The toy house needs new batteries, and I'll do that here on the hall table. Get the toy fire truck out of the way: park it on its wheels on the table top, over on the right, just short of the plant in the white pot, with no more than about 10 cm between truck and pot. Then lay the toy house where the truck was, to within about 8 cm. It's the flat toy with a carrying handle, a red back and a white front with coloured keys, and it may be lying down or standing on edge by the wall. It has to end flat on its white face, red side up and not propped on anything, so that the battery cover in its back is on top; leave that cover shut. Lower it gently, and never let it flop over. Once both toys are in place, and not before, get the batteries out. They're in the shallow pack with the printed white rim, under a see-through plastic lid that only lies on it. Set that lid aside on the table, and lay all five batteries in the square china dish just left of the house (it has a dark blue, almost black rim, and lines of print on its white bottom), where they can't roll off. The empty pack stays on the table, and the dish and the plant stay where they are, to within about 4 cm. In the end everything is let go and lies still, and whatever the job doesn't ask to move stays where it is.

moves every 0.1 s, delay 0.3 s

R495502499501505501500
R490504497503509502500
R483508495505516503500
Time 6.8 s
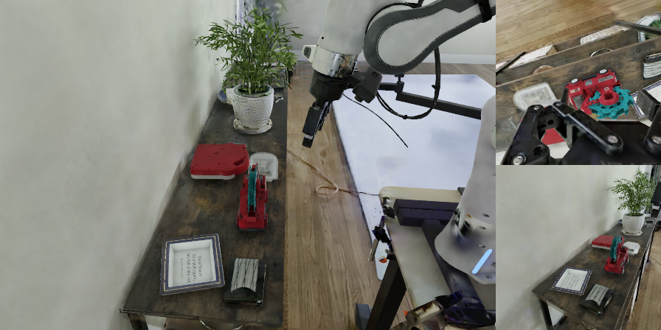C534 R539597425487599505457499410088e655493387

R478511495507520503500
R476513497509523503500
R475513499509525503500
R473512499509526504500
R471511500509526504500
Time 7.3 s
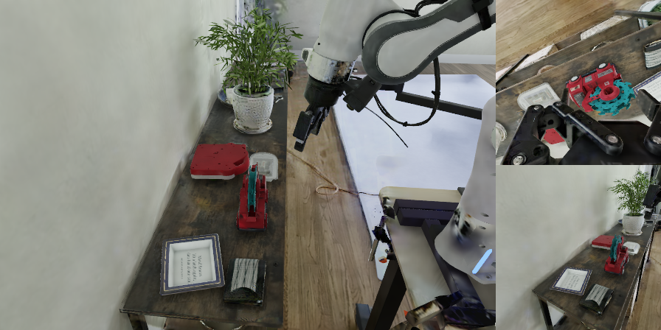C534 R534599421485598511442501419088e651492385

R469509500509525504500
R468509500509525504500
R467509499508525505500
R467510499508526505500
R467510498508526505500
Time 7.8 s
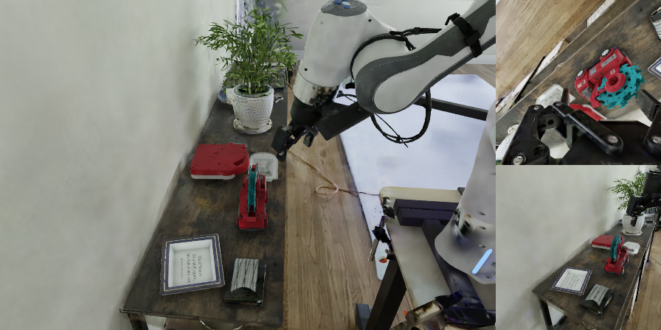C534 R526604419487596526419506441088e640491383

R467510498508526504500
R468510498507526504500
R468509498507525503500
R475506501505519502500
R476505501505516502500
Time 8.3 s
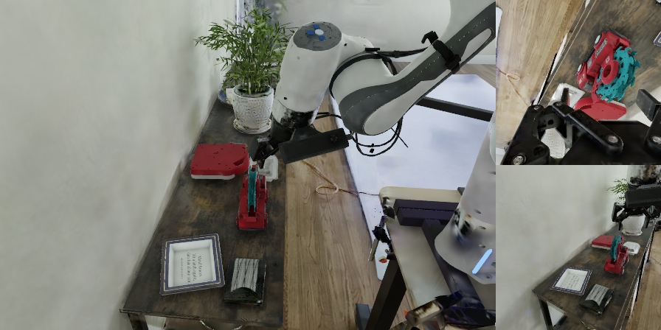C534 R516608416492592539405504470088e627491385

R479504502505515502500
R481503502505514502500
R483503501504512501500
R486501502503509501500
R487501502503508501500
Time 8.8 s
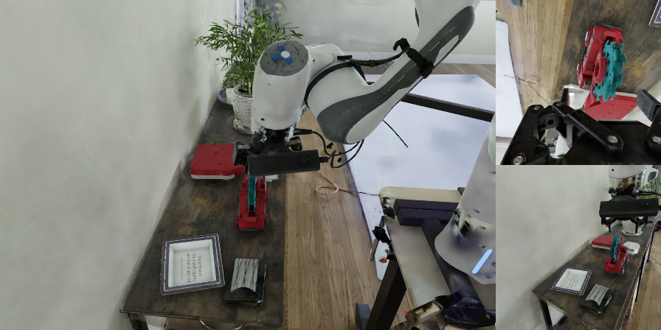C534 R510611415498589545400502491088e616493390

R488500501504509501500
R488500500504509501500
R488501499504508501500
R490500499503506500500
R492499500503504500500
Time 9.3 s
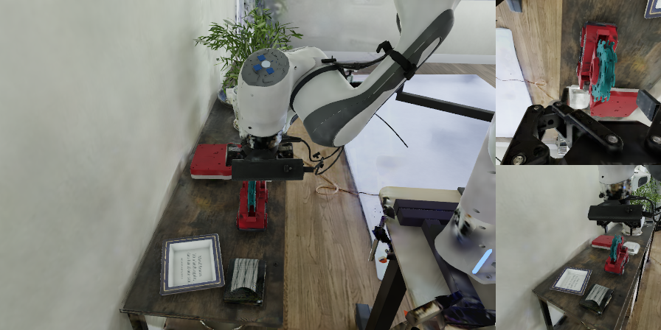C534 R507612415501588547400501502088e610494394

R494497501502502500500
R495496501
R496496502
R497496502
R497497501
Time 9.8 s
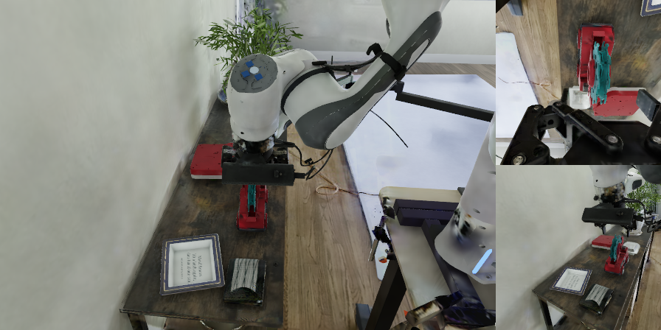C534 R505613414503588548400500506088e606495396

R498498500
hold
hold
hold
hold
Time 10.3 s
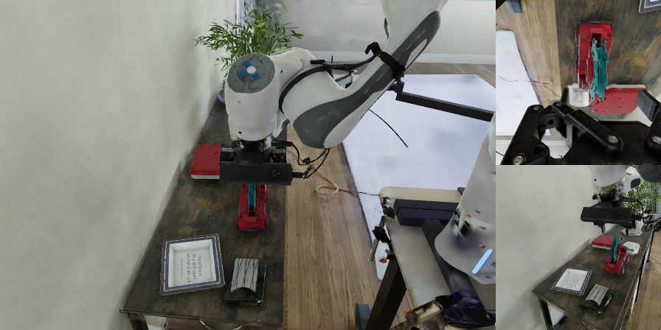C534 R504612414503587549400500507088e606496396

hold
R500509505500500500475
R499518510500500500475
R499529515500500500479
R498537519499500500488
R497539519
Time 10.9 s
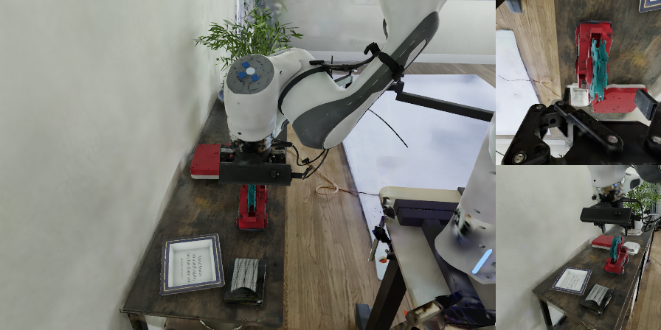C534 R504613415504586550400500507076e604496397

R497539517
R497534514
R497529512498499502500
R497522509498499502500
R498517507498499502500
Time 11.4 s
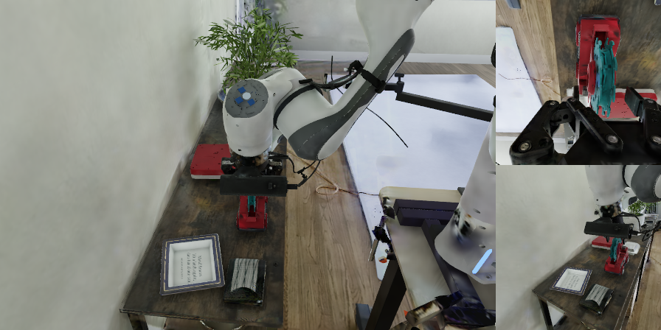C534 R504626422505586551400502507064e598500402

R497511504498499502500
R497507503498499502500
R497504501498499502460
R497502501498499502460
R497502500498499502460
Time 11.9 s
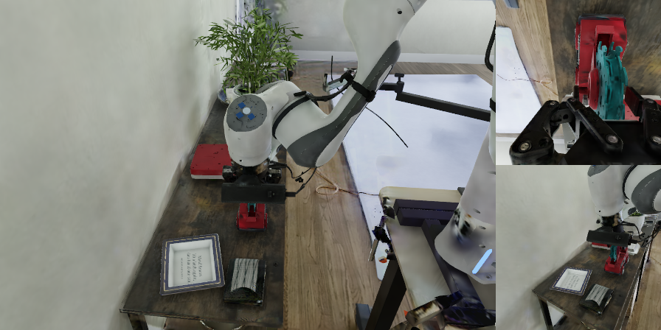C534 R504632425505586551400502507064e595502405

R497502500498499502460
R499502501498499502460
R500502501499499501467
R501501500499499500471
R502501499499499500471
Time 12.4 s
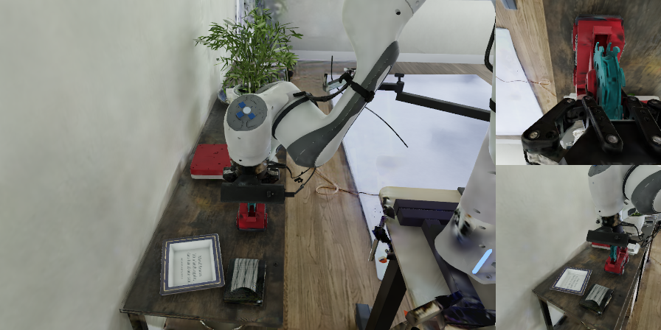C534 R503632425504586550400501507029e595502405

R502501499499499500471
R502501499
R502501499
R503501499
R503501499
R503494499
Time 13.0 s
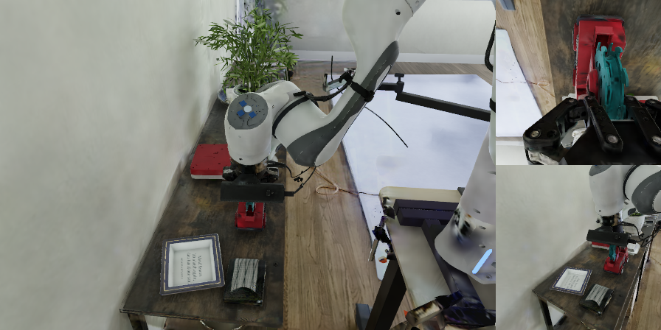C534 R503632425503587550400500506029e595502405

R502487499
R502472499
R502457500
R502443501
R502434503
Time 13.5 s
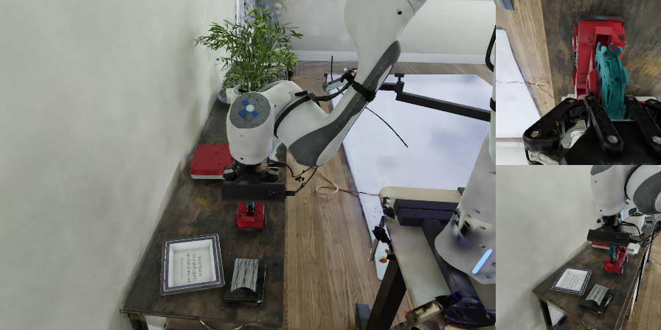C534 R503632425502587549400500505029e597501404

R504445503503501499490
R507460503504501498490
R508475502503502498490
R509484502502502497490
R508486502502502497490
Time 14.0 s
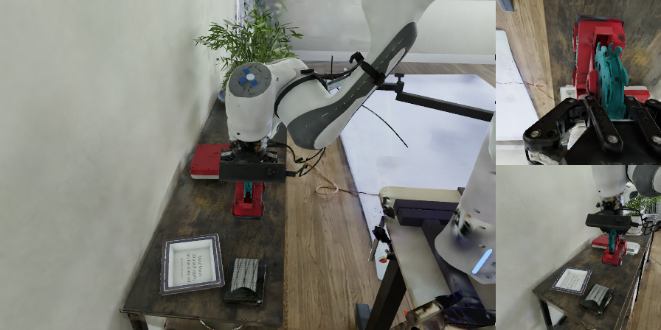C534 R502618425500588548400498504029e602497400

R506485502502502497490
R504485502502502498490
R502487501
R500492501
R498497501
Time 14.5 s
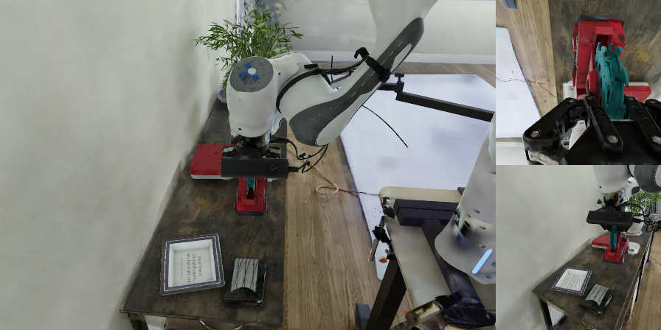C534 R504616425502587549400500506029e605496399

R498501501
R498502501
R498503500
R498503499
R498503499
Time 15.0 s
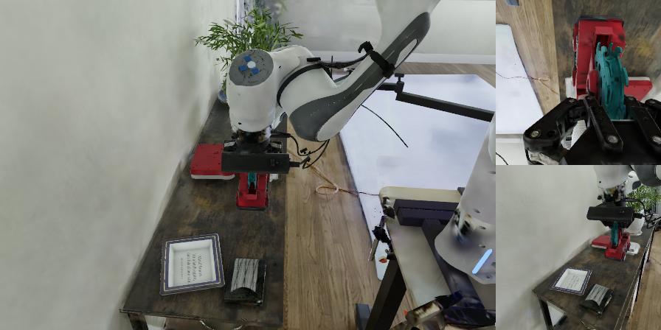C534 R504613425503587550400500506029e606496398

R498503499
R498502499
R498502499
hold
hold
hold
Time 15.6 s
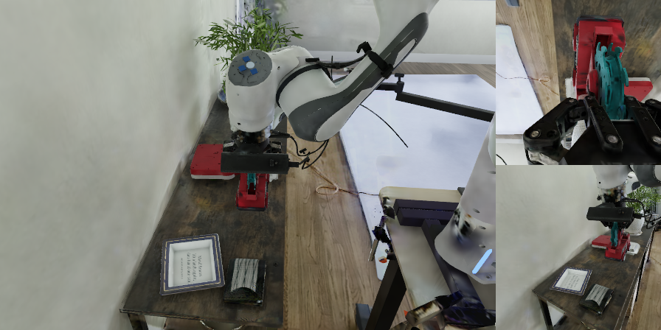C534 R504614425503587549400500506029e606496398

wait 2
R498497515501497500490
R495495529501494500490
R495495530501494500490
R492495539501493501490
R491495543501491502490
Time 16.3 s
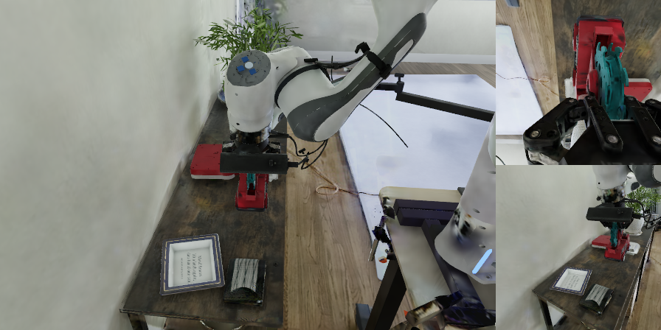C534 R503614427504587549400501505029e605496399

R489494548501489502490
R491495538501491502490
R491496539501491502490
R489497540501490502490
R488497545501489503490
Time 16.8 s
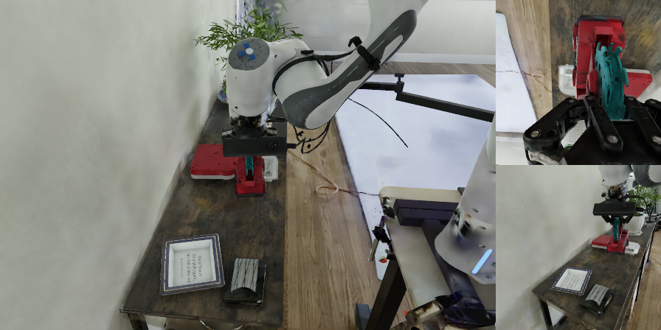C534 R502612441501587549400502497029e606496402

R489499537501491502490
R489500539501491502490
R488501540501490502490
R486501545501489502490
R488501537501491502490
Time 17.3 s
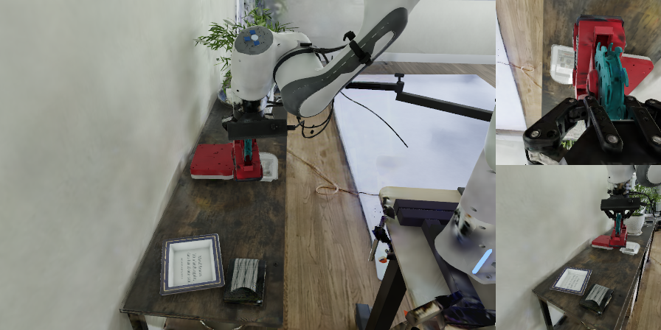C534 R500611455496587548401502489029e606497405

R488502539501491502490
R487502540501490502490
R486501545501489502490
R488501537501491502490
R487502539502491503490
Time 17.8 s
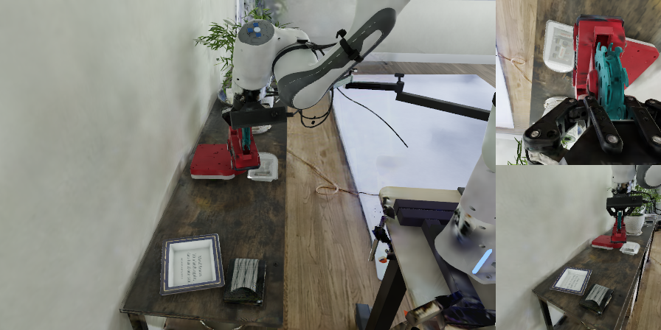C534 R497611469492588548402502479029e604499410

R486502540501491503490
R485502545501490502490
R487501536501492502490
R487502538501491502490
R486502539500490503490
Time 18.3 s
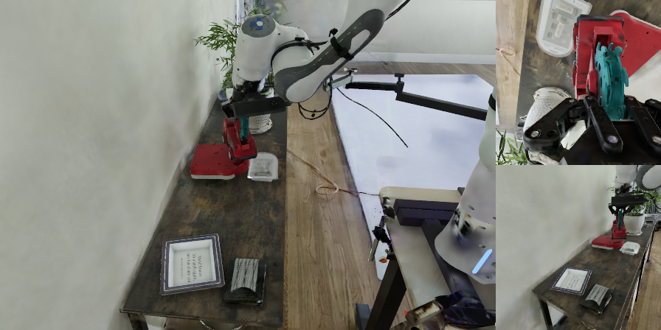C534 R495611484487587547404502470029e602501416

R485501544500490503490
R487502536500492503490
R487502537500492503490
R485502538499491503490
R484501543499490503490
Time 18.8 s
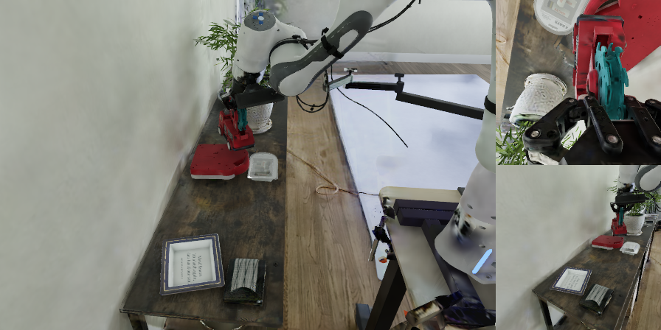C534 R493611499483587546408503462029e600505423

R486501535499492503490
R485502537500492503490
R483502539500492504490
R481501542500491504490
R481502547500492504490
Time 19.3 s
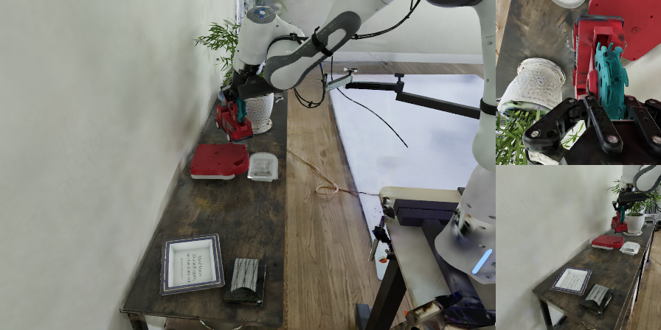C534 R491611513480587544411503454029e599510431

R481504550500493504490
R483504539500495504490
R484505536499496503490
R484506534499497503490
R484506535499498503490
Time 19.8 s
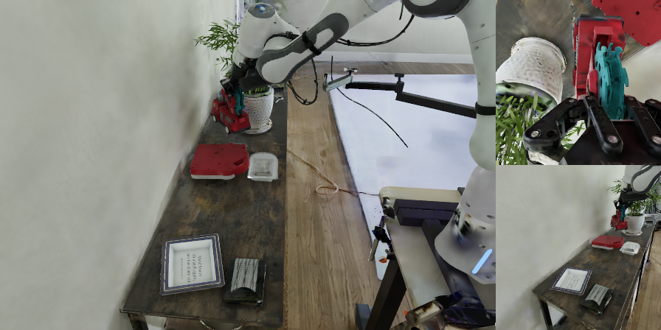C534 R488611529476587543415502447029e597518439

R485508537
R488517528
R489525518
R491531509
R492531505
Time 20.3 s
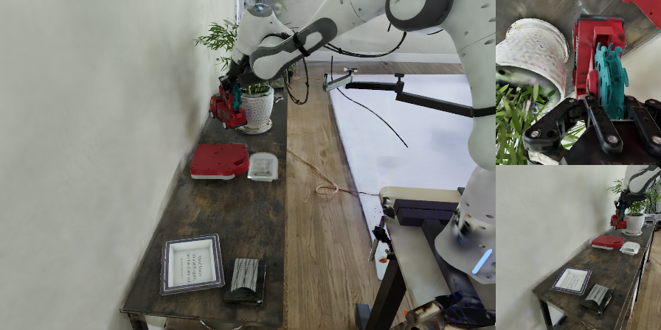C534 R486614540474587542416501446029e594526446

R492522504
R491517505503499502490
R492513505504499502490
R492511505504499502490
R492510504504499502490
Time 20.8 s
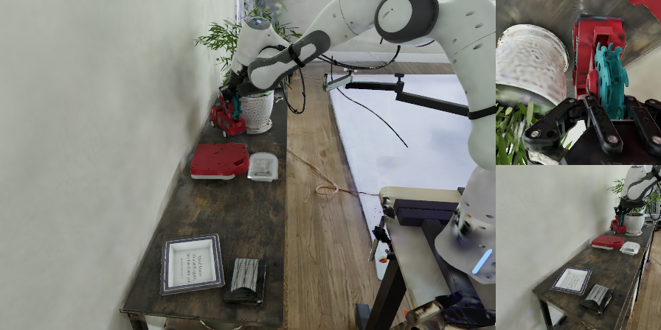C534 R486625541475589539416500446029e592533449

R493509505504499503490
R493508505504500503490
R493508505504500503490
R494506504504500502490
R493504504504500502490
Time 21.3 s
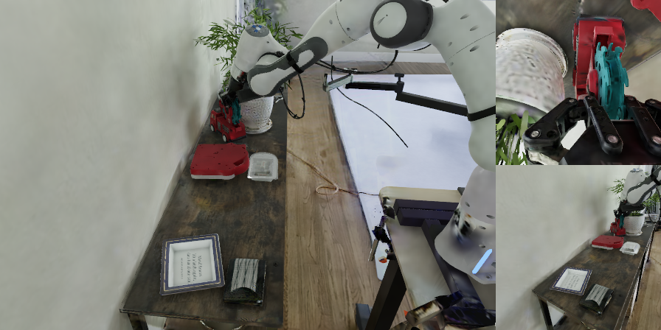C534 R485630541474589539416500445029e591535450

R493503504504500502490
R494502504504500502490
R494502504504500502490
R495502504503500503490
R495502504503500503490
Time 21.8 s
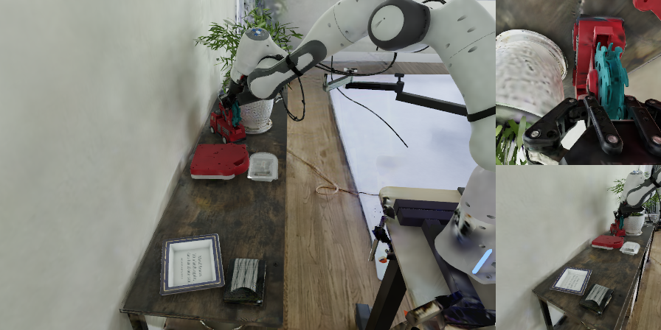C534 R485631542475589539416500445029e590536450

R495502503503500502490
R495502503503500502490
R496501503503500502490
R497501502
R498500501
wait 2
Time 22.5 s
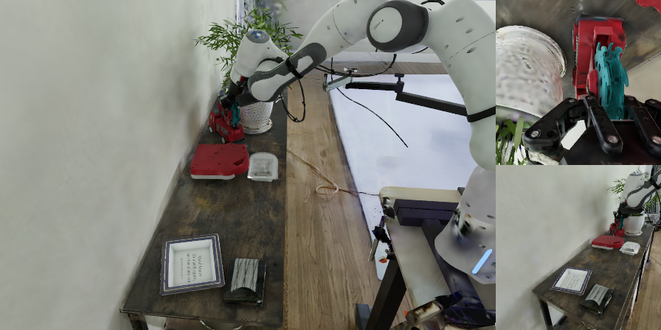C534 R484632543473587541417500445029e590537450

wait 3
R500500500
R500501500
R500501500500500500540
R500501500500500500540
R500501500500500500540
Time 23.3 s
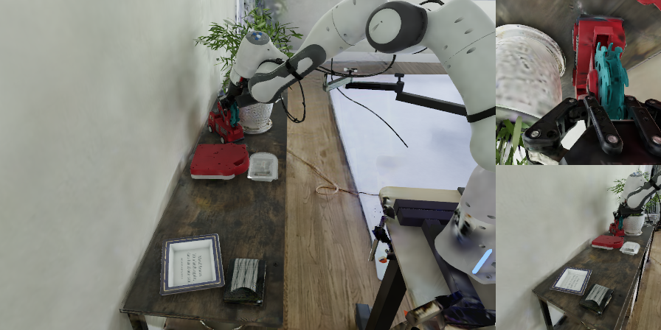C534 R484632543472587541417500445029e589537450

R502504498499501499535
R503507497499500499526
R503507497499500499517
R503506497499500499509
R503505497
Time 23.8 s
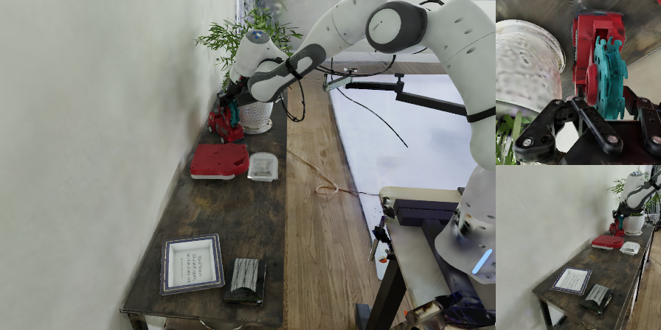C534 R483631543472586542416500445063e589537450

R502503498
R502501498
R502500498
R502500498
R502499499
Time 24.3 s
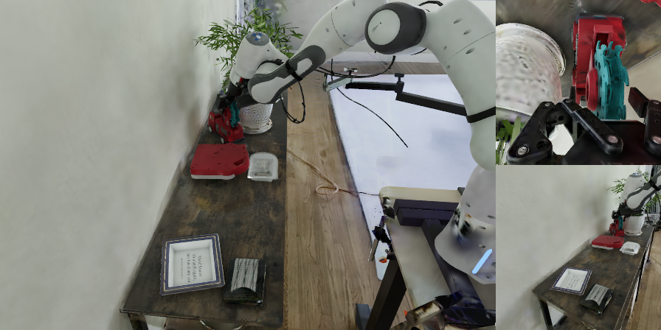C534 R483633543472586542416500445072e589538450

R501499499
R506484493
R510470486
R517453474500498499500
R523441464499495498500
R523452459498488495500
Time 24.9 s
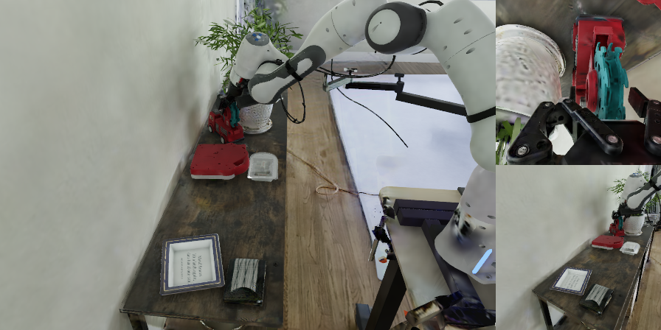C534 R483631542472586542417500445072e590535449

R523468456497481492500
R520487457497475490460
R516499460497473490460
R512503464497472490462
R509503466497472491471
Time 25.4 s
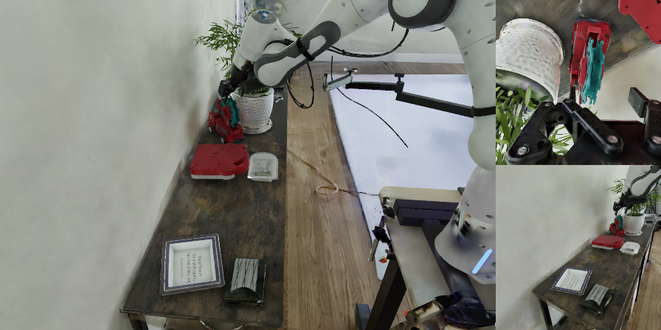C534 R488615531471587539426505433068e597522444

R508501467497471491480
R507499467497471491489
R507499468498471491500
R506499468498472491500
R506501469498472492500
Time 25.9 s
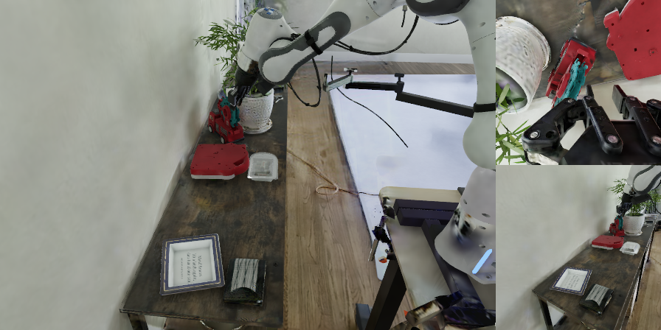C534 R490618519471592527453512412029e602518443

R506502469497472492500
R506504470497471492500
R505505470497471492500
R504508471497471493500
R502510470497472493500
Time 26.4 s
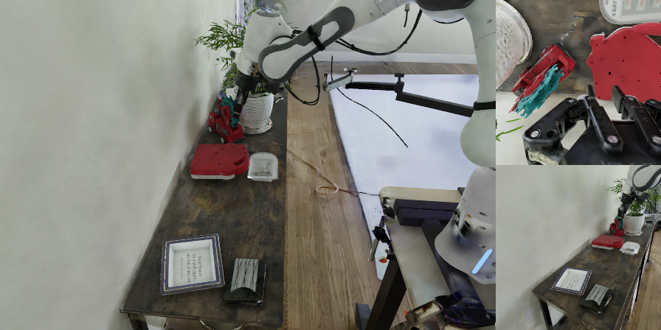C534 R492621508476596518487515402030e604517444

R501513471497472493500
R500515472496471493500
R499517473496471494500
R498518474497471494500
R498519475497471494500
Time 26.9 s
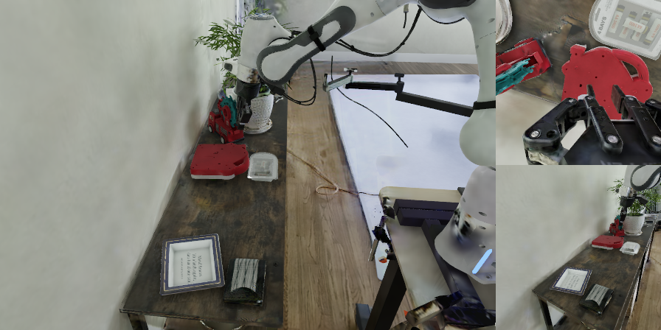C534 R495627497484598509523513403030e604517444

R497518476498472494500
R495512483498479496500
R494510485499481496500
R494507488499483497500
R494506489499483497500
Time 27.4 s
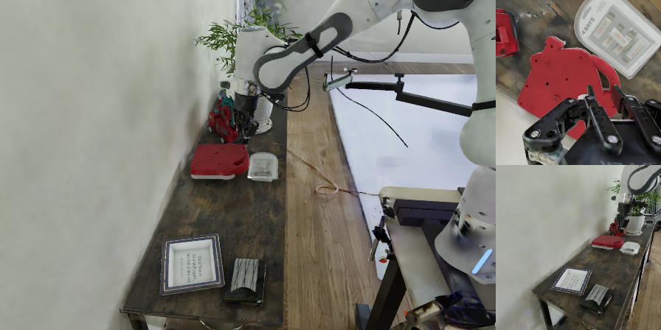C534 R497635487493600503553506415030e603519445

R493505490498485498500
R492503494498489499500
R492502496498490500500
R492502497498491500500
R491502496499490500500
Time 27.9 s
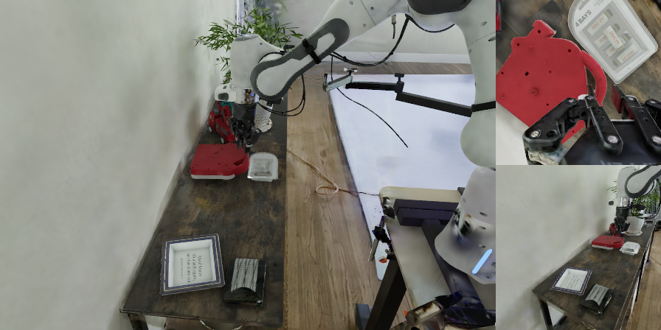C534 R498639482498600502566502425030e601521446

R491502495499490499500
R491502494498491499500
R491500497498493500500
R490498500498495501500
R490497503499496502500
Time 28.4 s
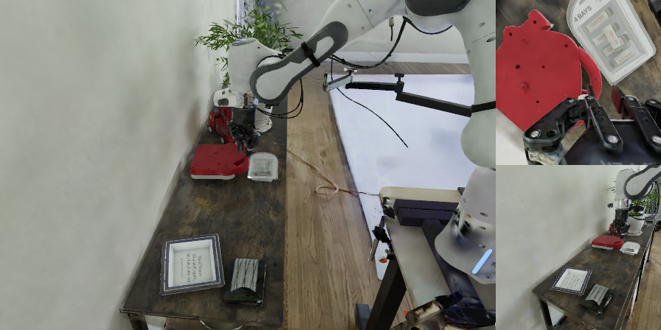C534 R499641479501600501573500431030e600522446

R490496503499496502500
R490496503499497502500
R490496503498497502500
R490497502498498502500
R493498502
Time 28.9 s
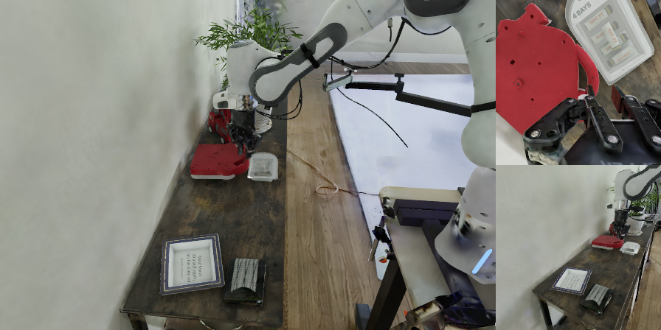C534 R499641479502600501574500433030e599522446

R496500501
hold
hold
hold
R501499499
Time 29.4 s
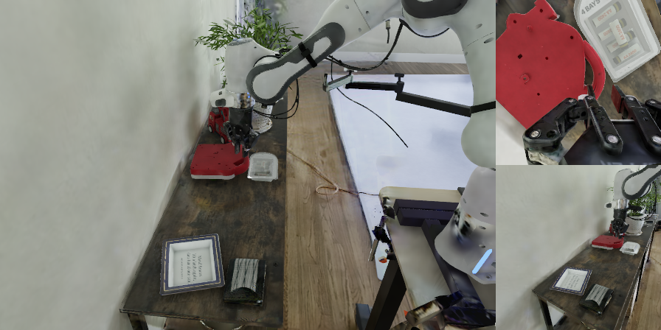C534 R496641480500600500576500435030e599523447

R501498499
R501499499
R501499499
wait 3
R504509500
R506517501500499500500
R507519501
R507522502
R506522503
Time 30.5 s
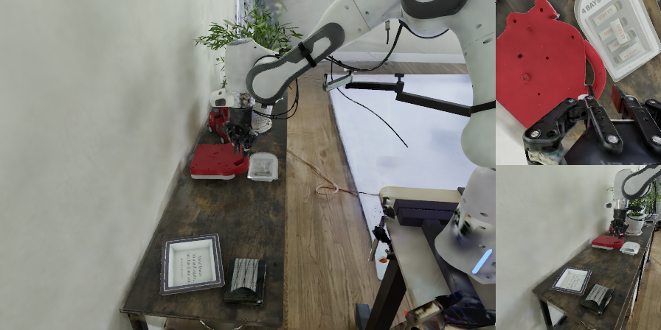C534 R496641479500600499576500435030e599524448

R504520503
R502519503503498502500
R500517503503498502500
R499516503503498501500
R498514503503498501500
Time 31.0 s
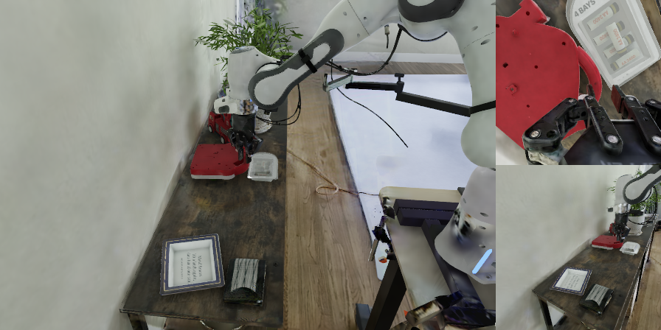C534 R499647480501600497576497435030e599526449

R497513503503498502500
R495513503504499502500
R496512503504499502500
R497513502503499501500
R497512502503499501500
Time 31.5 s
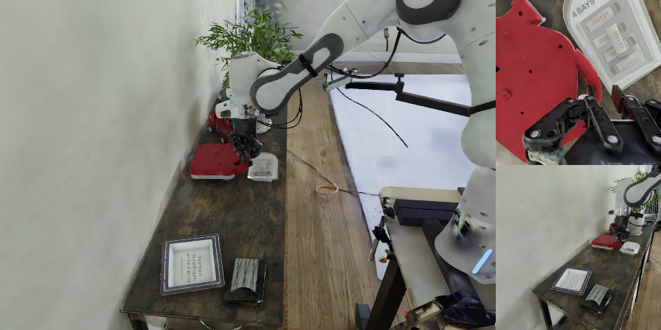C534 R500650480501600497576497435030e599527450

R497512502503499501500
R497512502503499501500
R497512502503499501500
R498512501
R500509501
R500500500500500500500
hold
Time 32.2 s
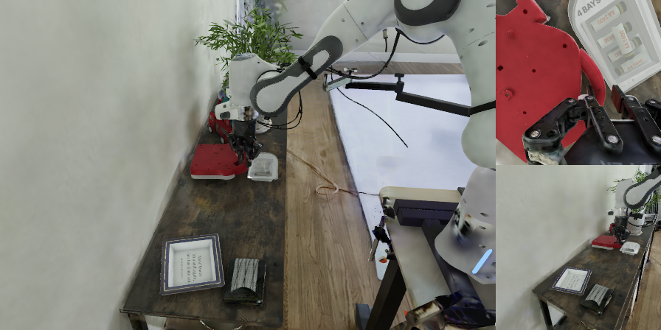C534 R499652480500600499577499436030e598528450

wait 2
R500501500500500500494
R500501500500500500494
R500502500500500500472
R501501499500500499477
R501501500500500499477
R502501501500500499479
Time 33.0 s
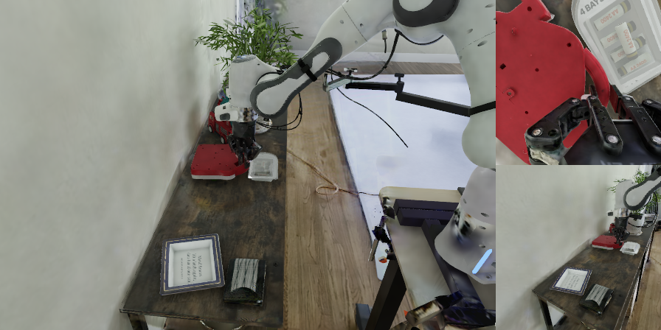C534 R498652480500600499577500437023e598528450

R502501501500500499479
R502501501500500499479
R502501501
R502501501
R502501501
R502501501
R502497501
R501493501
R500484501
R499475501
R498462501
R495450501
R494452500
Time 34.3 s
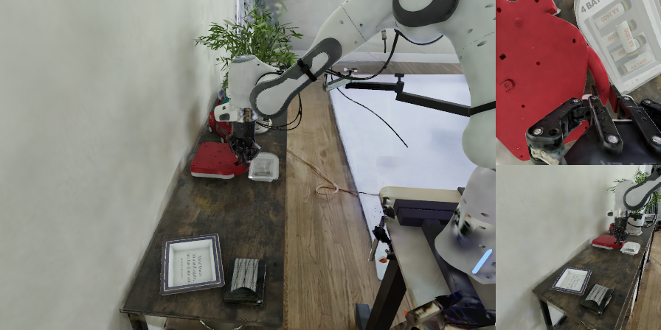C534 R498652480500600499577500437021e598528449

R494458499
R495467498
R496474497
R497477497
R497480498
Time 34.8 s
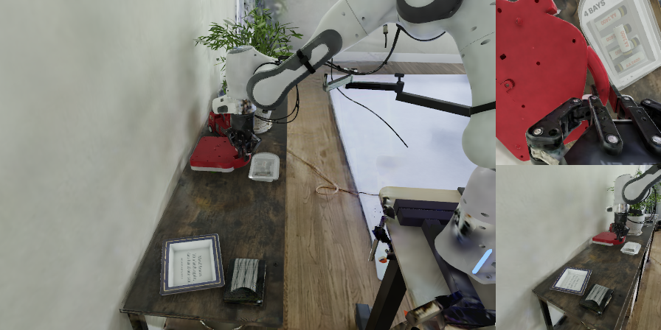C534 R498645481502600501577499436021e598525448

R499485500
R501492500
R501498499
R502502499
R501504498
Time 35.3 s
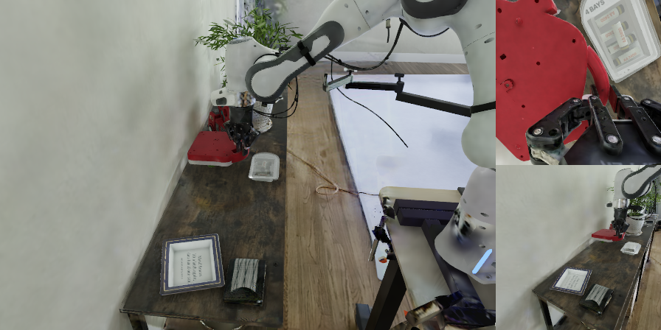C534 R497639481500600500577499437021e599523446

R501503498
R500502499
hold
hold
hold
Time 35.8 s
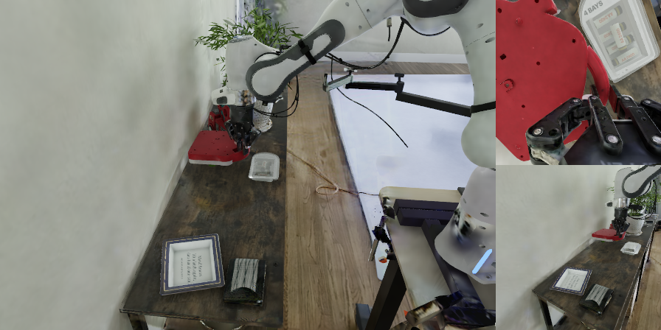C534 R497639480501600499577499437021e599522446

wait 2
R503501487500502501490
R507501473
R512500461500504501490
R516498454501505500490
R517495457502506500490
R519494458503506500490
R520494458503506500490
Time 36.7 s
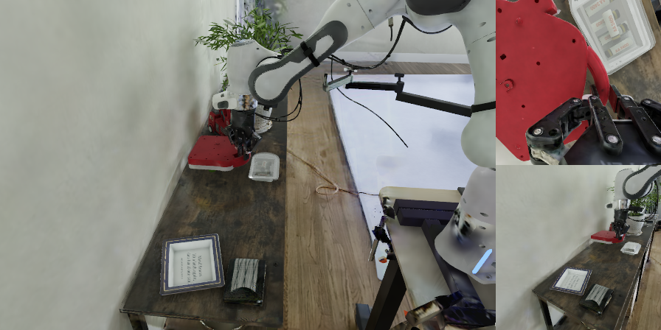C534 R499641471500600497577498436021e600520444

R520494461503506500490
R520494460502506500490
R519494460502506500490
R517494463503506501490
R517494462503506501490
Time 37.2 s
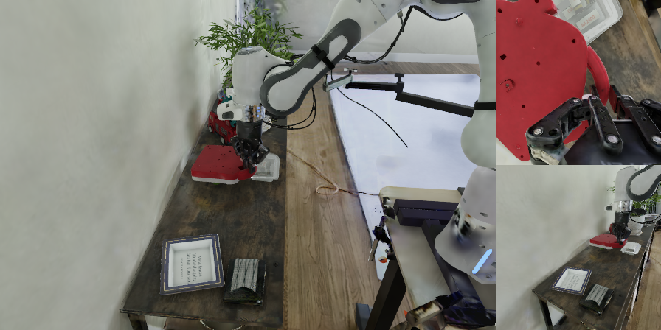C534 R504641454501600497574498433021e602512437

R517494460503506501490
R516494463503506501490
R515493461503506501490
R515493460503506501490
R513493463503506501490
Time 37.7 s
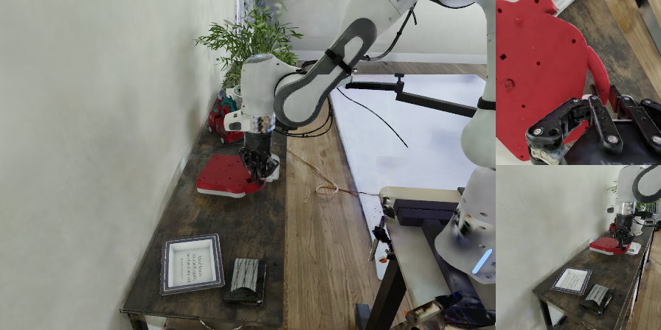C534 R509641438501600496571497429021e604506429

R513496462504505501490
R512499464504505501490
R508500470504505501490
R503507481503504501490
R499512491503503502490
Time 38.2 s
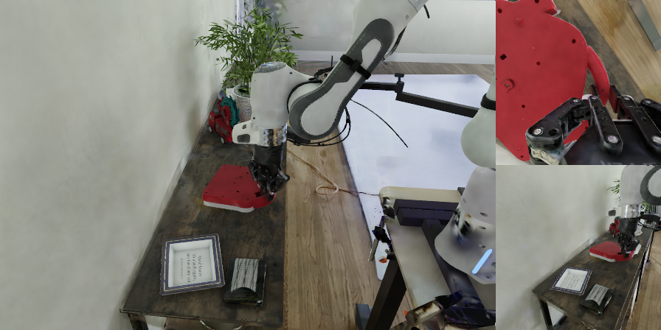C534 R515642423501600496567497426021e605502422

R496512498503502502490
R494514501503501502490
R492514501
R490514499
R490513498
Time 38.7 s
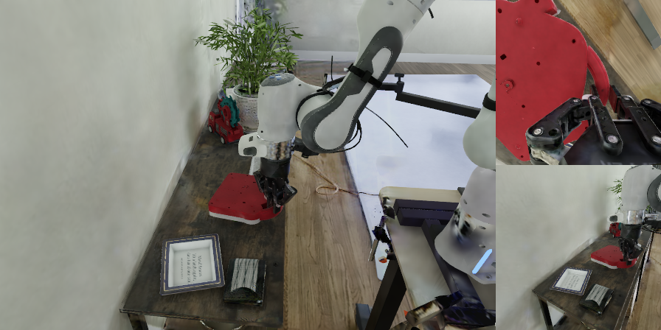C534 R519646418501600498565498424021e604501419

R489512498
R489511499
R488510499
R488508500
R488507500
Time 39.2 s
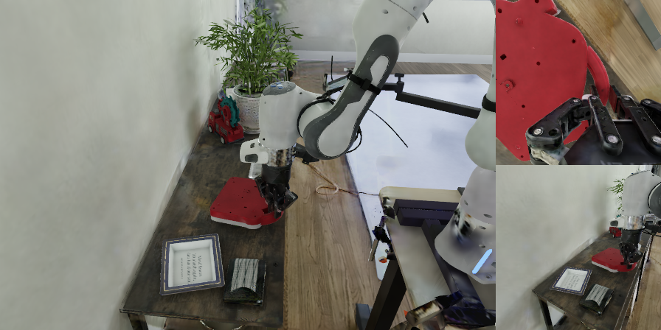C534 R519650418501600498565498424021e602503421

R488505500
R488504499
R488504499
R488504499
R490503499
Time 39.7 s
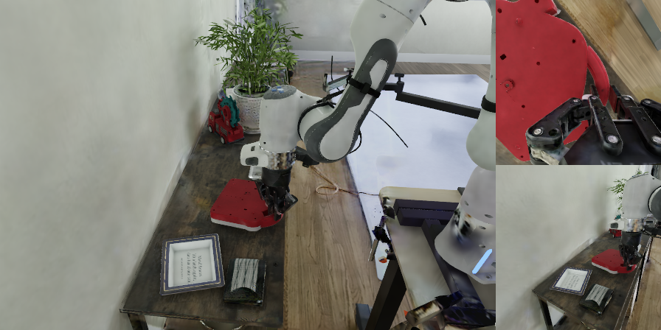C534 R519651418501600499565498424021e601504422

R493502499
R496502500
hold
hold
R502501500
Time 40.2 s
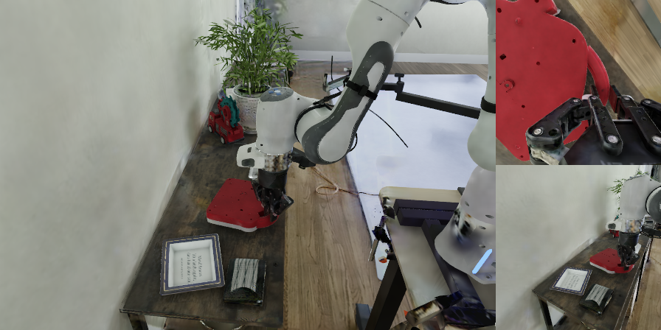C534 R516652418500600500565500424021e599505423

R503501500
R503501500
R503501500
R503501500
R503501500
R503501500
R503501498500500499514
R502500497500500499508
R502500497500500499508
R502500497500500499507
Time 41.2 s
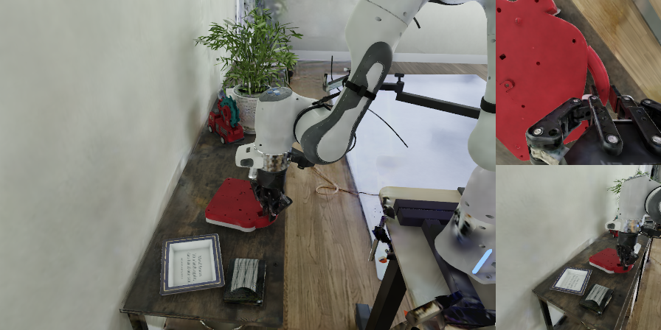C534 R516652418499600500565500424021e599506423

R502495498
R501490499
R501481499
R501472499
R502461506500498499500
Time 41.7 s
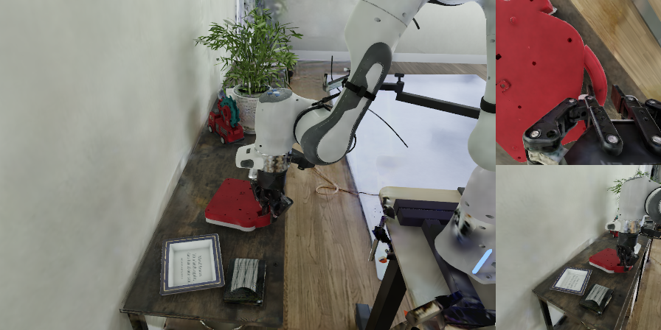C534 R516653417500600499565500424029e600505423

R504453514501496499500
R505461530502491499500
R506472542502486499500
R506483548501484499500
R504490535500487499500
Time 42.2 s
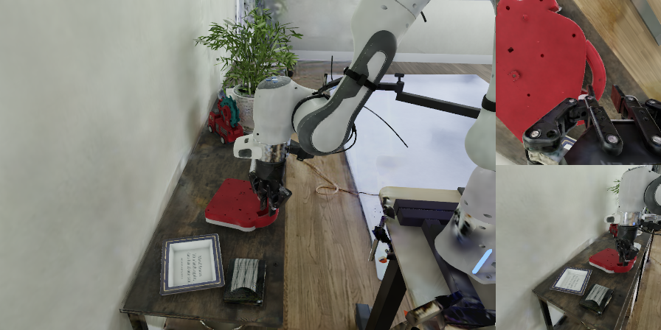C534 R514643419499600498566499425029e603502421

R502493534499487499540
R500495535499485499540
R498495542499483499540
R498496535498486499540
R497498538498486499539
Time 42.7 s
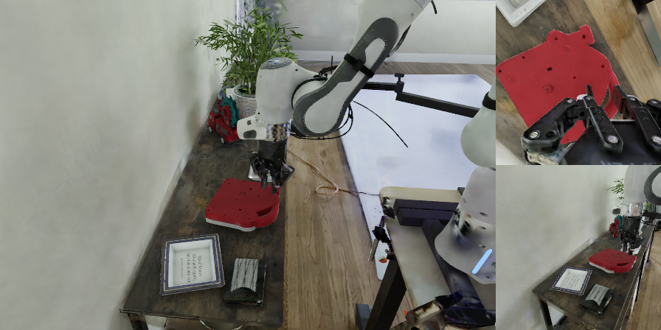C534 R516640435499600501578501437041e607501421

R497500540499485499530
R496500545499483500522
R496500535499487500513
R496501537498487500505
R496502539499486499500
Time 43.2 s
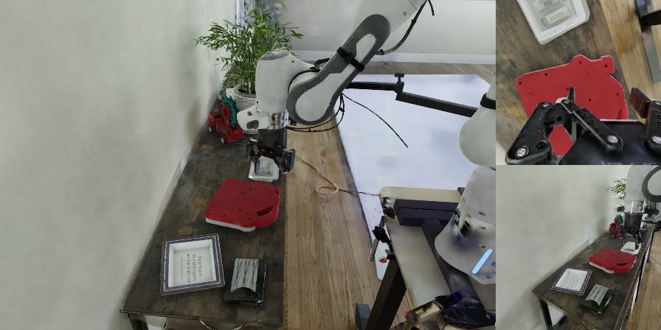C534 R517640450500600501587501451083e608503427

R496502545499484499500
R495501536499487500500
R495502537498487500500
R495503537498487500500
R495503538499487500500
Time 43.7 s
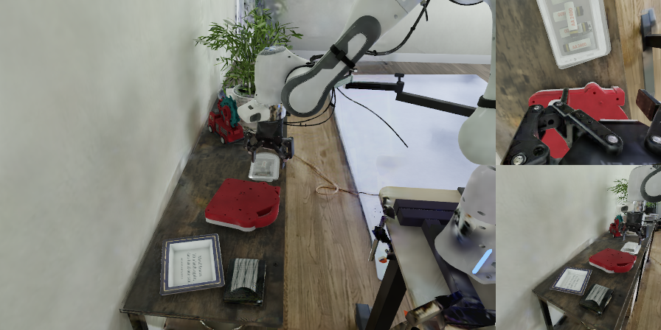C534 R517641465500600501594501465088e608508434

R495502536499488500500
R495501525499491500500
R495499520498492500500
R496498517499493500500
R496497517499493500500
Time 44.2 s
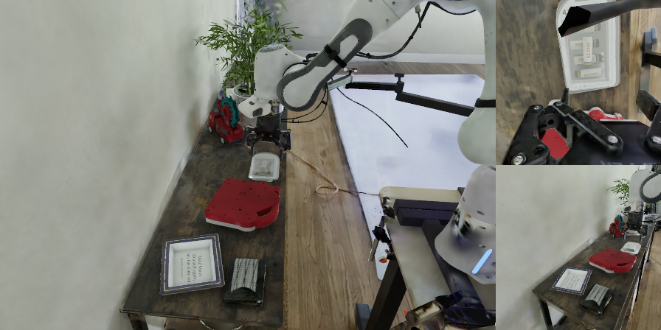C534 R516644478500600501597501476088e608512441

R497497516499494500500
R498497515499494500500
R498497514499494500500
R498497513499495500500
R498497512499495500500
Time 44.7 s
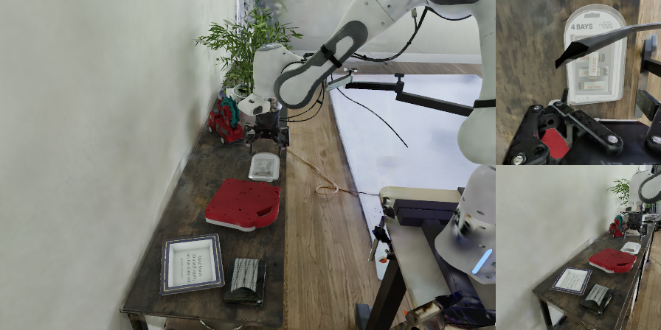C534 R516645483500600501598500482088e608515444

R498496510499495500500
R498496507499496500500
R498495505499497500500
R498495504
R498494503
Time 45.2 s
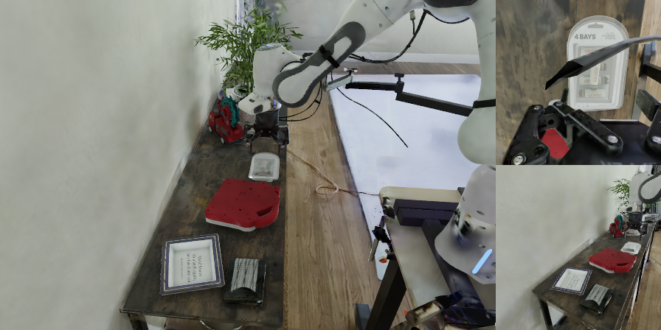C534 R516645486500600501599500485088e608517445

R498494503
R498495502
R498496500
R499498498
R499499498
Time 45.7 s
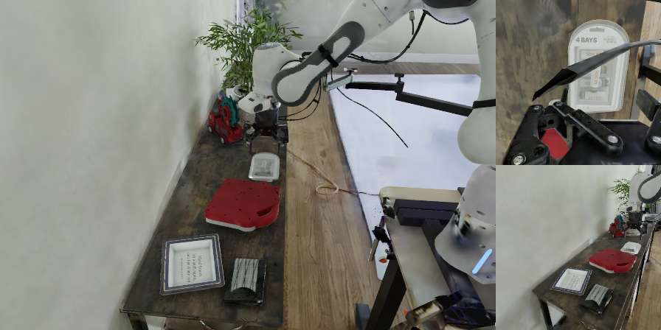C534 R516645487500600501599500487088e608517446

hold
hold
hold
hold
hold
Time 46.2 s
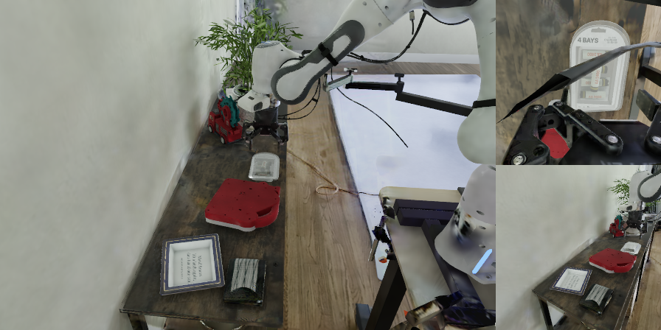C534 R515644487500600500599500487088e608518447

R500508500
R500516500
R500524501500501500500
R499529504
R497530505
R495529505503501501500
R494523505503501501500
R493518505504502501500
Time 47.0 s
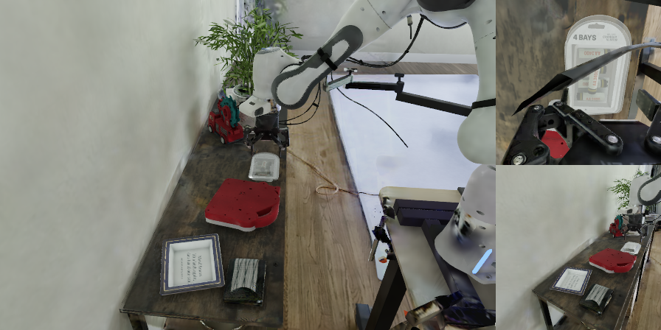C534 R517651486501600497599499487088e608520449

R493512505504502501500
R494509505504502501500
R495506505504502501500
R495504505504502501500
R496503505504502501460
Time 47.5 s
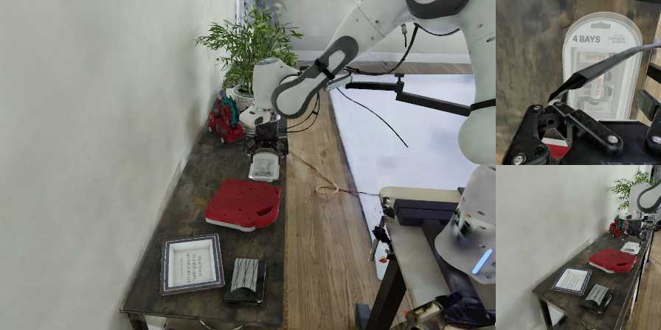C534 R516657486501600496599499487088e606524451

R496503505504502501460
R496503505504502501460
R497503503504501500460
R498503502503500500460
R500503501502500500460
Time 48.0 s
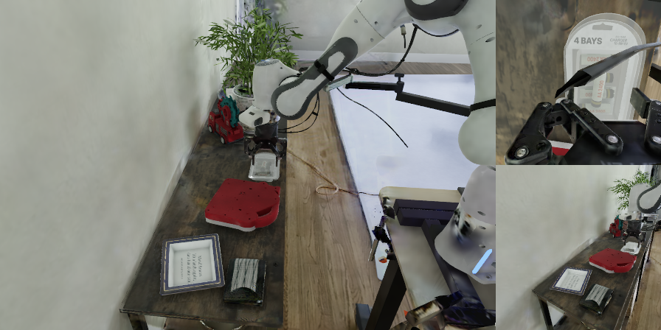C534 R516657487500600498599500486074e605524451

R502503500501500500460
R503503500
R503503500
R503503499
R503503499
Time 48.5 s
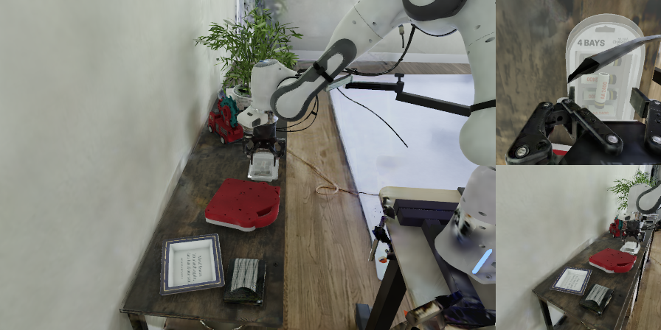C534 R514657488500600500599500486074e604524450

R503500499
R503496499
R503488499
R503480499
R504469499
R504460498
R506465496
R509475494497500498490
R512485492497499498490
R512491491496499498490
R512493491496499498490
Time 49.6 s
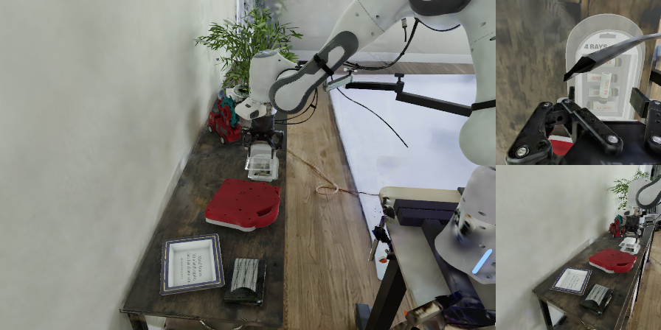C534 R512649490498600504599502485074e605521448

R512493491496499498490
R510493493497499499490
R507493495
R505495497
R502498498
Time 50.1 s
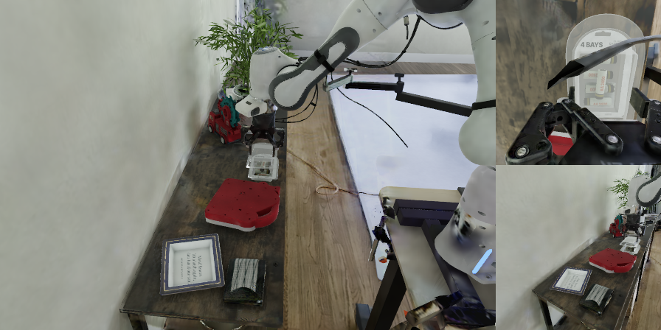C534 R514648488500600501599500485074e606519447

hold
hold
R498501501
R498501501
R498501501
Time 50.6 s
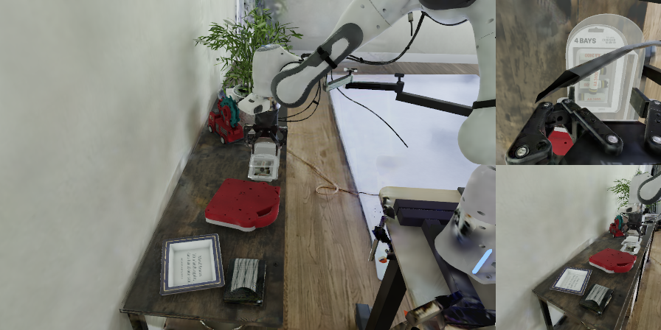C534 R516647487500600500599500486074e607518446

R498501501
R498501501
R498501501
R498501501
R498501501
R484501503
R470501505
R456501507
R448504508
R447506508
R447511510
R447515511
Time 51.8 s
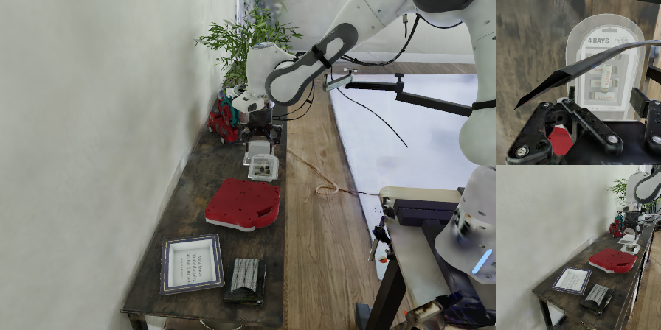C534 R507645488499600501599501487074e603521447

R452516512499503499490
R459528511499503499490
R467538510500503499490
R478545509500503498490
R487548508
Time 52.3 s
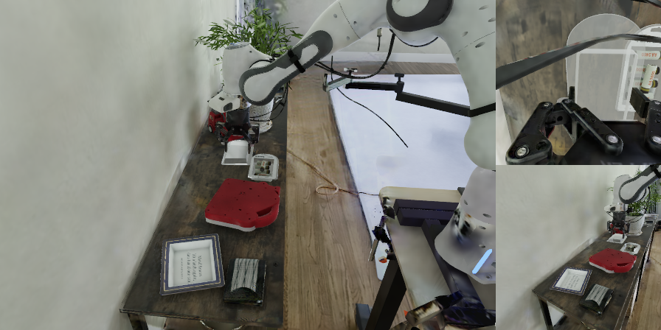C534 R490647490499600500599501488074e593532449

R492538508
R494528509
R494517509503501500490
R494511509504501500490
R495508509504500500490
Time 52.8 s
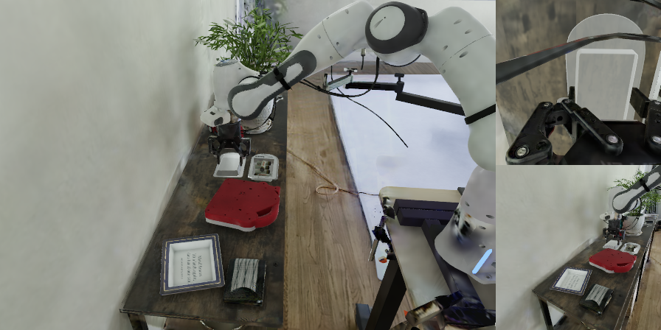C534 R486660490500600497599500486074e586542450

R495508508504500500490
R495508508504500500515
R495508508504500500515
R496508508504500500515
R496508508504500500509
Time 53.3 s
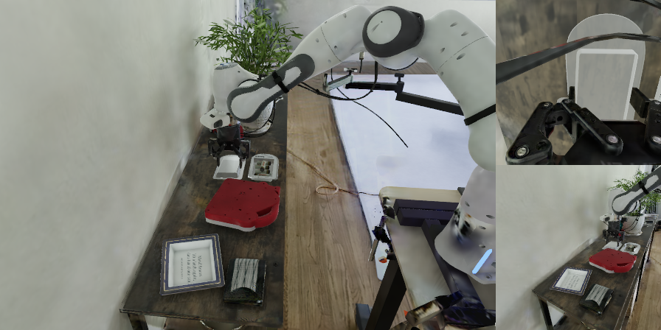C534 R486661490500600497599500486074e585544451

R496507506503500500500
R497505503
R498503502
hold
hold
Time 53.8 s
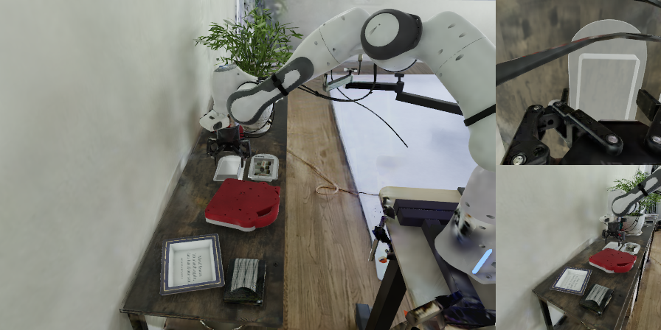C534 R485663492500600500599500487088e585545451

hold
hold
R501486499
R501473499
R509457497500501499500
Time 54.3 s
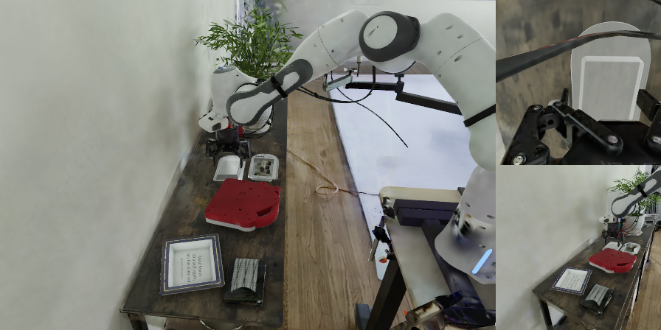C534 R484663492500600500599500486088e585545450

R519444494
R537453489498502498500
R553467484497503498500
R561483481496504497500
R562492480496504498460
R557496479496504499460
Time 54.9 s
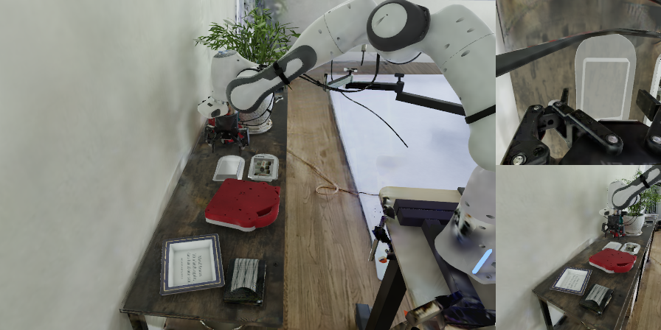C534 R486650495498600503599502485088e588538449

R551495478497503500460
R545494479497503500460
R534492481497502500461
R530492482498502500470
R526492483498502500479
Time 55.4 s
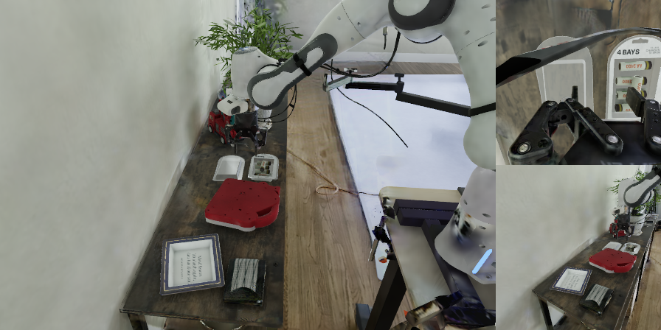C534 R502650493500600502598501481058e597527449

R524493484498502500488
R523494485497502500500
R522494486497501500500
R521494487497501500500
R520494487
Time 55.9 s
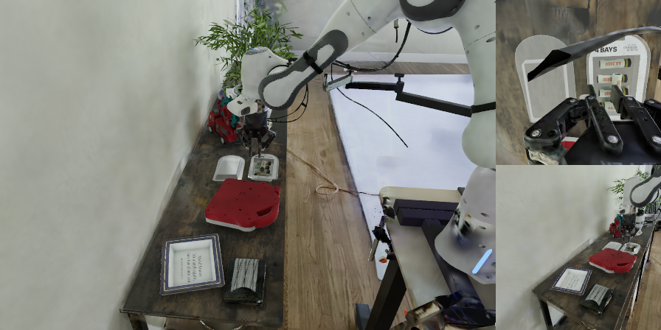C534 R509649491500600502598500479027e601522447

R518494487
R515494487
R512494487
R510494488
R509494488
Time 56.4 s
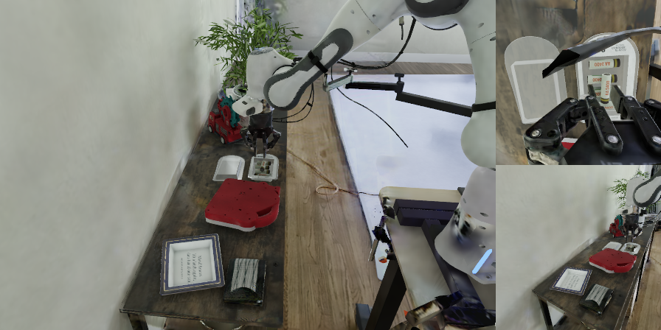C534 R512649491501600502598500478027e603520446

R509494491
R507496494
R504498497
hold
hold
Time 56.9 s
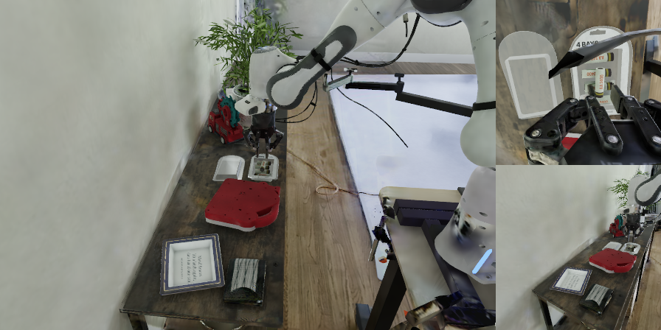C534 R515648488500600500597500478027e604518445

R498501501
R498501501
R498501501
R498501501
R498501501
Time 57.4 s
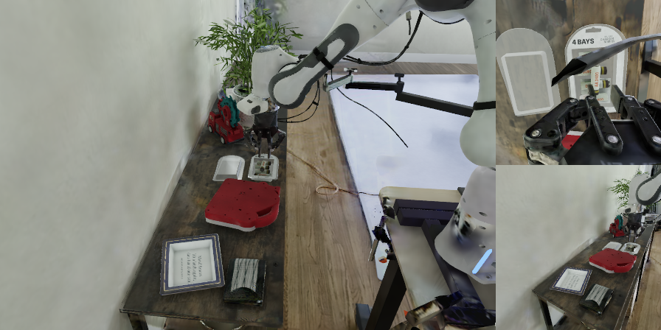C534 R515647487500600500598500479027e605518445

R498501501
R498501501
R498501501
R498509501
R497516502500501501500
R497518502
R498520503
R499520503
R498518503
R498515504
R497513504503500498500
R497513505503500498500
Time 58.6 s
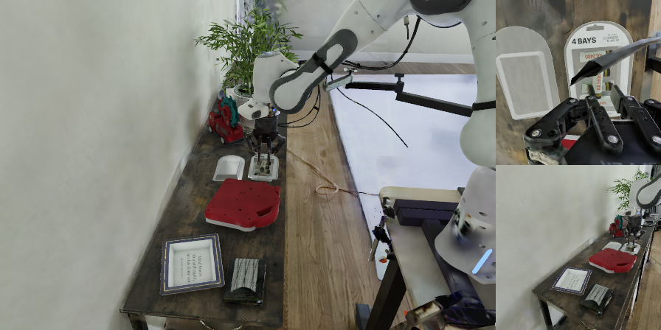C534 R515653487498600498597501477027e604520447

R497512506503500498500
R497512506503500499500
R497511507503500499500
R497509507504500499500
R497507507504500498500
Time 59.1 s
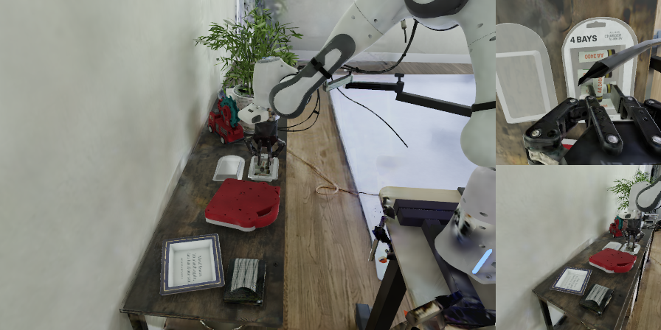C534 R515656486499600497597501478027e603521448

R497505506504500498500
R497505506503500498500
R498505506503501498500
R499504505503501499500
R499503503
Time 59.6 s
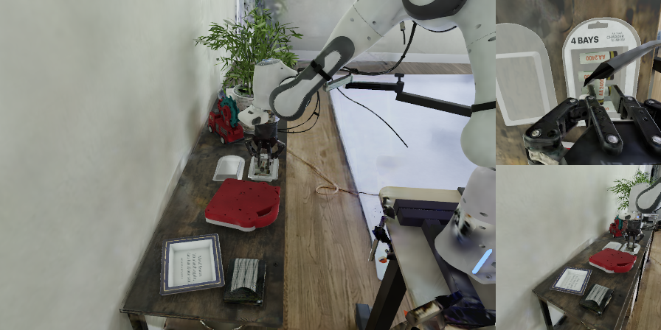C534 R515657487499600498598501479027e603522448

hold
hold
hold
hold
hold
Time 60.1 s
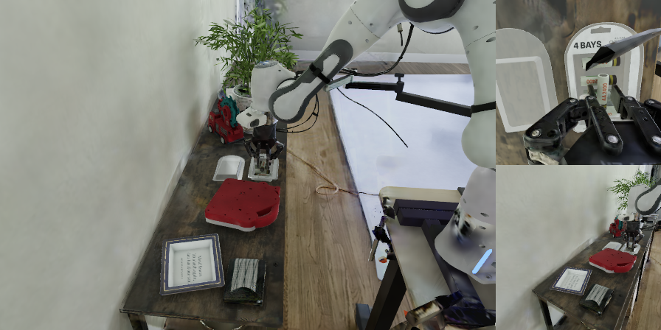C534 R514658488500600500597500478027e601523448

hold
R501500499500500500472
R501500499500500500472
R501500499500500500476
R501500499500500500485
R501500499499500500486
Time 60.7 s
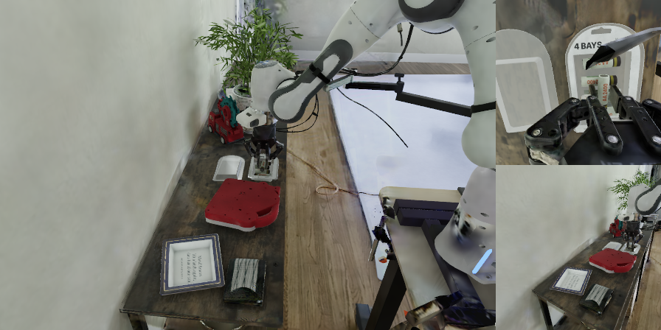C534 R514658488500600500597500478015e601523448

R501500499499500500486
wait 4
R501497499
R501494499
R501488499
R501482499
R501473499
R502466498
R504471497
R505478496
R506487495
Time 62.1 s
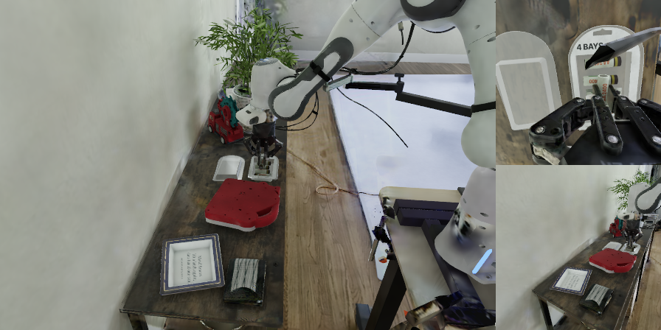C534 R513654489498600501597502477014e602522448

R507492494
R507494494498498498490
R507494494
R506494495
R504494497
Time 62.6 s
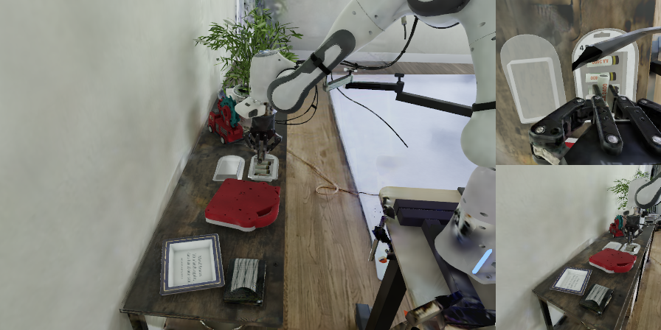C534 R513651489499600501597501477014e603520446

R503496498
R502498499
hold
hold
hold
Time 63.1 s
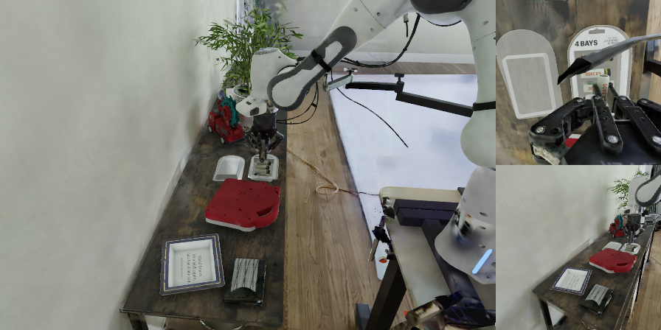C534 R515649488500600500598500478014e604518445

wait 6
R493496488500505501490
R488491475500509501490
R483488463501513500490
R481486457502515500490
R481485455502516499490
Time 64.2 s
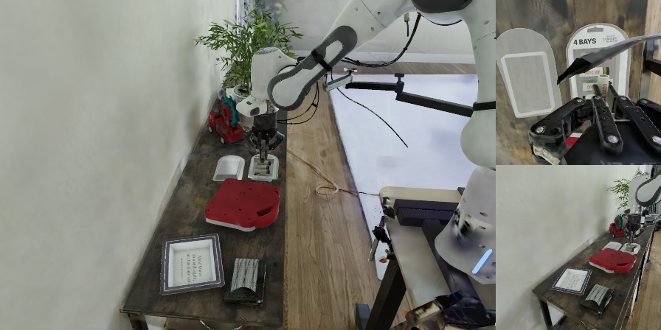C534 R514648486500600499597500476014e603517444

R483487455502517499490
R484490456502518499490
R485493457502518499490
R485495457502518500490
R484497458503518500490
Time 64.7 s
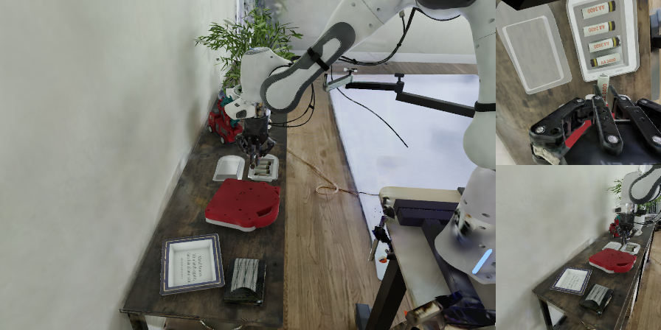C534 R506644469500600498591499459014e600514438

R484498459503518500490
R482499459503518500490
R481499459503518501490
R481500460503518501490
R481500460503519501490
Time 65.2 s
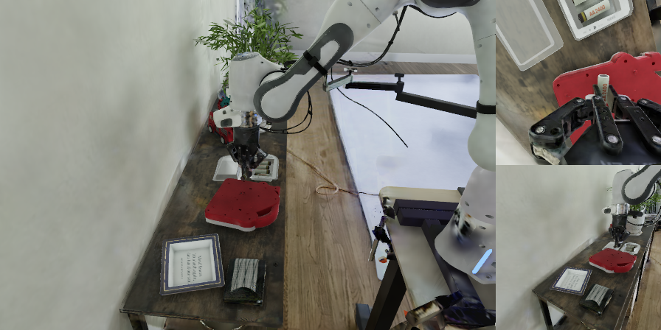C534 R499644451501600498581498442014e595513432

R481499460502519501490
R480499460502518501490
R479499461502518501490
R477499461503518502490
R475499461503519502490
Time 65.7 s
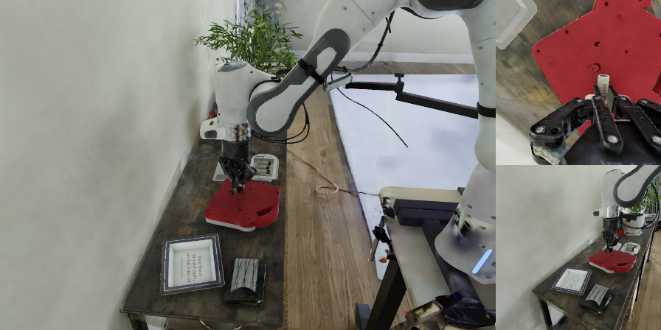C534 R493644434502600498568497427014e590513426

R474499460502519502490
R474499460502519501490
R473500460502518501490
R473502460502518501490
R473505459501518500490
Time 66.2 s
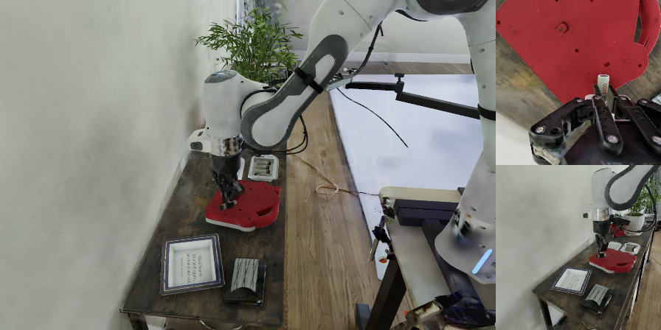C534 R487643417501600499551499414014e585513419

R473506459501518500490
R474512460501518499490
R474517461501517499490
R476520465501515499490
R478525470501513499490
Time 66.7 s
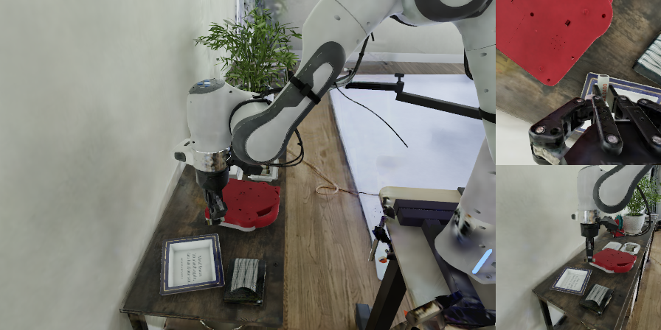C534 R479643401499600499533500406014e580515413

R480528475501511499490
R481528481502509499490
R483524486502507499490
R485523492502505500490
R487521497503504500490
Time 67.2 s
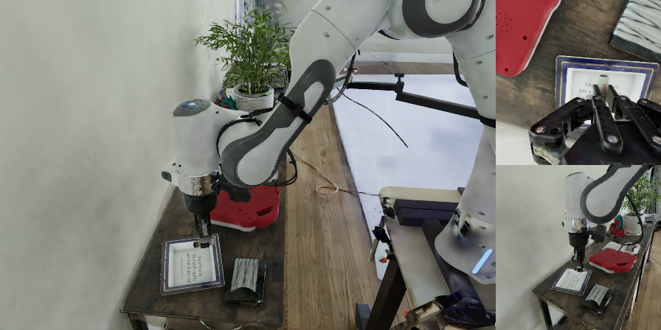C534 R475649388500600498520498402014e574520408

R489520500503503501490
R489519501503502501490
R489518501503502501490
R489516501503502502490
R489516501503502502490
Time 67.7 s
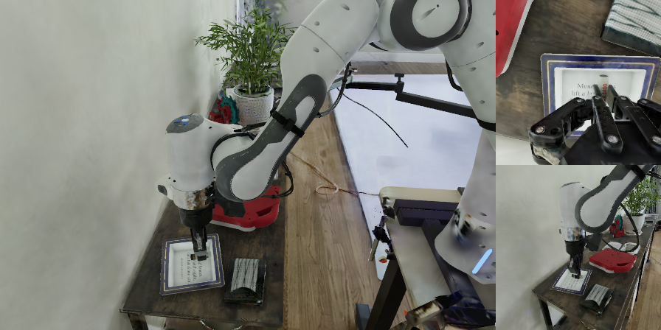C534 R473655386502600497517497401014e570524407

R489517501504501502490
R489514501504501502490
R489512501504501502490
R489509501504501502490
R489508502504501502490
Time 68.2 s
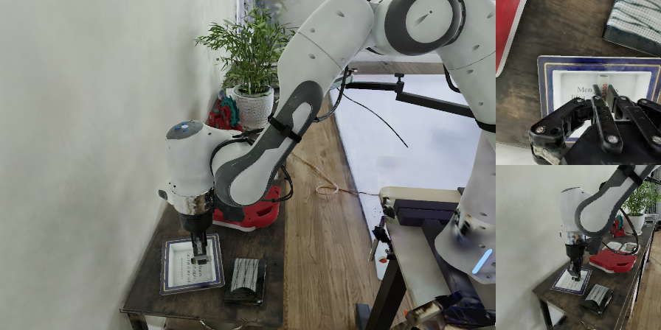C534 R473658386502600497516497401014e569526407

R490508502504501502490
R492507501503501502490
R494506500
R497503500
hold
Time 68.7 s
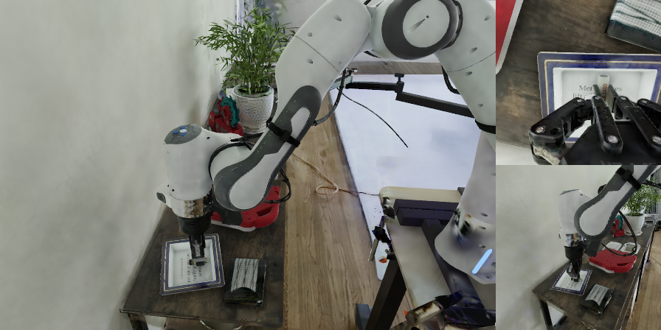C534 R471660386501600500516500401014e568528407

hold
R501498501
R501498500
R502499500
R502499500
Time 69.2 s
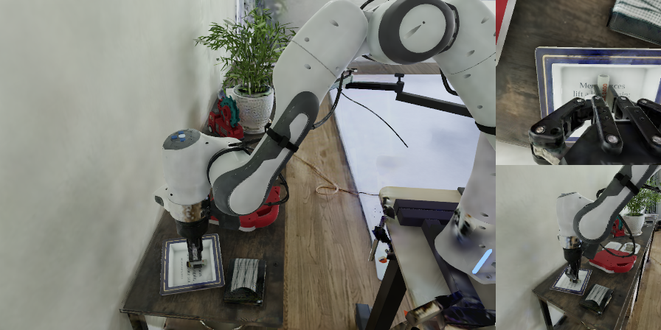C534 R470661386500600501515501401014e567529406

R502499500
R502499500
R502499500
R502499500
R502499500500500500514
R502499500500500500506
R502499500500500500506
R502499500
R502499500
R502499500
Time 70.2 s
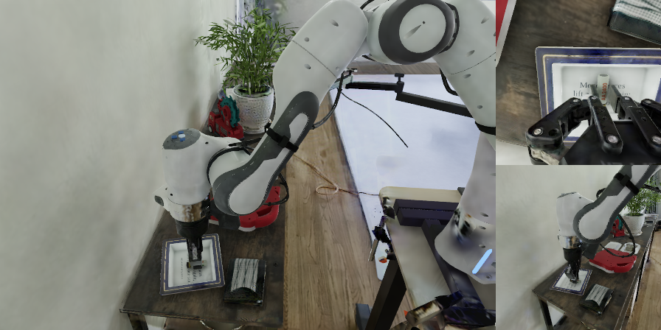C534 R470661386500600501515501401020e567529406

R502499500
R502499500
hold
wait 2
R500486501
R500472502
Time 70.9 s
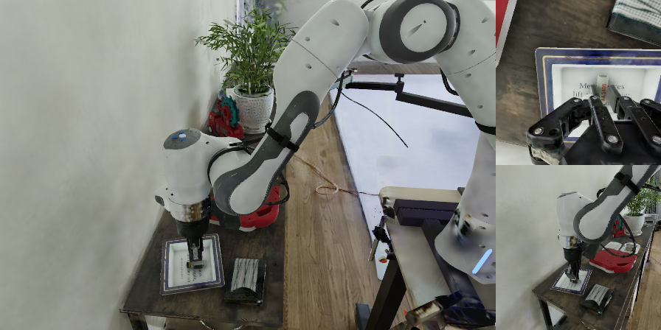C534 R471660386500600501516501401020e567528406

R506458516499501500500
R515450528499502498500
R523459539499503497512
R527470543498502497512
R529482542498502497509
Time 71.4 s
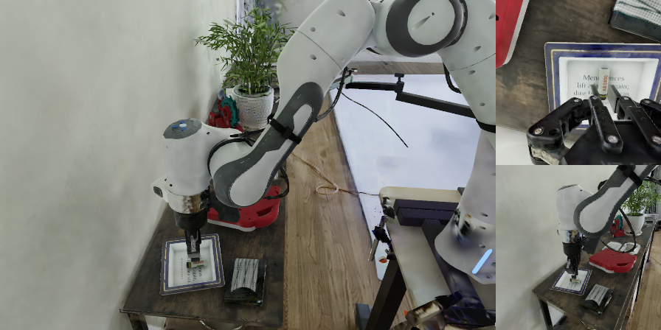C534 R470652389498600502514502401020e571524407

R523491526497501497500
R520496524497501497500
R518499525497501498500
R519500532497501499500
R514500526497500499500
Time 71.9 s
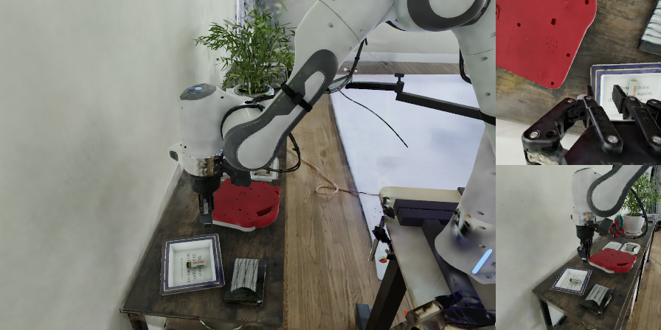C534 R477644406499600503509503400032e579516411

R514500529497500500500
R514499531497501500500
R515499536497502500500
R512499528497501501500
R512499529497501501500
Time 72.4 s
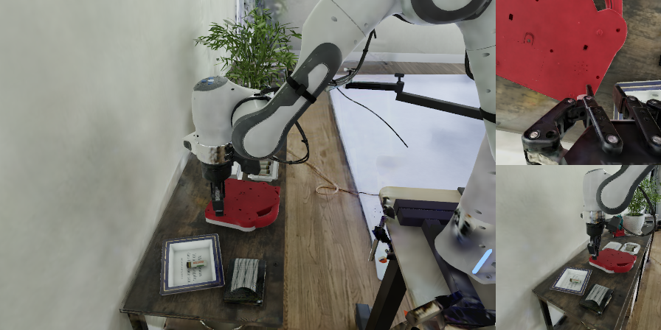C534 R484644418501600503505503400032e582513414

R513499530497501501500
R514499535497501500500
R511499527
R511499529497501501500
R511500530497501501500
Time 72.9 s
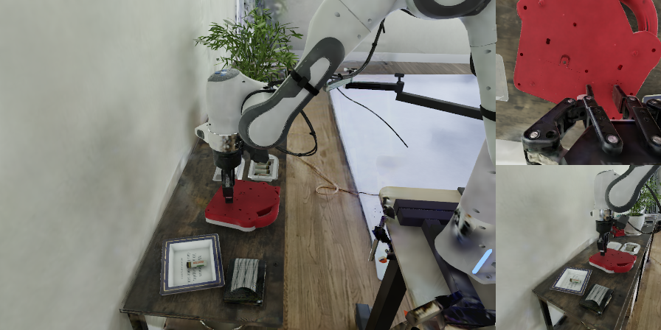C534 R490645432501600503501503400032e586512418

R513500535497501501500
R509499528
R510499529497501501500
R510500531497501501500
R512500536497502501500
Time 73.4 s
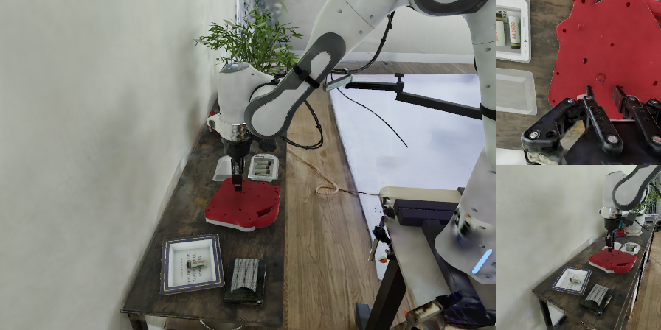C534 R496645446501600502497502400032e589511421

R509500528
R509500530
R508500531498501502500
R510500536498501502500
R506500529
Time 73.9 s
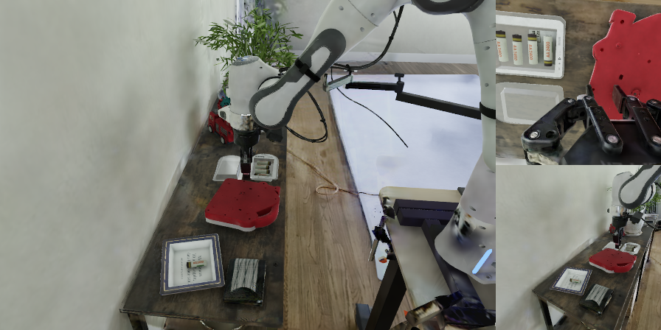C534 R502646459502600502493502400032e591511425

R506501530497501501500
R505502530497501501500
R503502530497500501500
R501503529497500502500
R497503521497499502500
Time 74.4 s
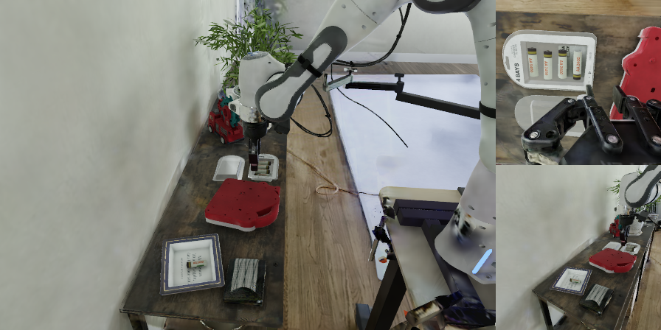C534 R508646471502600503489503401032e593511427

R495505517497499501500
R493506515497499501500
R492507514497499501500
R492507513496499501500
R492507512496499501500
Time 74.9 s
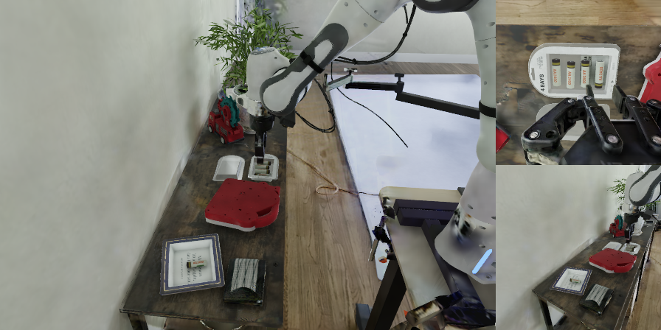C534 R512645480502600503487504401032e595511430

R492507512496498501500
R492507512496498501500
R492506511496498501500
R491506508496499501500
R491505505497499501500
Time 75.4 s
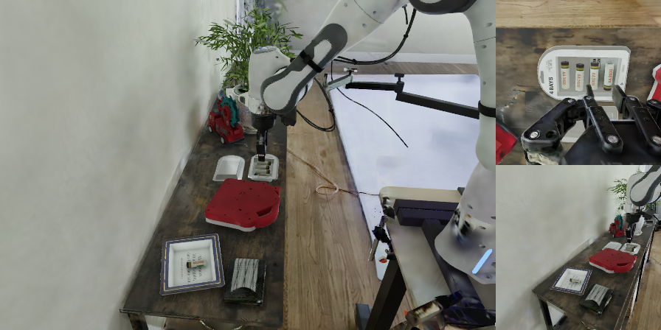C534 R513646483501600503487503401032e595512431

R490505503497498501500
R489505502497498501500
R489505502497498501500
R489505502497498501500
R491505502497498501500
R493504501
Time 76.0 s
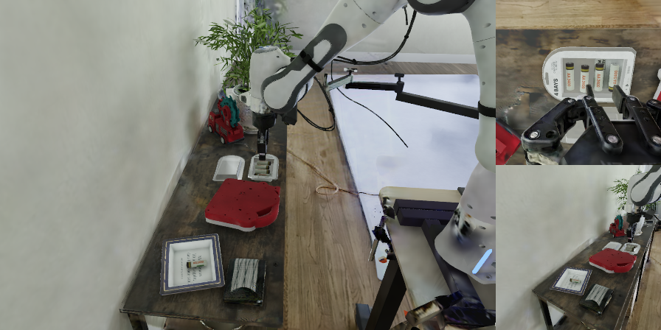C534 R514646485501600503486503401032e595513432

R496502500
hold
R500498498
R501498498
R501498498
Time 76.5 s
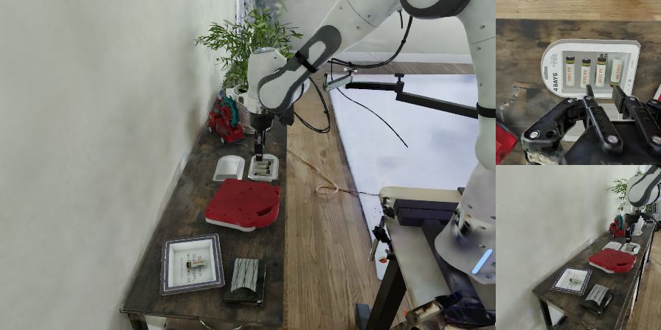C534 R511648486500600500488500401032e594515433

R502499498
R502499499
R502499499
R502499499
R502499499
R502499499
R505509497500501499486
R508518496500501499486
R508519496500501500489
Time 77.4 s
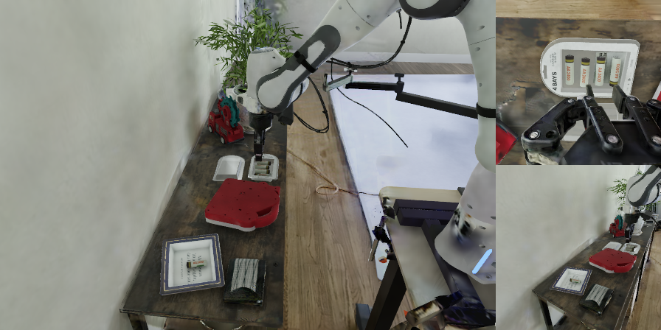C534 R511648486500600500488500401032e593515434

R507522498
R505522500
R504522501
R502520502
R500518503
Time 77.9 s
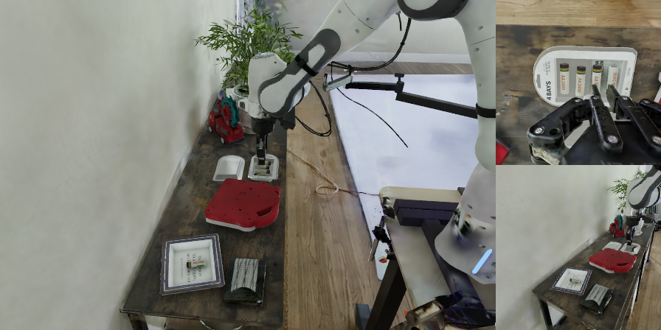C534 R514653483502600498488498401018e593516434

R499516504
R498513504503500501500
R498513504503500501500
R498513504503500501500
R497512505503500501500
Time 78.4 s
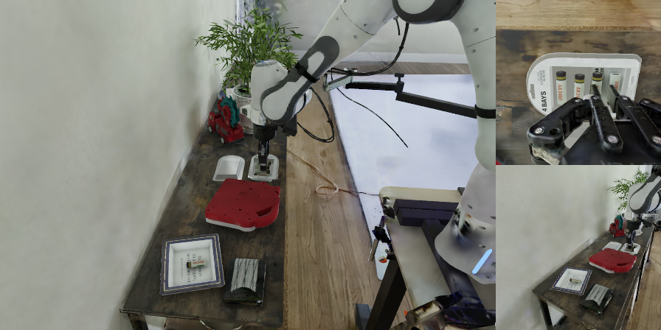C534 R515657483501600497488498401018e592518436

R497512505503500501500
R497510506503500501500
R497509505503500501500
R497509505503500501500
R497509505503500501500
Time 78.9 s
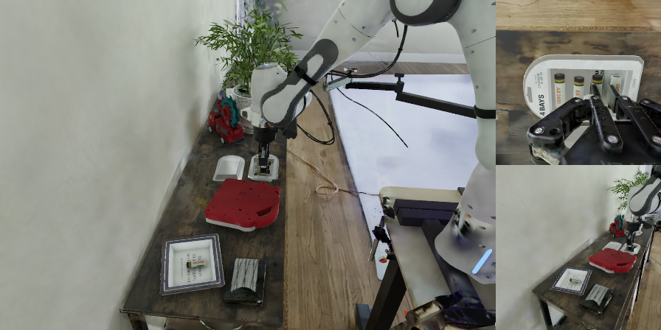C534 R515659483501600497488498401018e591519436

R497509505503500501500
R498509504
R499507502
R499503502
R499498502
R499496503
R500496502
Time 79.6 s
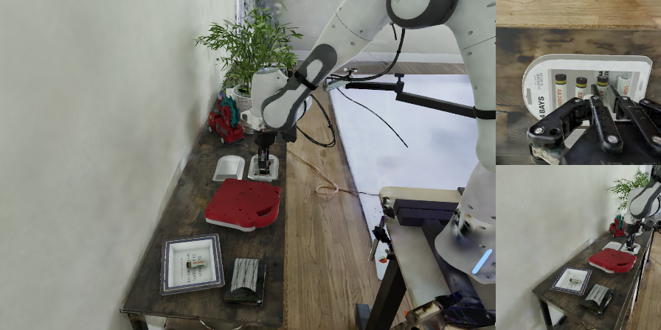C534 R514662483500600499488499401018e590520437

R500496502
R500497501
R501497500
R501498500
R502498499
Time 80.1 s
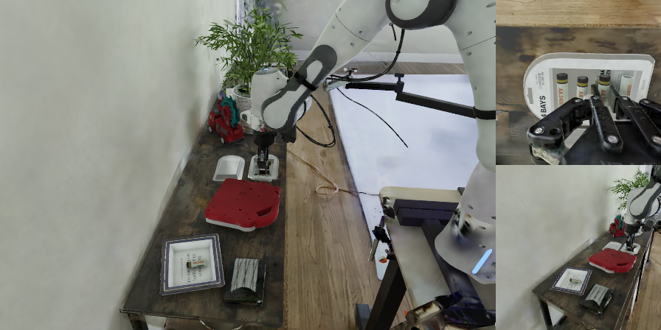C534 R514662484500600500488500401018e590520437

R502498499
R502498499
R502498499500500499482
R502499499500500499482
R502499499500500499486
R502500498500500499486
R502500498500500499486
hold
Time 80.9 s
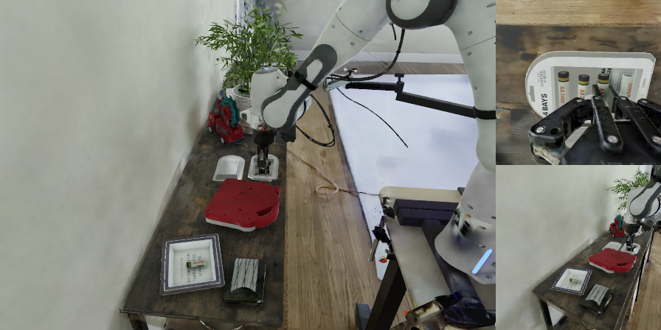C534 R514661484500600500488500401014e590520437

hold
hold
hold
R501496500
R501492500
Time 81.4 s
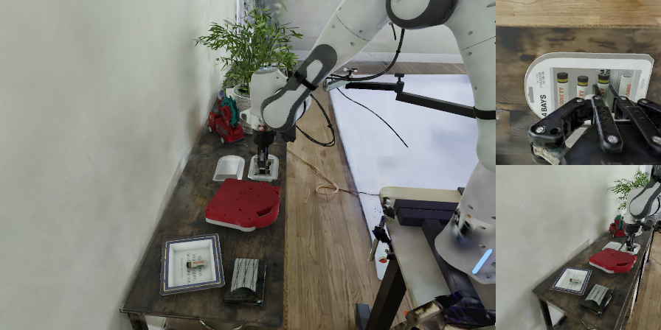C534 R514661484501600500488501401014e590520436

R500484500
R500477499
R500469498
R500463497
R500472495
R500483493
R500494492497500502490
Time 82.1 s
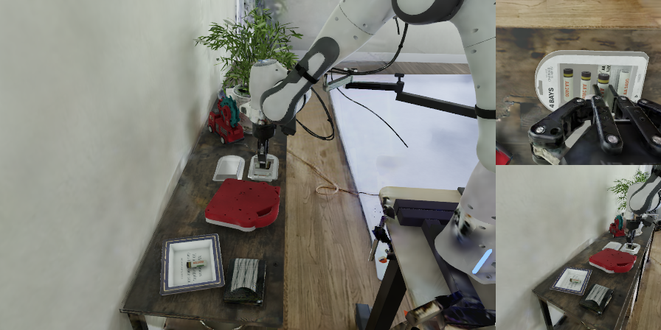C534 R514653486502600502488502401014e592517434

R500501492496500502490
R499503495497500502490
R499501499
R498500501
R498500502
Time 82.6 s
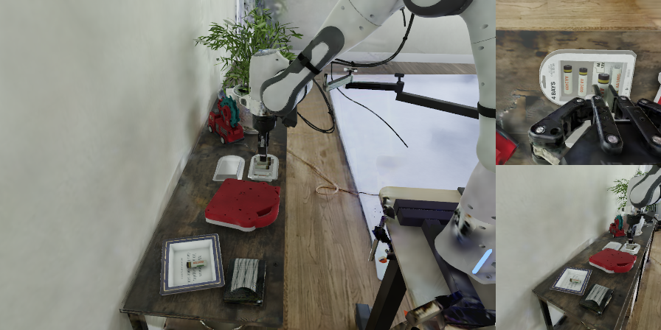C534 R515649484502600501487501401014e594513432

R498500502
R498500501
R497500501
R497500501
R498501501
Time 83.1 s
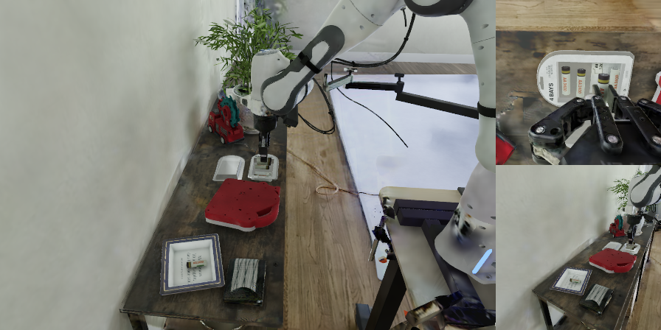C534 R515649484501600500488500401014e595513432

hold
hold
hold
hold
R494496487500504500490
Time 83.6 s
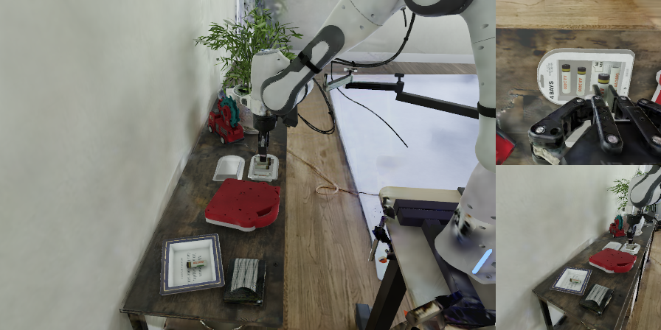C534 R514649484500600500488500401014e594513432

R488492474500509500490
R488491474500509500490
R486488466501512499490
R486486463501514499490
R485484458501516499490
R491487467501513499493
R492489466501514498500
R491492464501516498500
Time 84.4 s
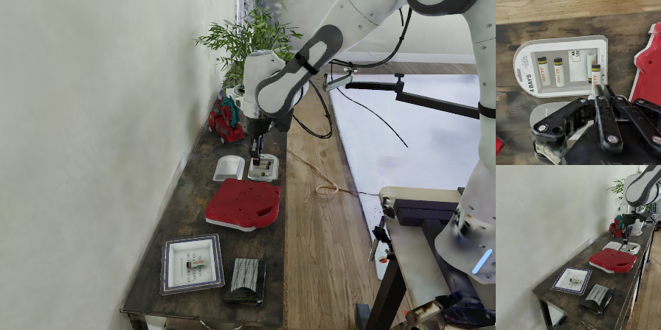C534 R507646472499600499475499403000e593512428

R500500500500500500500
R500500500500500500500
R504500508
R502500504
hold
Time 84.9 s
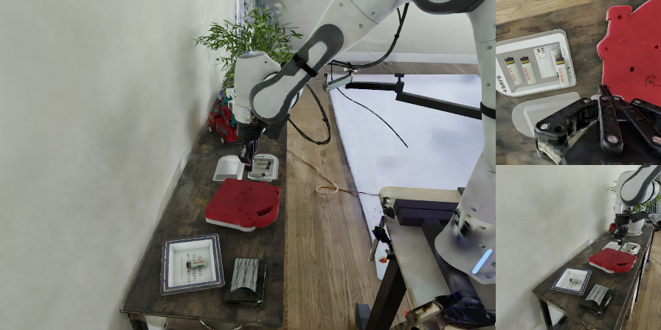C534 R502644463499600499468499405000e591511424

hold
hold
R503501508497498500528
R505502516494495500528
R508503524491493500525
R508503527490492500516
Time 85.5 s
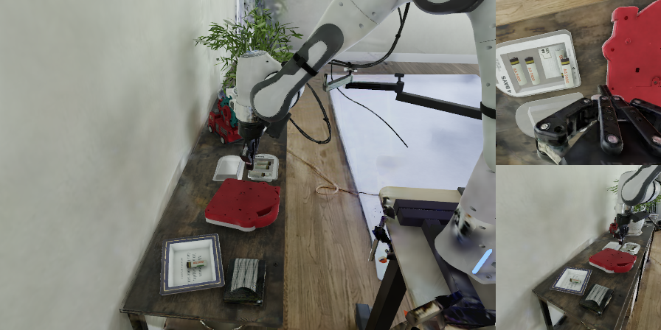C534 R503644464498600499467498406003e592511425

R504504524490493500508
R501504518490493500500
R497504510492495499500
R496503507493496499500
R496502506494496499500
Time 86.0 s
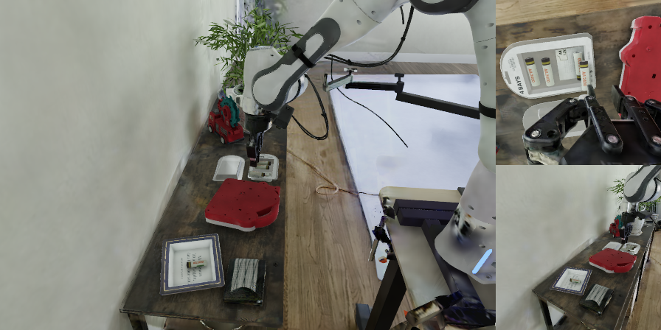C534 R507645473497599490475489404028e594512429

R497502507494496499500
R499501508494496499500
R500502509494497499500
R499502508494497499500
R498501505495498499500
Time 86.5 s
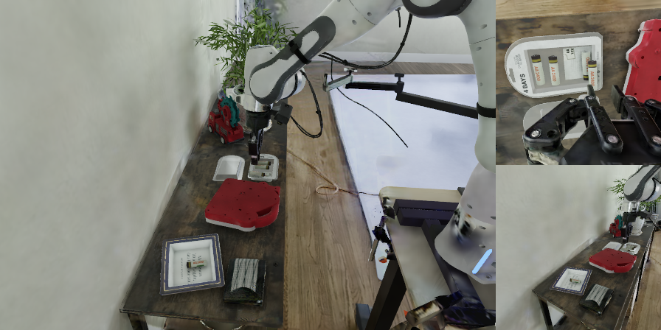C534 R508646476497599485480484403028e594515433

R497501502496499499500
R497500500497499499500
R497500499497499499500
R498500500497499499500
R498500501
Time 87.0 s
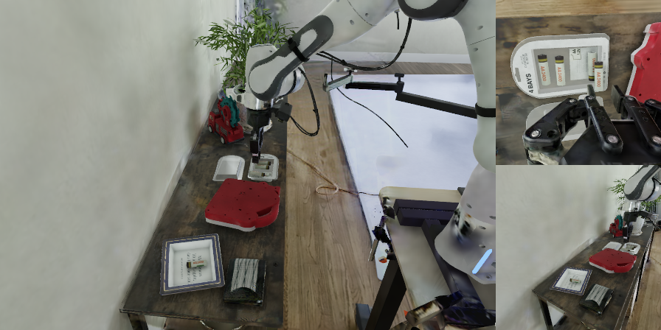C534 R508646478497598482482482403028e594517435

R499501502
hold
hold
hold
hold
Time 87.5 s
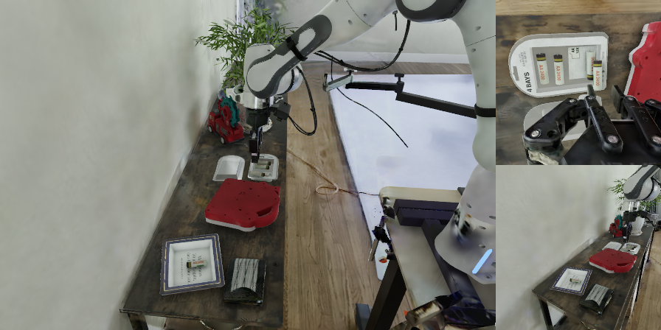C534 R507646478498598479482479404028e593518437

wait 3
R503508497
R505515495
R505516495501499501500
R506519494
R505519495
R505518496
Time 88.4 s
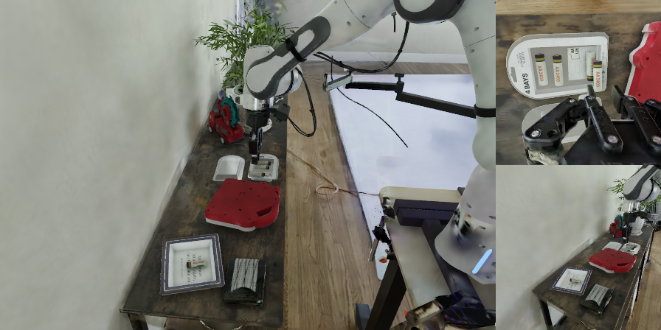C534 R508648477499598478483478404028e593519437

R504516497
R503514498
R502513499
R502511500
R501510500503499502500
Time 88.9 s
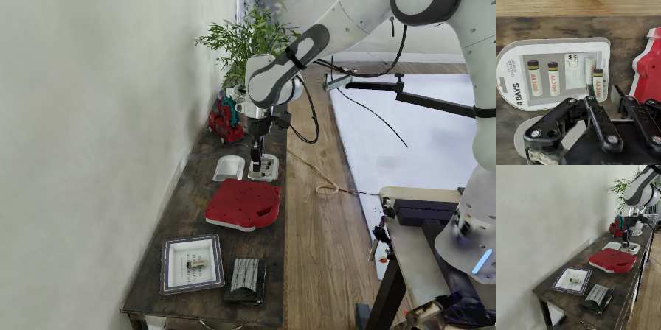C534 R509653475499597477483478404028e592520438

R501510500503499501500
R501509499
R501508500
R501507500
R501505500503500501500
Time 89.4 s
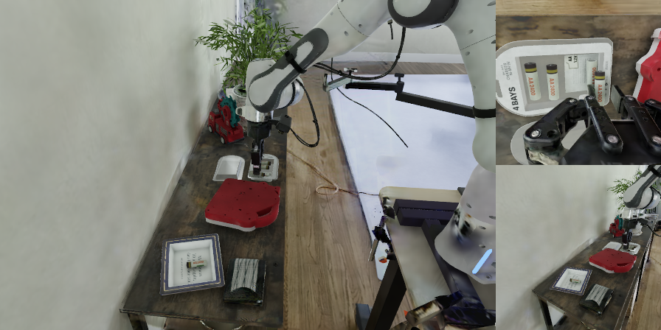C534 R509656475498597477483477404028e592521439

R501505501503500501500
R501504501503500501500
R501504501503500501500
R502504500
R502502500
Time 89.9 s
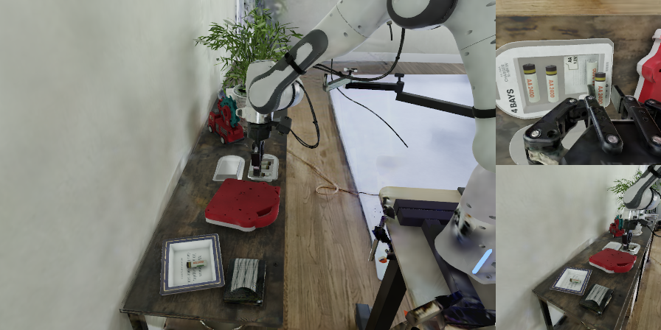C534 R509657475498597477483477404028e592522439

R502500501
R502499501
R502498501
R502498501
R502497501
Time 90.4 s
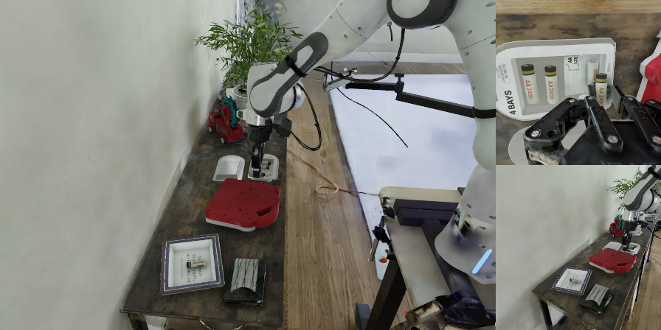C534 R509658475497598479484479404028e591522439

R502497501
R502498500
R501499499
hold
hold
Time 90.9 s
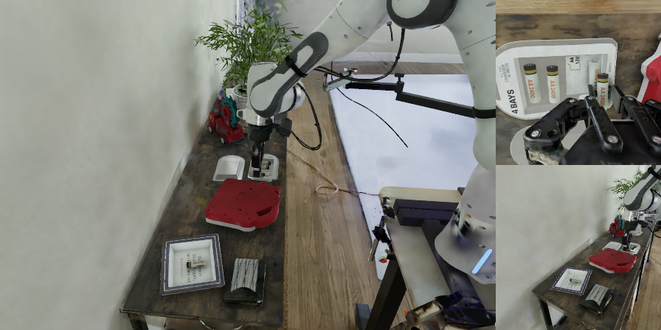C534 R509658475497598480484480403028e591521439

hold
hold
R500500500500500500472
R500500500500500500472
R500500500500500500475
R500500500500500500484
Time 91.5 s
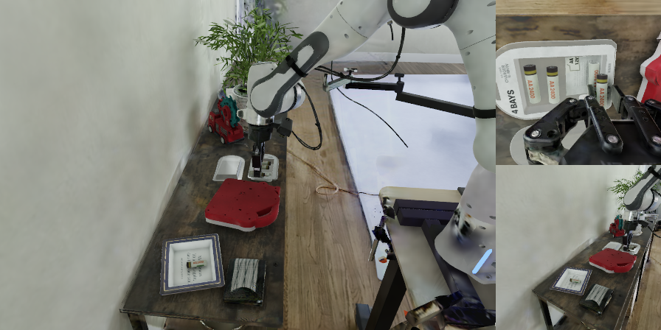C534 R509658475497598480484480403025e591521439

R500500500500500500486
R500500500500500500486
R500500500500500500486
hold
hold
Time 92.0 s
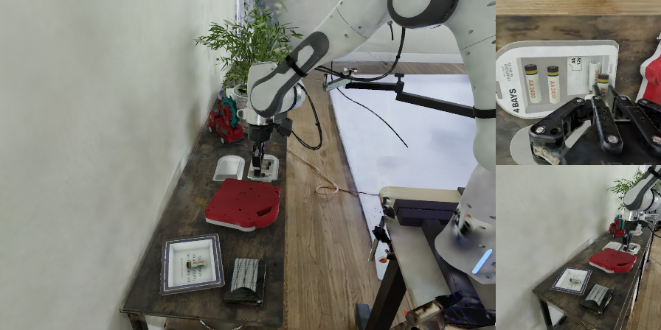C534 R509657475497598480484480403014e592520438

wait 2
R500497500
R500494501
R500487503
R501481504
R502473505
R503467505
R504474504
R503483502
R502493500
R502498498497501500490
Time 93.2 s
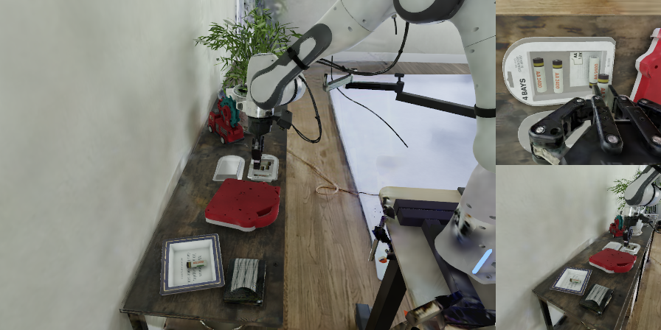C534 R509649477497598482485482403014e593518437

R502500498497501500490
R502500498497501500490
R500499498497501500490
R498499498
R497499497
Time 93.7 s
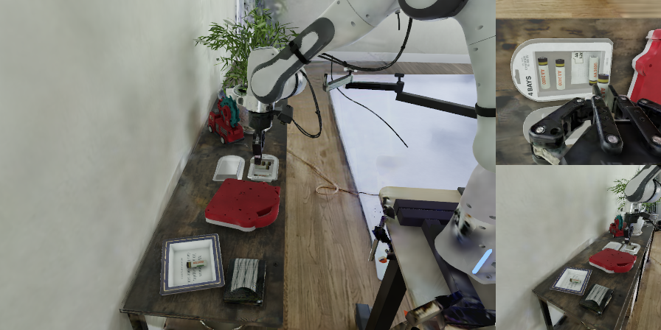C534 R510648478498598482484482403014e594516436

R496499498
R496499500
R497500501
R498500502
R498501502
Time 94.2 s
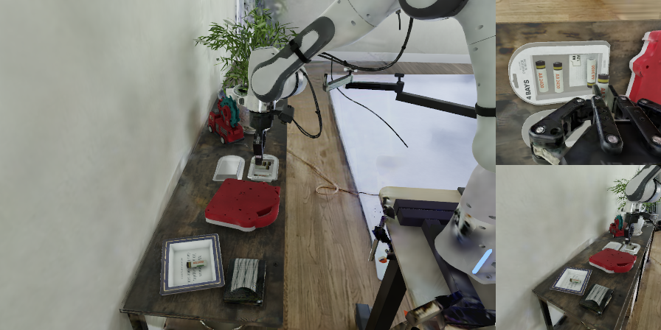C534 R510648477498598480483480404014e595516436

R499501501
R499502501
R499502501
R499502501
hold
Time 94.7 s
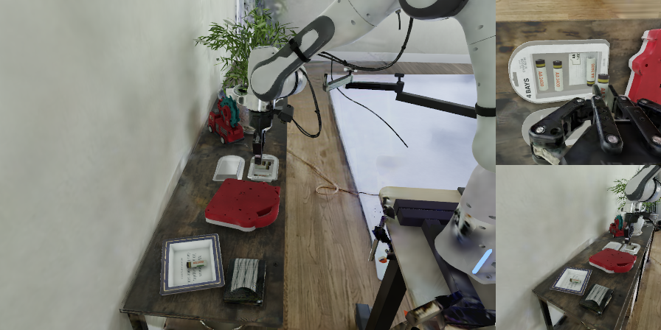C534 R510647477497598480483480404014e594516436

hold
hold
hold
hold
hold
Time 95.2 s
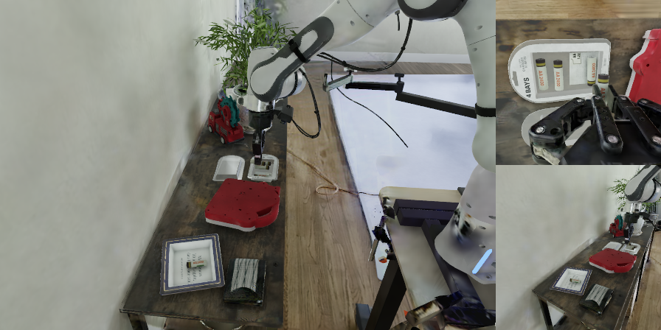C534 R510648477497598479484479404014e594517436

R498498494500502500490
R495496488501504499490
R490493476501508499490
R486490466502512498490
R484488458503515497490
R484487454505517497490
R487487457505517498490
R489490457506518498490
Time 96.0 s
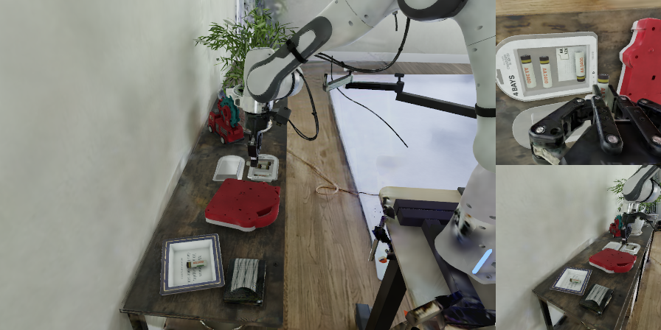C534 R505647470497597478476478405014e593516434

R491492459506518498490
R490494458506519498490
R495496470505515499490
R495496470506515499490
R494497469506516498490
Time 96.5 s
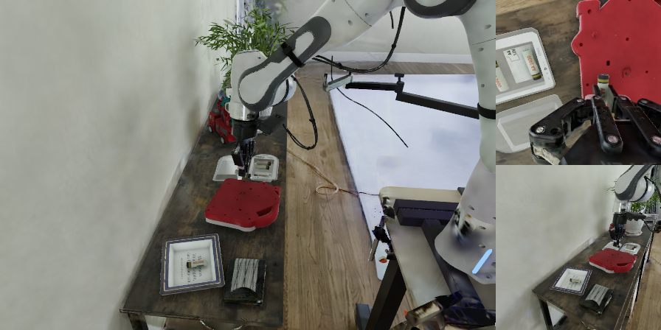C534 R496644453496598481458481411014e590514427

R491497464506518498490
R494497472506514499490
R493497471506514499490
R493497470506516499490
R491497466507518498490
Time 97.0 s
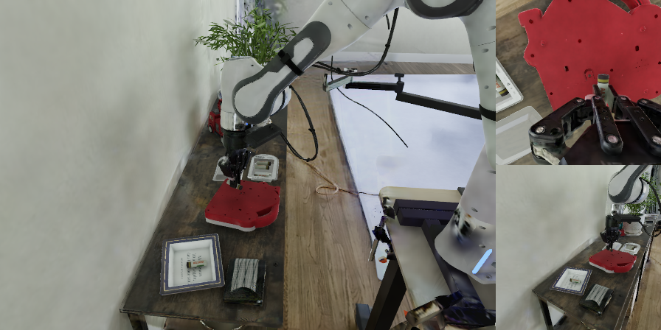C534 R490644439496598483444484419014e587513421

R494497474506514499490
R493497473507514499490
R491497473507515499490
R488497469508517498490
R490497476507513499490
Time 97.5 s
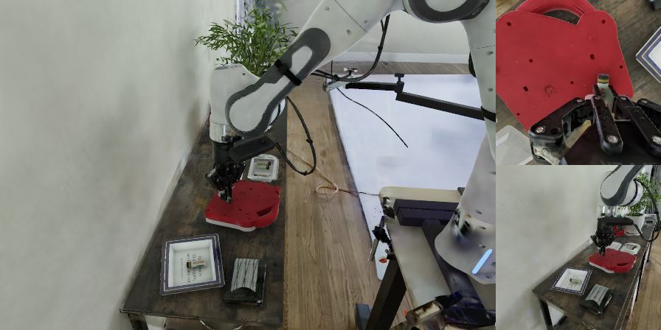C534 R485644426496599485430487429014e583513414

R487497474507513500490
R485498473507514499490
R482499469507517499490
R485500477506513499490
R484502474506513499490
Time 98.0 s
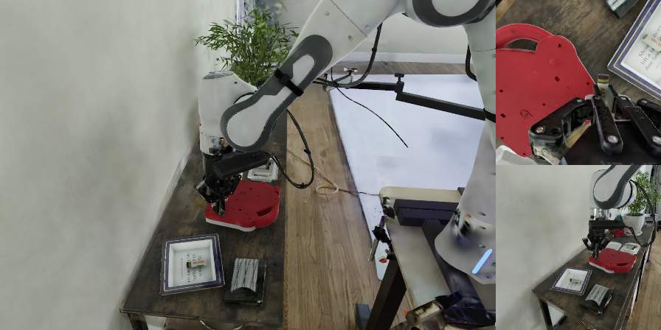C534 R481644413497599489419491442014e581513408

R483503473506515498490
R481503468506517498490
R485503476506513498490
R484504474506513498490
R482505473506514498490
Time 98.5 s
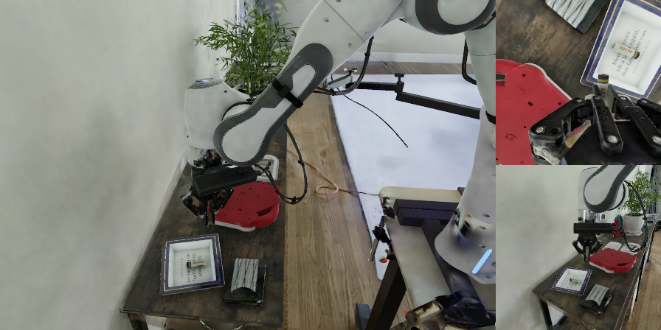C534 R475643400497600492410494456014e578514402

R480506469506516497490
R479513466506515498490
R479519466506514498490
R480522472506512498490
R483524481506510499490
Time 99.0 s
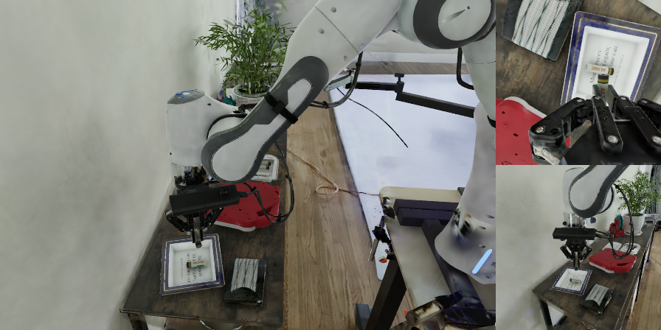C534 R469644387499600494404497471014e573519396

R485524488506508499490
R488521494506506500490
R490517497505505500490
R493514500505504500490
R494512502505503501490
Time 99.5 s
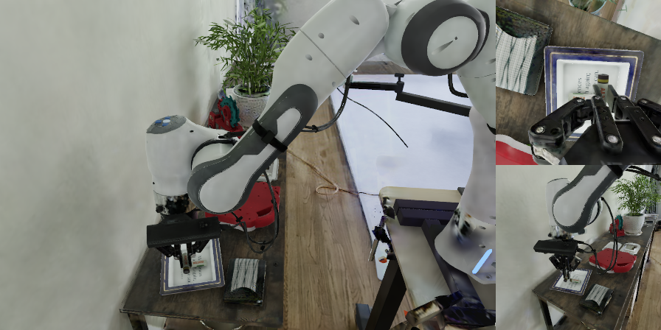C534 R464653377501600495402500482014e567526390

R496511503505502501490
R496510503505501501490
R496507503505501501490
R495508502505501502490
R496508502504501502490
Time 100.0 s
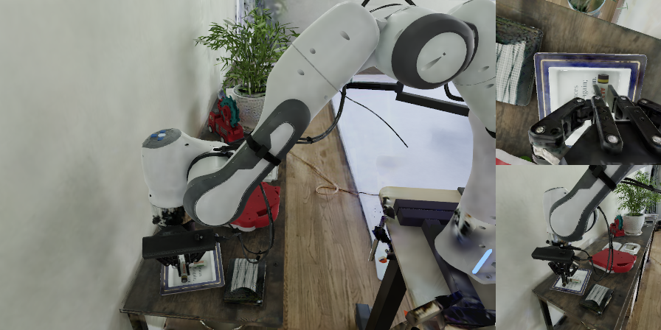C534 R464657376502600496401501484014e565530389

R496507502504501502490
R495505503504501502490
R495503503504501503490
R494501503504501503490
R495501502504501503490
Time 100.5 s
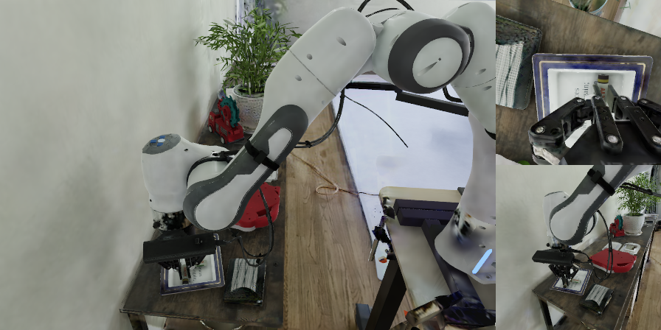C534 R464660376503600496401502484014e564531389

R495501502504501503490
R496501501504501502490
R498501501503501501490
hold
hold
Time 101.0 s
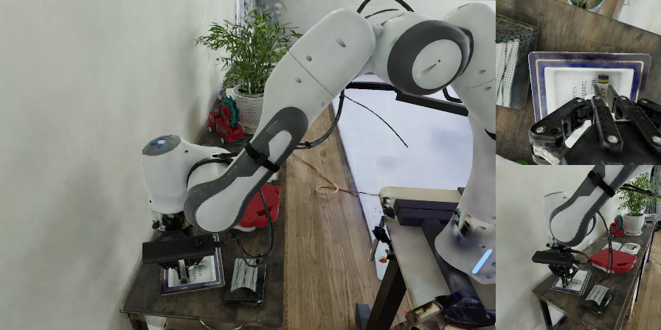C534 R463660376501600498401501484014e564532389

hold
hold
hold
hold
hold
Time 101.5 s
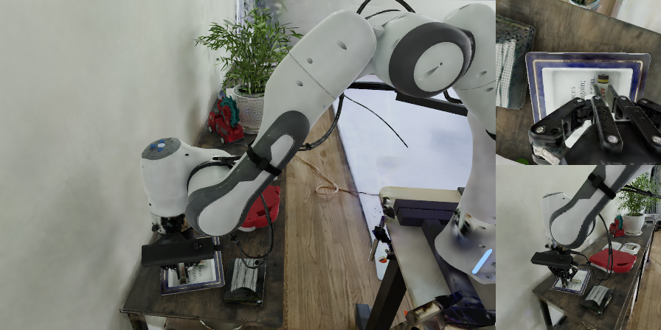C534 R463660377501600500401501485014e563532388

R500500499500500500514
R500500499500500500506
R500500499500500500506
hold
hold
hold
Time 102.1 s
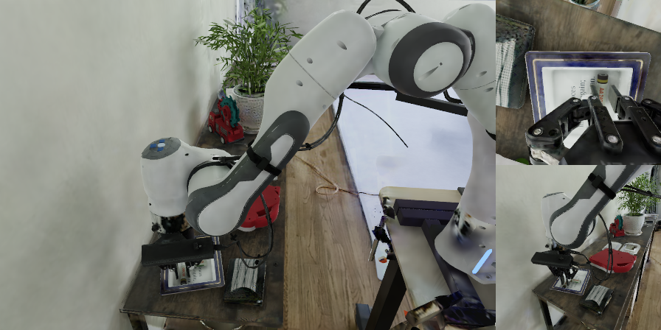C534 R463660377500600500401500485020e564532388

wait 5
R501487500
R501474501
R507460514499496500500
R515449526500492499500
R524454539500488498512
R532464547500486497512
R537475548499484497509
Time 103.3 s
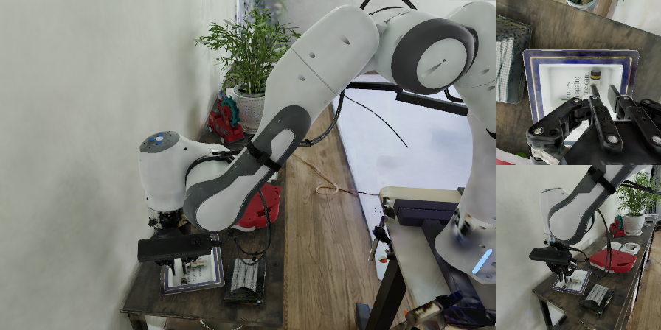C534 R460653378498600500401498483020e565529389

R539485546499483497500
R538491544499483497500
R536494542499482498500
R534495541498482499500
R533496542498482500500
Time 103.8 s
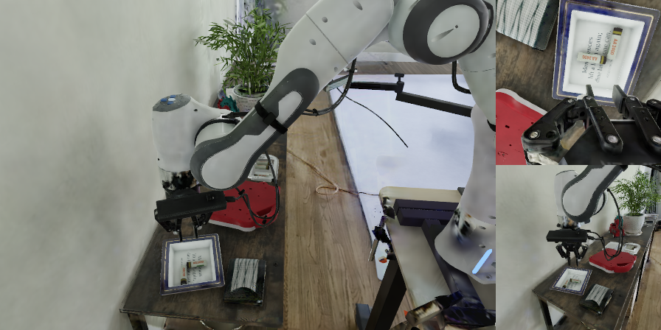C534 R467645396500600501405500468032e571521396

R532495542498482500500
R532495542499482500500
R531494542499482500500
R531494541499482501500
R530495541499482501500
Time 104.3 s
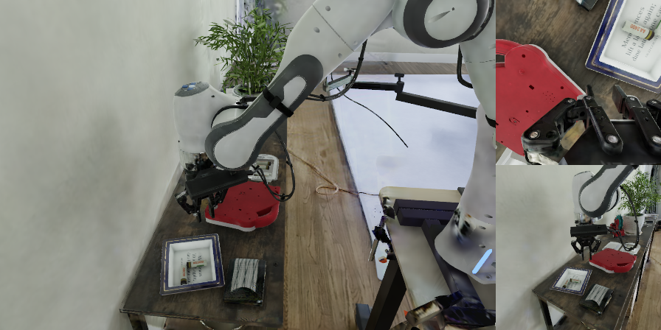C534 R475646413501600501413502450032e575517402

R531495541499482501500
R530495541499482501500
R530495541499482500500
R530495541499482500500
R529495541499482501500
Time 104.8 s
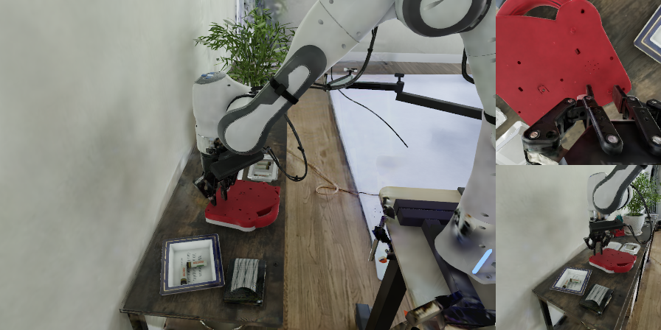C534 R483646431501600501425501434032e579515409

R528495540499482501500
R528495540499482501500
R528495540499482501500
R528495540499482501500
R528495540499482501500
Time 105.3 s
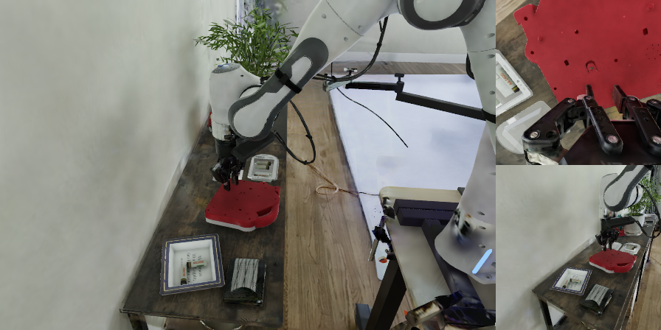C534 R490647448501600501439502421032e582514415

R527495540499482501500
R527496540499482501500
R526496540499482501500
R525497540499482501500
R523498539499483501500
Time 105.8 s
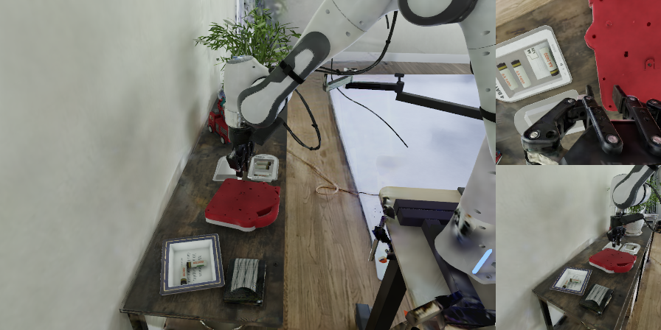C534 R499647465501600501455501411032e586514422

R519499537499484501500
R515500532499486501500
R511501527499488501500
R508501519499491500500
R506502515499492500500
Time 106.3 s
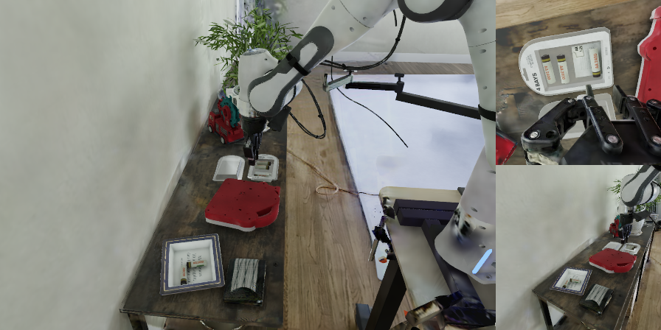C534 R507647480501600501472501404032e589514427

R505501513499493500500
R505501512499493500500
R505501512499494500500
R506501511499495500500
R506501511498495500500
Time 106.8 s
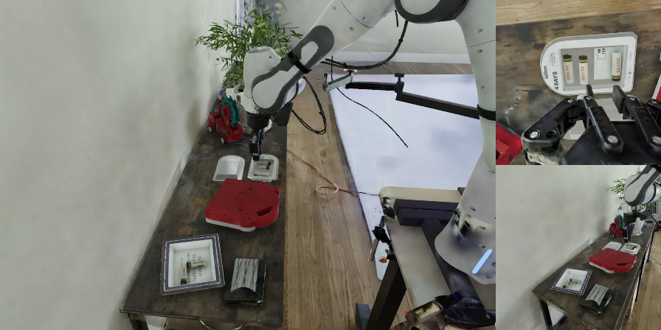C534 R509647486501600501478501402032e590515430

R506500511498495500500
R505500509498495500500
R504499506498496500500
R503499502498496500500
R502499500498497500500
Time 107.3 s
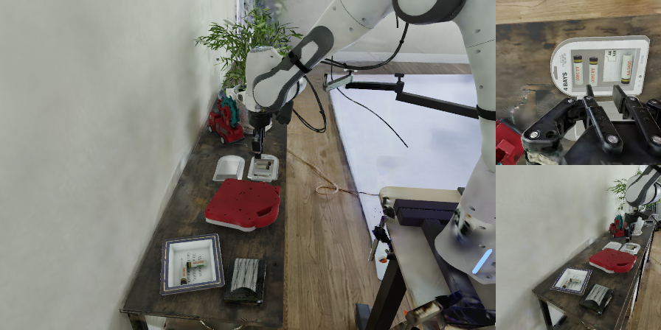C534 R511648490501600501481502402032e590516431

R502499500498497500500
R502499500498497500500
R503499501
R502499501
hold
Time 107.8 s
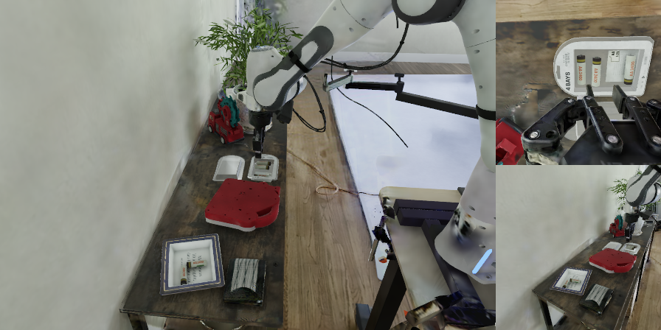C534 R511648490500600501483501401032e591516432

hold
R499500498
R499500498
hold
hold
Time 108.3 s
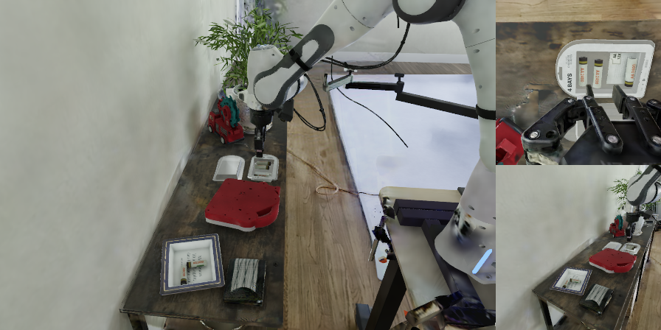C534 R512648491501600500485500401032e591516433

hold
R503511498500501500488
R506519498500500500488
R506520498500500500491
R506522499
R506520501
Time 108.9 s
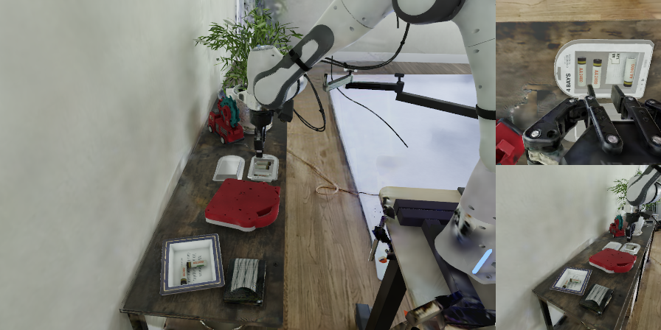C534 R512649490501600499485499401020e591517433

R506518502
R506515502503500502500
R505513502503500502500
R504511502503499501500
R503508502
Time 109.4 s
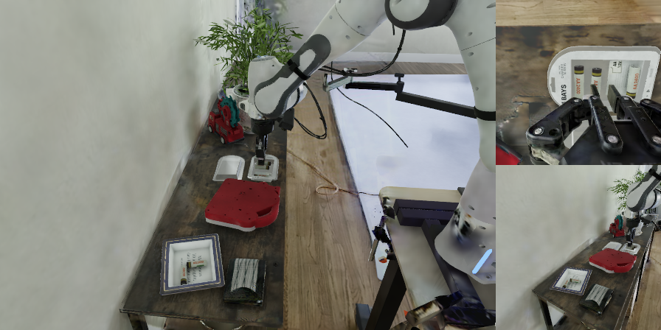C534 R514656489502600498485498401020e589520435

R503508502
R502508503503499501500
R502508503503499501500
R502509502503499501500
R502508502503499501500
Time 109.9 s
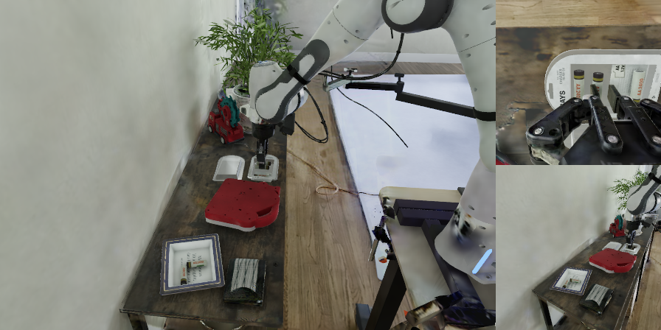C534 R514659489502600498484498401020e588521436

R502505503503499501500
R502502503503499501500
R501501503503499501500
R502501502
R503501500
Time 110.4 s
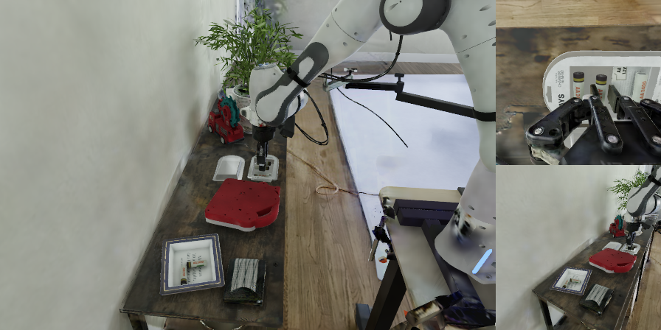C534 R514661489501600498484498401020e588522436

R503500500
R502499499
R501498500
R501497500
R501497500
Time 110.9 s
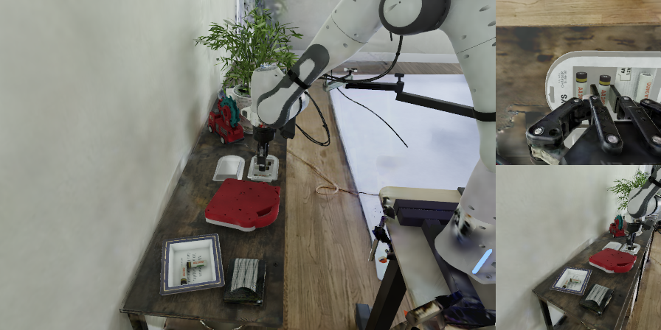C534 R514662490500600500486500401020e588522436

R501497500
R501497499
R501498499
R501499499
hold
hold
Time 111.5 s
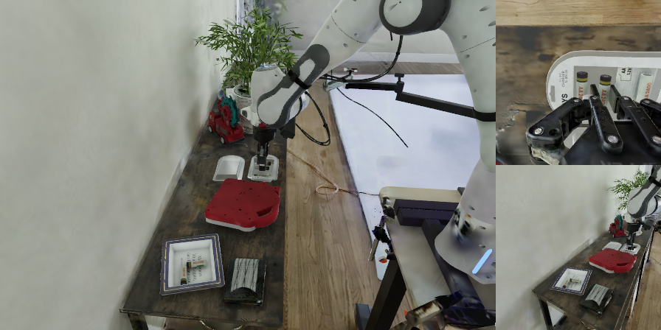C534 R514662490500600500486500401020e588522436

hold
R500500499500501500480
R500500500500501500480
R500500500500501500484
R500500500500500500486
R500500500500500500486
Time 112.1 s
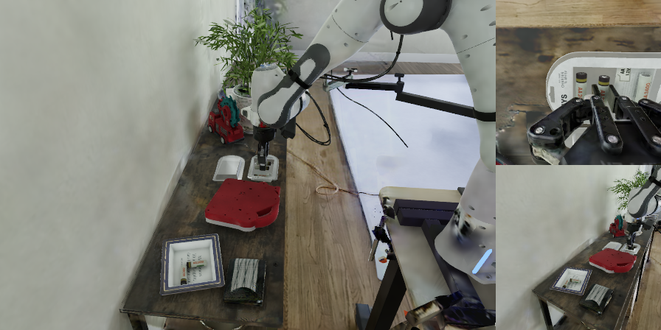C534 R515661490501600500485500401014e588522436

R500500500500500500486
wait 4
R500496500
R500492500
R500483500
R501476499
R502467498
R502460497
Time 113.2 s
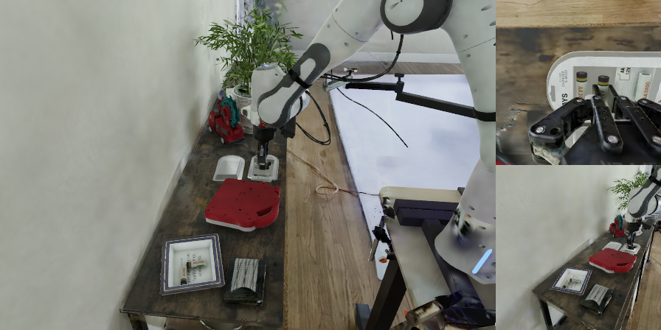C534 R514660490500600501485501401014e589520435

R502469496
R502481495
R502493493
R501500493
R500502495
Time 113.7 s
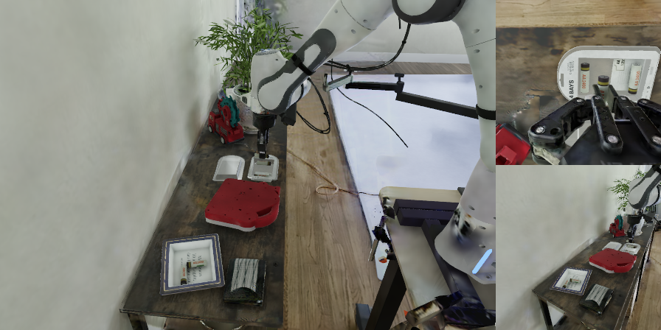C534 R514648492500600502485502401014e591516432

R499501497
R498500499
hold
R499500502
R499500502
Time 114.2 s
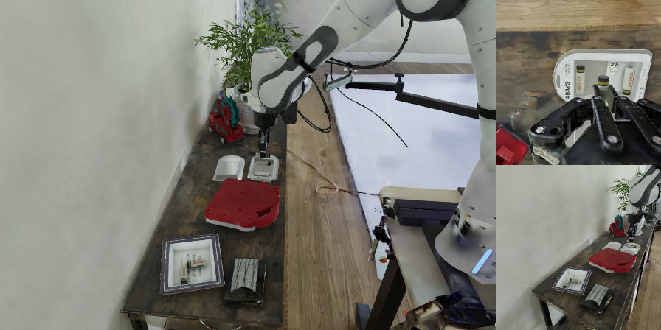C534 R515649489501600501485501401014e592515431

R499500502
R499500502
R498500501
R498500501
R498500501
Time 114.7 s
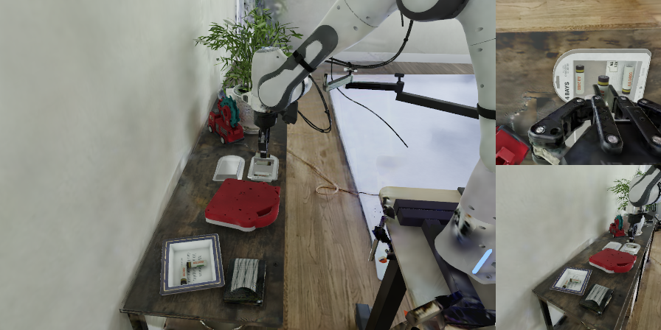C534 R515649490501600500484500401014e592515432

R498500501
hold
hold
hold
hold
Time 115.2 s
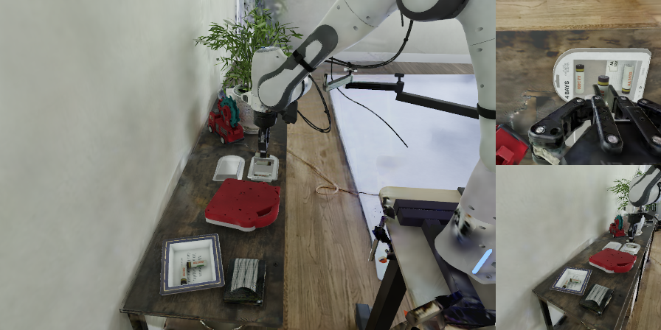C534 R514648490500600500485500401014e592515431

hold
R496499495500502500490
R493497489500504500490
R487493478500508500490
R483490468500512499490
R480487460501515499490
R479485456501517499490
R482485458501517499490
R485488458502518499490
R487491459502519499490
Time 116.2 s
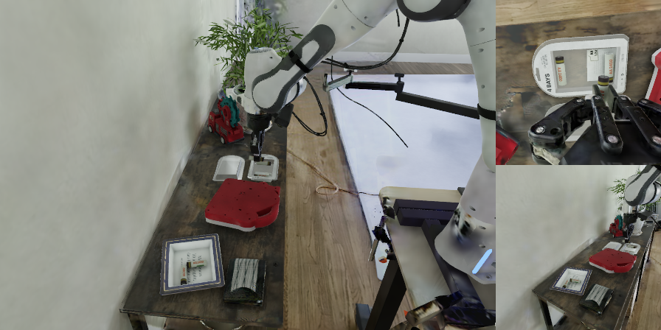C534 R507647479500600499474499403014e590514428

R488493458502519499490
R494494469502515499490
R494495469502515499490
R494496467502516499490
R491496462502518499490
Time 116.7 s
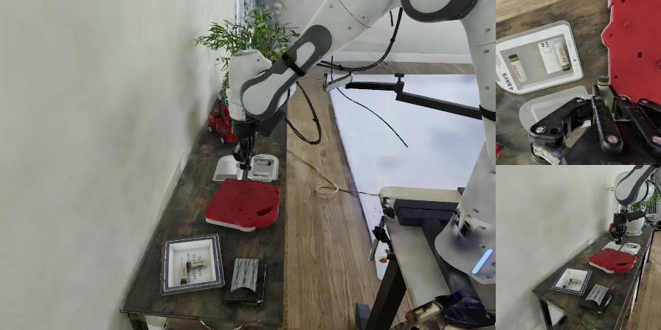C534 R497644463500600498456498410014e587513422

R494496470502515499490
R492496468502515499490
R491496468502516499490
R487496464502518499490
R490496472502515499490
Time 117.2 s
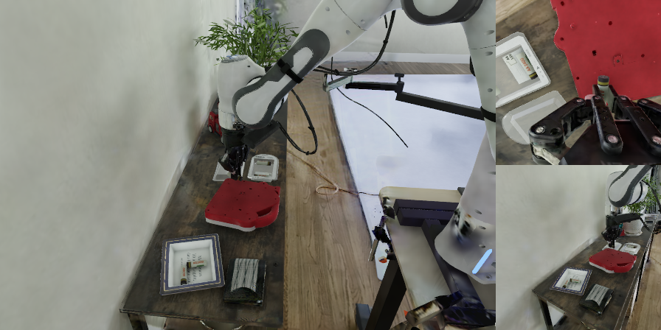C534 R491644451500600498442499418014e584513417

R488497470502515499490
R486498470502516499490
R483499465502518499490
R486500473502514499490
R484501472502515499490
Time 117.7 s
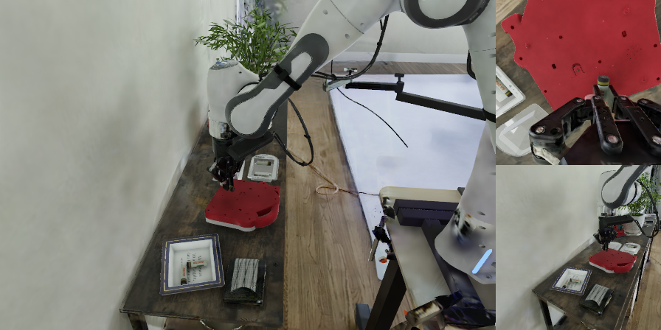C534 R486644438500600498429499429014e582513412

R482502471501516499490
R479503467501518499490
R483503474502515500490
R482503472502515499490
R481503470502516499490
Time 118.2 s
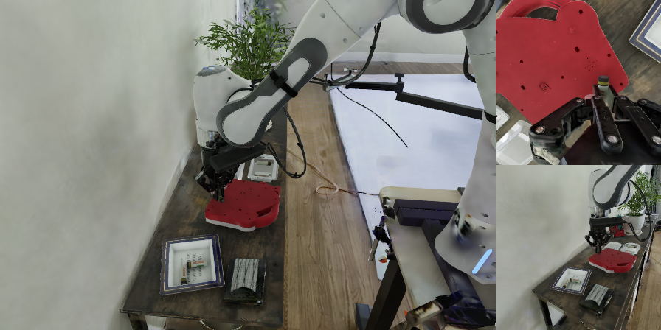C534 R479643425500600498418499442014e579514407

R478503466502518499490
R482503474502514499490
R482504472502515499490
R480506471502516499490
R477506467502518500490
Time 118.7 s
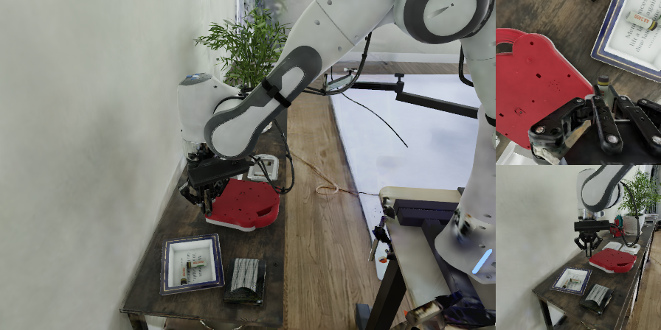C534 R472643412500600498410499456014e575517402

R482506475502514500490
R483513475502513500490
R483518476502513499490
R482521476502513499490
R483525479502511499490
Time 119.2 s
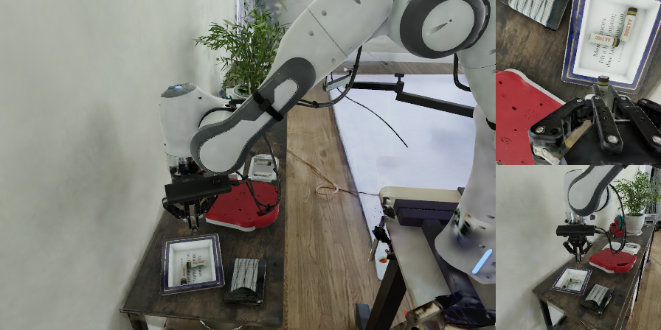C534 R466645400500600498405499470014e571522397

R486525484503509500490
R488523489503507500490
R490519493503506500490
R491516497502505501490
R493513500502504501490
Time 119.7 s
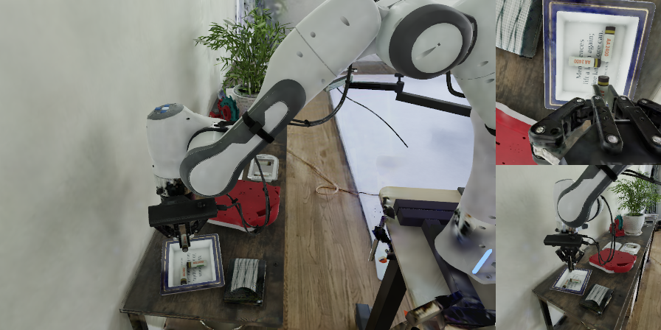C534 R462652391501600498402501480014e566528394

R494512502502504501490
R495512502502503501490
R495509501502503502490
R495510501502503502490
R495510501503503502490
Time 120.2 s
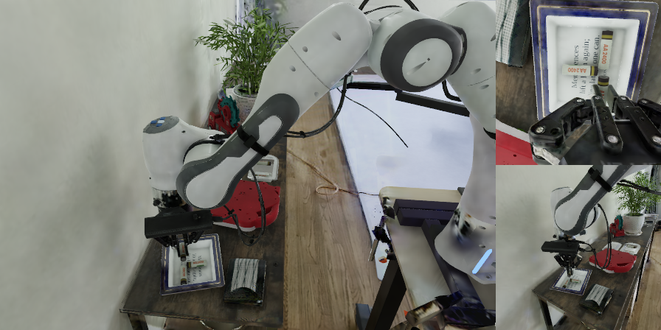C534 R461657390502600498402502481014e564532393

R495508501503503502490
R495506501503503502490
R494504501502503502490
R494503502502503502490
R495503502502503502490
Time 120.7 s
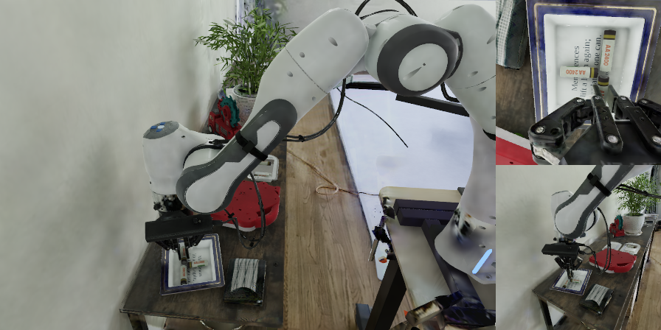C534 R461660390503600498402502482014e563533393

R496503502502503502490
R496503501502502502490
R497502500
hold
hold
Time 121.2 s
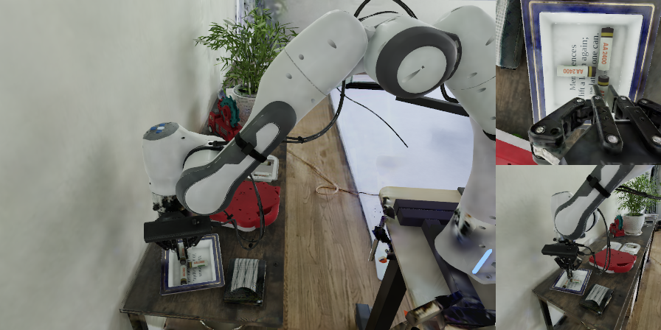C534 R460660391501600499401501484014e562534392

hold
hold
hold
hold
hold
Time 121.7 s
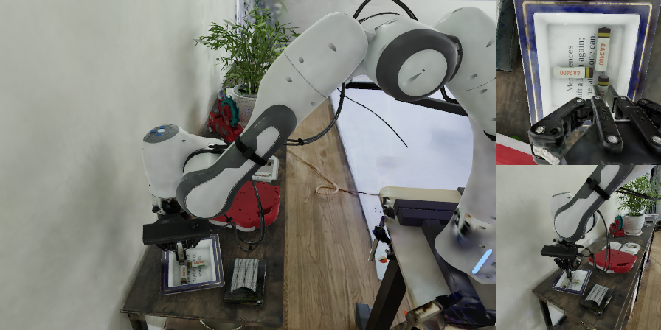C534 R459660390501600499401500484014e562534391

R501499500500500500514
R501499500500500500506
R501499500500500500506
hold
hold
hold
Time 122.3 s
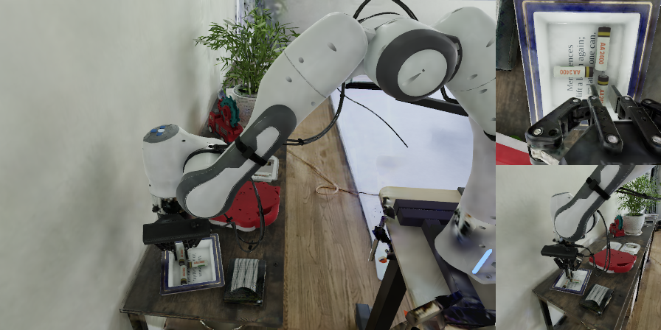C534 R459660391501600499401500484020e562534391

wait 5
R501485500
R502471501
R510457514500495500500
R520449528499491500500
R531458540499486499512
R538471546498483498512
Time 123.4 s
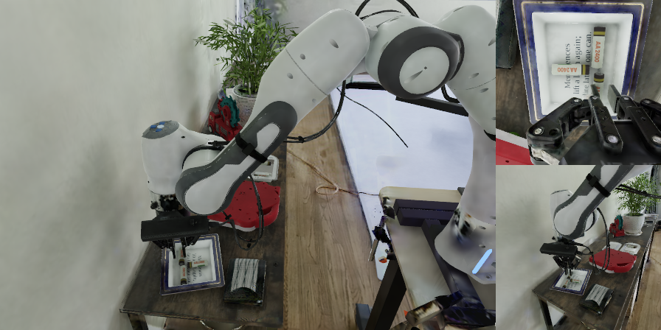C534 R458655391498600499401498484020e564531393

R541483545498481498509
R533492528498485498500
R530497525498485499500
R528499526497483501500
R529501532497481502500
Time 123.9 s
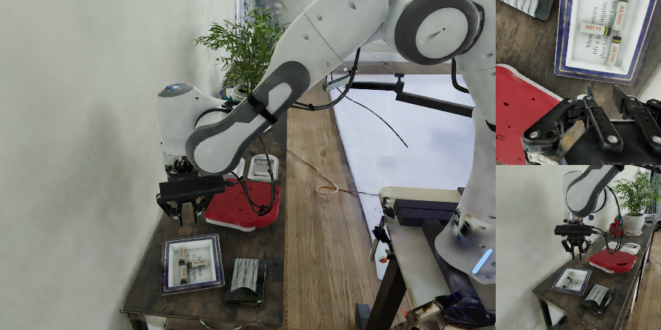C534 R466644407498600499405498469032e571521398

R531501538497480502500
R531500540496480502500
R531499538496479502500
R530498536496479502500
R529498535496479503500
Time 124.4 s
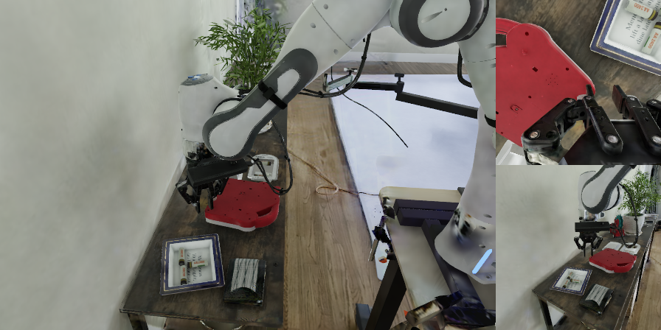C534 R474645421498600497413497450032e576517405

R528498535496480503500
R528499536496480503500
R528499536496480503500
R527499536496480503500
R527499536496479503500
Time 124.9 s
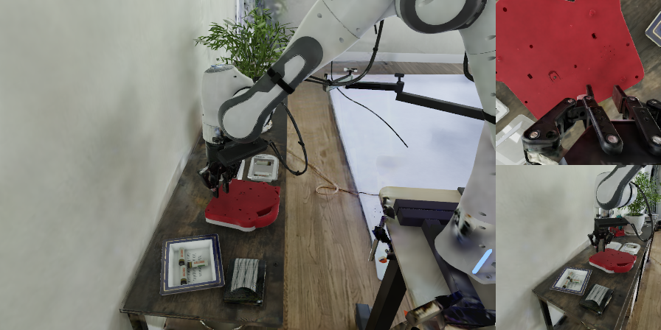C534 R484645437498600494428494431032e581515413

R526499536496479503500
R526499535496479503500
R527499535495480502500
R527499535495480502500
R527499535495480502500
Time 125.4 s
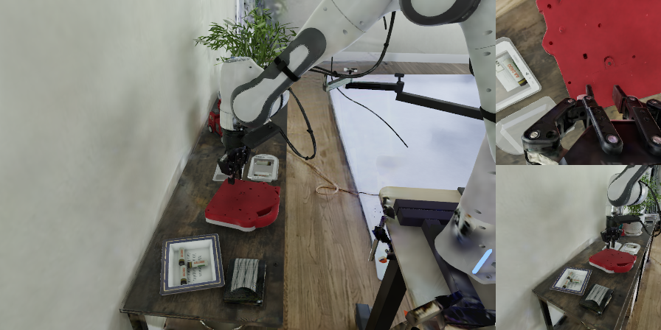C534 R493646454497600491447491416032e585514420

R518498522496485501500
R517500522496485501500
R515500521496485501500
R514501523495486501500
R513501524495487501500
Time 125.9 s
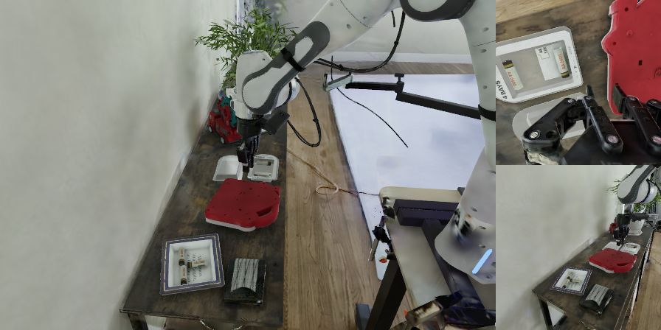C534 R503646468497599488465488407032e589514426

R508502519496490502500
R504504515496492502500
R502505511496493501500
R501505509496493501500
R500504509496494501500
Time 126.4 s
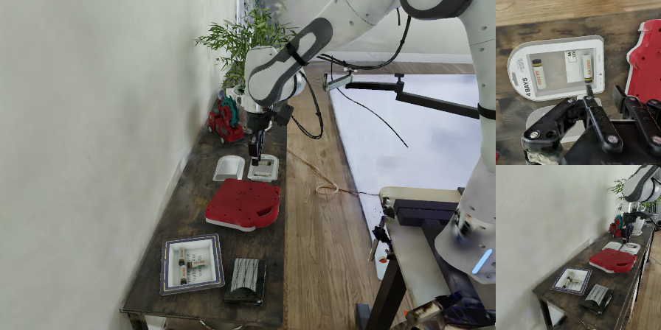C534 R509646476498599487477487404032e591514430

R500504509496494501500
R500503509496495501500
R500503509496495501500
R500503508496495501500
R499503505497496501500
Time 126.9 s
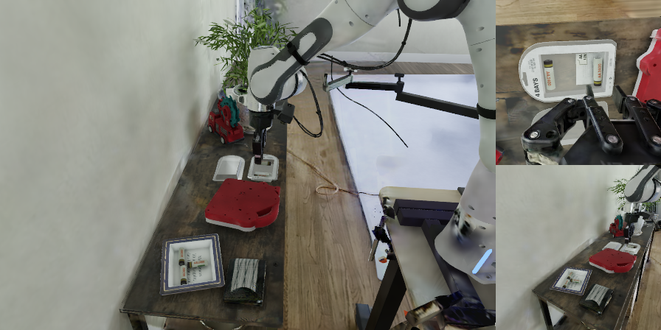C534 R511647480498599486482486403032e592515432

R497503502497497501500
R496502500497497501500
R496502500497497501500
R496502501497498501500
R497502501497499500500
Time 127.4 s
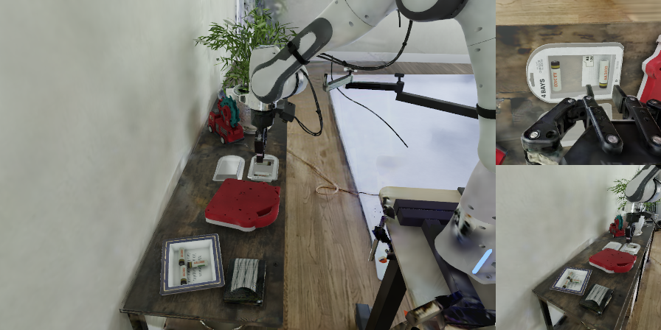C534 R512647482498599486484486402032e592516433

R498502501
hold
hold
hold
hold
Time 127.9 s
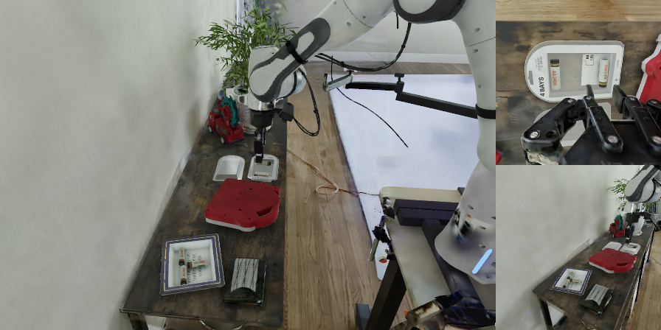C534 R511648482498599483486483403032e592517434

hold
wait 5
R504506499501500500487
R508514498501500500487
R510520495501500500490
R511524494
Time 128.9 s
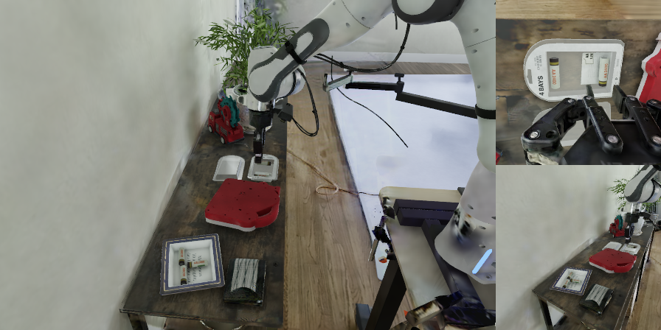C534 R510648482498598483486483403029e591517434

R507523494
R504520494
R501517493502499502500
R499514492503499502500
R498512492503499502500
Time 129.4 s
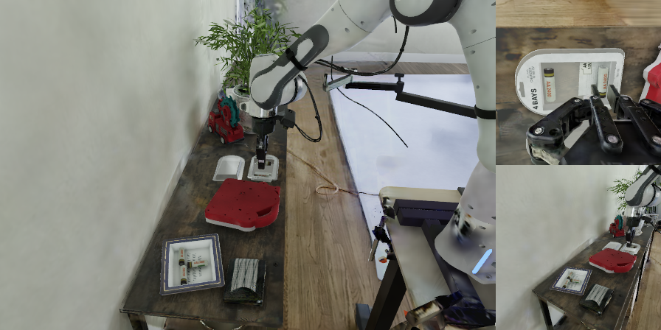C534 R513654479500598481485482403019e591518435

R498511492
R498510493
R499510494
R499510496
R499509498
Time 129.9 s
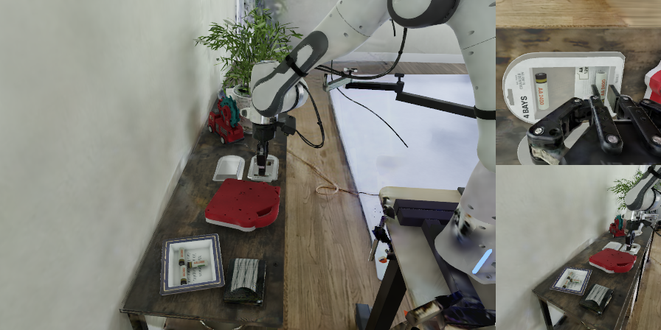C534 R513658477499598482486482403019e590519435

R499510499
R499511499
R499511499
R499511499
R499511499
R499511499
R500511499
R501511499
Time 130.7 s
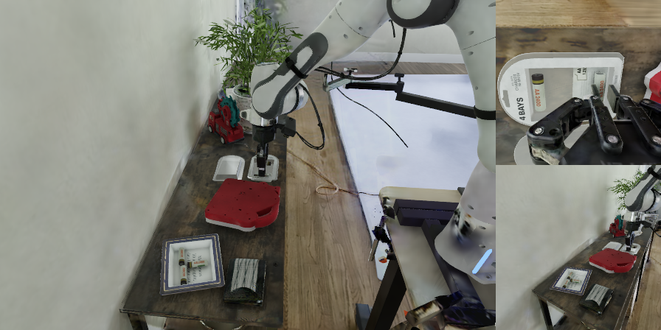C534 R513658476499598482486482403019e590519435

R501511499
R501511499
R501511499
R501511499
R501511499
R501511499
R501511499
R501504500501500500500
R501498501
R501498503496500500500
R502498505493500501500
R502498505493500501500
R500499505495500501500
R498499503497500501500
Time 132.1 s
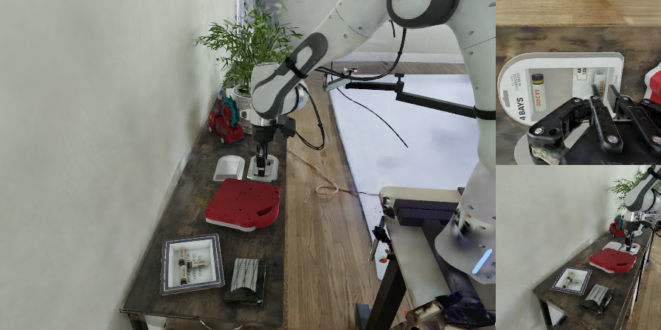C534 R513658476498598480486480403019e590520436

R496499500
R496498500
R497498500
R498498501
R499499502
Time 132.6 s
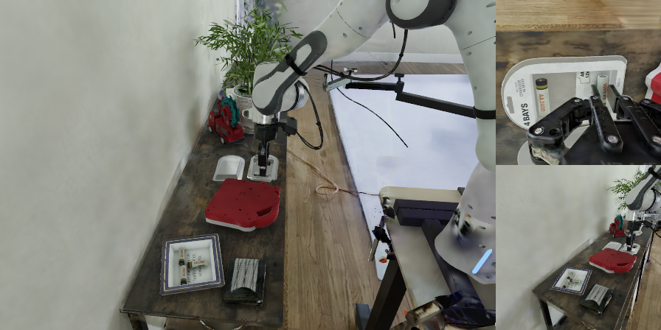C534 R514659477497597477485477404019e591520437

hold
hold
hold
hold
hold
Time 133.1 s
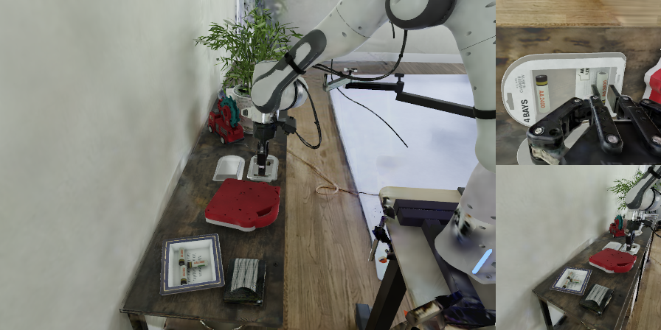C534 R513658478497597476486476404019e591521438

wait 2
R501502500
R501504499
R500505498
R500506497
R499506497
R499506496502500500500
R499505497504500500500
R499505498506500500500
R499505499509500500500
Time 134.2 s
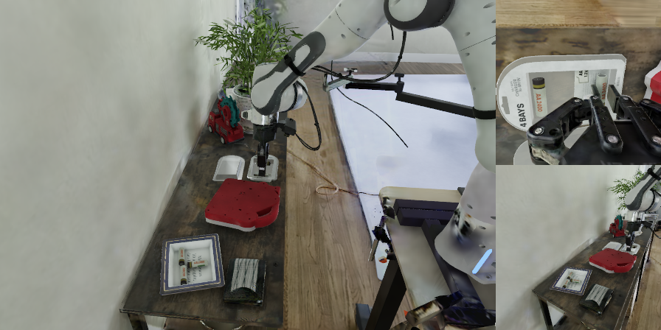C534 R513660476498597475486475404019e590522438

R501506500511500499500
R504505501510500498500
R506502501508501498500
R507500502506501498500
R508499503506501498500
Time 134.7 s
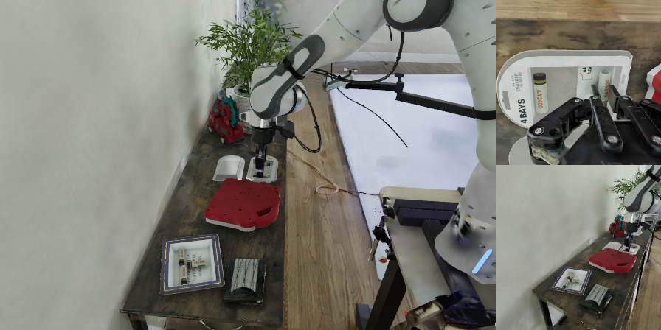C534 R511661475497598479487479403019e589522437

R508499503506501498500
R507499502505501498500
R506499500503501499500
R504499499
R502499500
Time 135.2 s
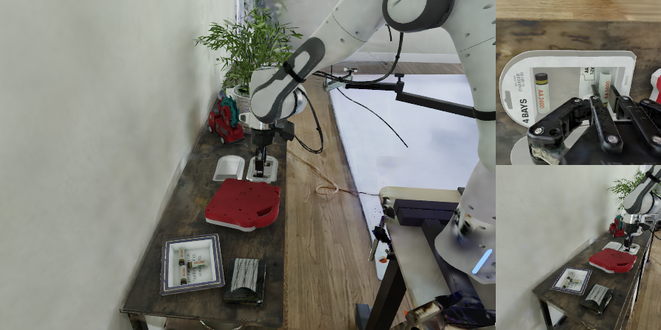C534 R512662476498599483487483402019e589521436

hold
R499499501
R498499500
R498499500
R498500500
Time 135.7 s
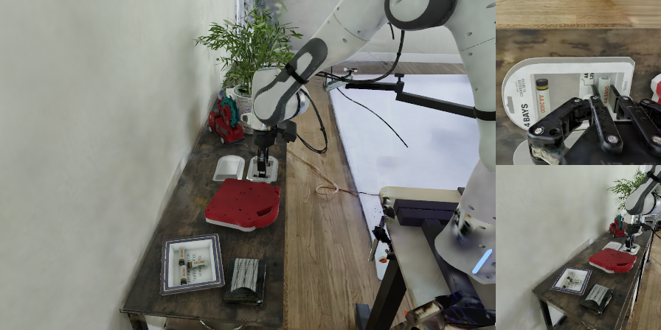C534 R513661476498599485486485402019e589520435

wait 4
R498500500500500500481
R498500500500500500481
R498500500500500500485
R498500500500500500486
R499500500500500500486
R499500501500500500486
hold
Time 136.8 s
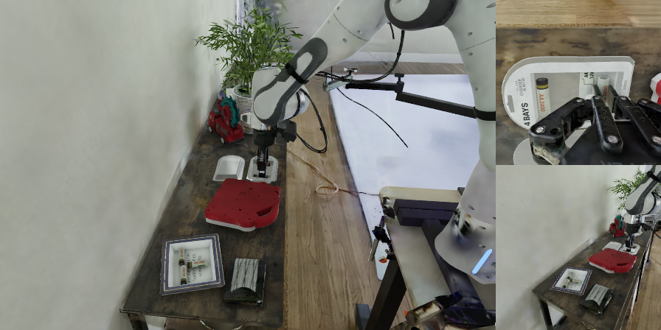C534 R513661476498599485486485402014e589520435

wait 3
R500497501
R500493501
R501483502
R502474503
R504463504
R505455504
R507464503
R508477501
R508490499
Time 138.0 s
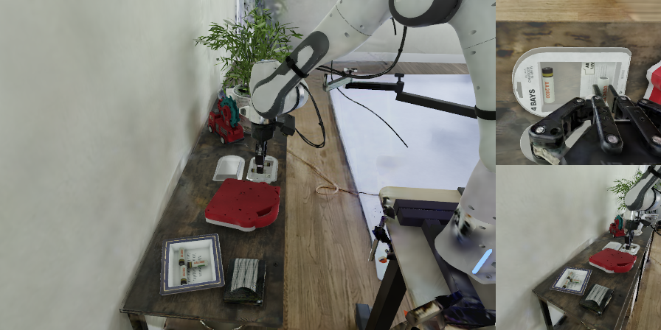C534 R511653478497599486486486402014e590517433

R508498497497500499490
R508501496497500499490
R506500497
R503500497
R501499497
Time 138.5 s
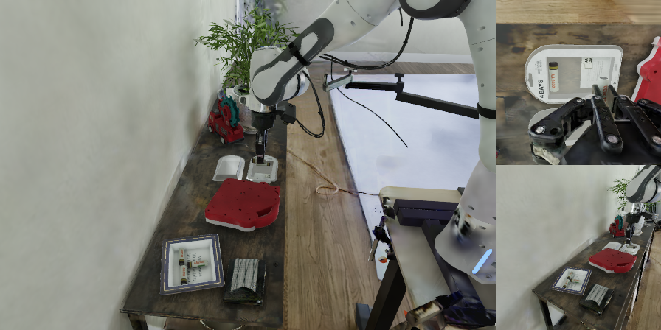C534 R513648479498599486486486402014e593514431

R499499497
R499499497
R499499498
hold
hold
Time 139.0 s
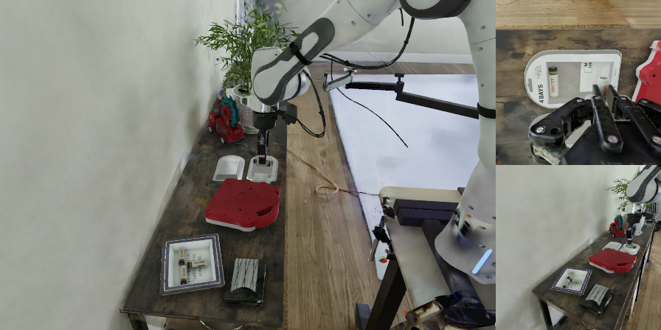C534 R513648479499599485486485402014e593514432

hold
hold
hold
hold
hold
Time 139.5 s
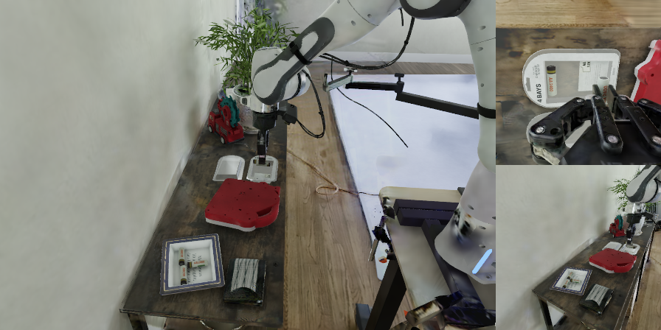C534 R513648478498599484486484402014e593514431

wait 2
R498498494
R496497489501499500490
R491493477
R487491469502498500490
R484490461503498500490
R482490456504498499490
R483492461504499500490
R483495462505499500490
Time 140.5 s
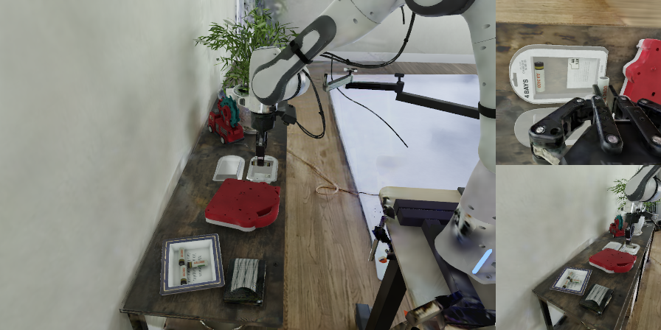C534 R510645470498599484490484402014e593512428

R484498463505499500490
R483499462506498500490
R482501461506498500490
R481501460507498500490
R481502461507498500490
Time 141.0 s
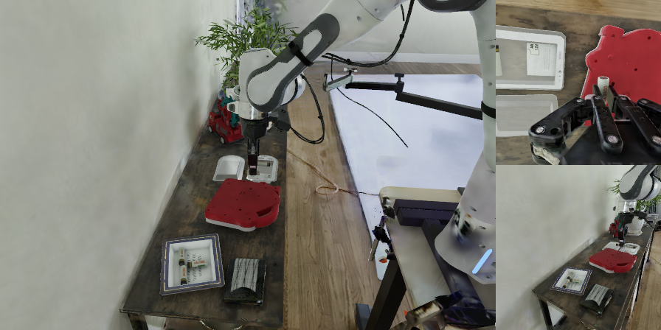C534 R504643453499599484494484401014e592509422

R481502461507498500490
R481502461506497501490
R480502461506497501490
R480502461506498501490
R479502461507498501490
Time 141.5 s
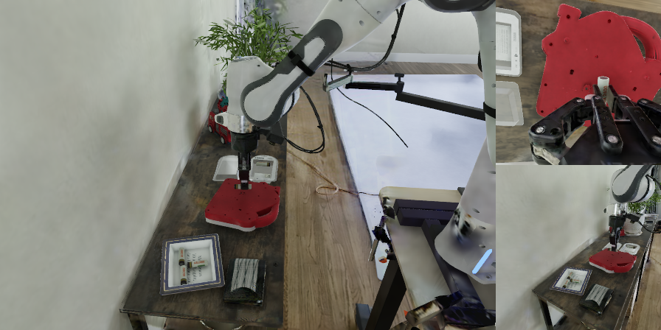C534 R498643436501599487500487401014e590508416

R478502461507498501490
R477503460506498501490
R475503460506498501490
R473504461506498502490
R471505461505497502490
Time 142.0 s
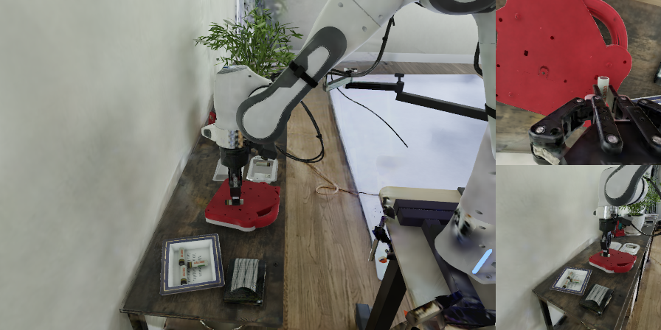C534 R492643419502600491505491401014e587508410

R470506460505497502490
R468508460505498501490
R468510459505498501490
R468512459505498501490
R469514461505498500490
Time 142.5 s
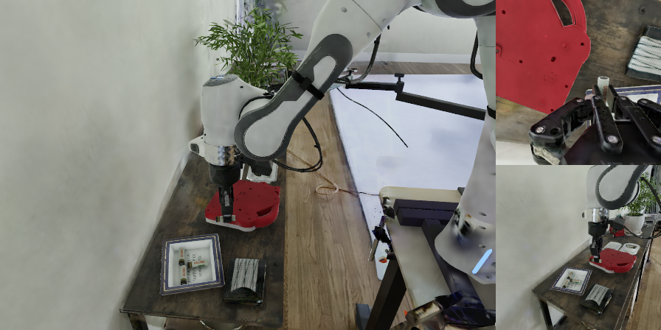C534 R487642402501600494510494401014e584509405

R471520463505498500490
R472525466504499500490
R474528472504499500490
R476530479504500500490
R478530487504501500490
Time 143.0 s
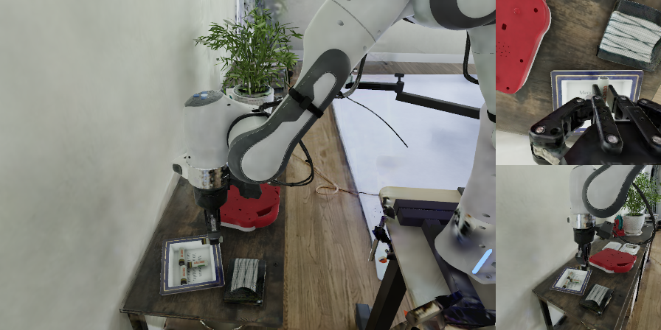C534 R480644385500600497515496401014e578513400

R480529492504501501490
R481525495504501501490
R483522498504501502490
R483520499504501502490
R484519500504501502490
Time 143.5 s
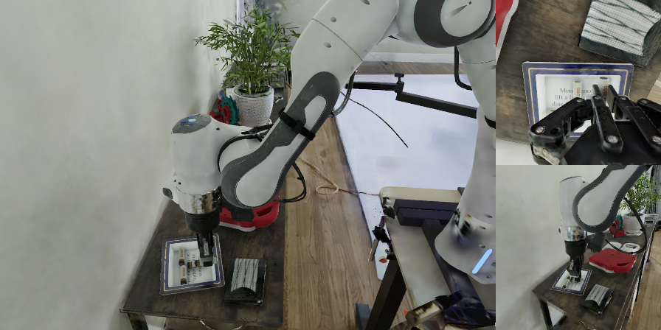C534 R478652378502600497517497401014e573519398

R485519501504502502490
R485516501504502503490
R485516501503501503490
R486517500503501503490
R487516500503501503490
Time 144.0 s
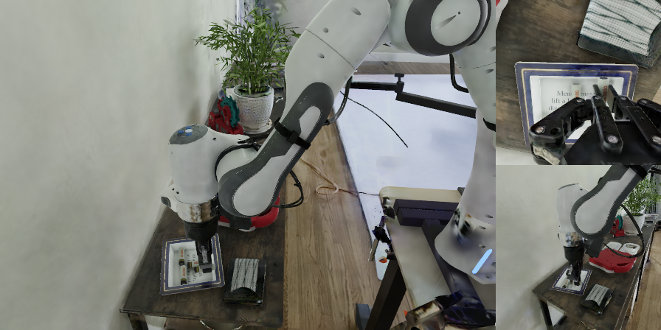C534 R477656378503600497517497401014e571522397

R487516501503501502490
R488516501504501502490
R489514501504501502490
R489513501504501502490
R489511501504501502490
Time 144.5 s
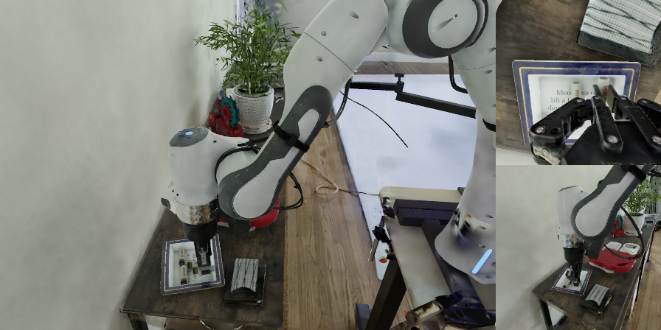C534 R476657378502600497516497401014e570523397

R490510500503501502490
R491506499
R494502500
R497499501
R499498501
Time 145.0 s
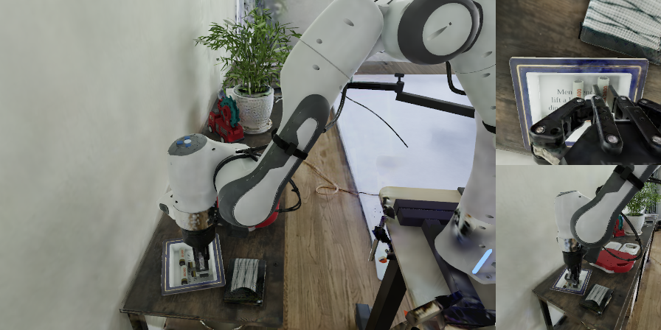C534 R474660378501600500516500401014e568525396

R501498501
R502499500
R502499500
R502499500
R502499500
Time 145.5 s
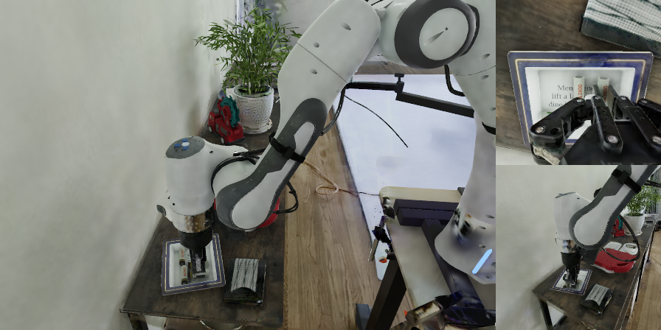C534 R473660378500600501516501401014e567526396

R502499500
R502499500
R502499500
R502499500500500499514
R502499500500500499506
R502499500500500499506
R502499500
R502499500
R502499500
R502499500
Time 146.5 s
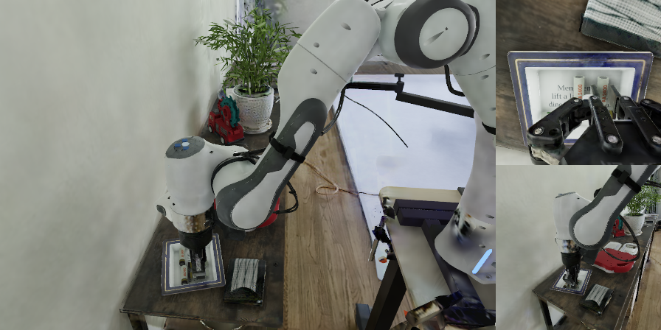C534 R473660378500600501516501401020e567526396

R502499500
R502499500
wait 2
R500485500
R501471501
R505458515499501500500
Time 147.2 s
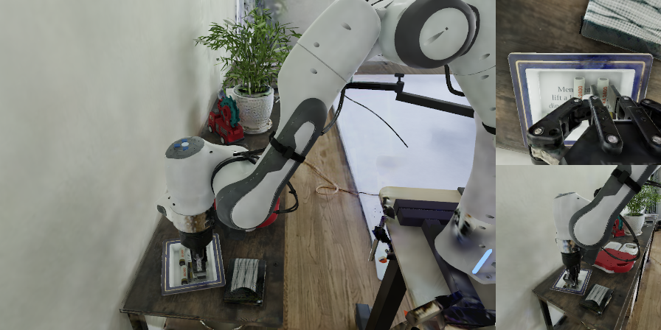C534 R474660378501600501516501401020e568525396

R511450529499502500500
R517460540498503500508
R522473545497503500508
R525485544497502500505
R520494529497501500500
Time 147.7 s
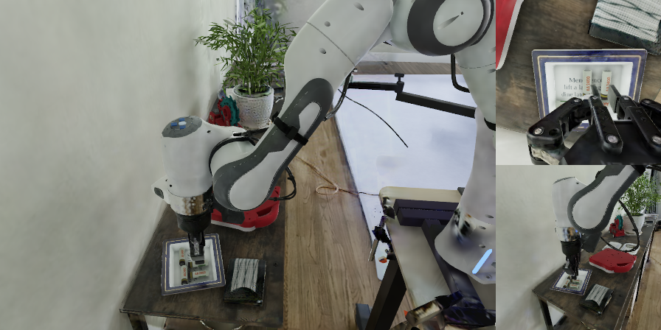C534 R473647385500600503513503401022e573519398

R518499528497501500500
R516501529497501501500
R516502536497502501500
R512502529497501502500
R512502532497502503500
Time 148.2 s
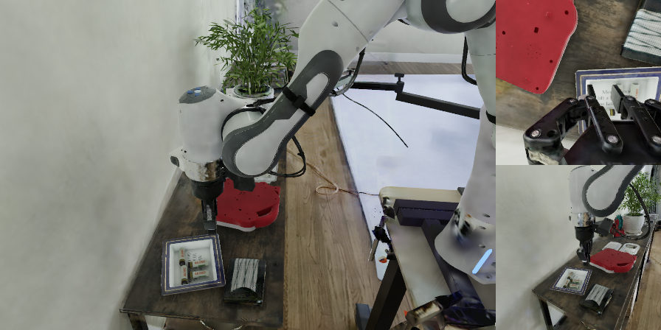C534 R480643400502600503509502400028e579513402

R512502534498502503500
R513502539498502503500
R510501530498501503500
R510501532498501503500
R511501533498502504500
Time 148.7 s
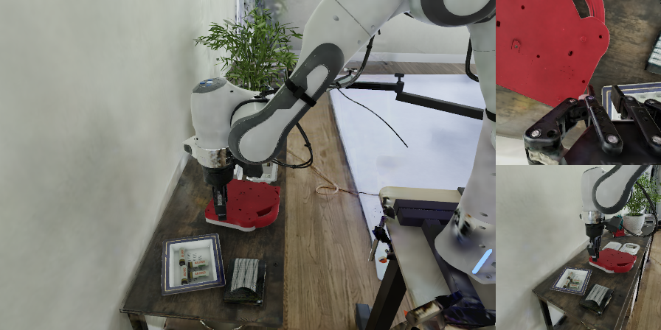C534 R486644414504600502505502400028e582511406

R512501539498502504500
R509501531498502504500
R510501533498502503500
R510502534498502503500
R511502539498502503500
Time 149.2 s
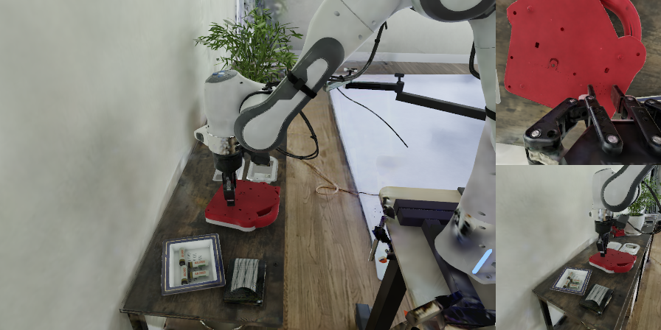C534 R491644428503600502501502400028e584510410

R508502531498501504500
R509502533498501504500
R509502534498501504500
R511502540498502504500
R508502532499501504500
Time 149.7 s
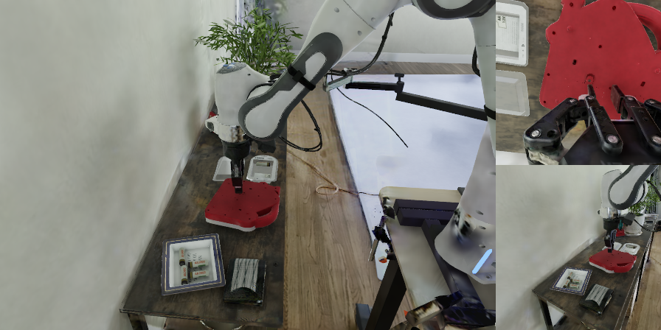C534 R496644441504600502498502400028e586510414

R508502534499502504500
R508502535499502503500
R509503540499502503500
R505502533499501504500
R504503535499501504500
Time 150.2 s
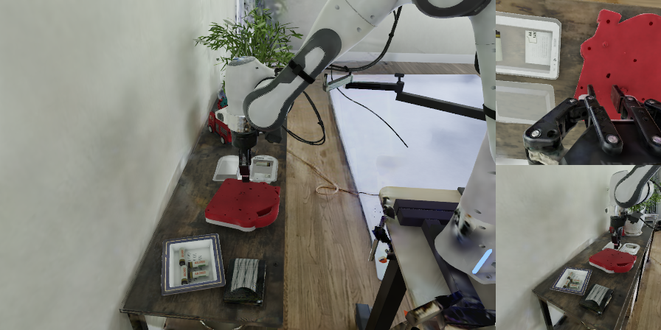C534 R501645455504600501494501400028e588510418

R503503538499502504500
R504504544499502504500
R501504536499502503500
R501508538499501503500
R501510537498501503500
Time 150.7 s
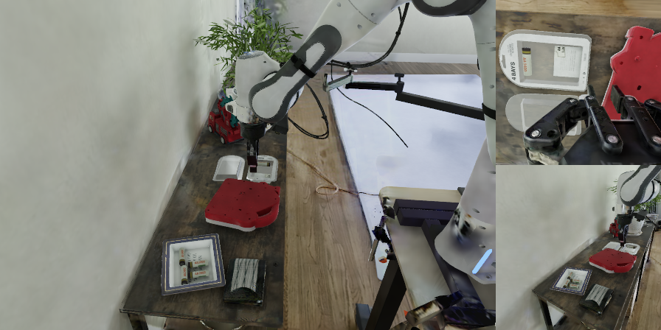C534 R507644468503600501490502400028e590510421

R501512537498501503500
R500512536498501503500
R497511527
R495510522
R494510519499500502500
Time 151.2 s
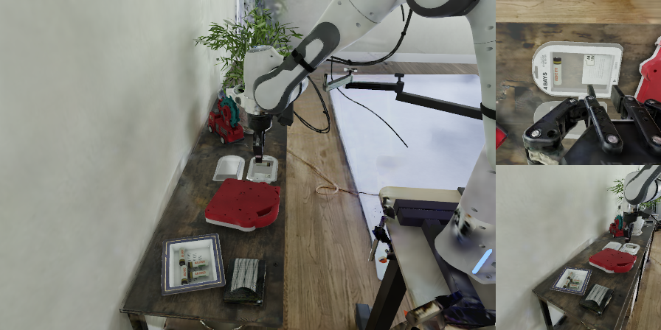C534 R512645480502600501487502401028e591512425

R495510518
R495510517
R496510517
R496509516
R496509516
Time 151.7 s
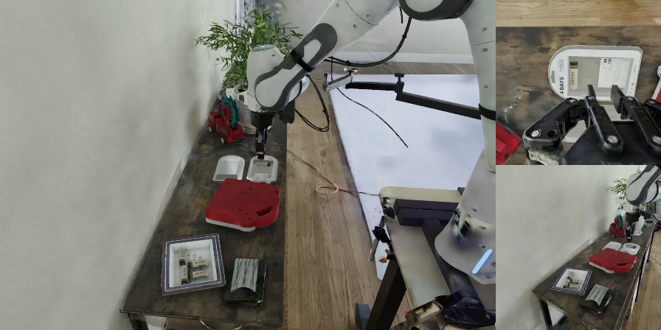C534 R513646486502600502486502401028e591513428

R495509516498500502500
R495508513
R494508510
R493507507
R493507506
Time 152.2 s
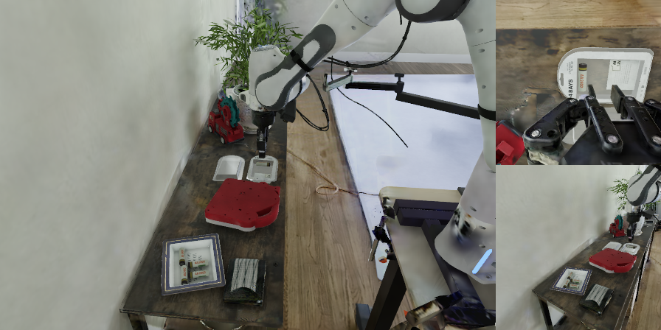C534 R514647490502600502485502401028e591514429

R493506505
R493506505
R495506505
R497505505
R498503503
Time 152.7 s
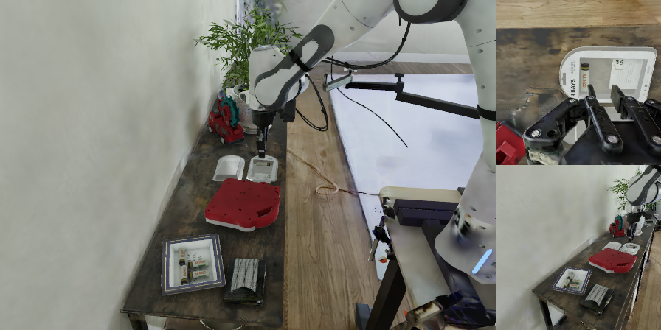C534 R513648490501600501485501401028e590515430

hold
hold
R501498499
R501498499
R501498498
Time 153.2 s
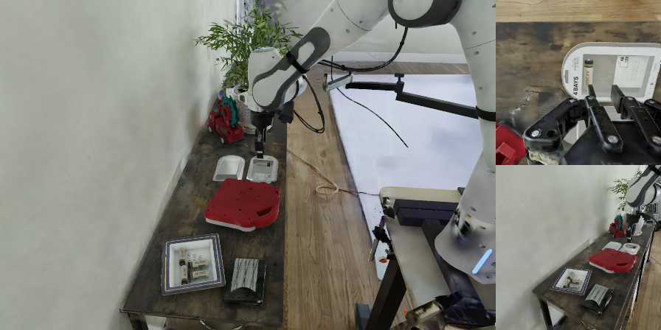C534 R512649492500600500486500401028e589517431

R501498498
R501498498
R501498498
R501498498
R501498498
R505507501500500500492
R510516503500500500492
R511523503500500500495
R511528503
R506527504
R502524504
R500519504
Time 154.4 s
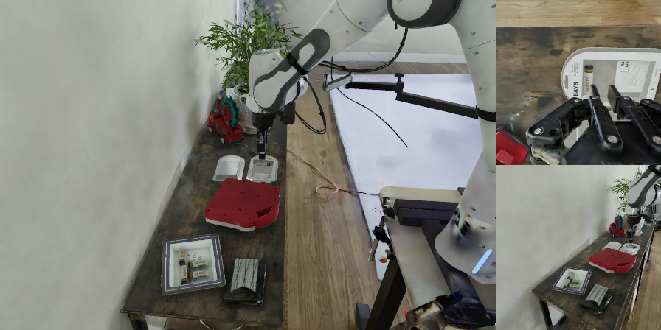C534 R515653492502600499486499401020e589518432

R499514504
R498511504
R498508504
R498507501
R498507499
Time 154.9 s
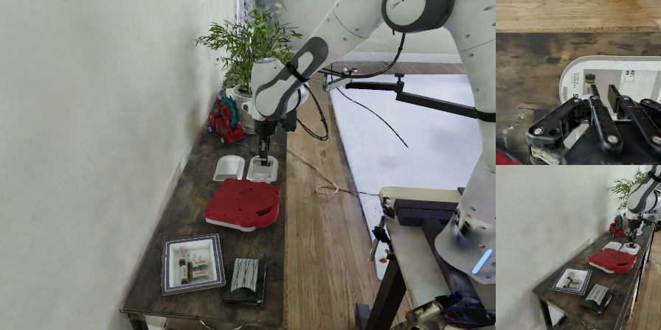C534 R516658491502600498485499401020e588520434

R497507496
R497507493
R496506491
R496505490
R497501492
R498498493
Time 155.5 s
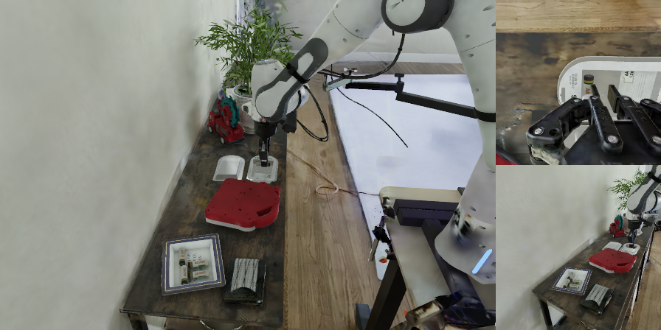C534 R516658490502600498486499401020e587520433

R499494500
R500491504502501502500
R501493507
R503495509
R504498511
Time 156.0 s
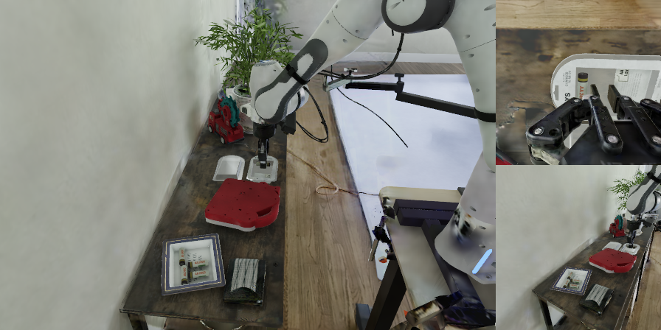C534 R515658489502600499487499401020e587520433

R504499510
R502500507
R500500505
R499500504
R499500504
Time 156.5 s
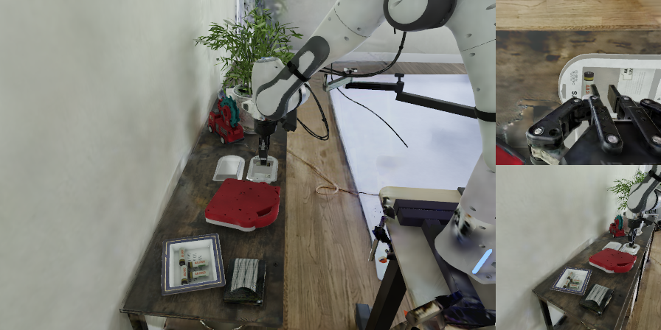C534 R516656491501600499486499401020e588519433

R499500504
R499500503
R500500503
R499501502
hold
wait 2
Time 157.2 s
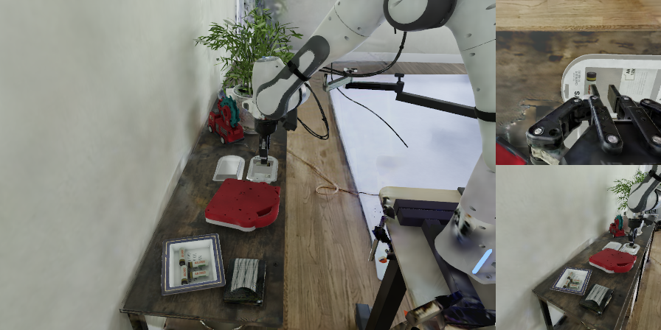C534 R516656492501600500486500401020e588519433

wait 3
R500504500
R500507500
R500508500
R501509500
R500510500
R500509501
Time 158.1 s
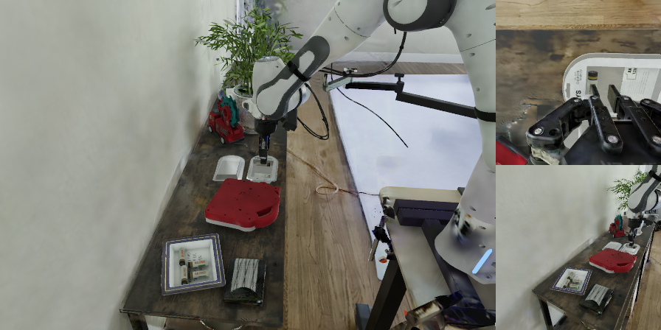C534 R515657492500600500486500401020e588519433

R500508501
R500506501
R500504501
R500504501
R500504501
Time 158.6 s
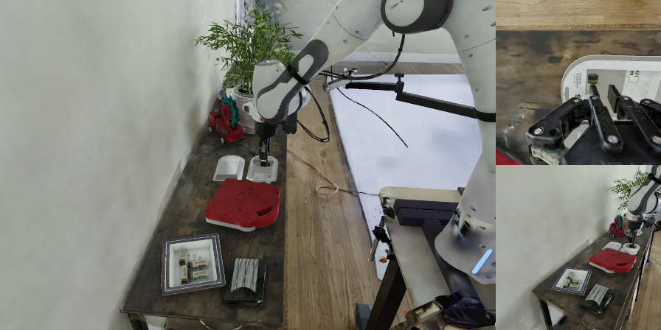C534 R516659492500600500486500401020e587520434

R500504501
R500504501
R500504501
R500504500
R500504500
R500504500
R500503500
R500503500
R500503500
R499504498
R499504496
R499504494
R499504491
R498504489
R498504487
R498504486
R499504485
R500504485
R501504486
R502504487
R502504487
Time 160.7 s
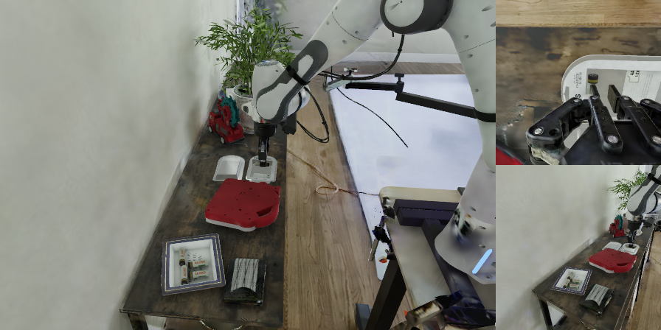C534 R515659492500600501487500401020e587521434

R502504487
R502504487
R502504487
R502504487
R502503487
R502503487
R502504487
R502503487
R502503487
R501502493
R501501498
R501501500
R501498500
R501495500
R501494501501501499500
R501494502
R501494505503501498500
R501494507505501498500
R501495508506501498482
R500495507506501498482
R500495504505501498485
R499495501504501498494
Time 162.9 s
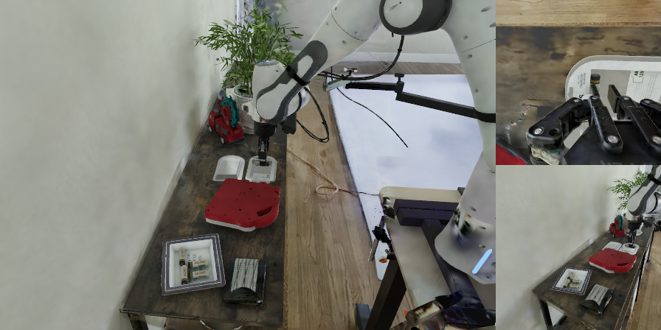C534 R515659494500600503487502401016e587521434

R499495499503502498500
R499495499503502498500
R499495499503502498500
R499495499503501498498
R499495499
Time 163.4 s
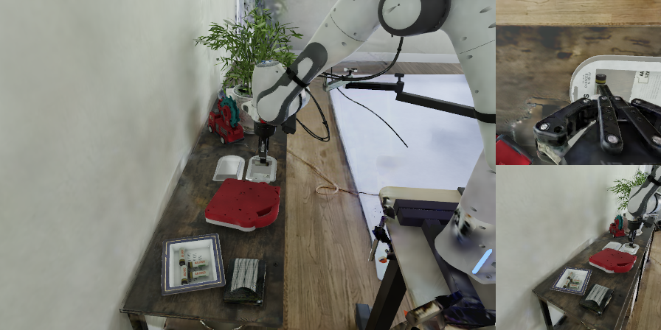C534 R515659495500600505487505401001e586521433

R500495500
R501495501
R502495502
R502495501
R501496500
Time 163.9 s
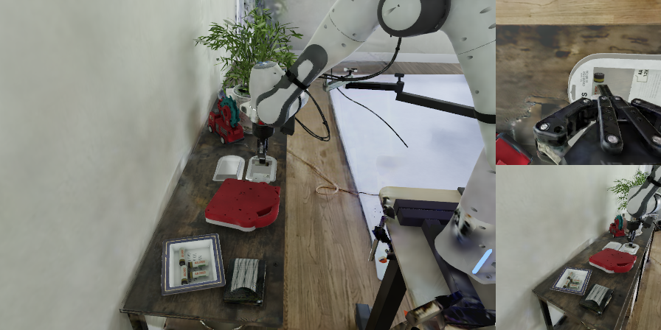C534 R514659495502600507486507401001e585521432

R501496498
R501497498
R502498498
R502499497
R502500497
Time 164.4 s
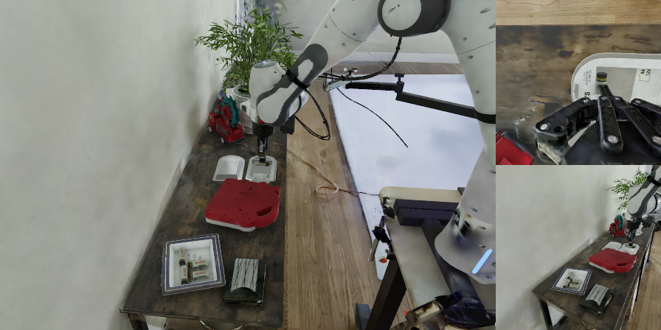C534 R514658496502600508486508401001e585521432

R503500497
R503500497
R502500497
R502500498
R501499498
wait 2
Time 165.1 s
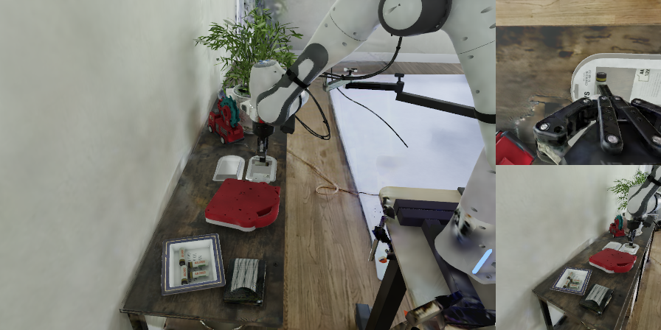C534 R515658495502600508486508401001e586520432

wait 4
R500503503
R500505505
R500506505
R500508505
R500508505
R500508505
R500507505
R499507505
R499506505
R497504505
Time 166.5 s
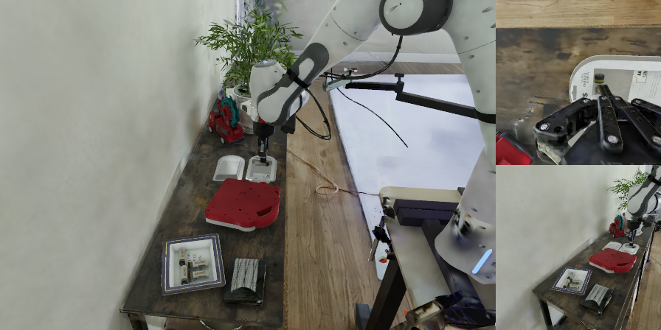C534 R515658495502600507486507401001e586520432

R495502505
R495502504
R496502502
R497502501
R498502500
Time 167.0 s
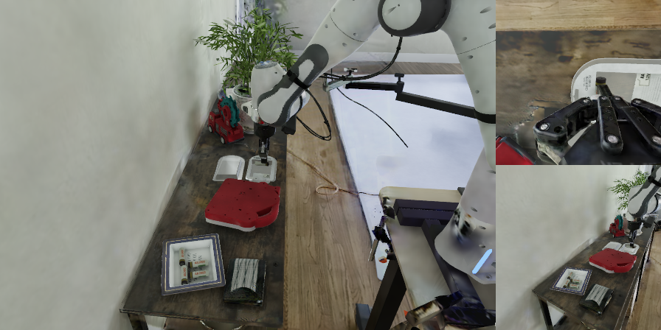C534 R516659496502600507486507401001e586521432

R499502500
R500502499
R500502499
R500502499
R500502499
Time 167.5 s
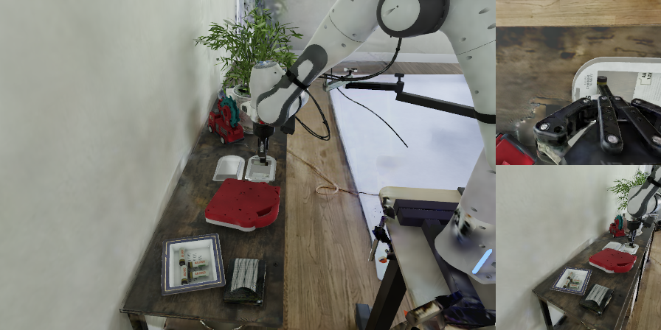C534 R515659496502600508486508401001e585521433

R500502499
R500502499
R500502499
R500502499
R500502499499501500516
R500502499499501500516
R501502499499501500513
R502502500
R502501500
R502501500
R502501500
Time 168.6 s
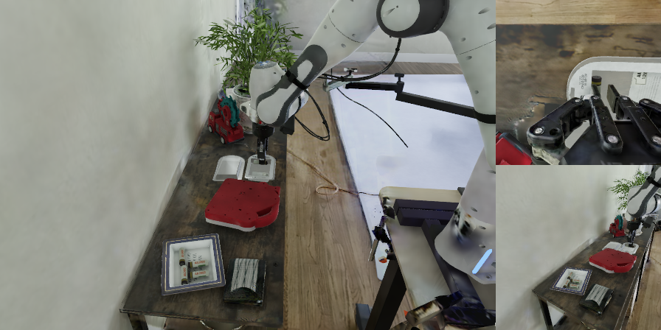C534 R514659496502600507487508401018e585521433

R502501500
R502501500
R502501500
R502501500
R502501500
R502501500
R502501500
R502501500
R502501500
R502501500
R502501500
R502501500
R502501500
R502501500
R502501500
R502501500
R502501500
R501499500
R501497500
R500495500501501500500
R500493501503501500500
R500493502505501499500
R500494502508501499500
R501494502509501499484
R501495501509501499484
R503495498506502499487
R503495496504502499500
R504495495503502499500
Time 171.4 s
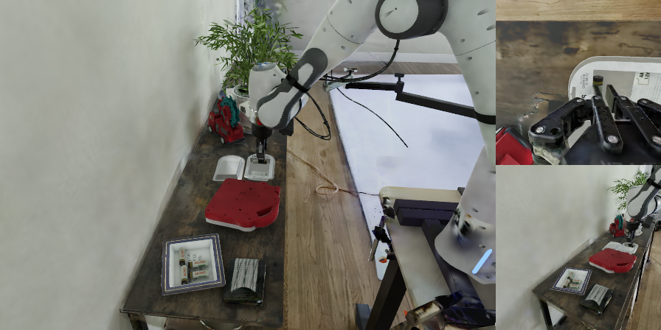C534 R513659498502599514488514402005e584522432

R504495496
R504495496
R504495495
R504495495
R504495496
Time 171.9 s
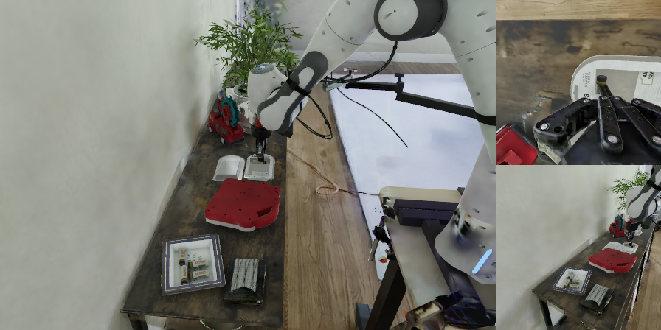C534 R513659498502599517487517402001e583521430

R504495499
R503495501
R501495503
R499495502
R498495502
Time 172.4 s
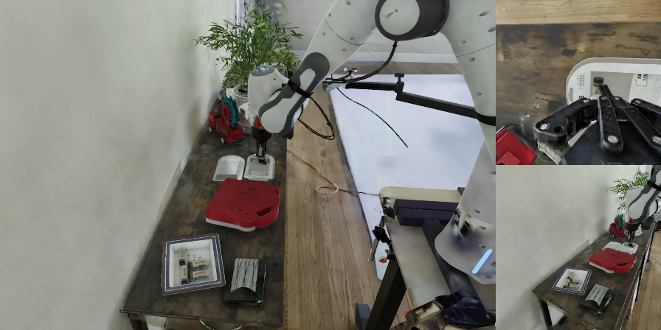C534 R514659496503598517486518403001e583521429

R498497501
R499498500
hold
hold
hold
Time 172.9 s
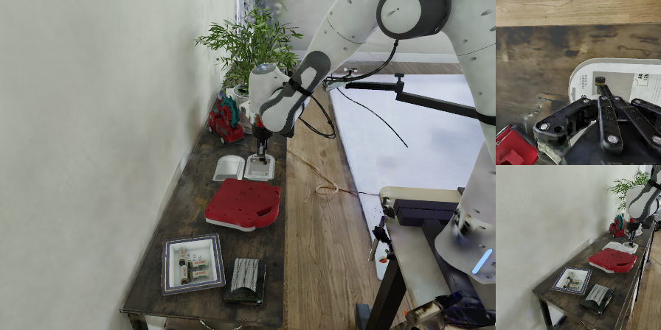C534 R514658497503598518486518403001e583520429

R499502502
R499503505
R499504506
R500505507
R499505507
R499506507
R498506506
R498506506
R497506505
R497506505
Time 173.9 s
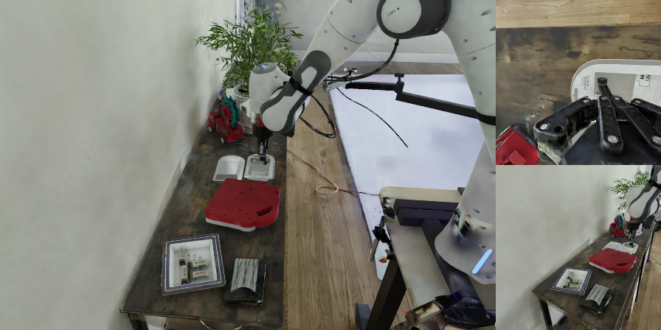C534 R515658498503598518485518403001e583520429

R497506505
R497506505
R497506505
R496504505
R496503503
R497502501
R499502499
R500502498
R501502498
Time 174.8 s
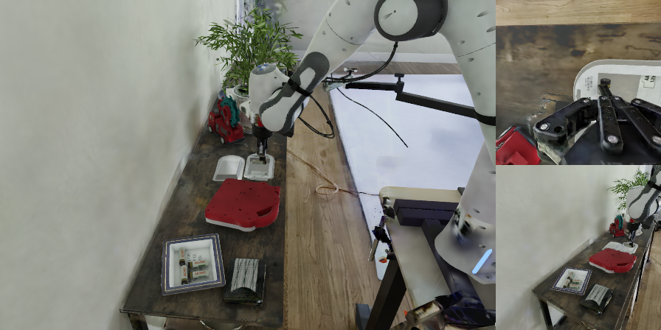C534 R514659500503598518486518403001e583521430

R501502498
R501502498
R501502499
R501502499
R501502499
R501502499
R501502499
R501502499499500500514
R501502499499500500512
R501502498499500500509
R502502498
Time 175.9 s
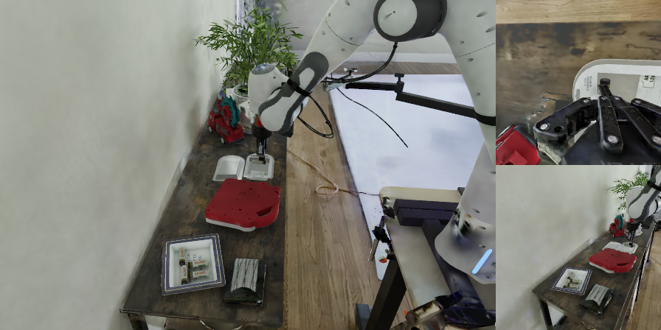C534 R514659500503598518486518403004e583522430

hold
hold
hold
hold
hold
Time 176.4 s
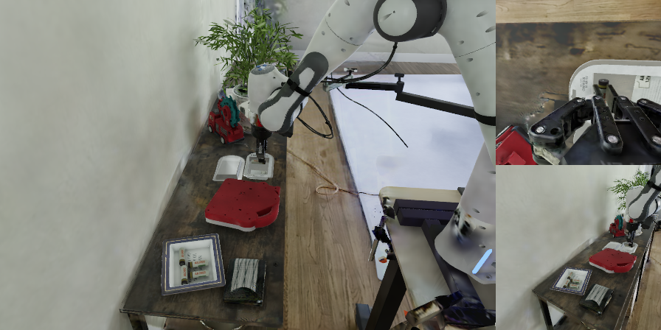C534 R514659499503598517486518403014e583522430

hold
hold
R498496500
R498496500
R498496500
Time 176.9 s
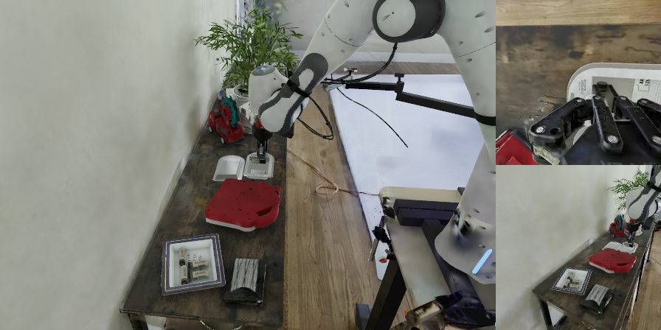C534 R515660499503599517486517402014e583522430

R498496500
R498496500
R498496500
R498496500
R498496500
R498496500
R498496500
R499497499
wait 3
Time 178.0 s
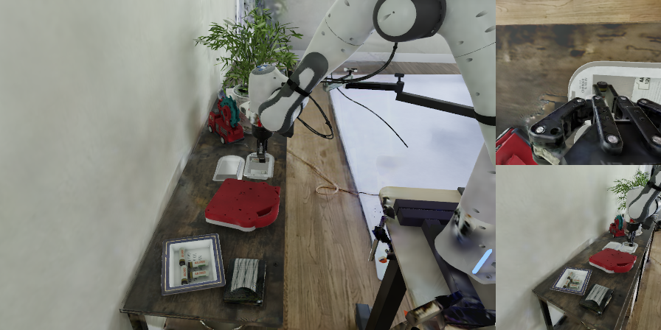C534 R514659499503598517486517403014e583522430

hold
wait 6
R500501500501500500505
R499502499501500500505
R499504500
R500505502502501499500
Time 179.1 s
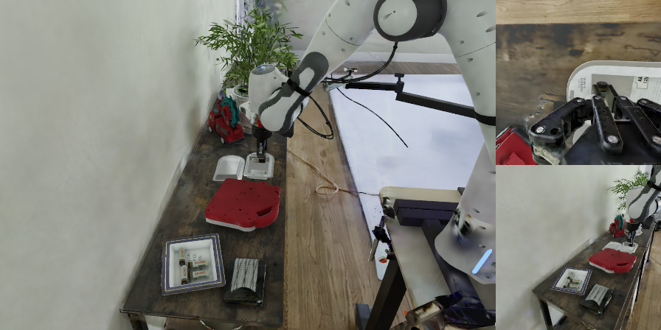C534 R514659499503598517486517402015e583522430

R501505504
R501506504501501499500
R500507504499501500500
R500508503498501500500
R500507503
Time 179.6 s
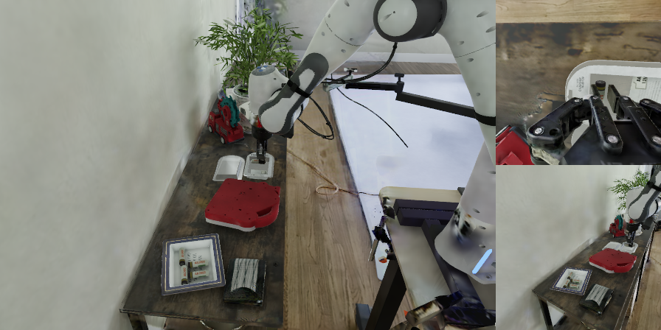C534 R514660498503598518487518402019e583522430

R500507503
R499507503
R499507503
R499507503
R498505503
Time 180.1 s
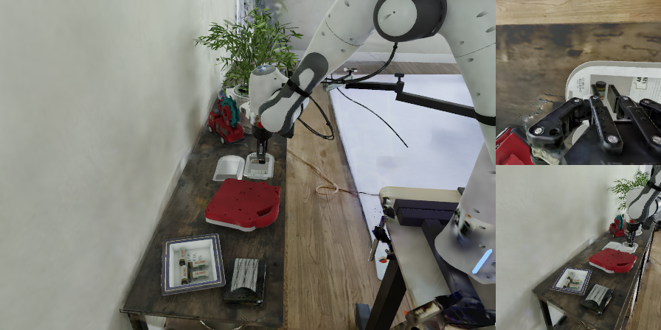C534 R514660499503599517486517402019e583522430

R496503503
R496501503
R497500502
hold
hold
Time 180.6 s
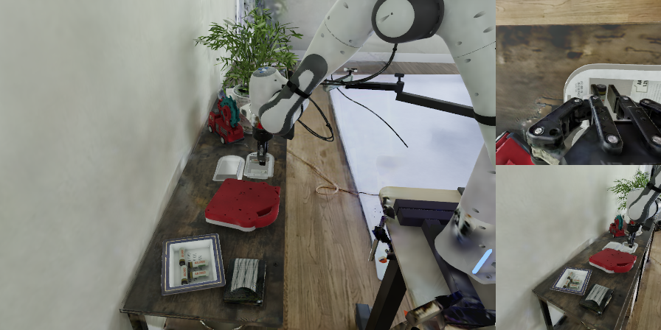C534 R514662499502599516486516402019e583523431

hold
R502499499
hold
hold
hold
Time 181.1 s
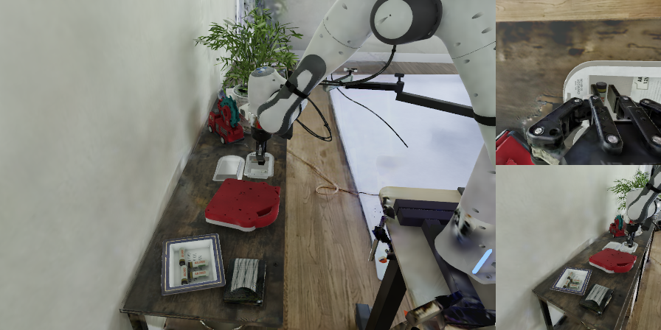C534 R514662499503599516486516402019e582524431

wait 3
R501499499500500500481
R501499499500500500481
R501499499500500500485
R501499499500500500486
R501499499500500500486
hold
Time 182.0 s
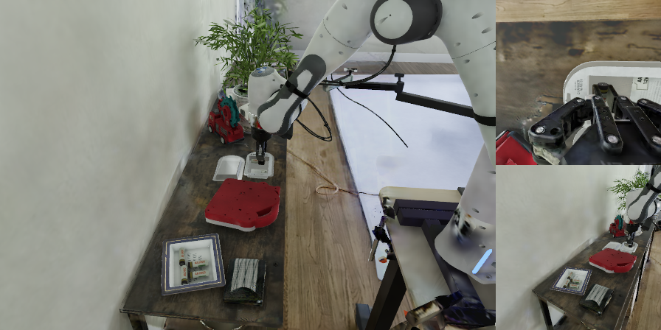C534 R514662499503599516486516402014e583523431

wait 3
R501495499
R501491498
R501482496
R500474495
R500465493
R500458491
R501468491
R502480492
R502492494
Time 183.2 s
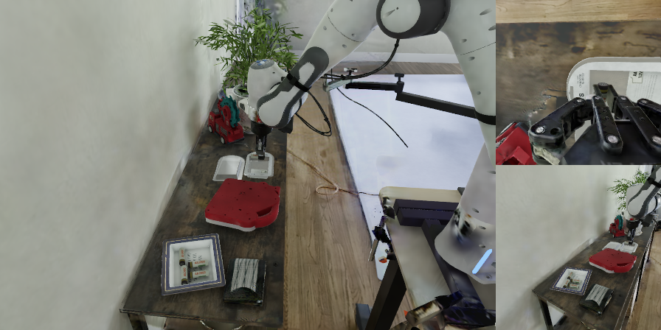C534 R513653499503599516486516402014e585520430

R502499495
R500501497
R499500498
R498499500
hold
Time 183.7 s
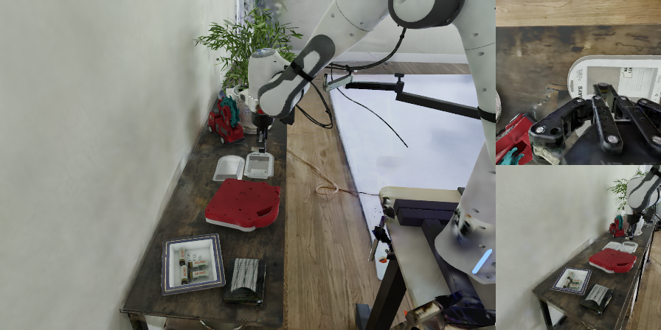C534 R514648497503599515486516402014e587516427

R499499502
R500499502
R500499502
hold
hold
hold
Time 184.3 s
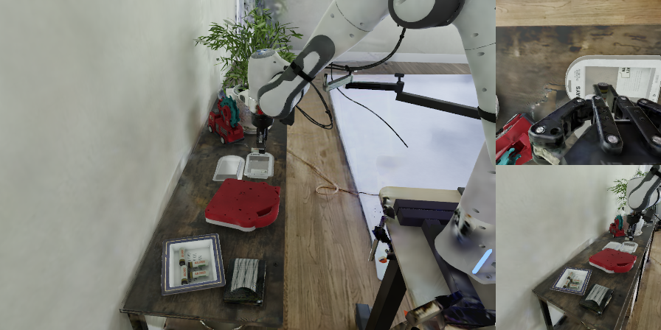C534 R514648497503599515486516402014e587516427

hold
R497499494
R495497488499499500490
R491493477
R488490467498498500490
R487489458498497500490
R487489453497497500490
R490490455497498499490
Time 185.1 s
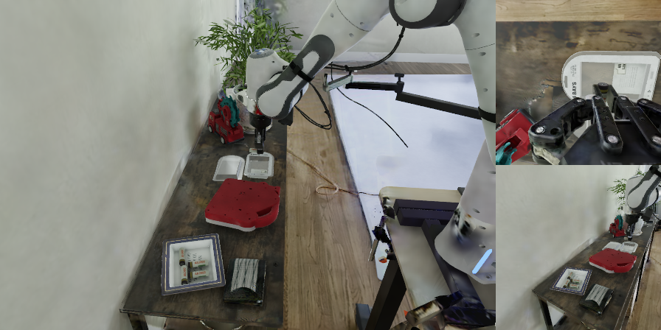C534 R511647493502599516488516402014e587515425

R490492455497499499490
R490494455498499499490
R489496453498499499490
R494498466
R494499466498500498490
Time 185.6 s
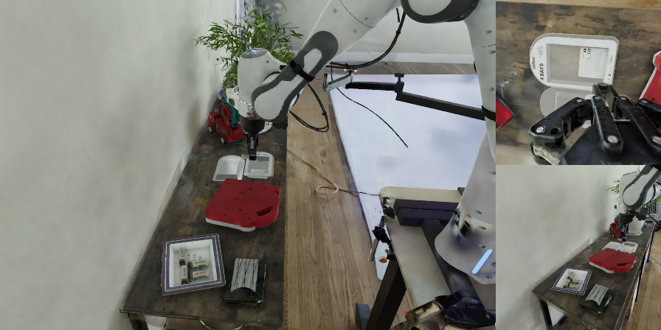C534 R504644477500599513494513401014e587512420

R493499465498499498490
R489500459498499499490
R492499467
R492499465498499499490
R491499463498499499490
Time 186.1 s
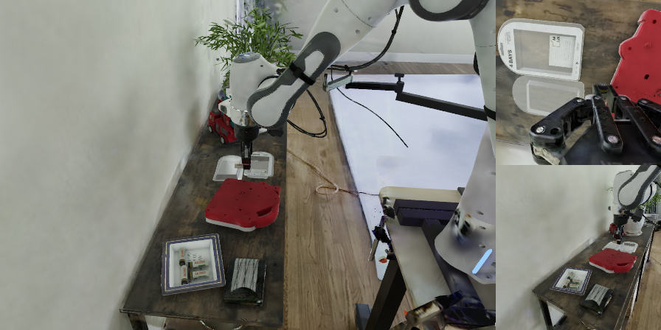C534 R499644463500599511498511401014e587510416

R489499458498499499490
R492499468
R492499466498500498490
R491499464498499498490
R488499459497499499490
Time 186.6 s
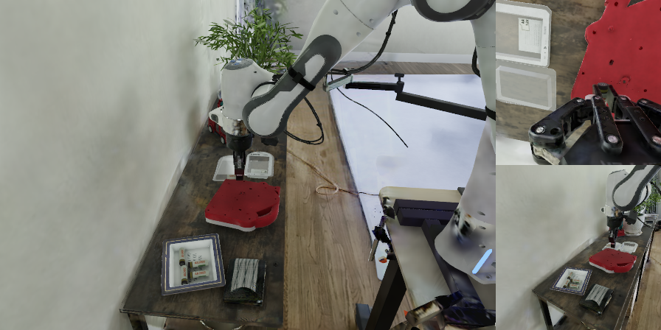C534 R494644449499600509503509400014e585510412

R490499468
R489499467498500499490
R487499466498499498490
R484499460498499498490
R486499470
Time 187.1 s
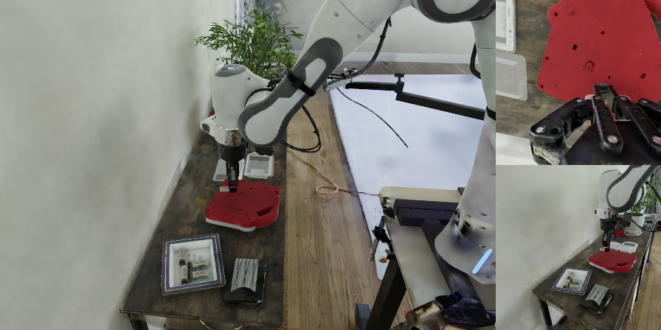C534 R490644436499600506506506400014e584510409

R484501468499500499490
R483502467498499499490
R480503461498499499490
R483504470
R481507468498500498490
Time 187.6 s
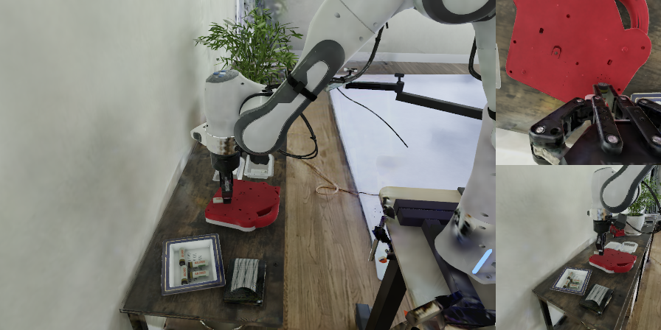C534 R486643423499600505511505401014e583510406

R480509467498499498490
R478510462
R477517460498499498490
R477522460
R479525467498500499490
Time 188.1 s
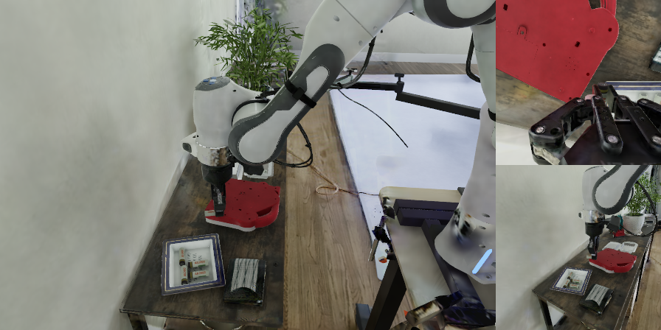C534 R482643409499600503515503401014e580512403

R481528475
R483528483
R484526489499501500490
R484522492
R485520495
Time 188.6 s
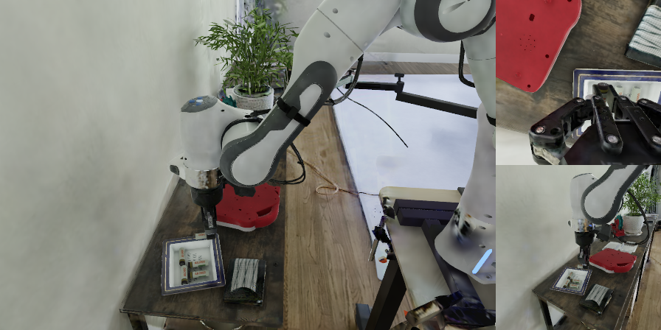C534 R478650396501600500518500402014e575517400

R486517497
R488516498
R489516499
R489513500
R489513500
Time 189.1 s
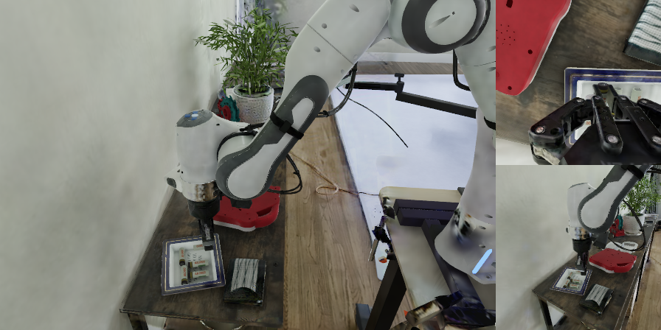C534 R477655394501600499518499402014e572520400

R490516500
R491515500
R492513501
R492511501
R492509501
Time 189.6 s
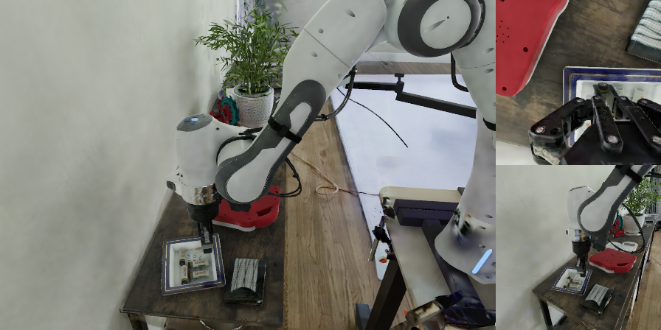C534 R476658394501600499518499402014e571522400

R492508501
R492507501
R492507501
R493505501
R495502500
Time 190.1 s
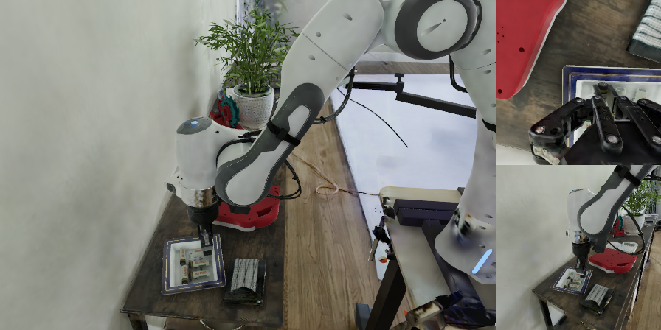C534 R475659394501600499518499402014e570523400

R498500500
hold
R501498500
R501498501
R502498501
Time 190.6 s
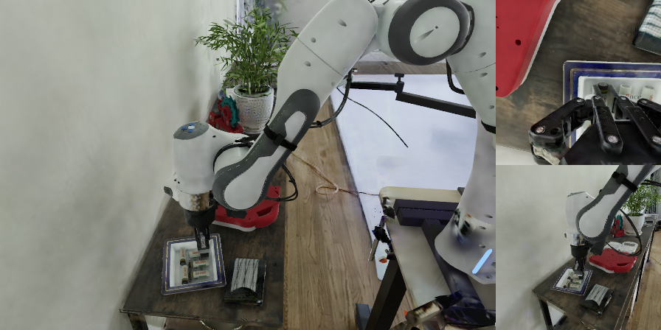C534 R473661394500600500517500401014e568525400

R502498501
R502498501
R502498501
R502498501
R502498501
R502498500
R502499500
R502499500
R502499500
R502499500500500500514
R502499500500500499506
R503500500500500499506
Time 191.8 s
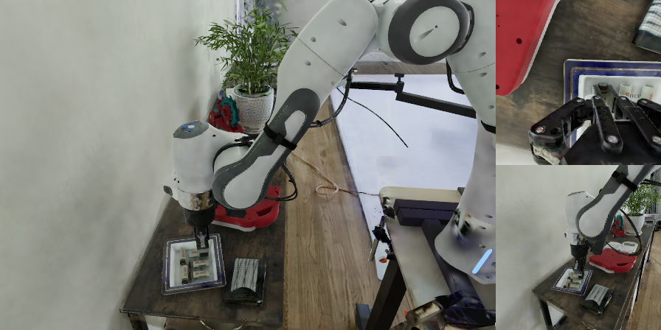C534 R473660394500600500517500401014e568525400

R503500500
R503500500
R502500500
hold
hold
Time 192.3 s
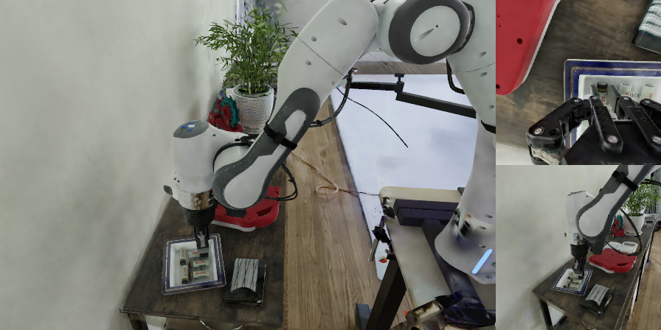C534 R473660394500600500517500401020e568525400

hold
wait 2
R500488500
R500476500
R501462499
R503453499
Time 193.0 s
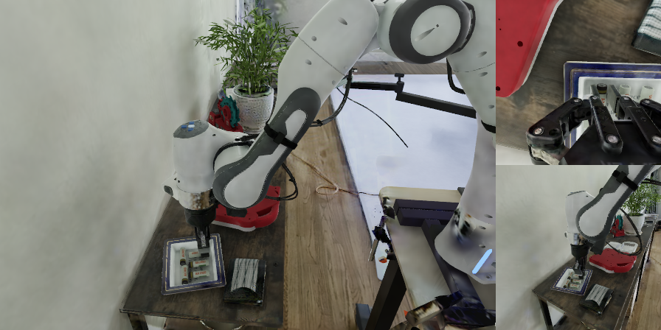C534 R474660394501600500517500401020e570523400

R512446497
R521443496
R529441494499500500540
R534440494498500500540
R534446494498500500540
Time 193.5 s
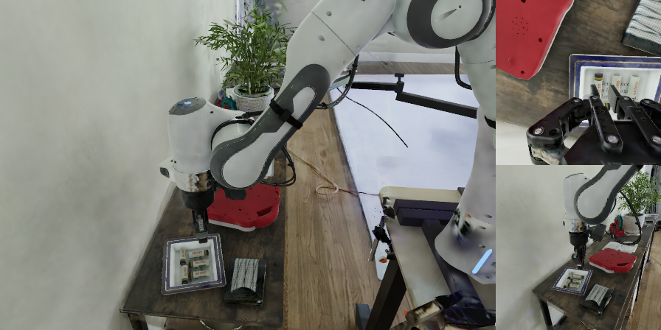C534 R475644395501600502517502401020e576516399

R531453494498500501538
R522471495498500501529
R513486496497499501521
R506497496497499500513
R502502497497499500500
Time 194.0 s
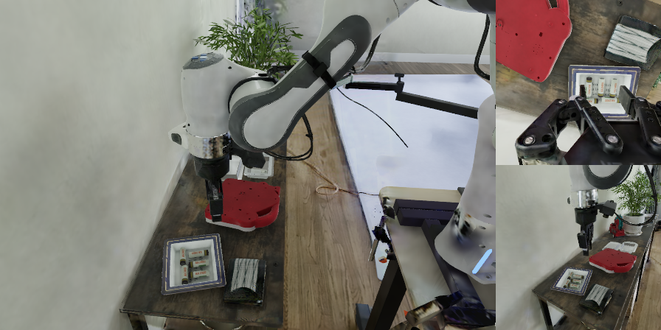C534 R485623394501600503516503401057e589504397

R499503496497499500500
R497502496497499500500
R496501496
R496500498
R496500499
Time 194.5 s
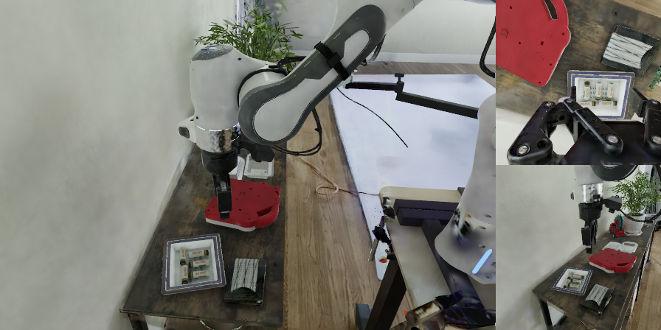C534 R487623393501600502517502401070e593502397

R496500499
R496501499
R496501499
R496501500
R496501500
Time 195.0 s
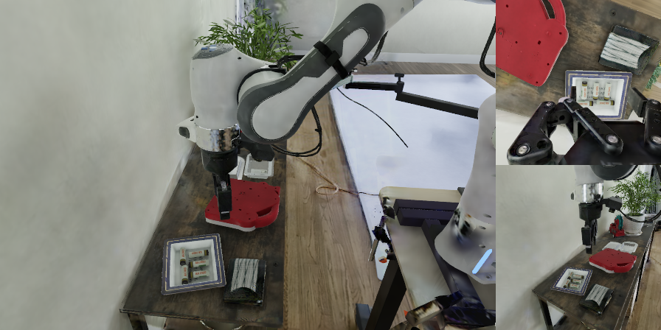C534 R487622393501600501517500402070e593502397

R497501500
R497501500
R498501500
hold
hold
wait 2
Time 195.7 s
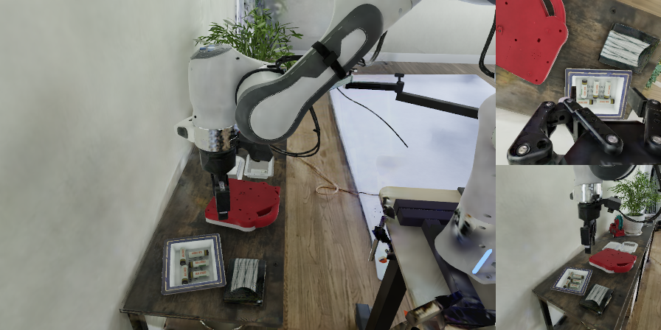C534 R486623393501600500517500401070e592502397

hold
hold
hold
hold
hold
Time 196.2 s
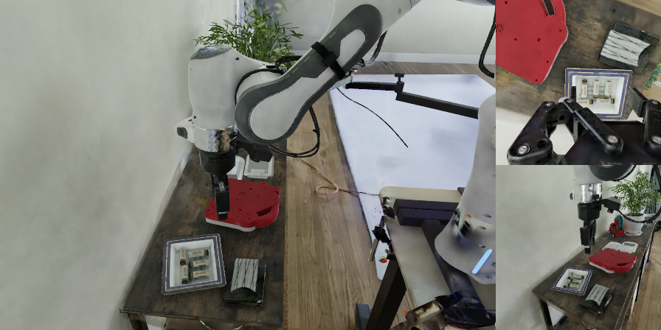C534 R486623393501600500517500401070e592502397

hold
hold
hold
hold
hold
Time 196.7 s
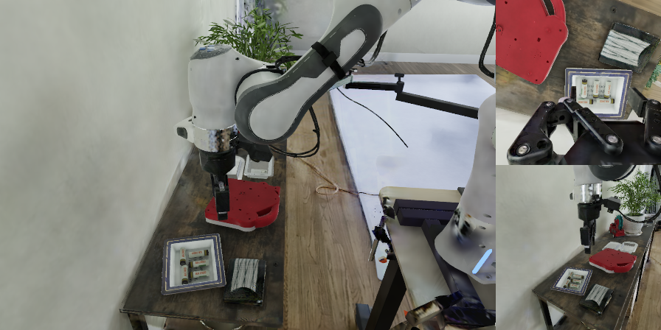C534 R486623393501600500517500401070e592502397

done
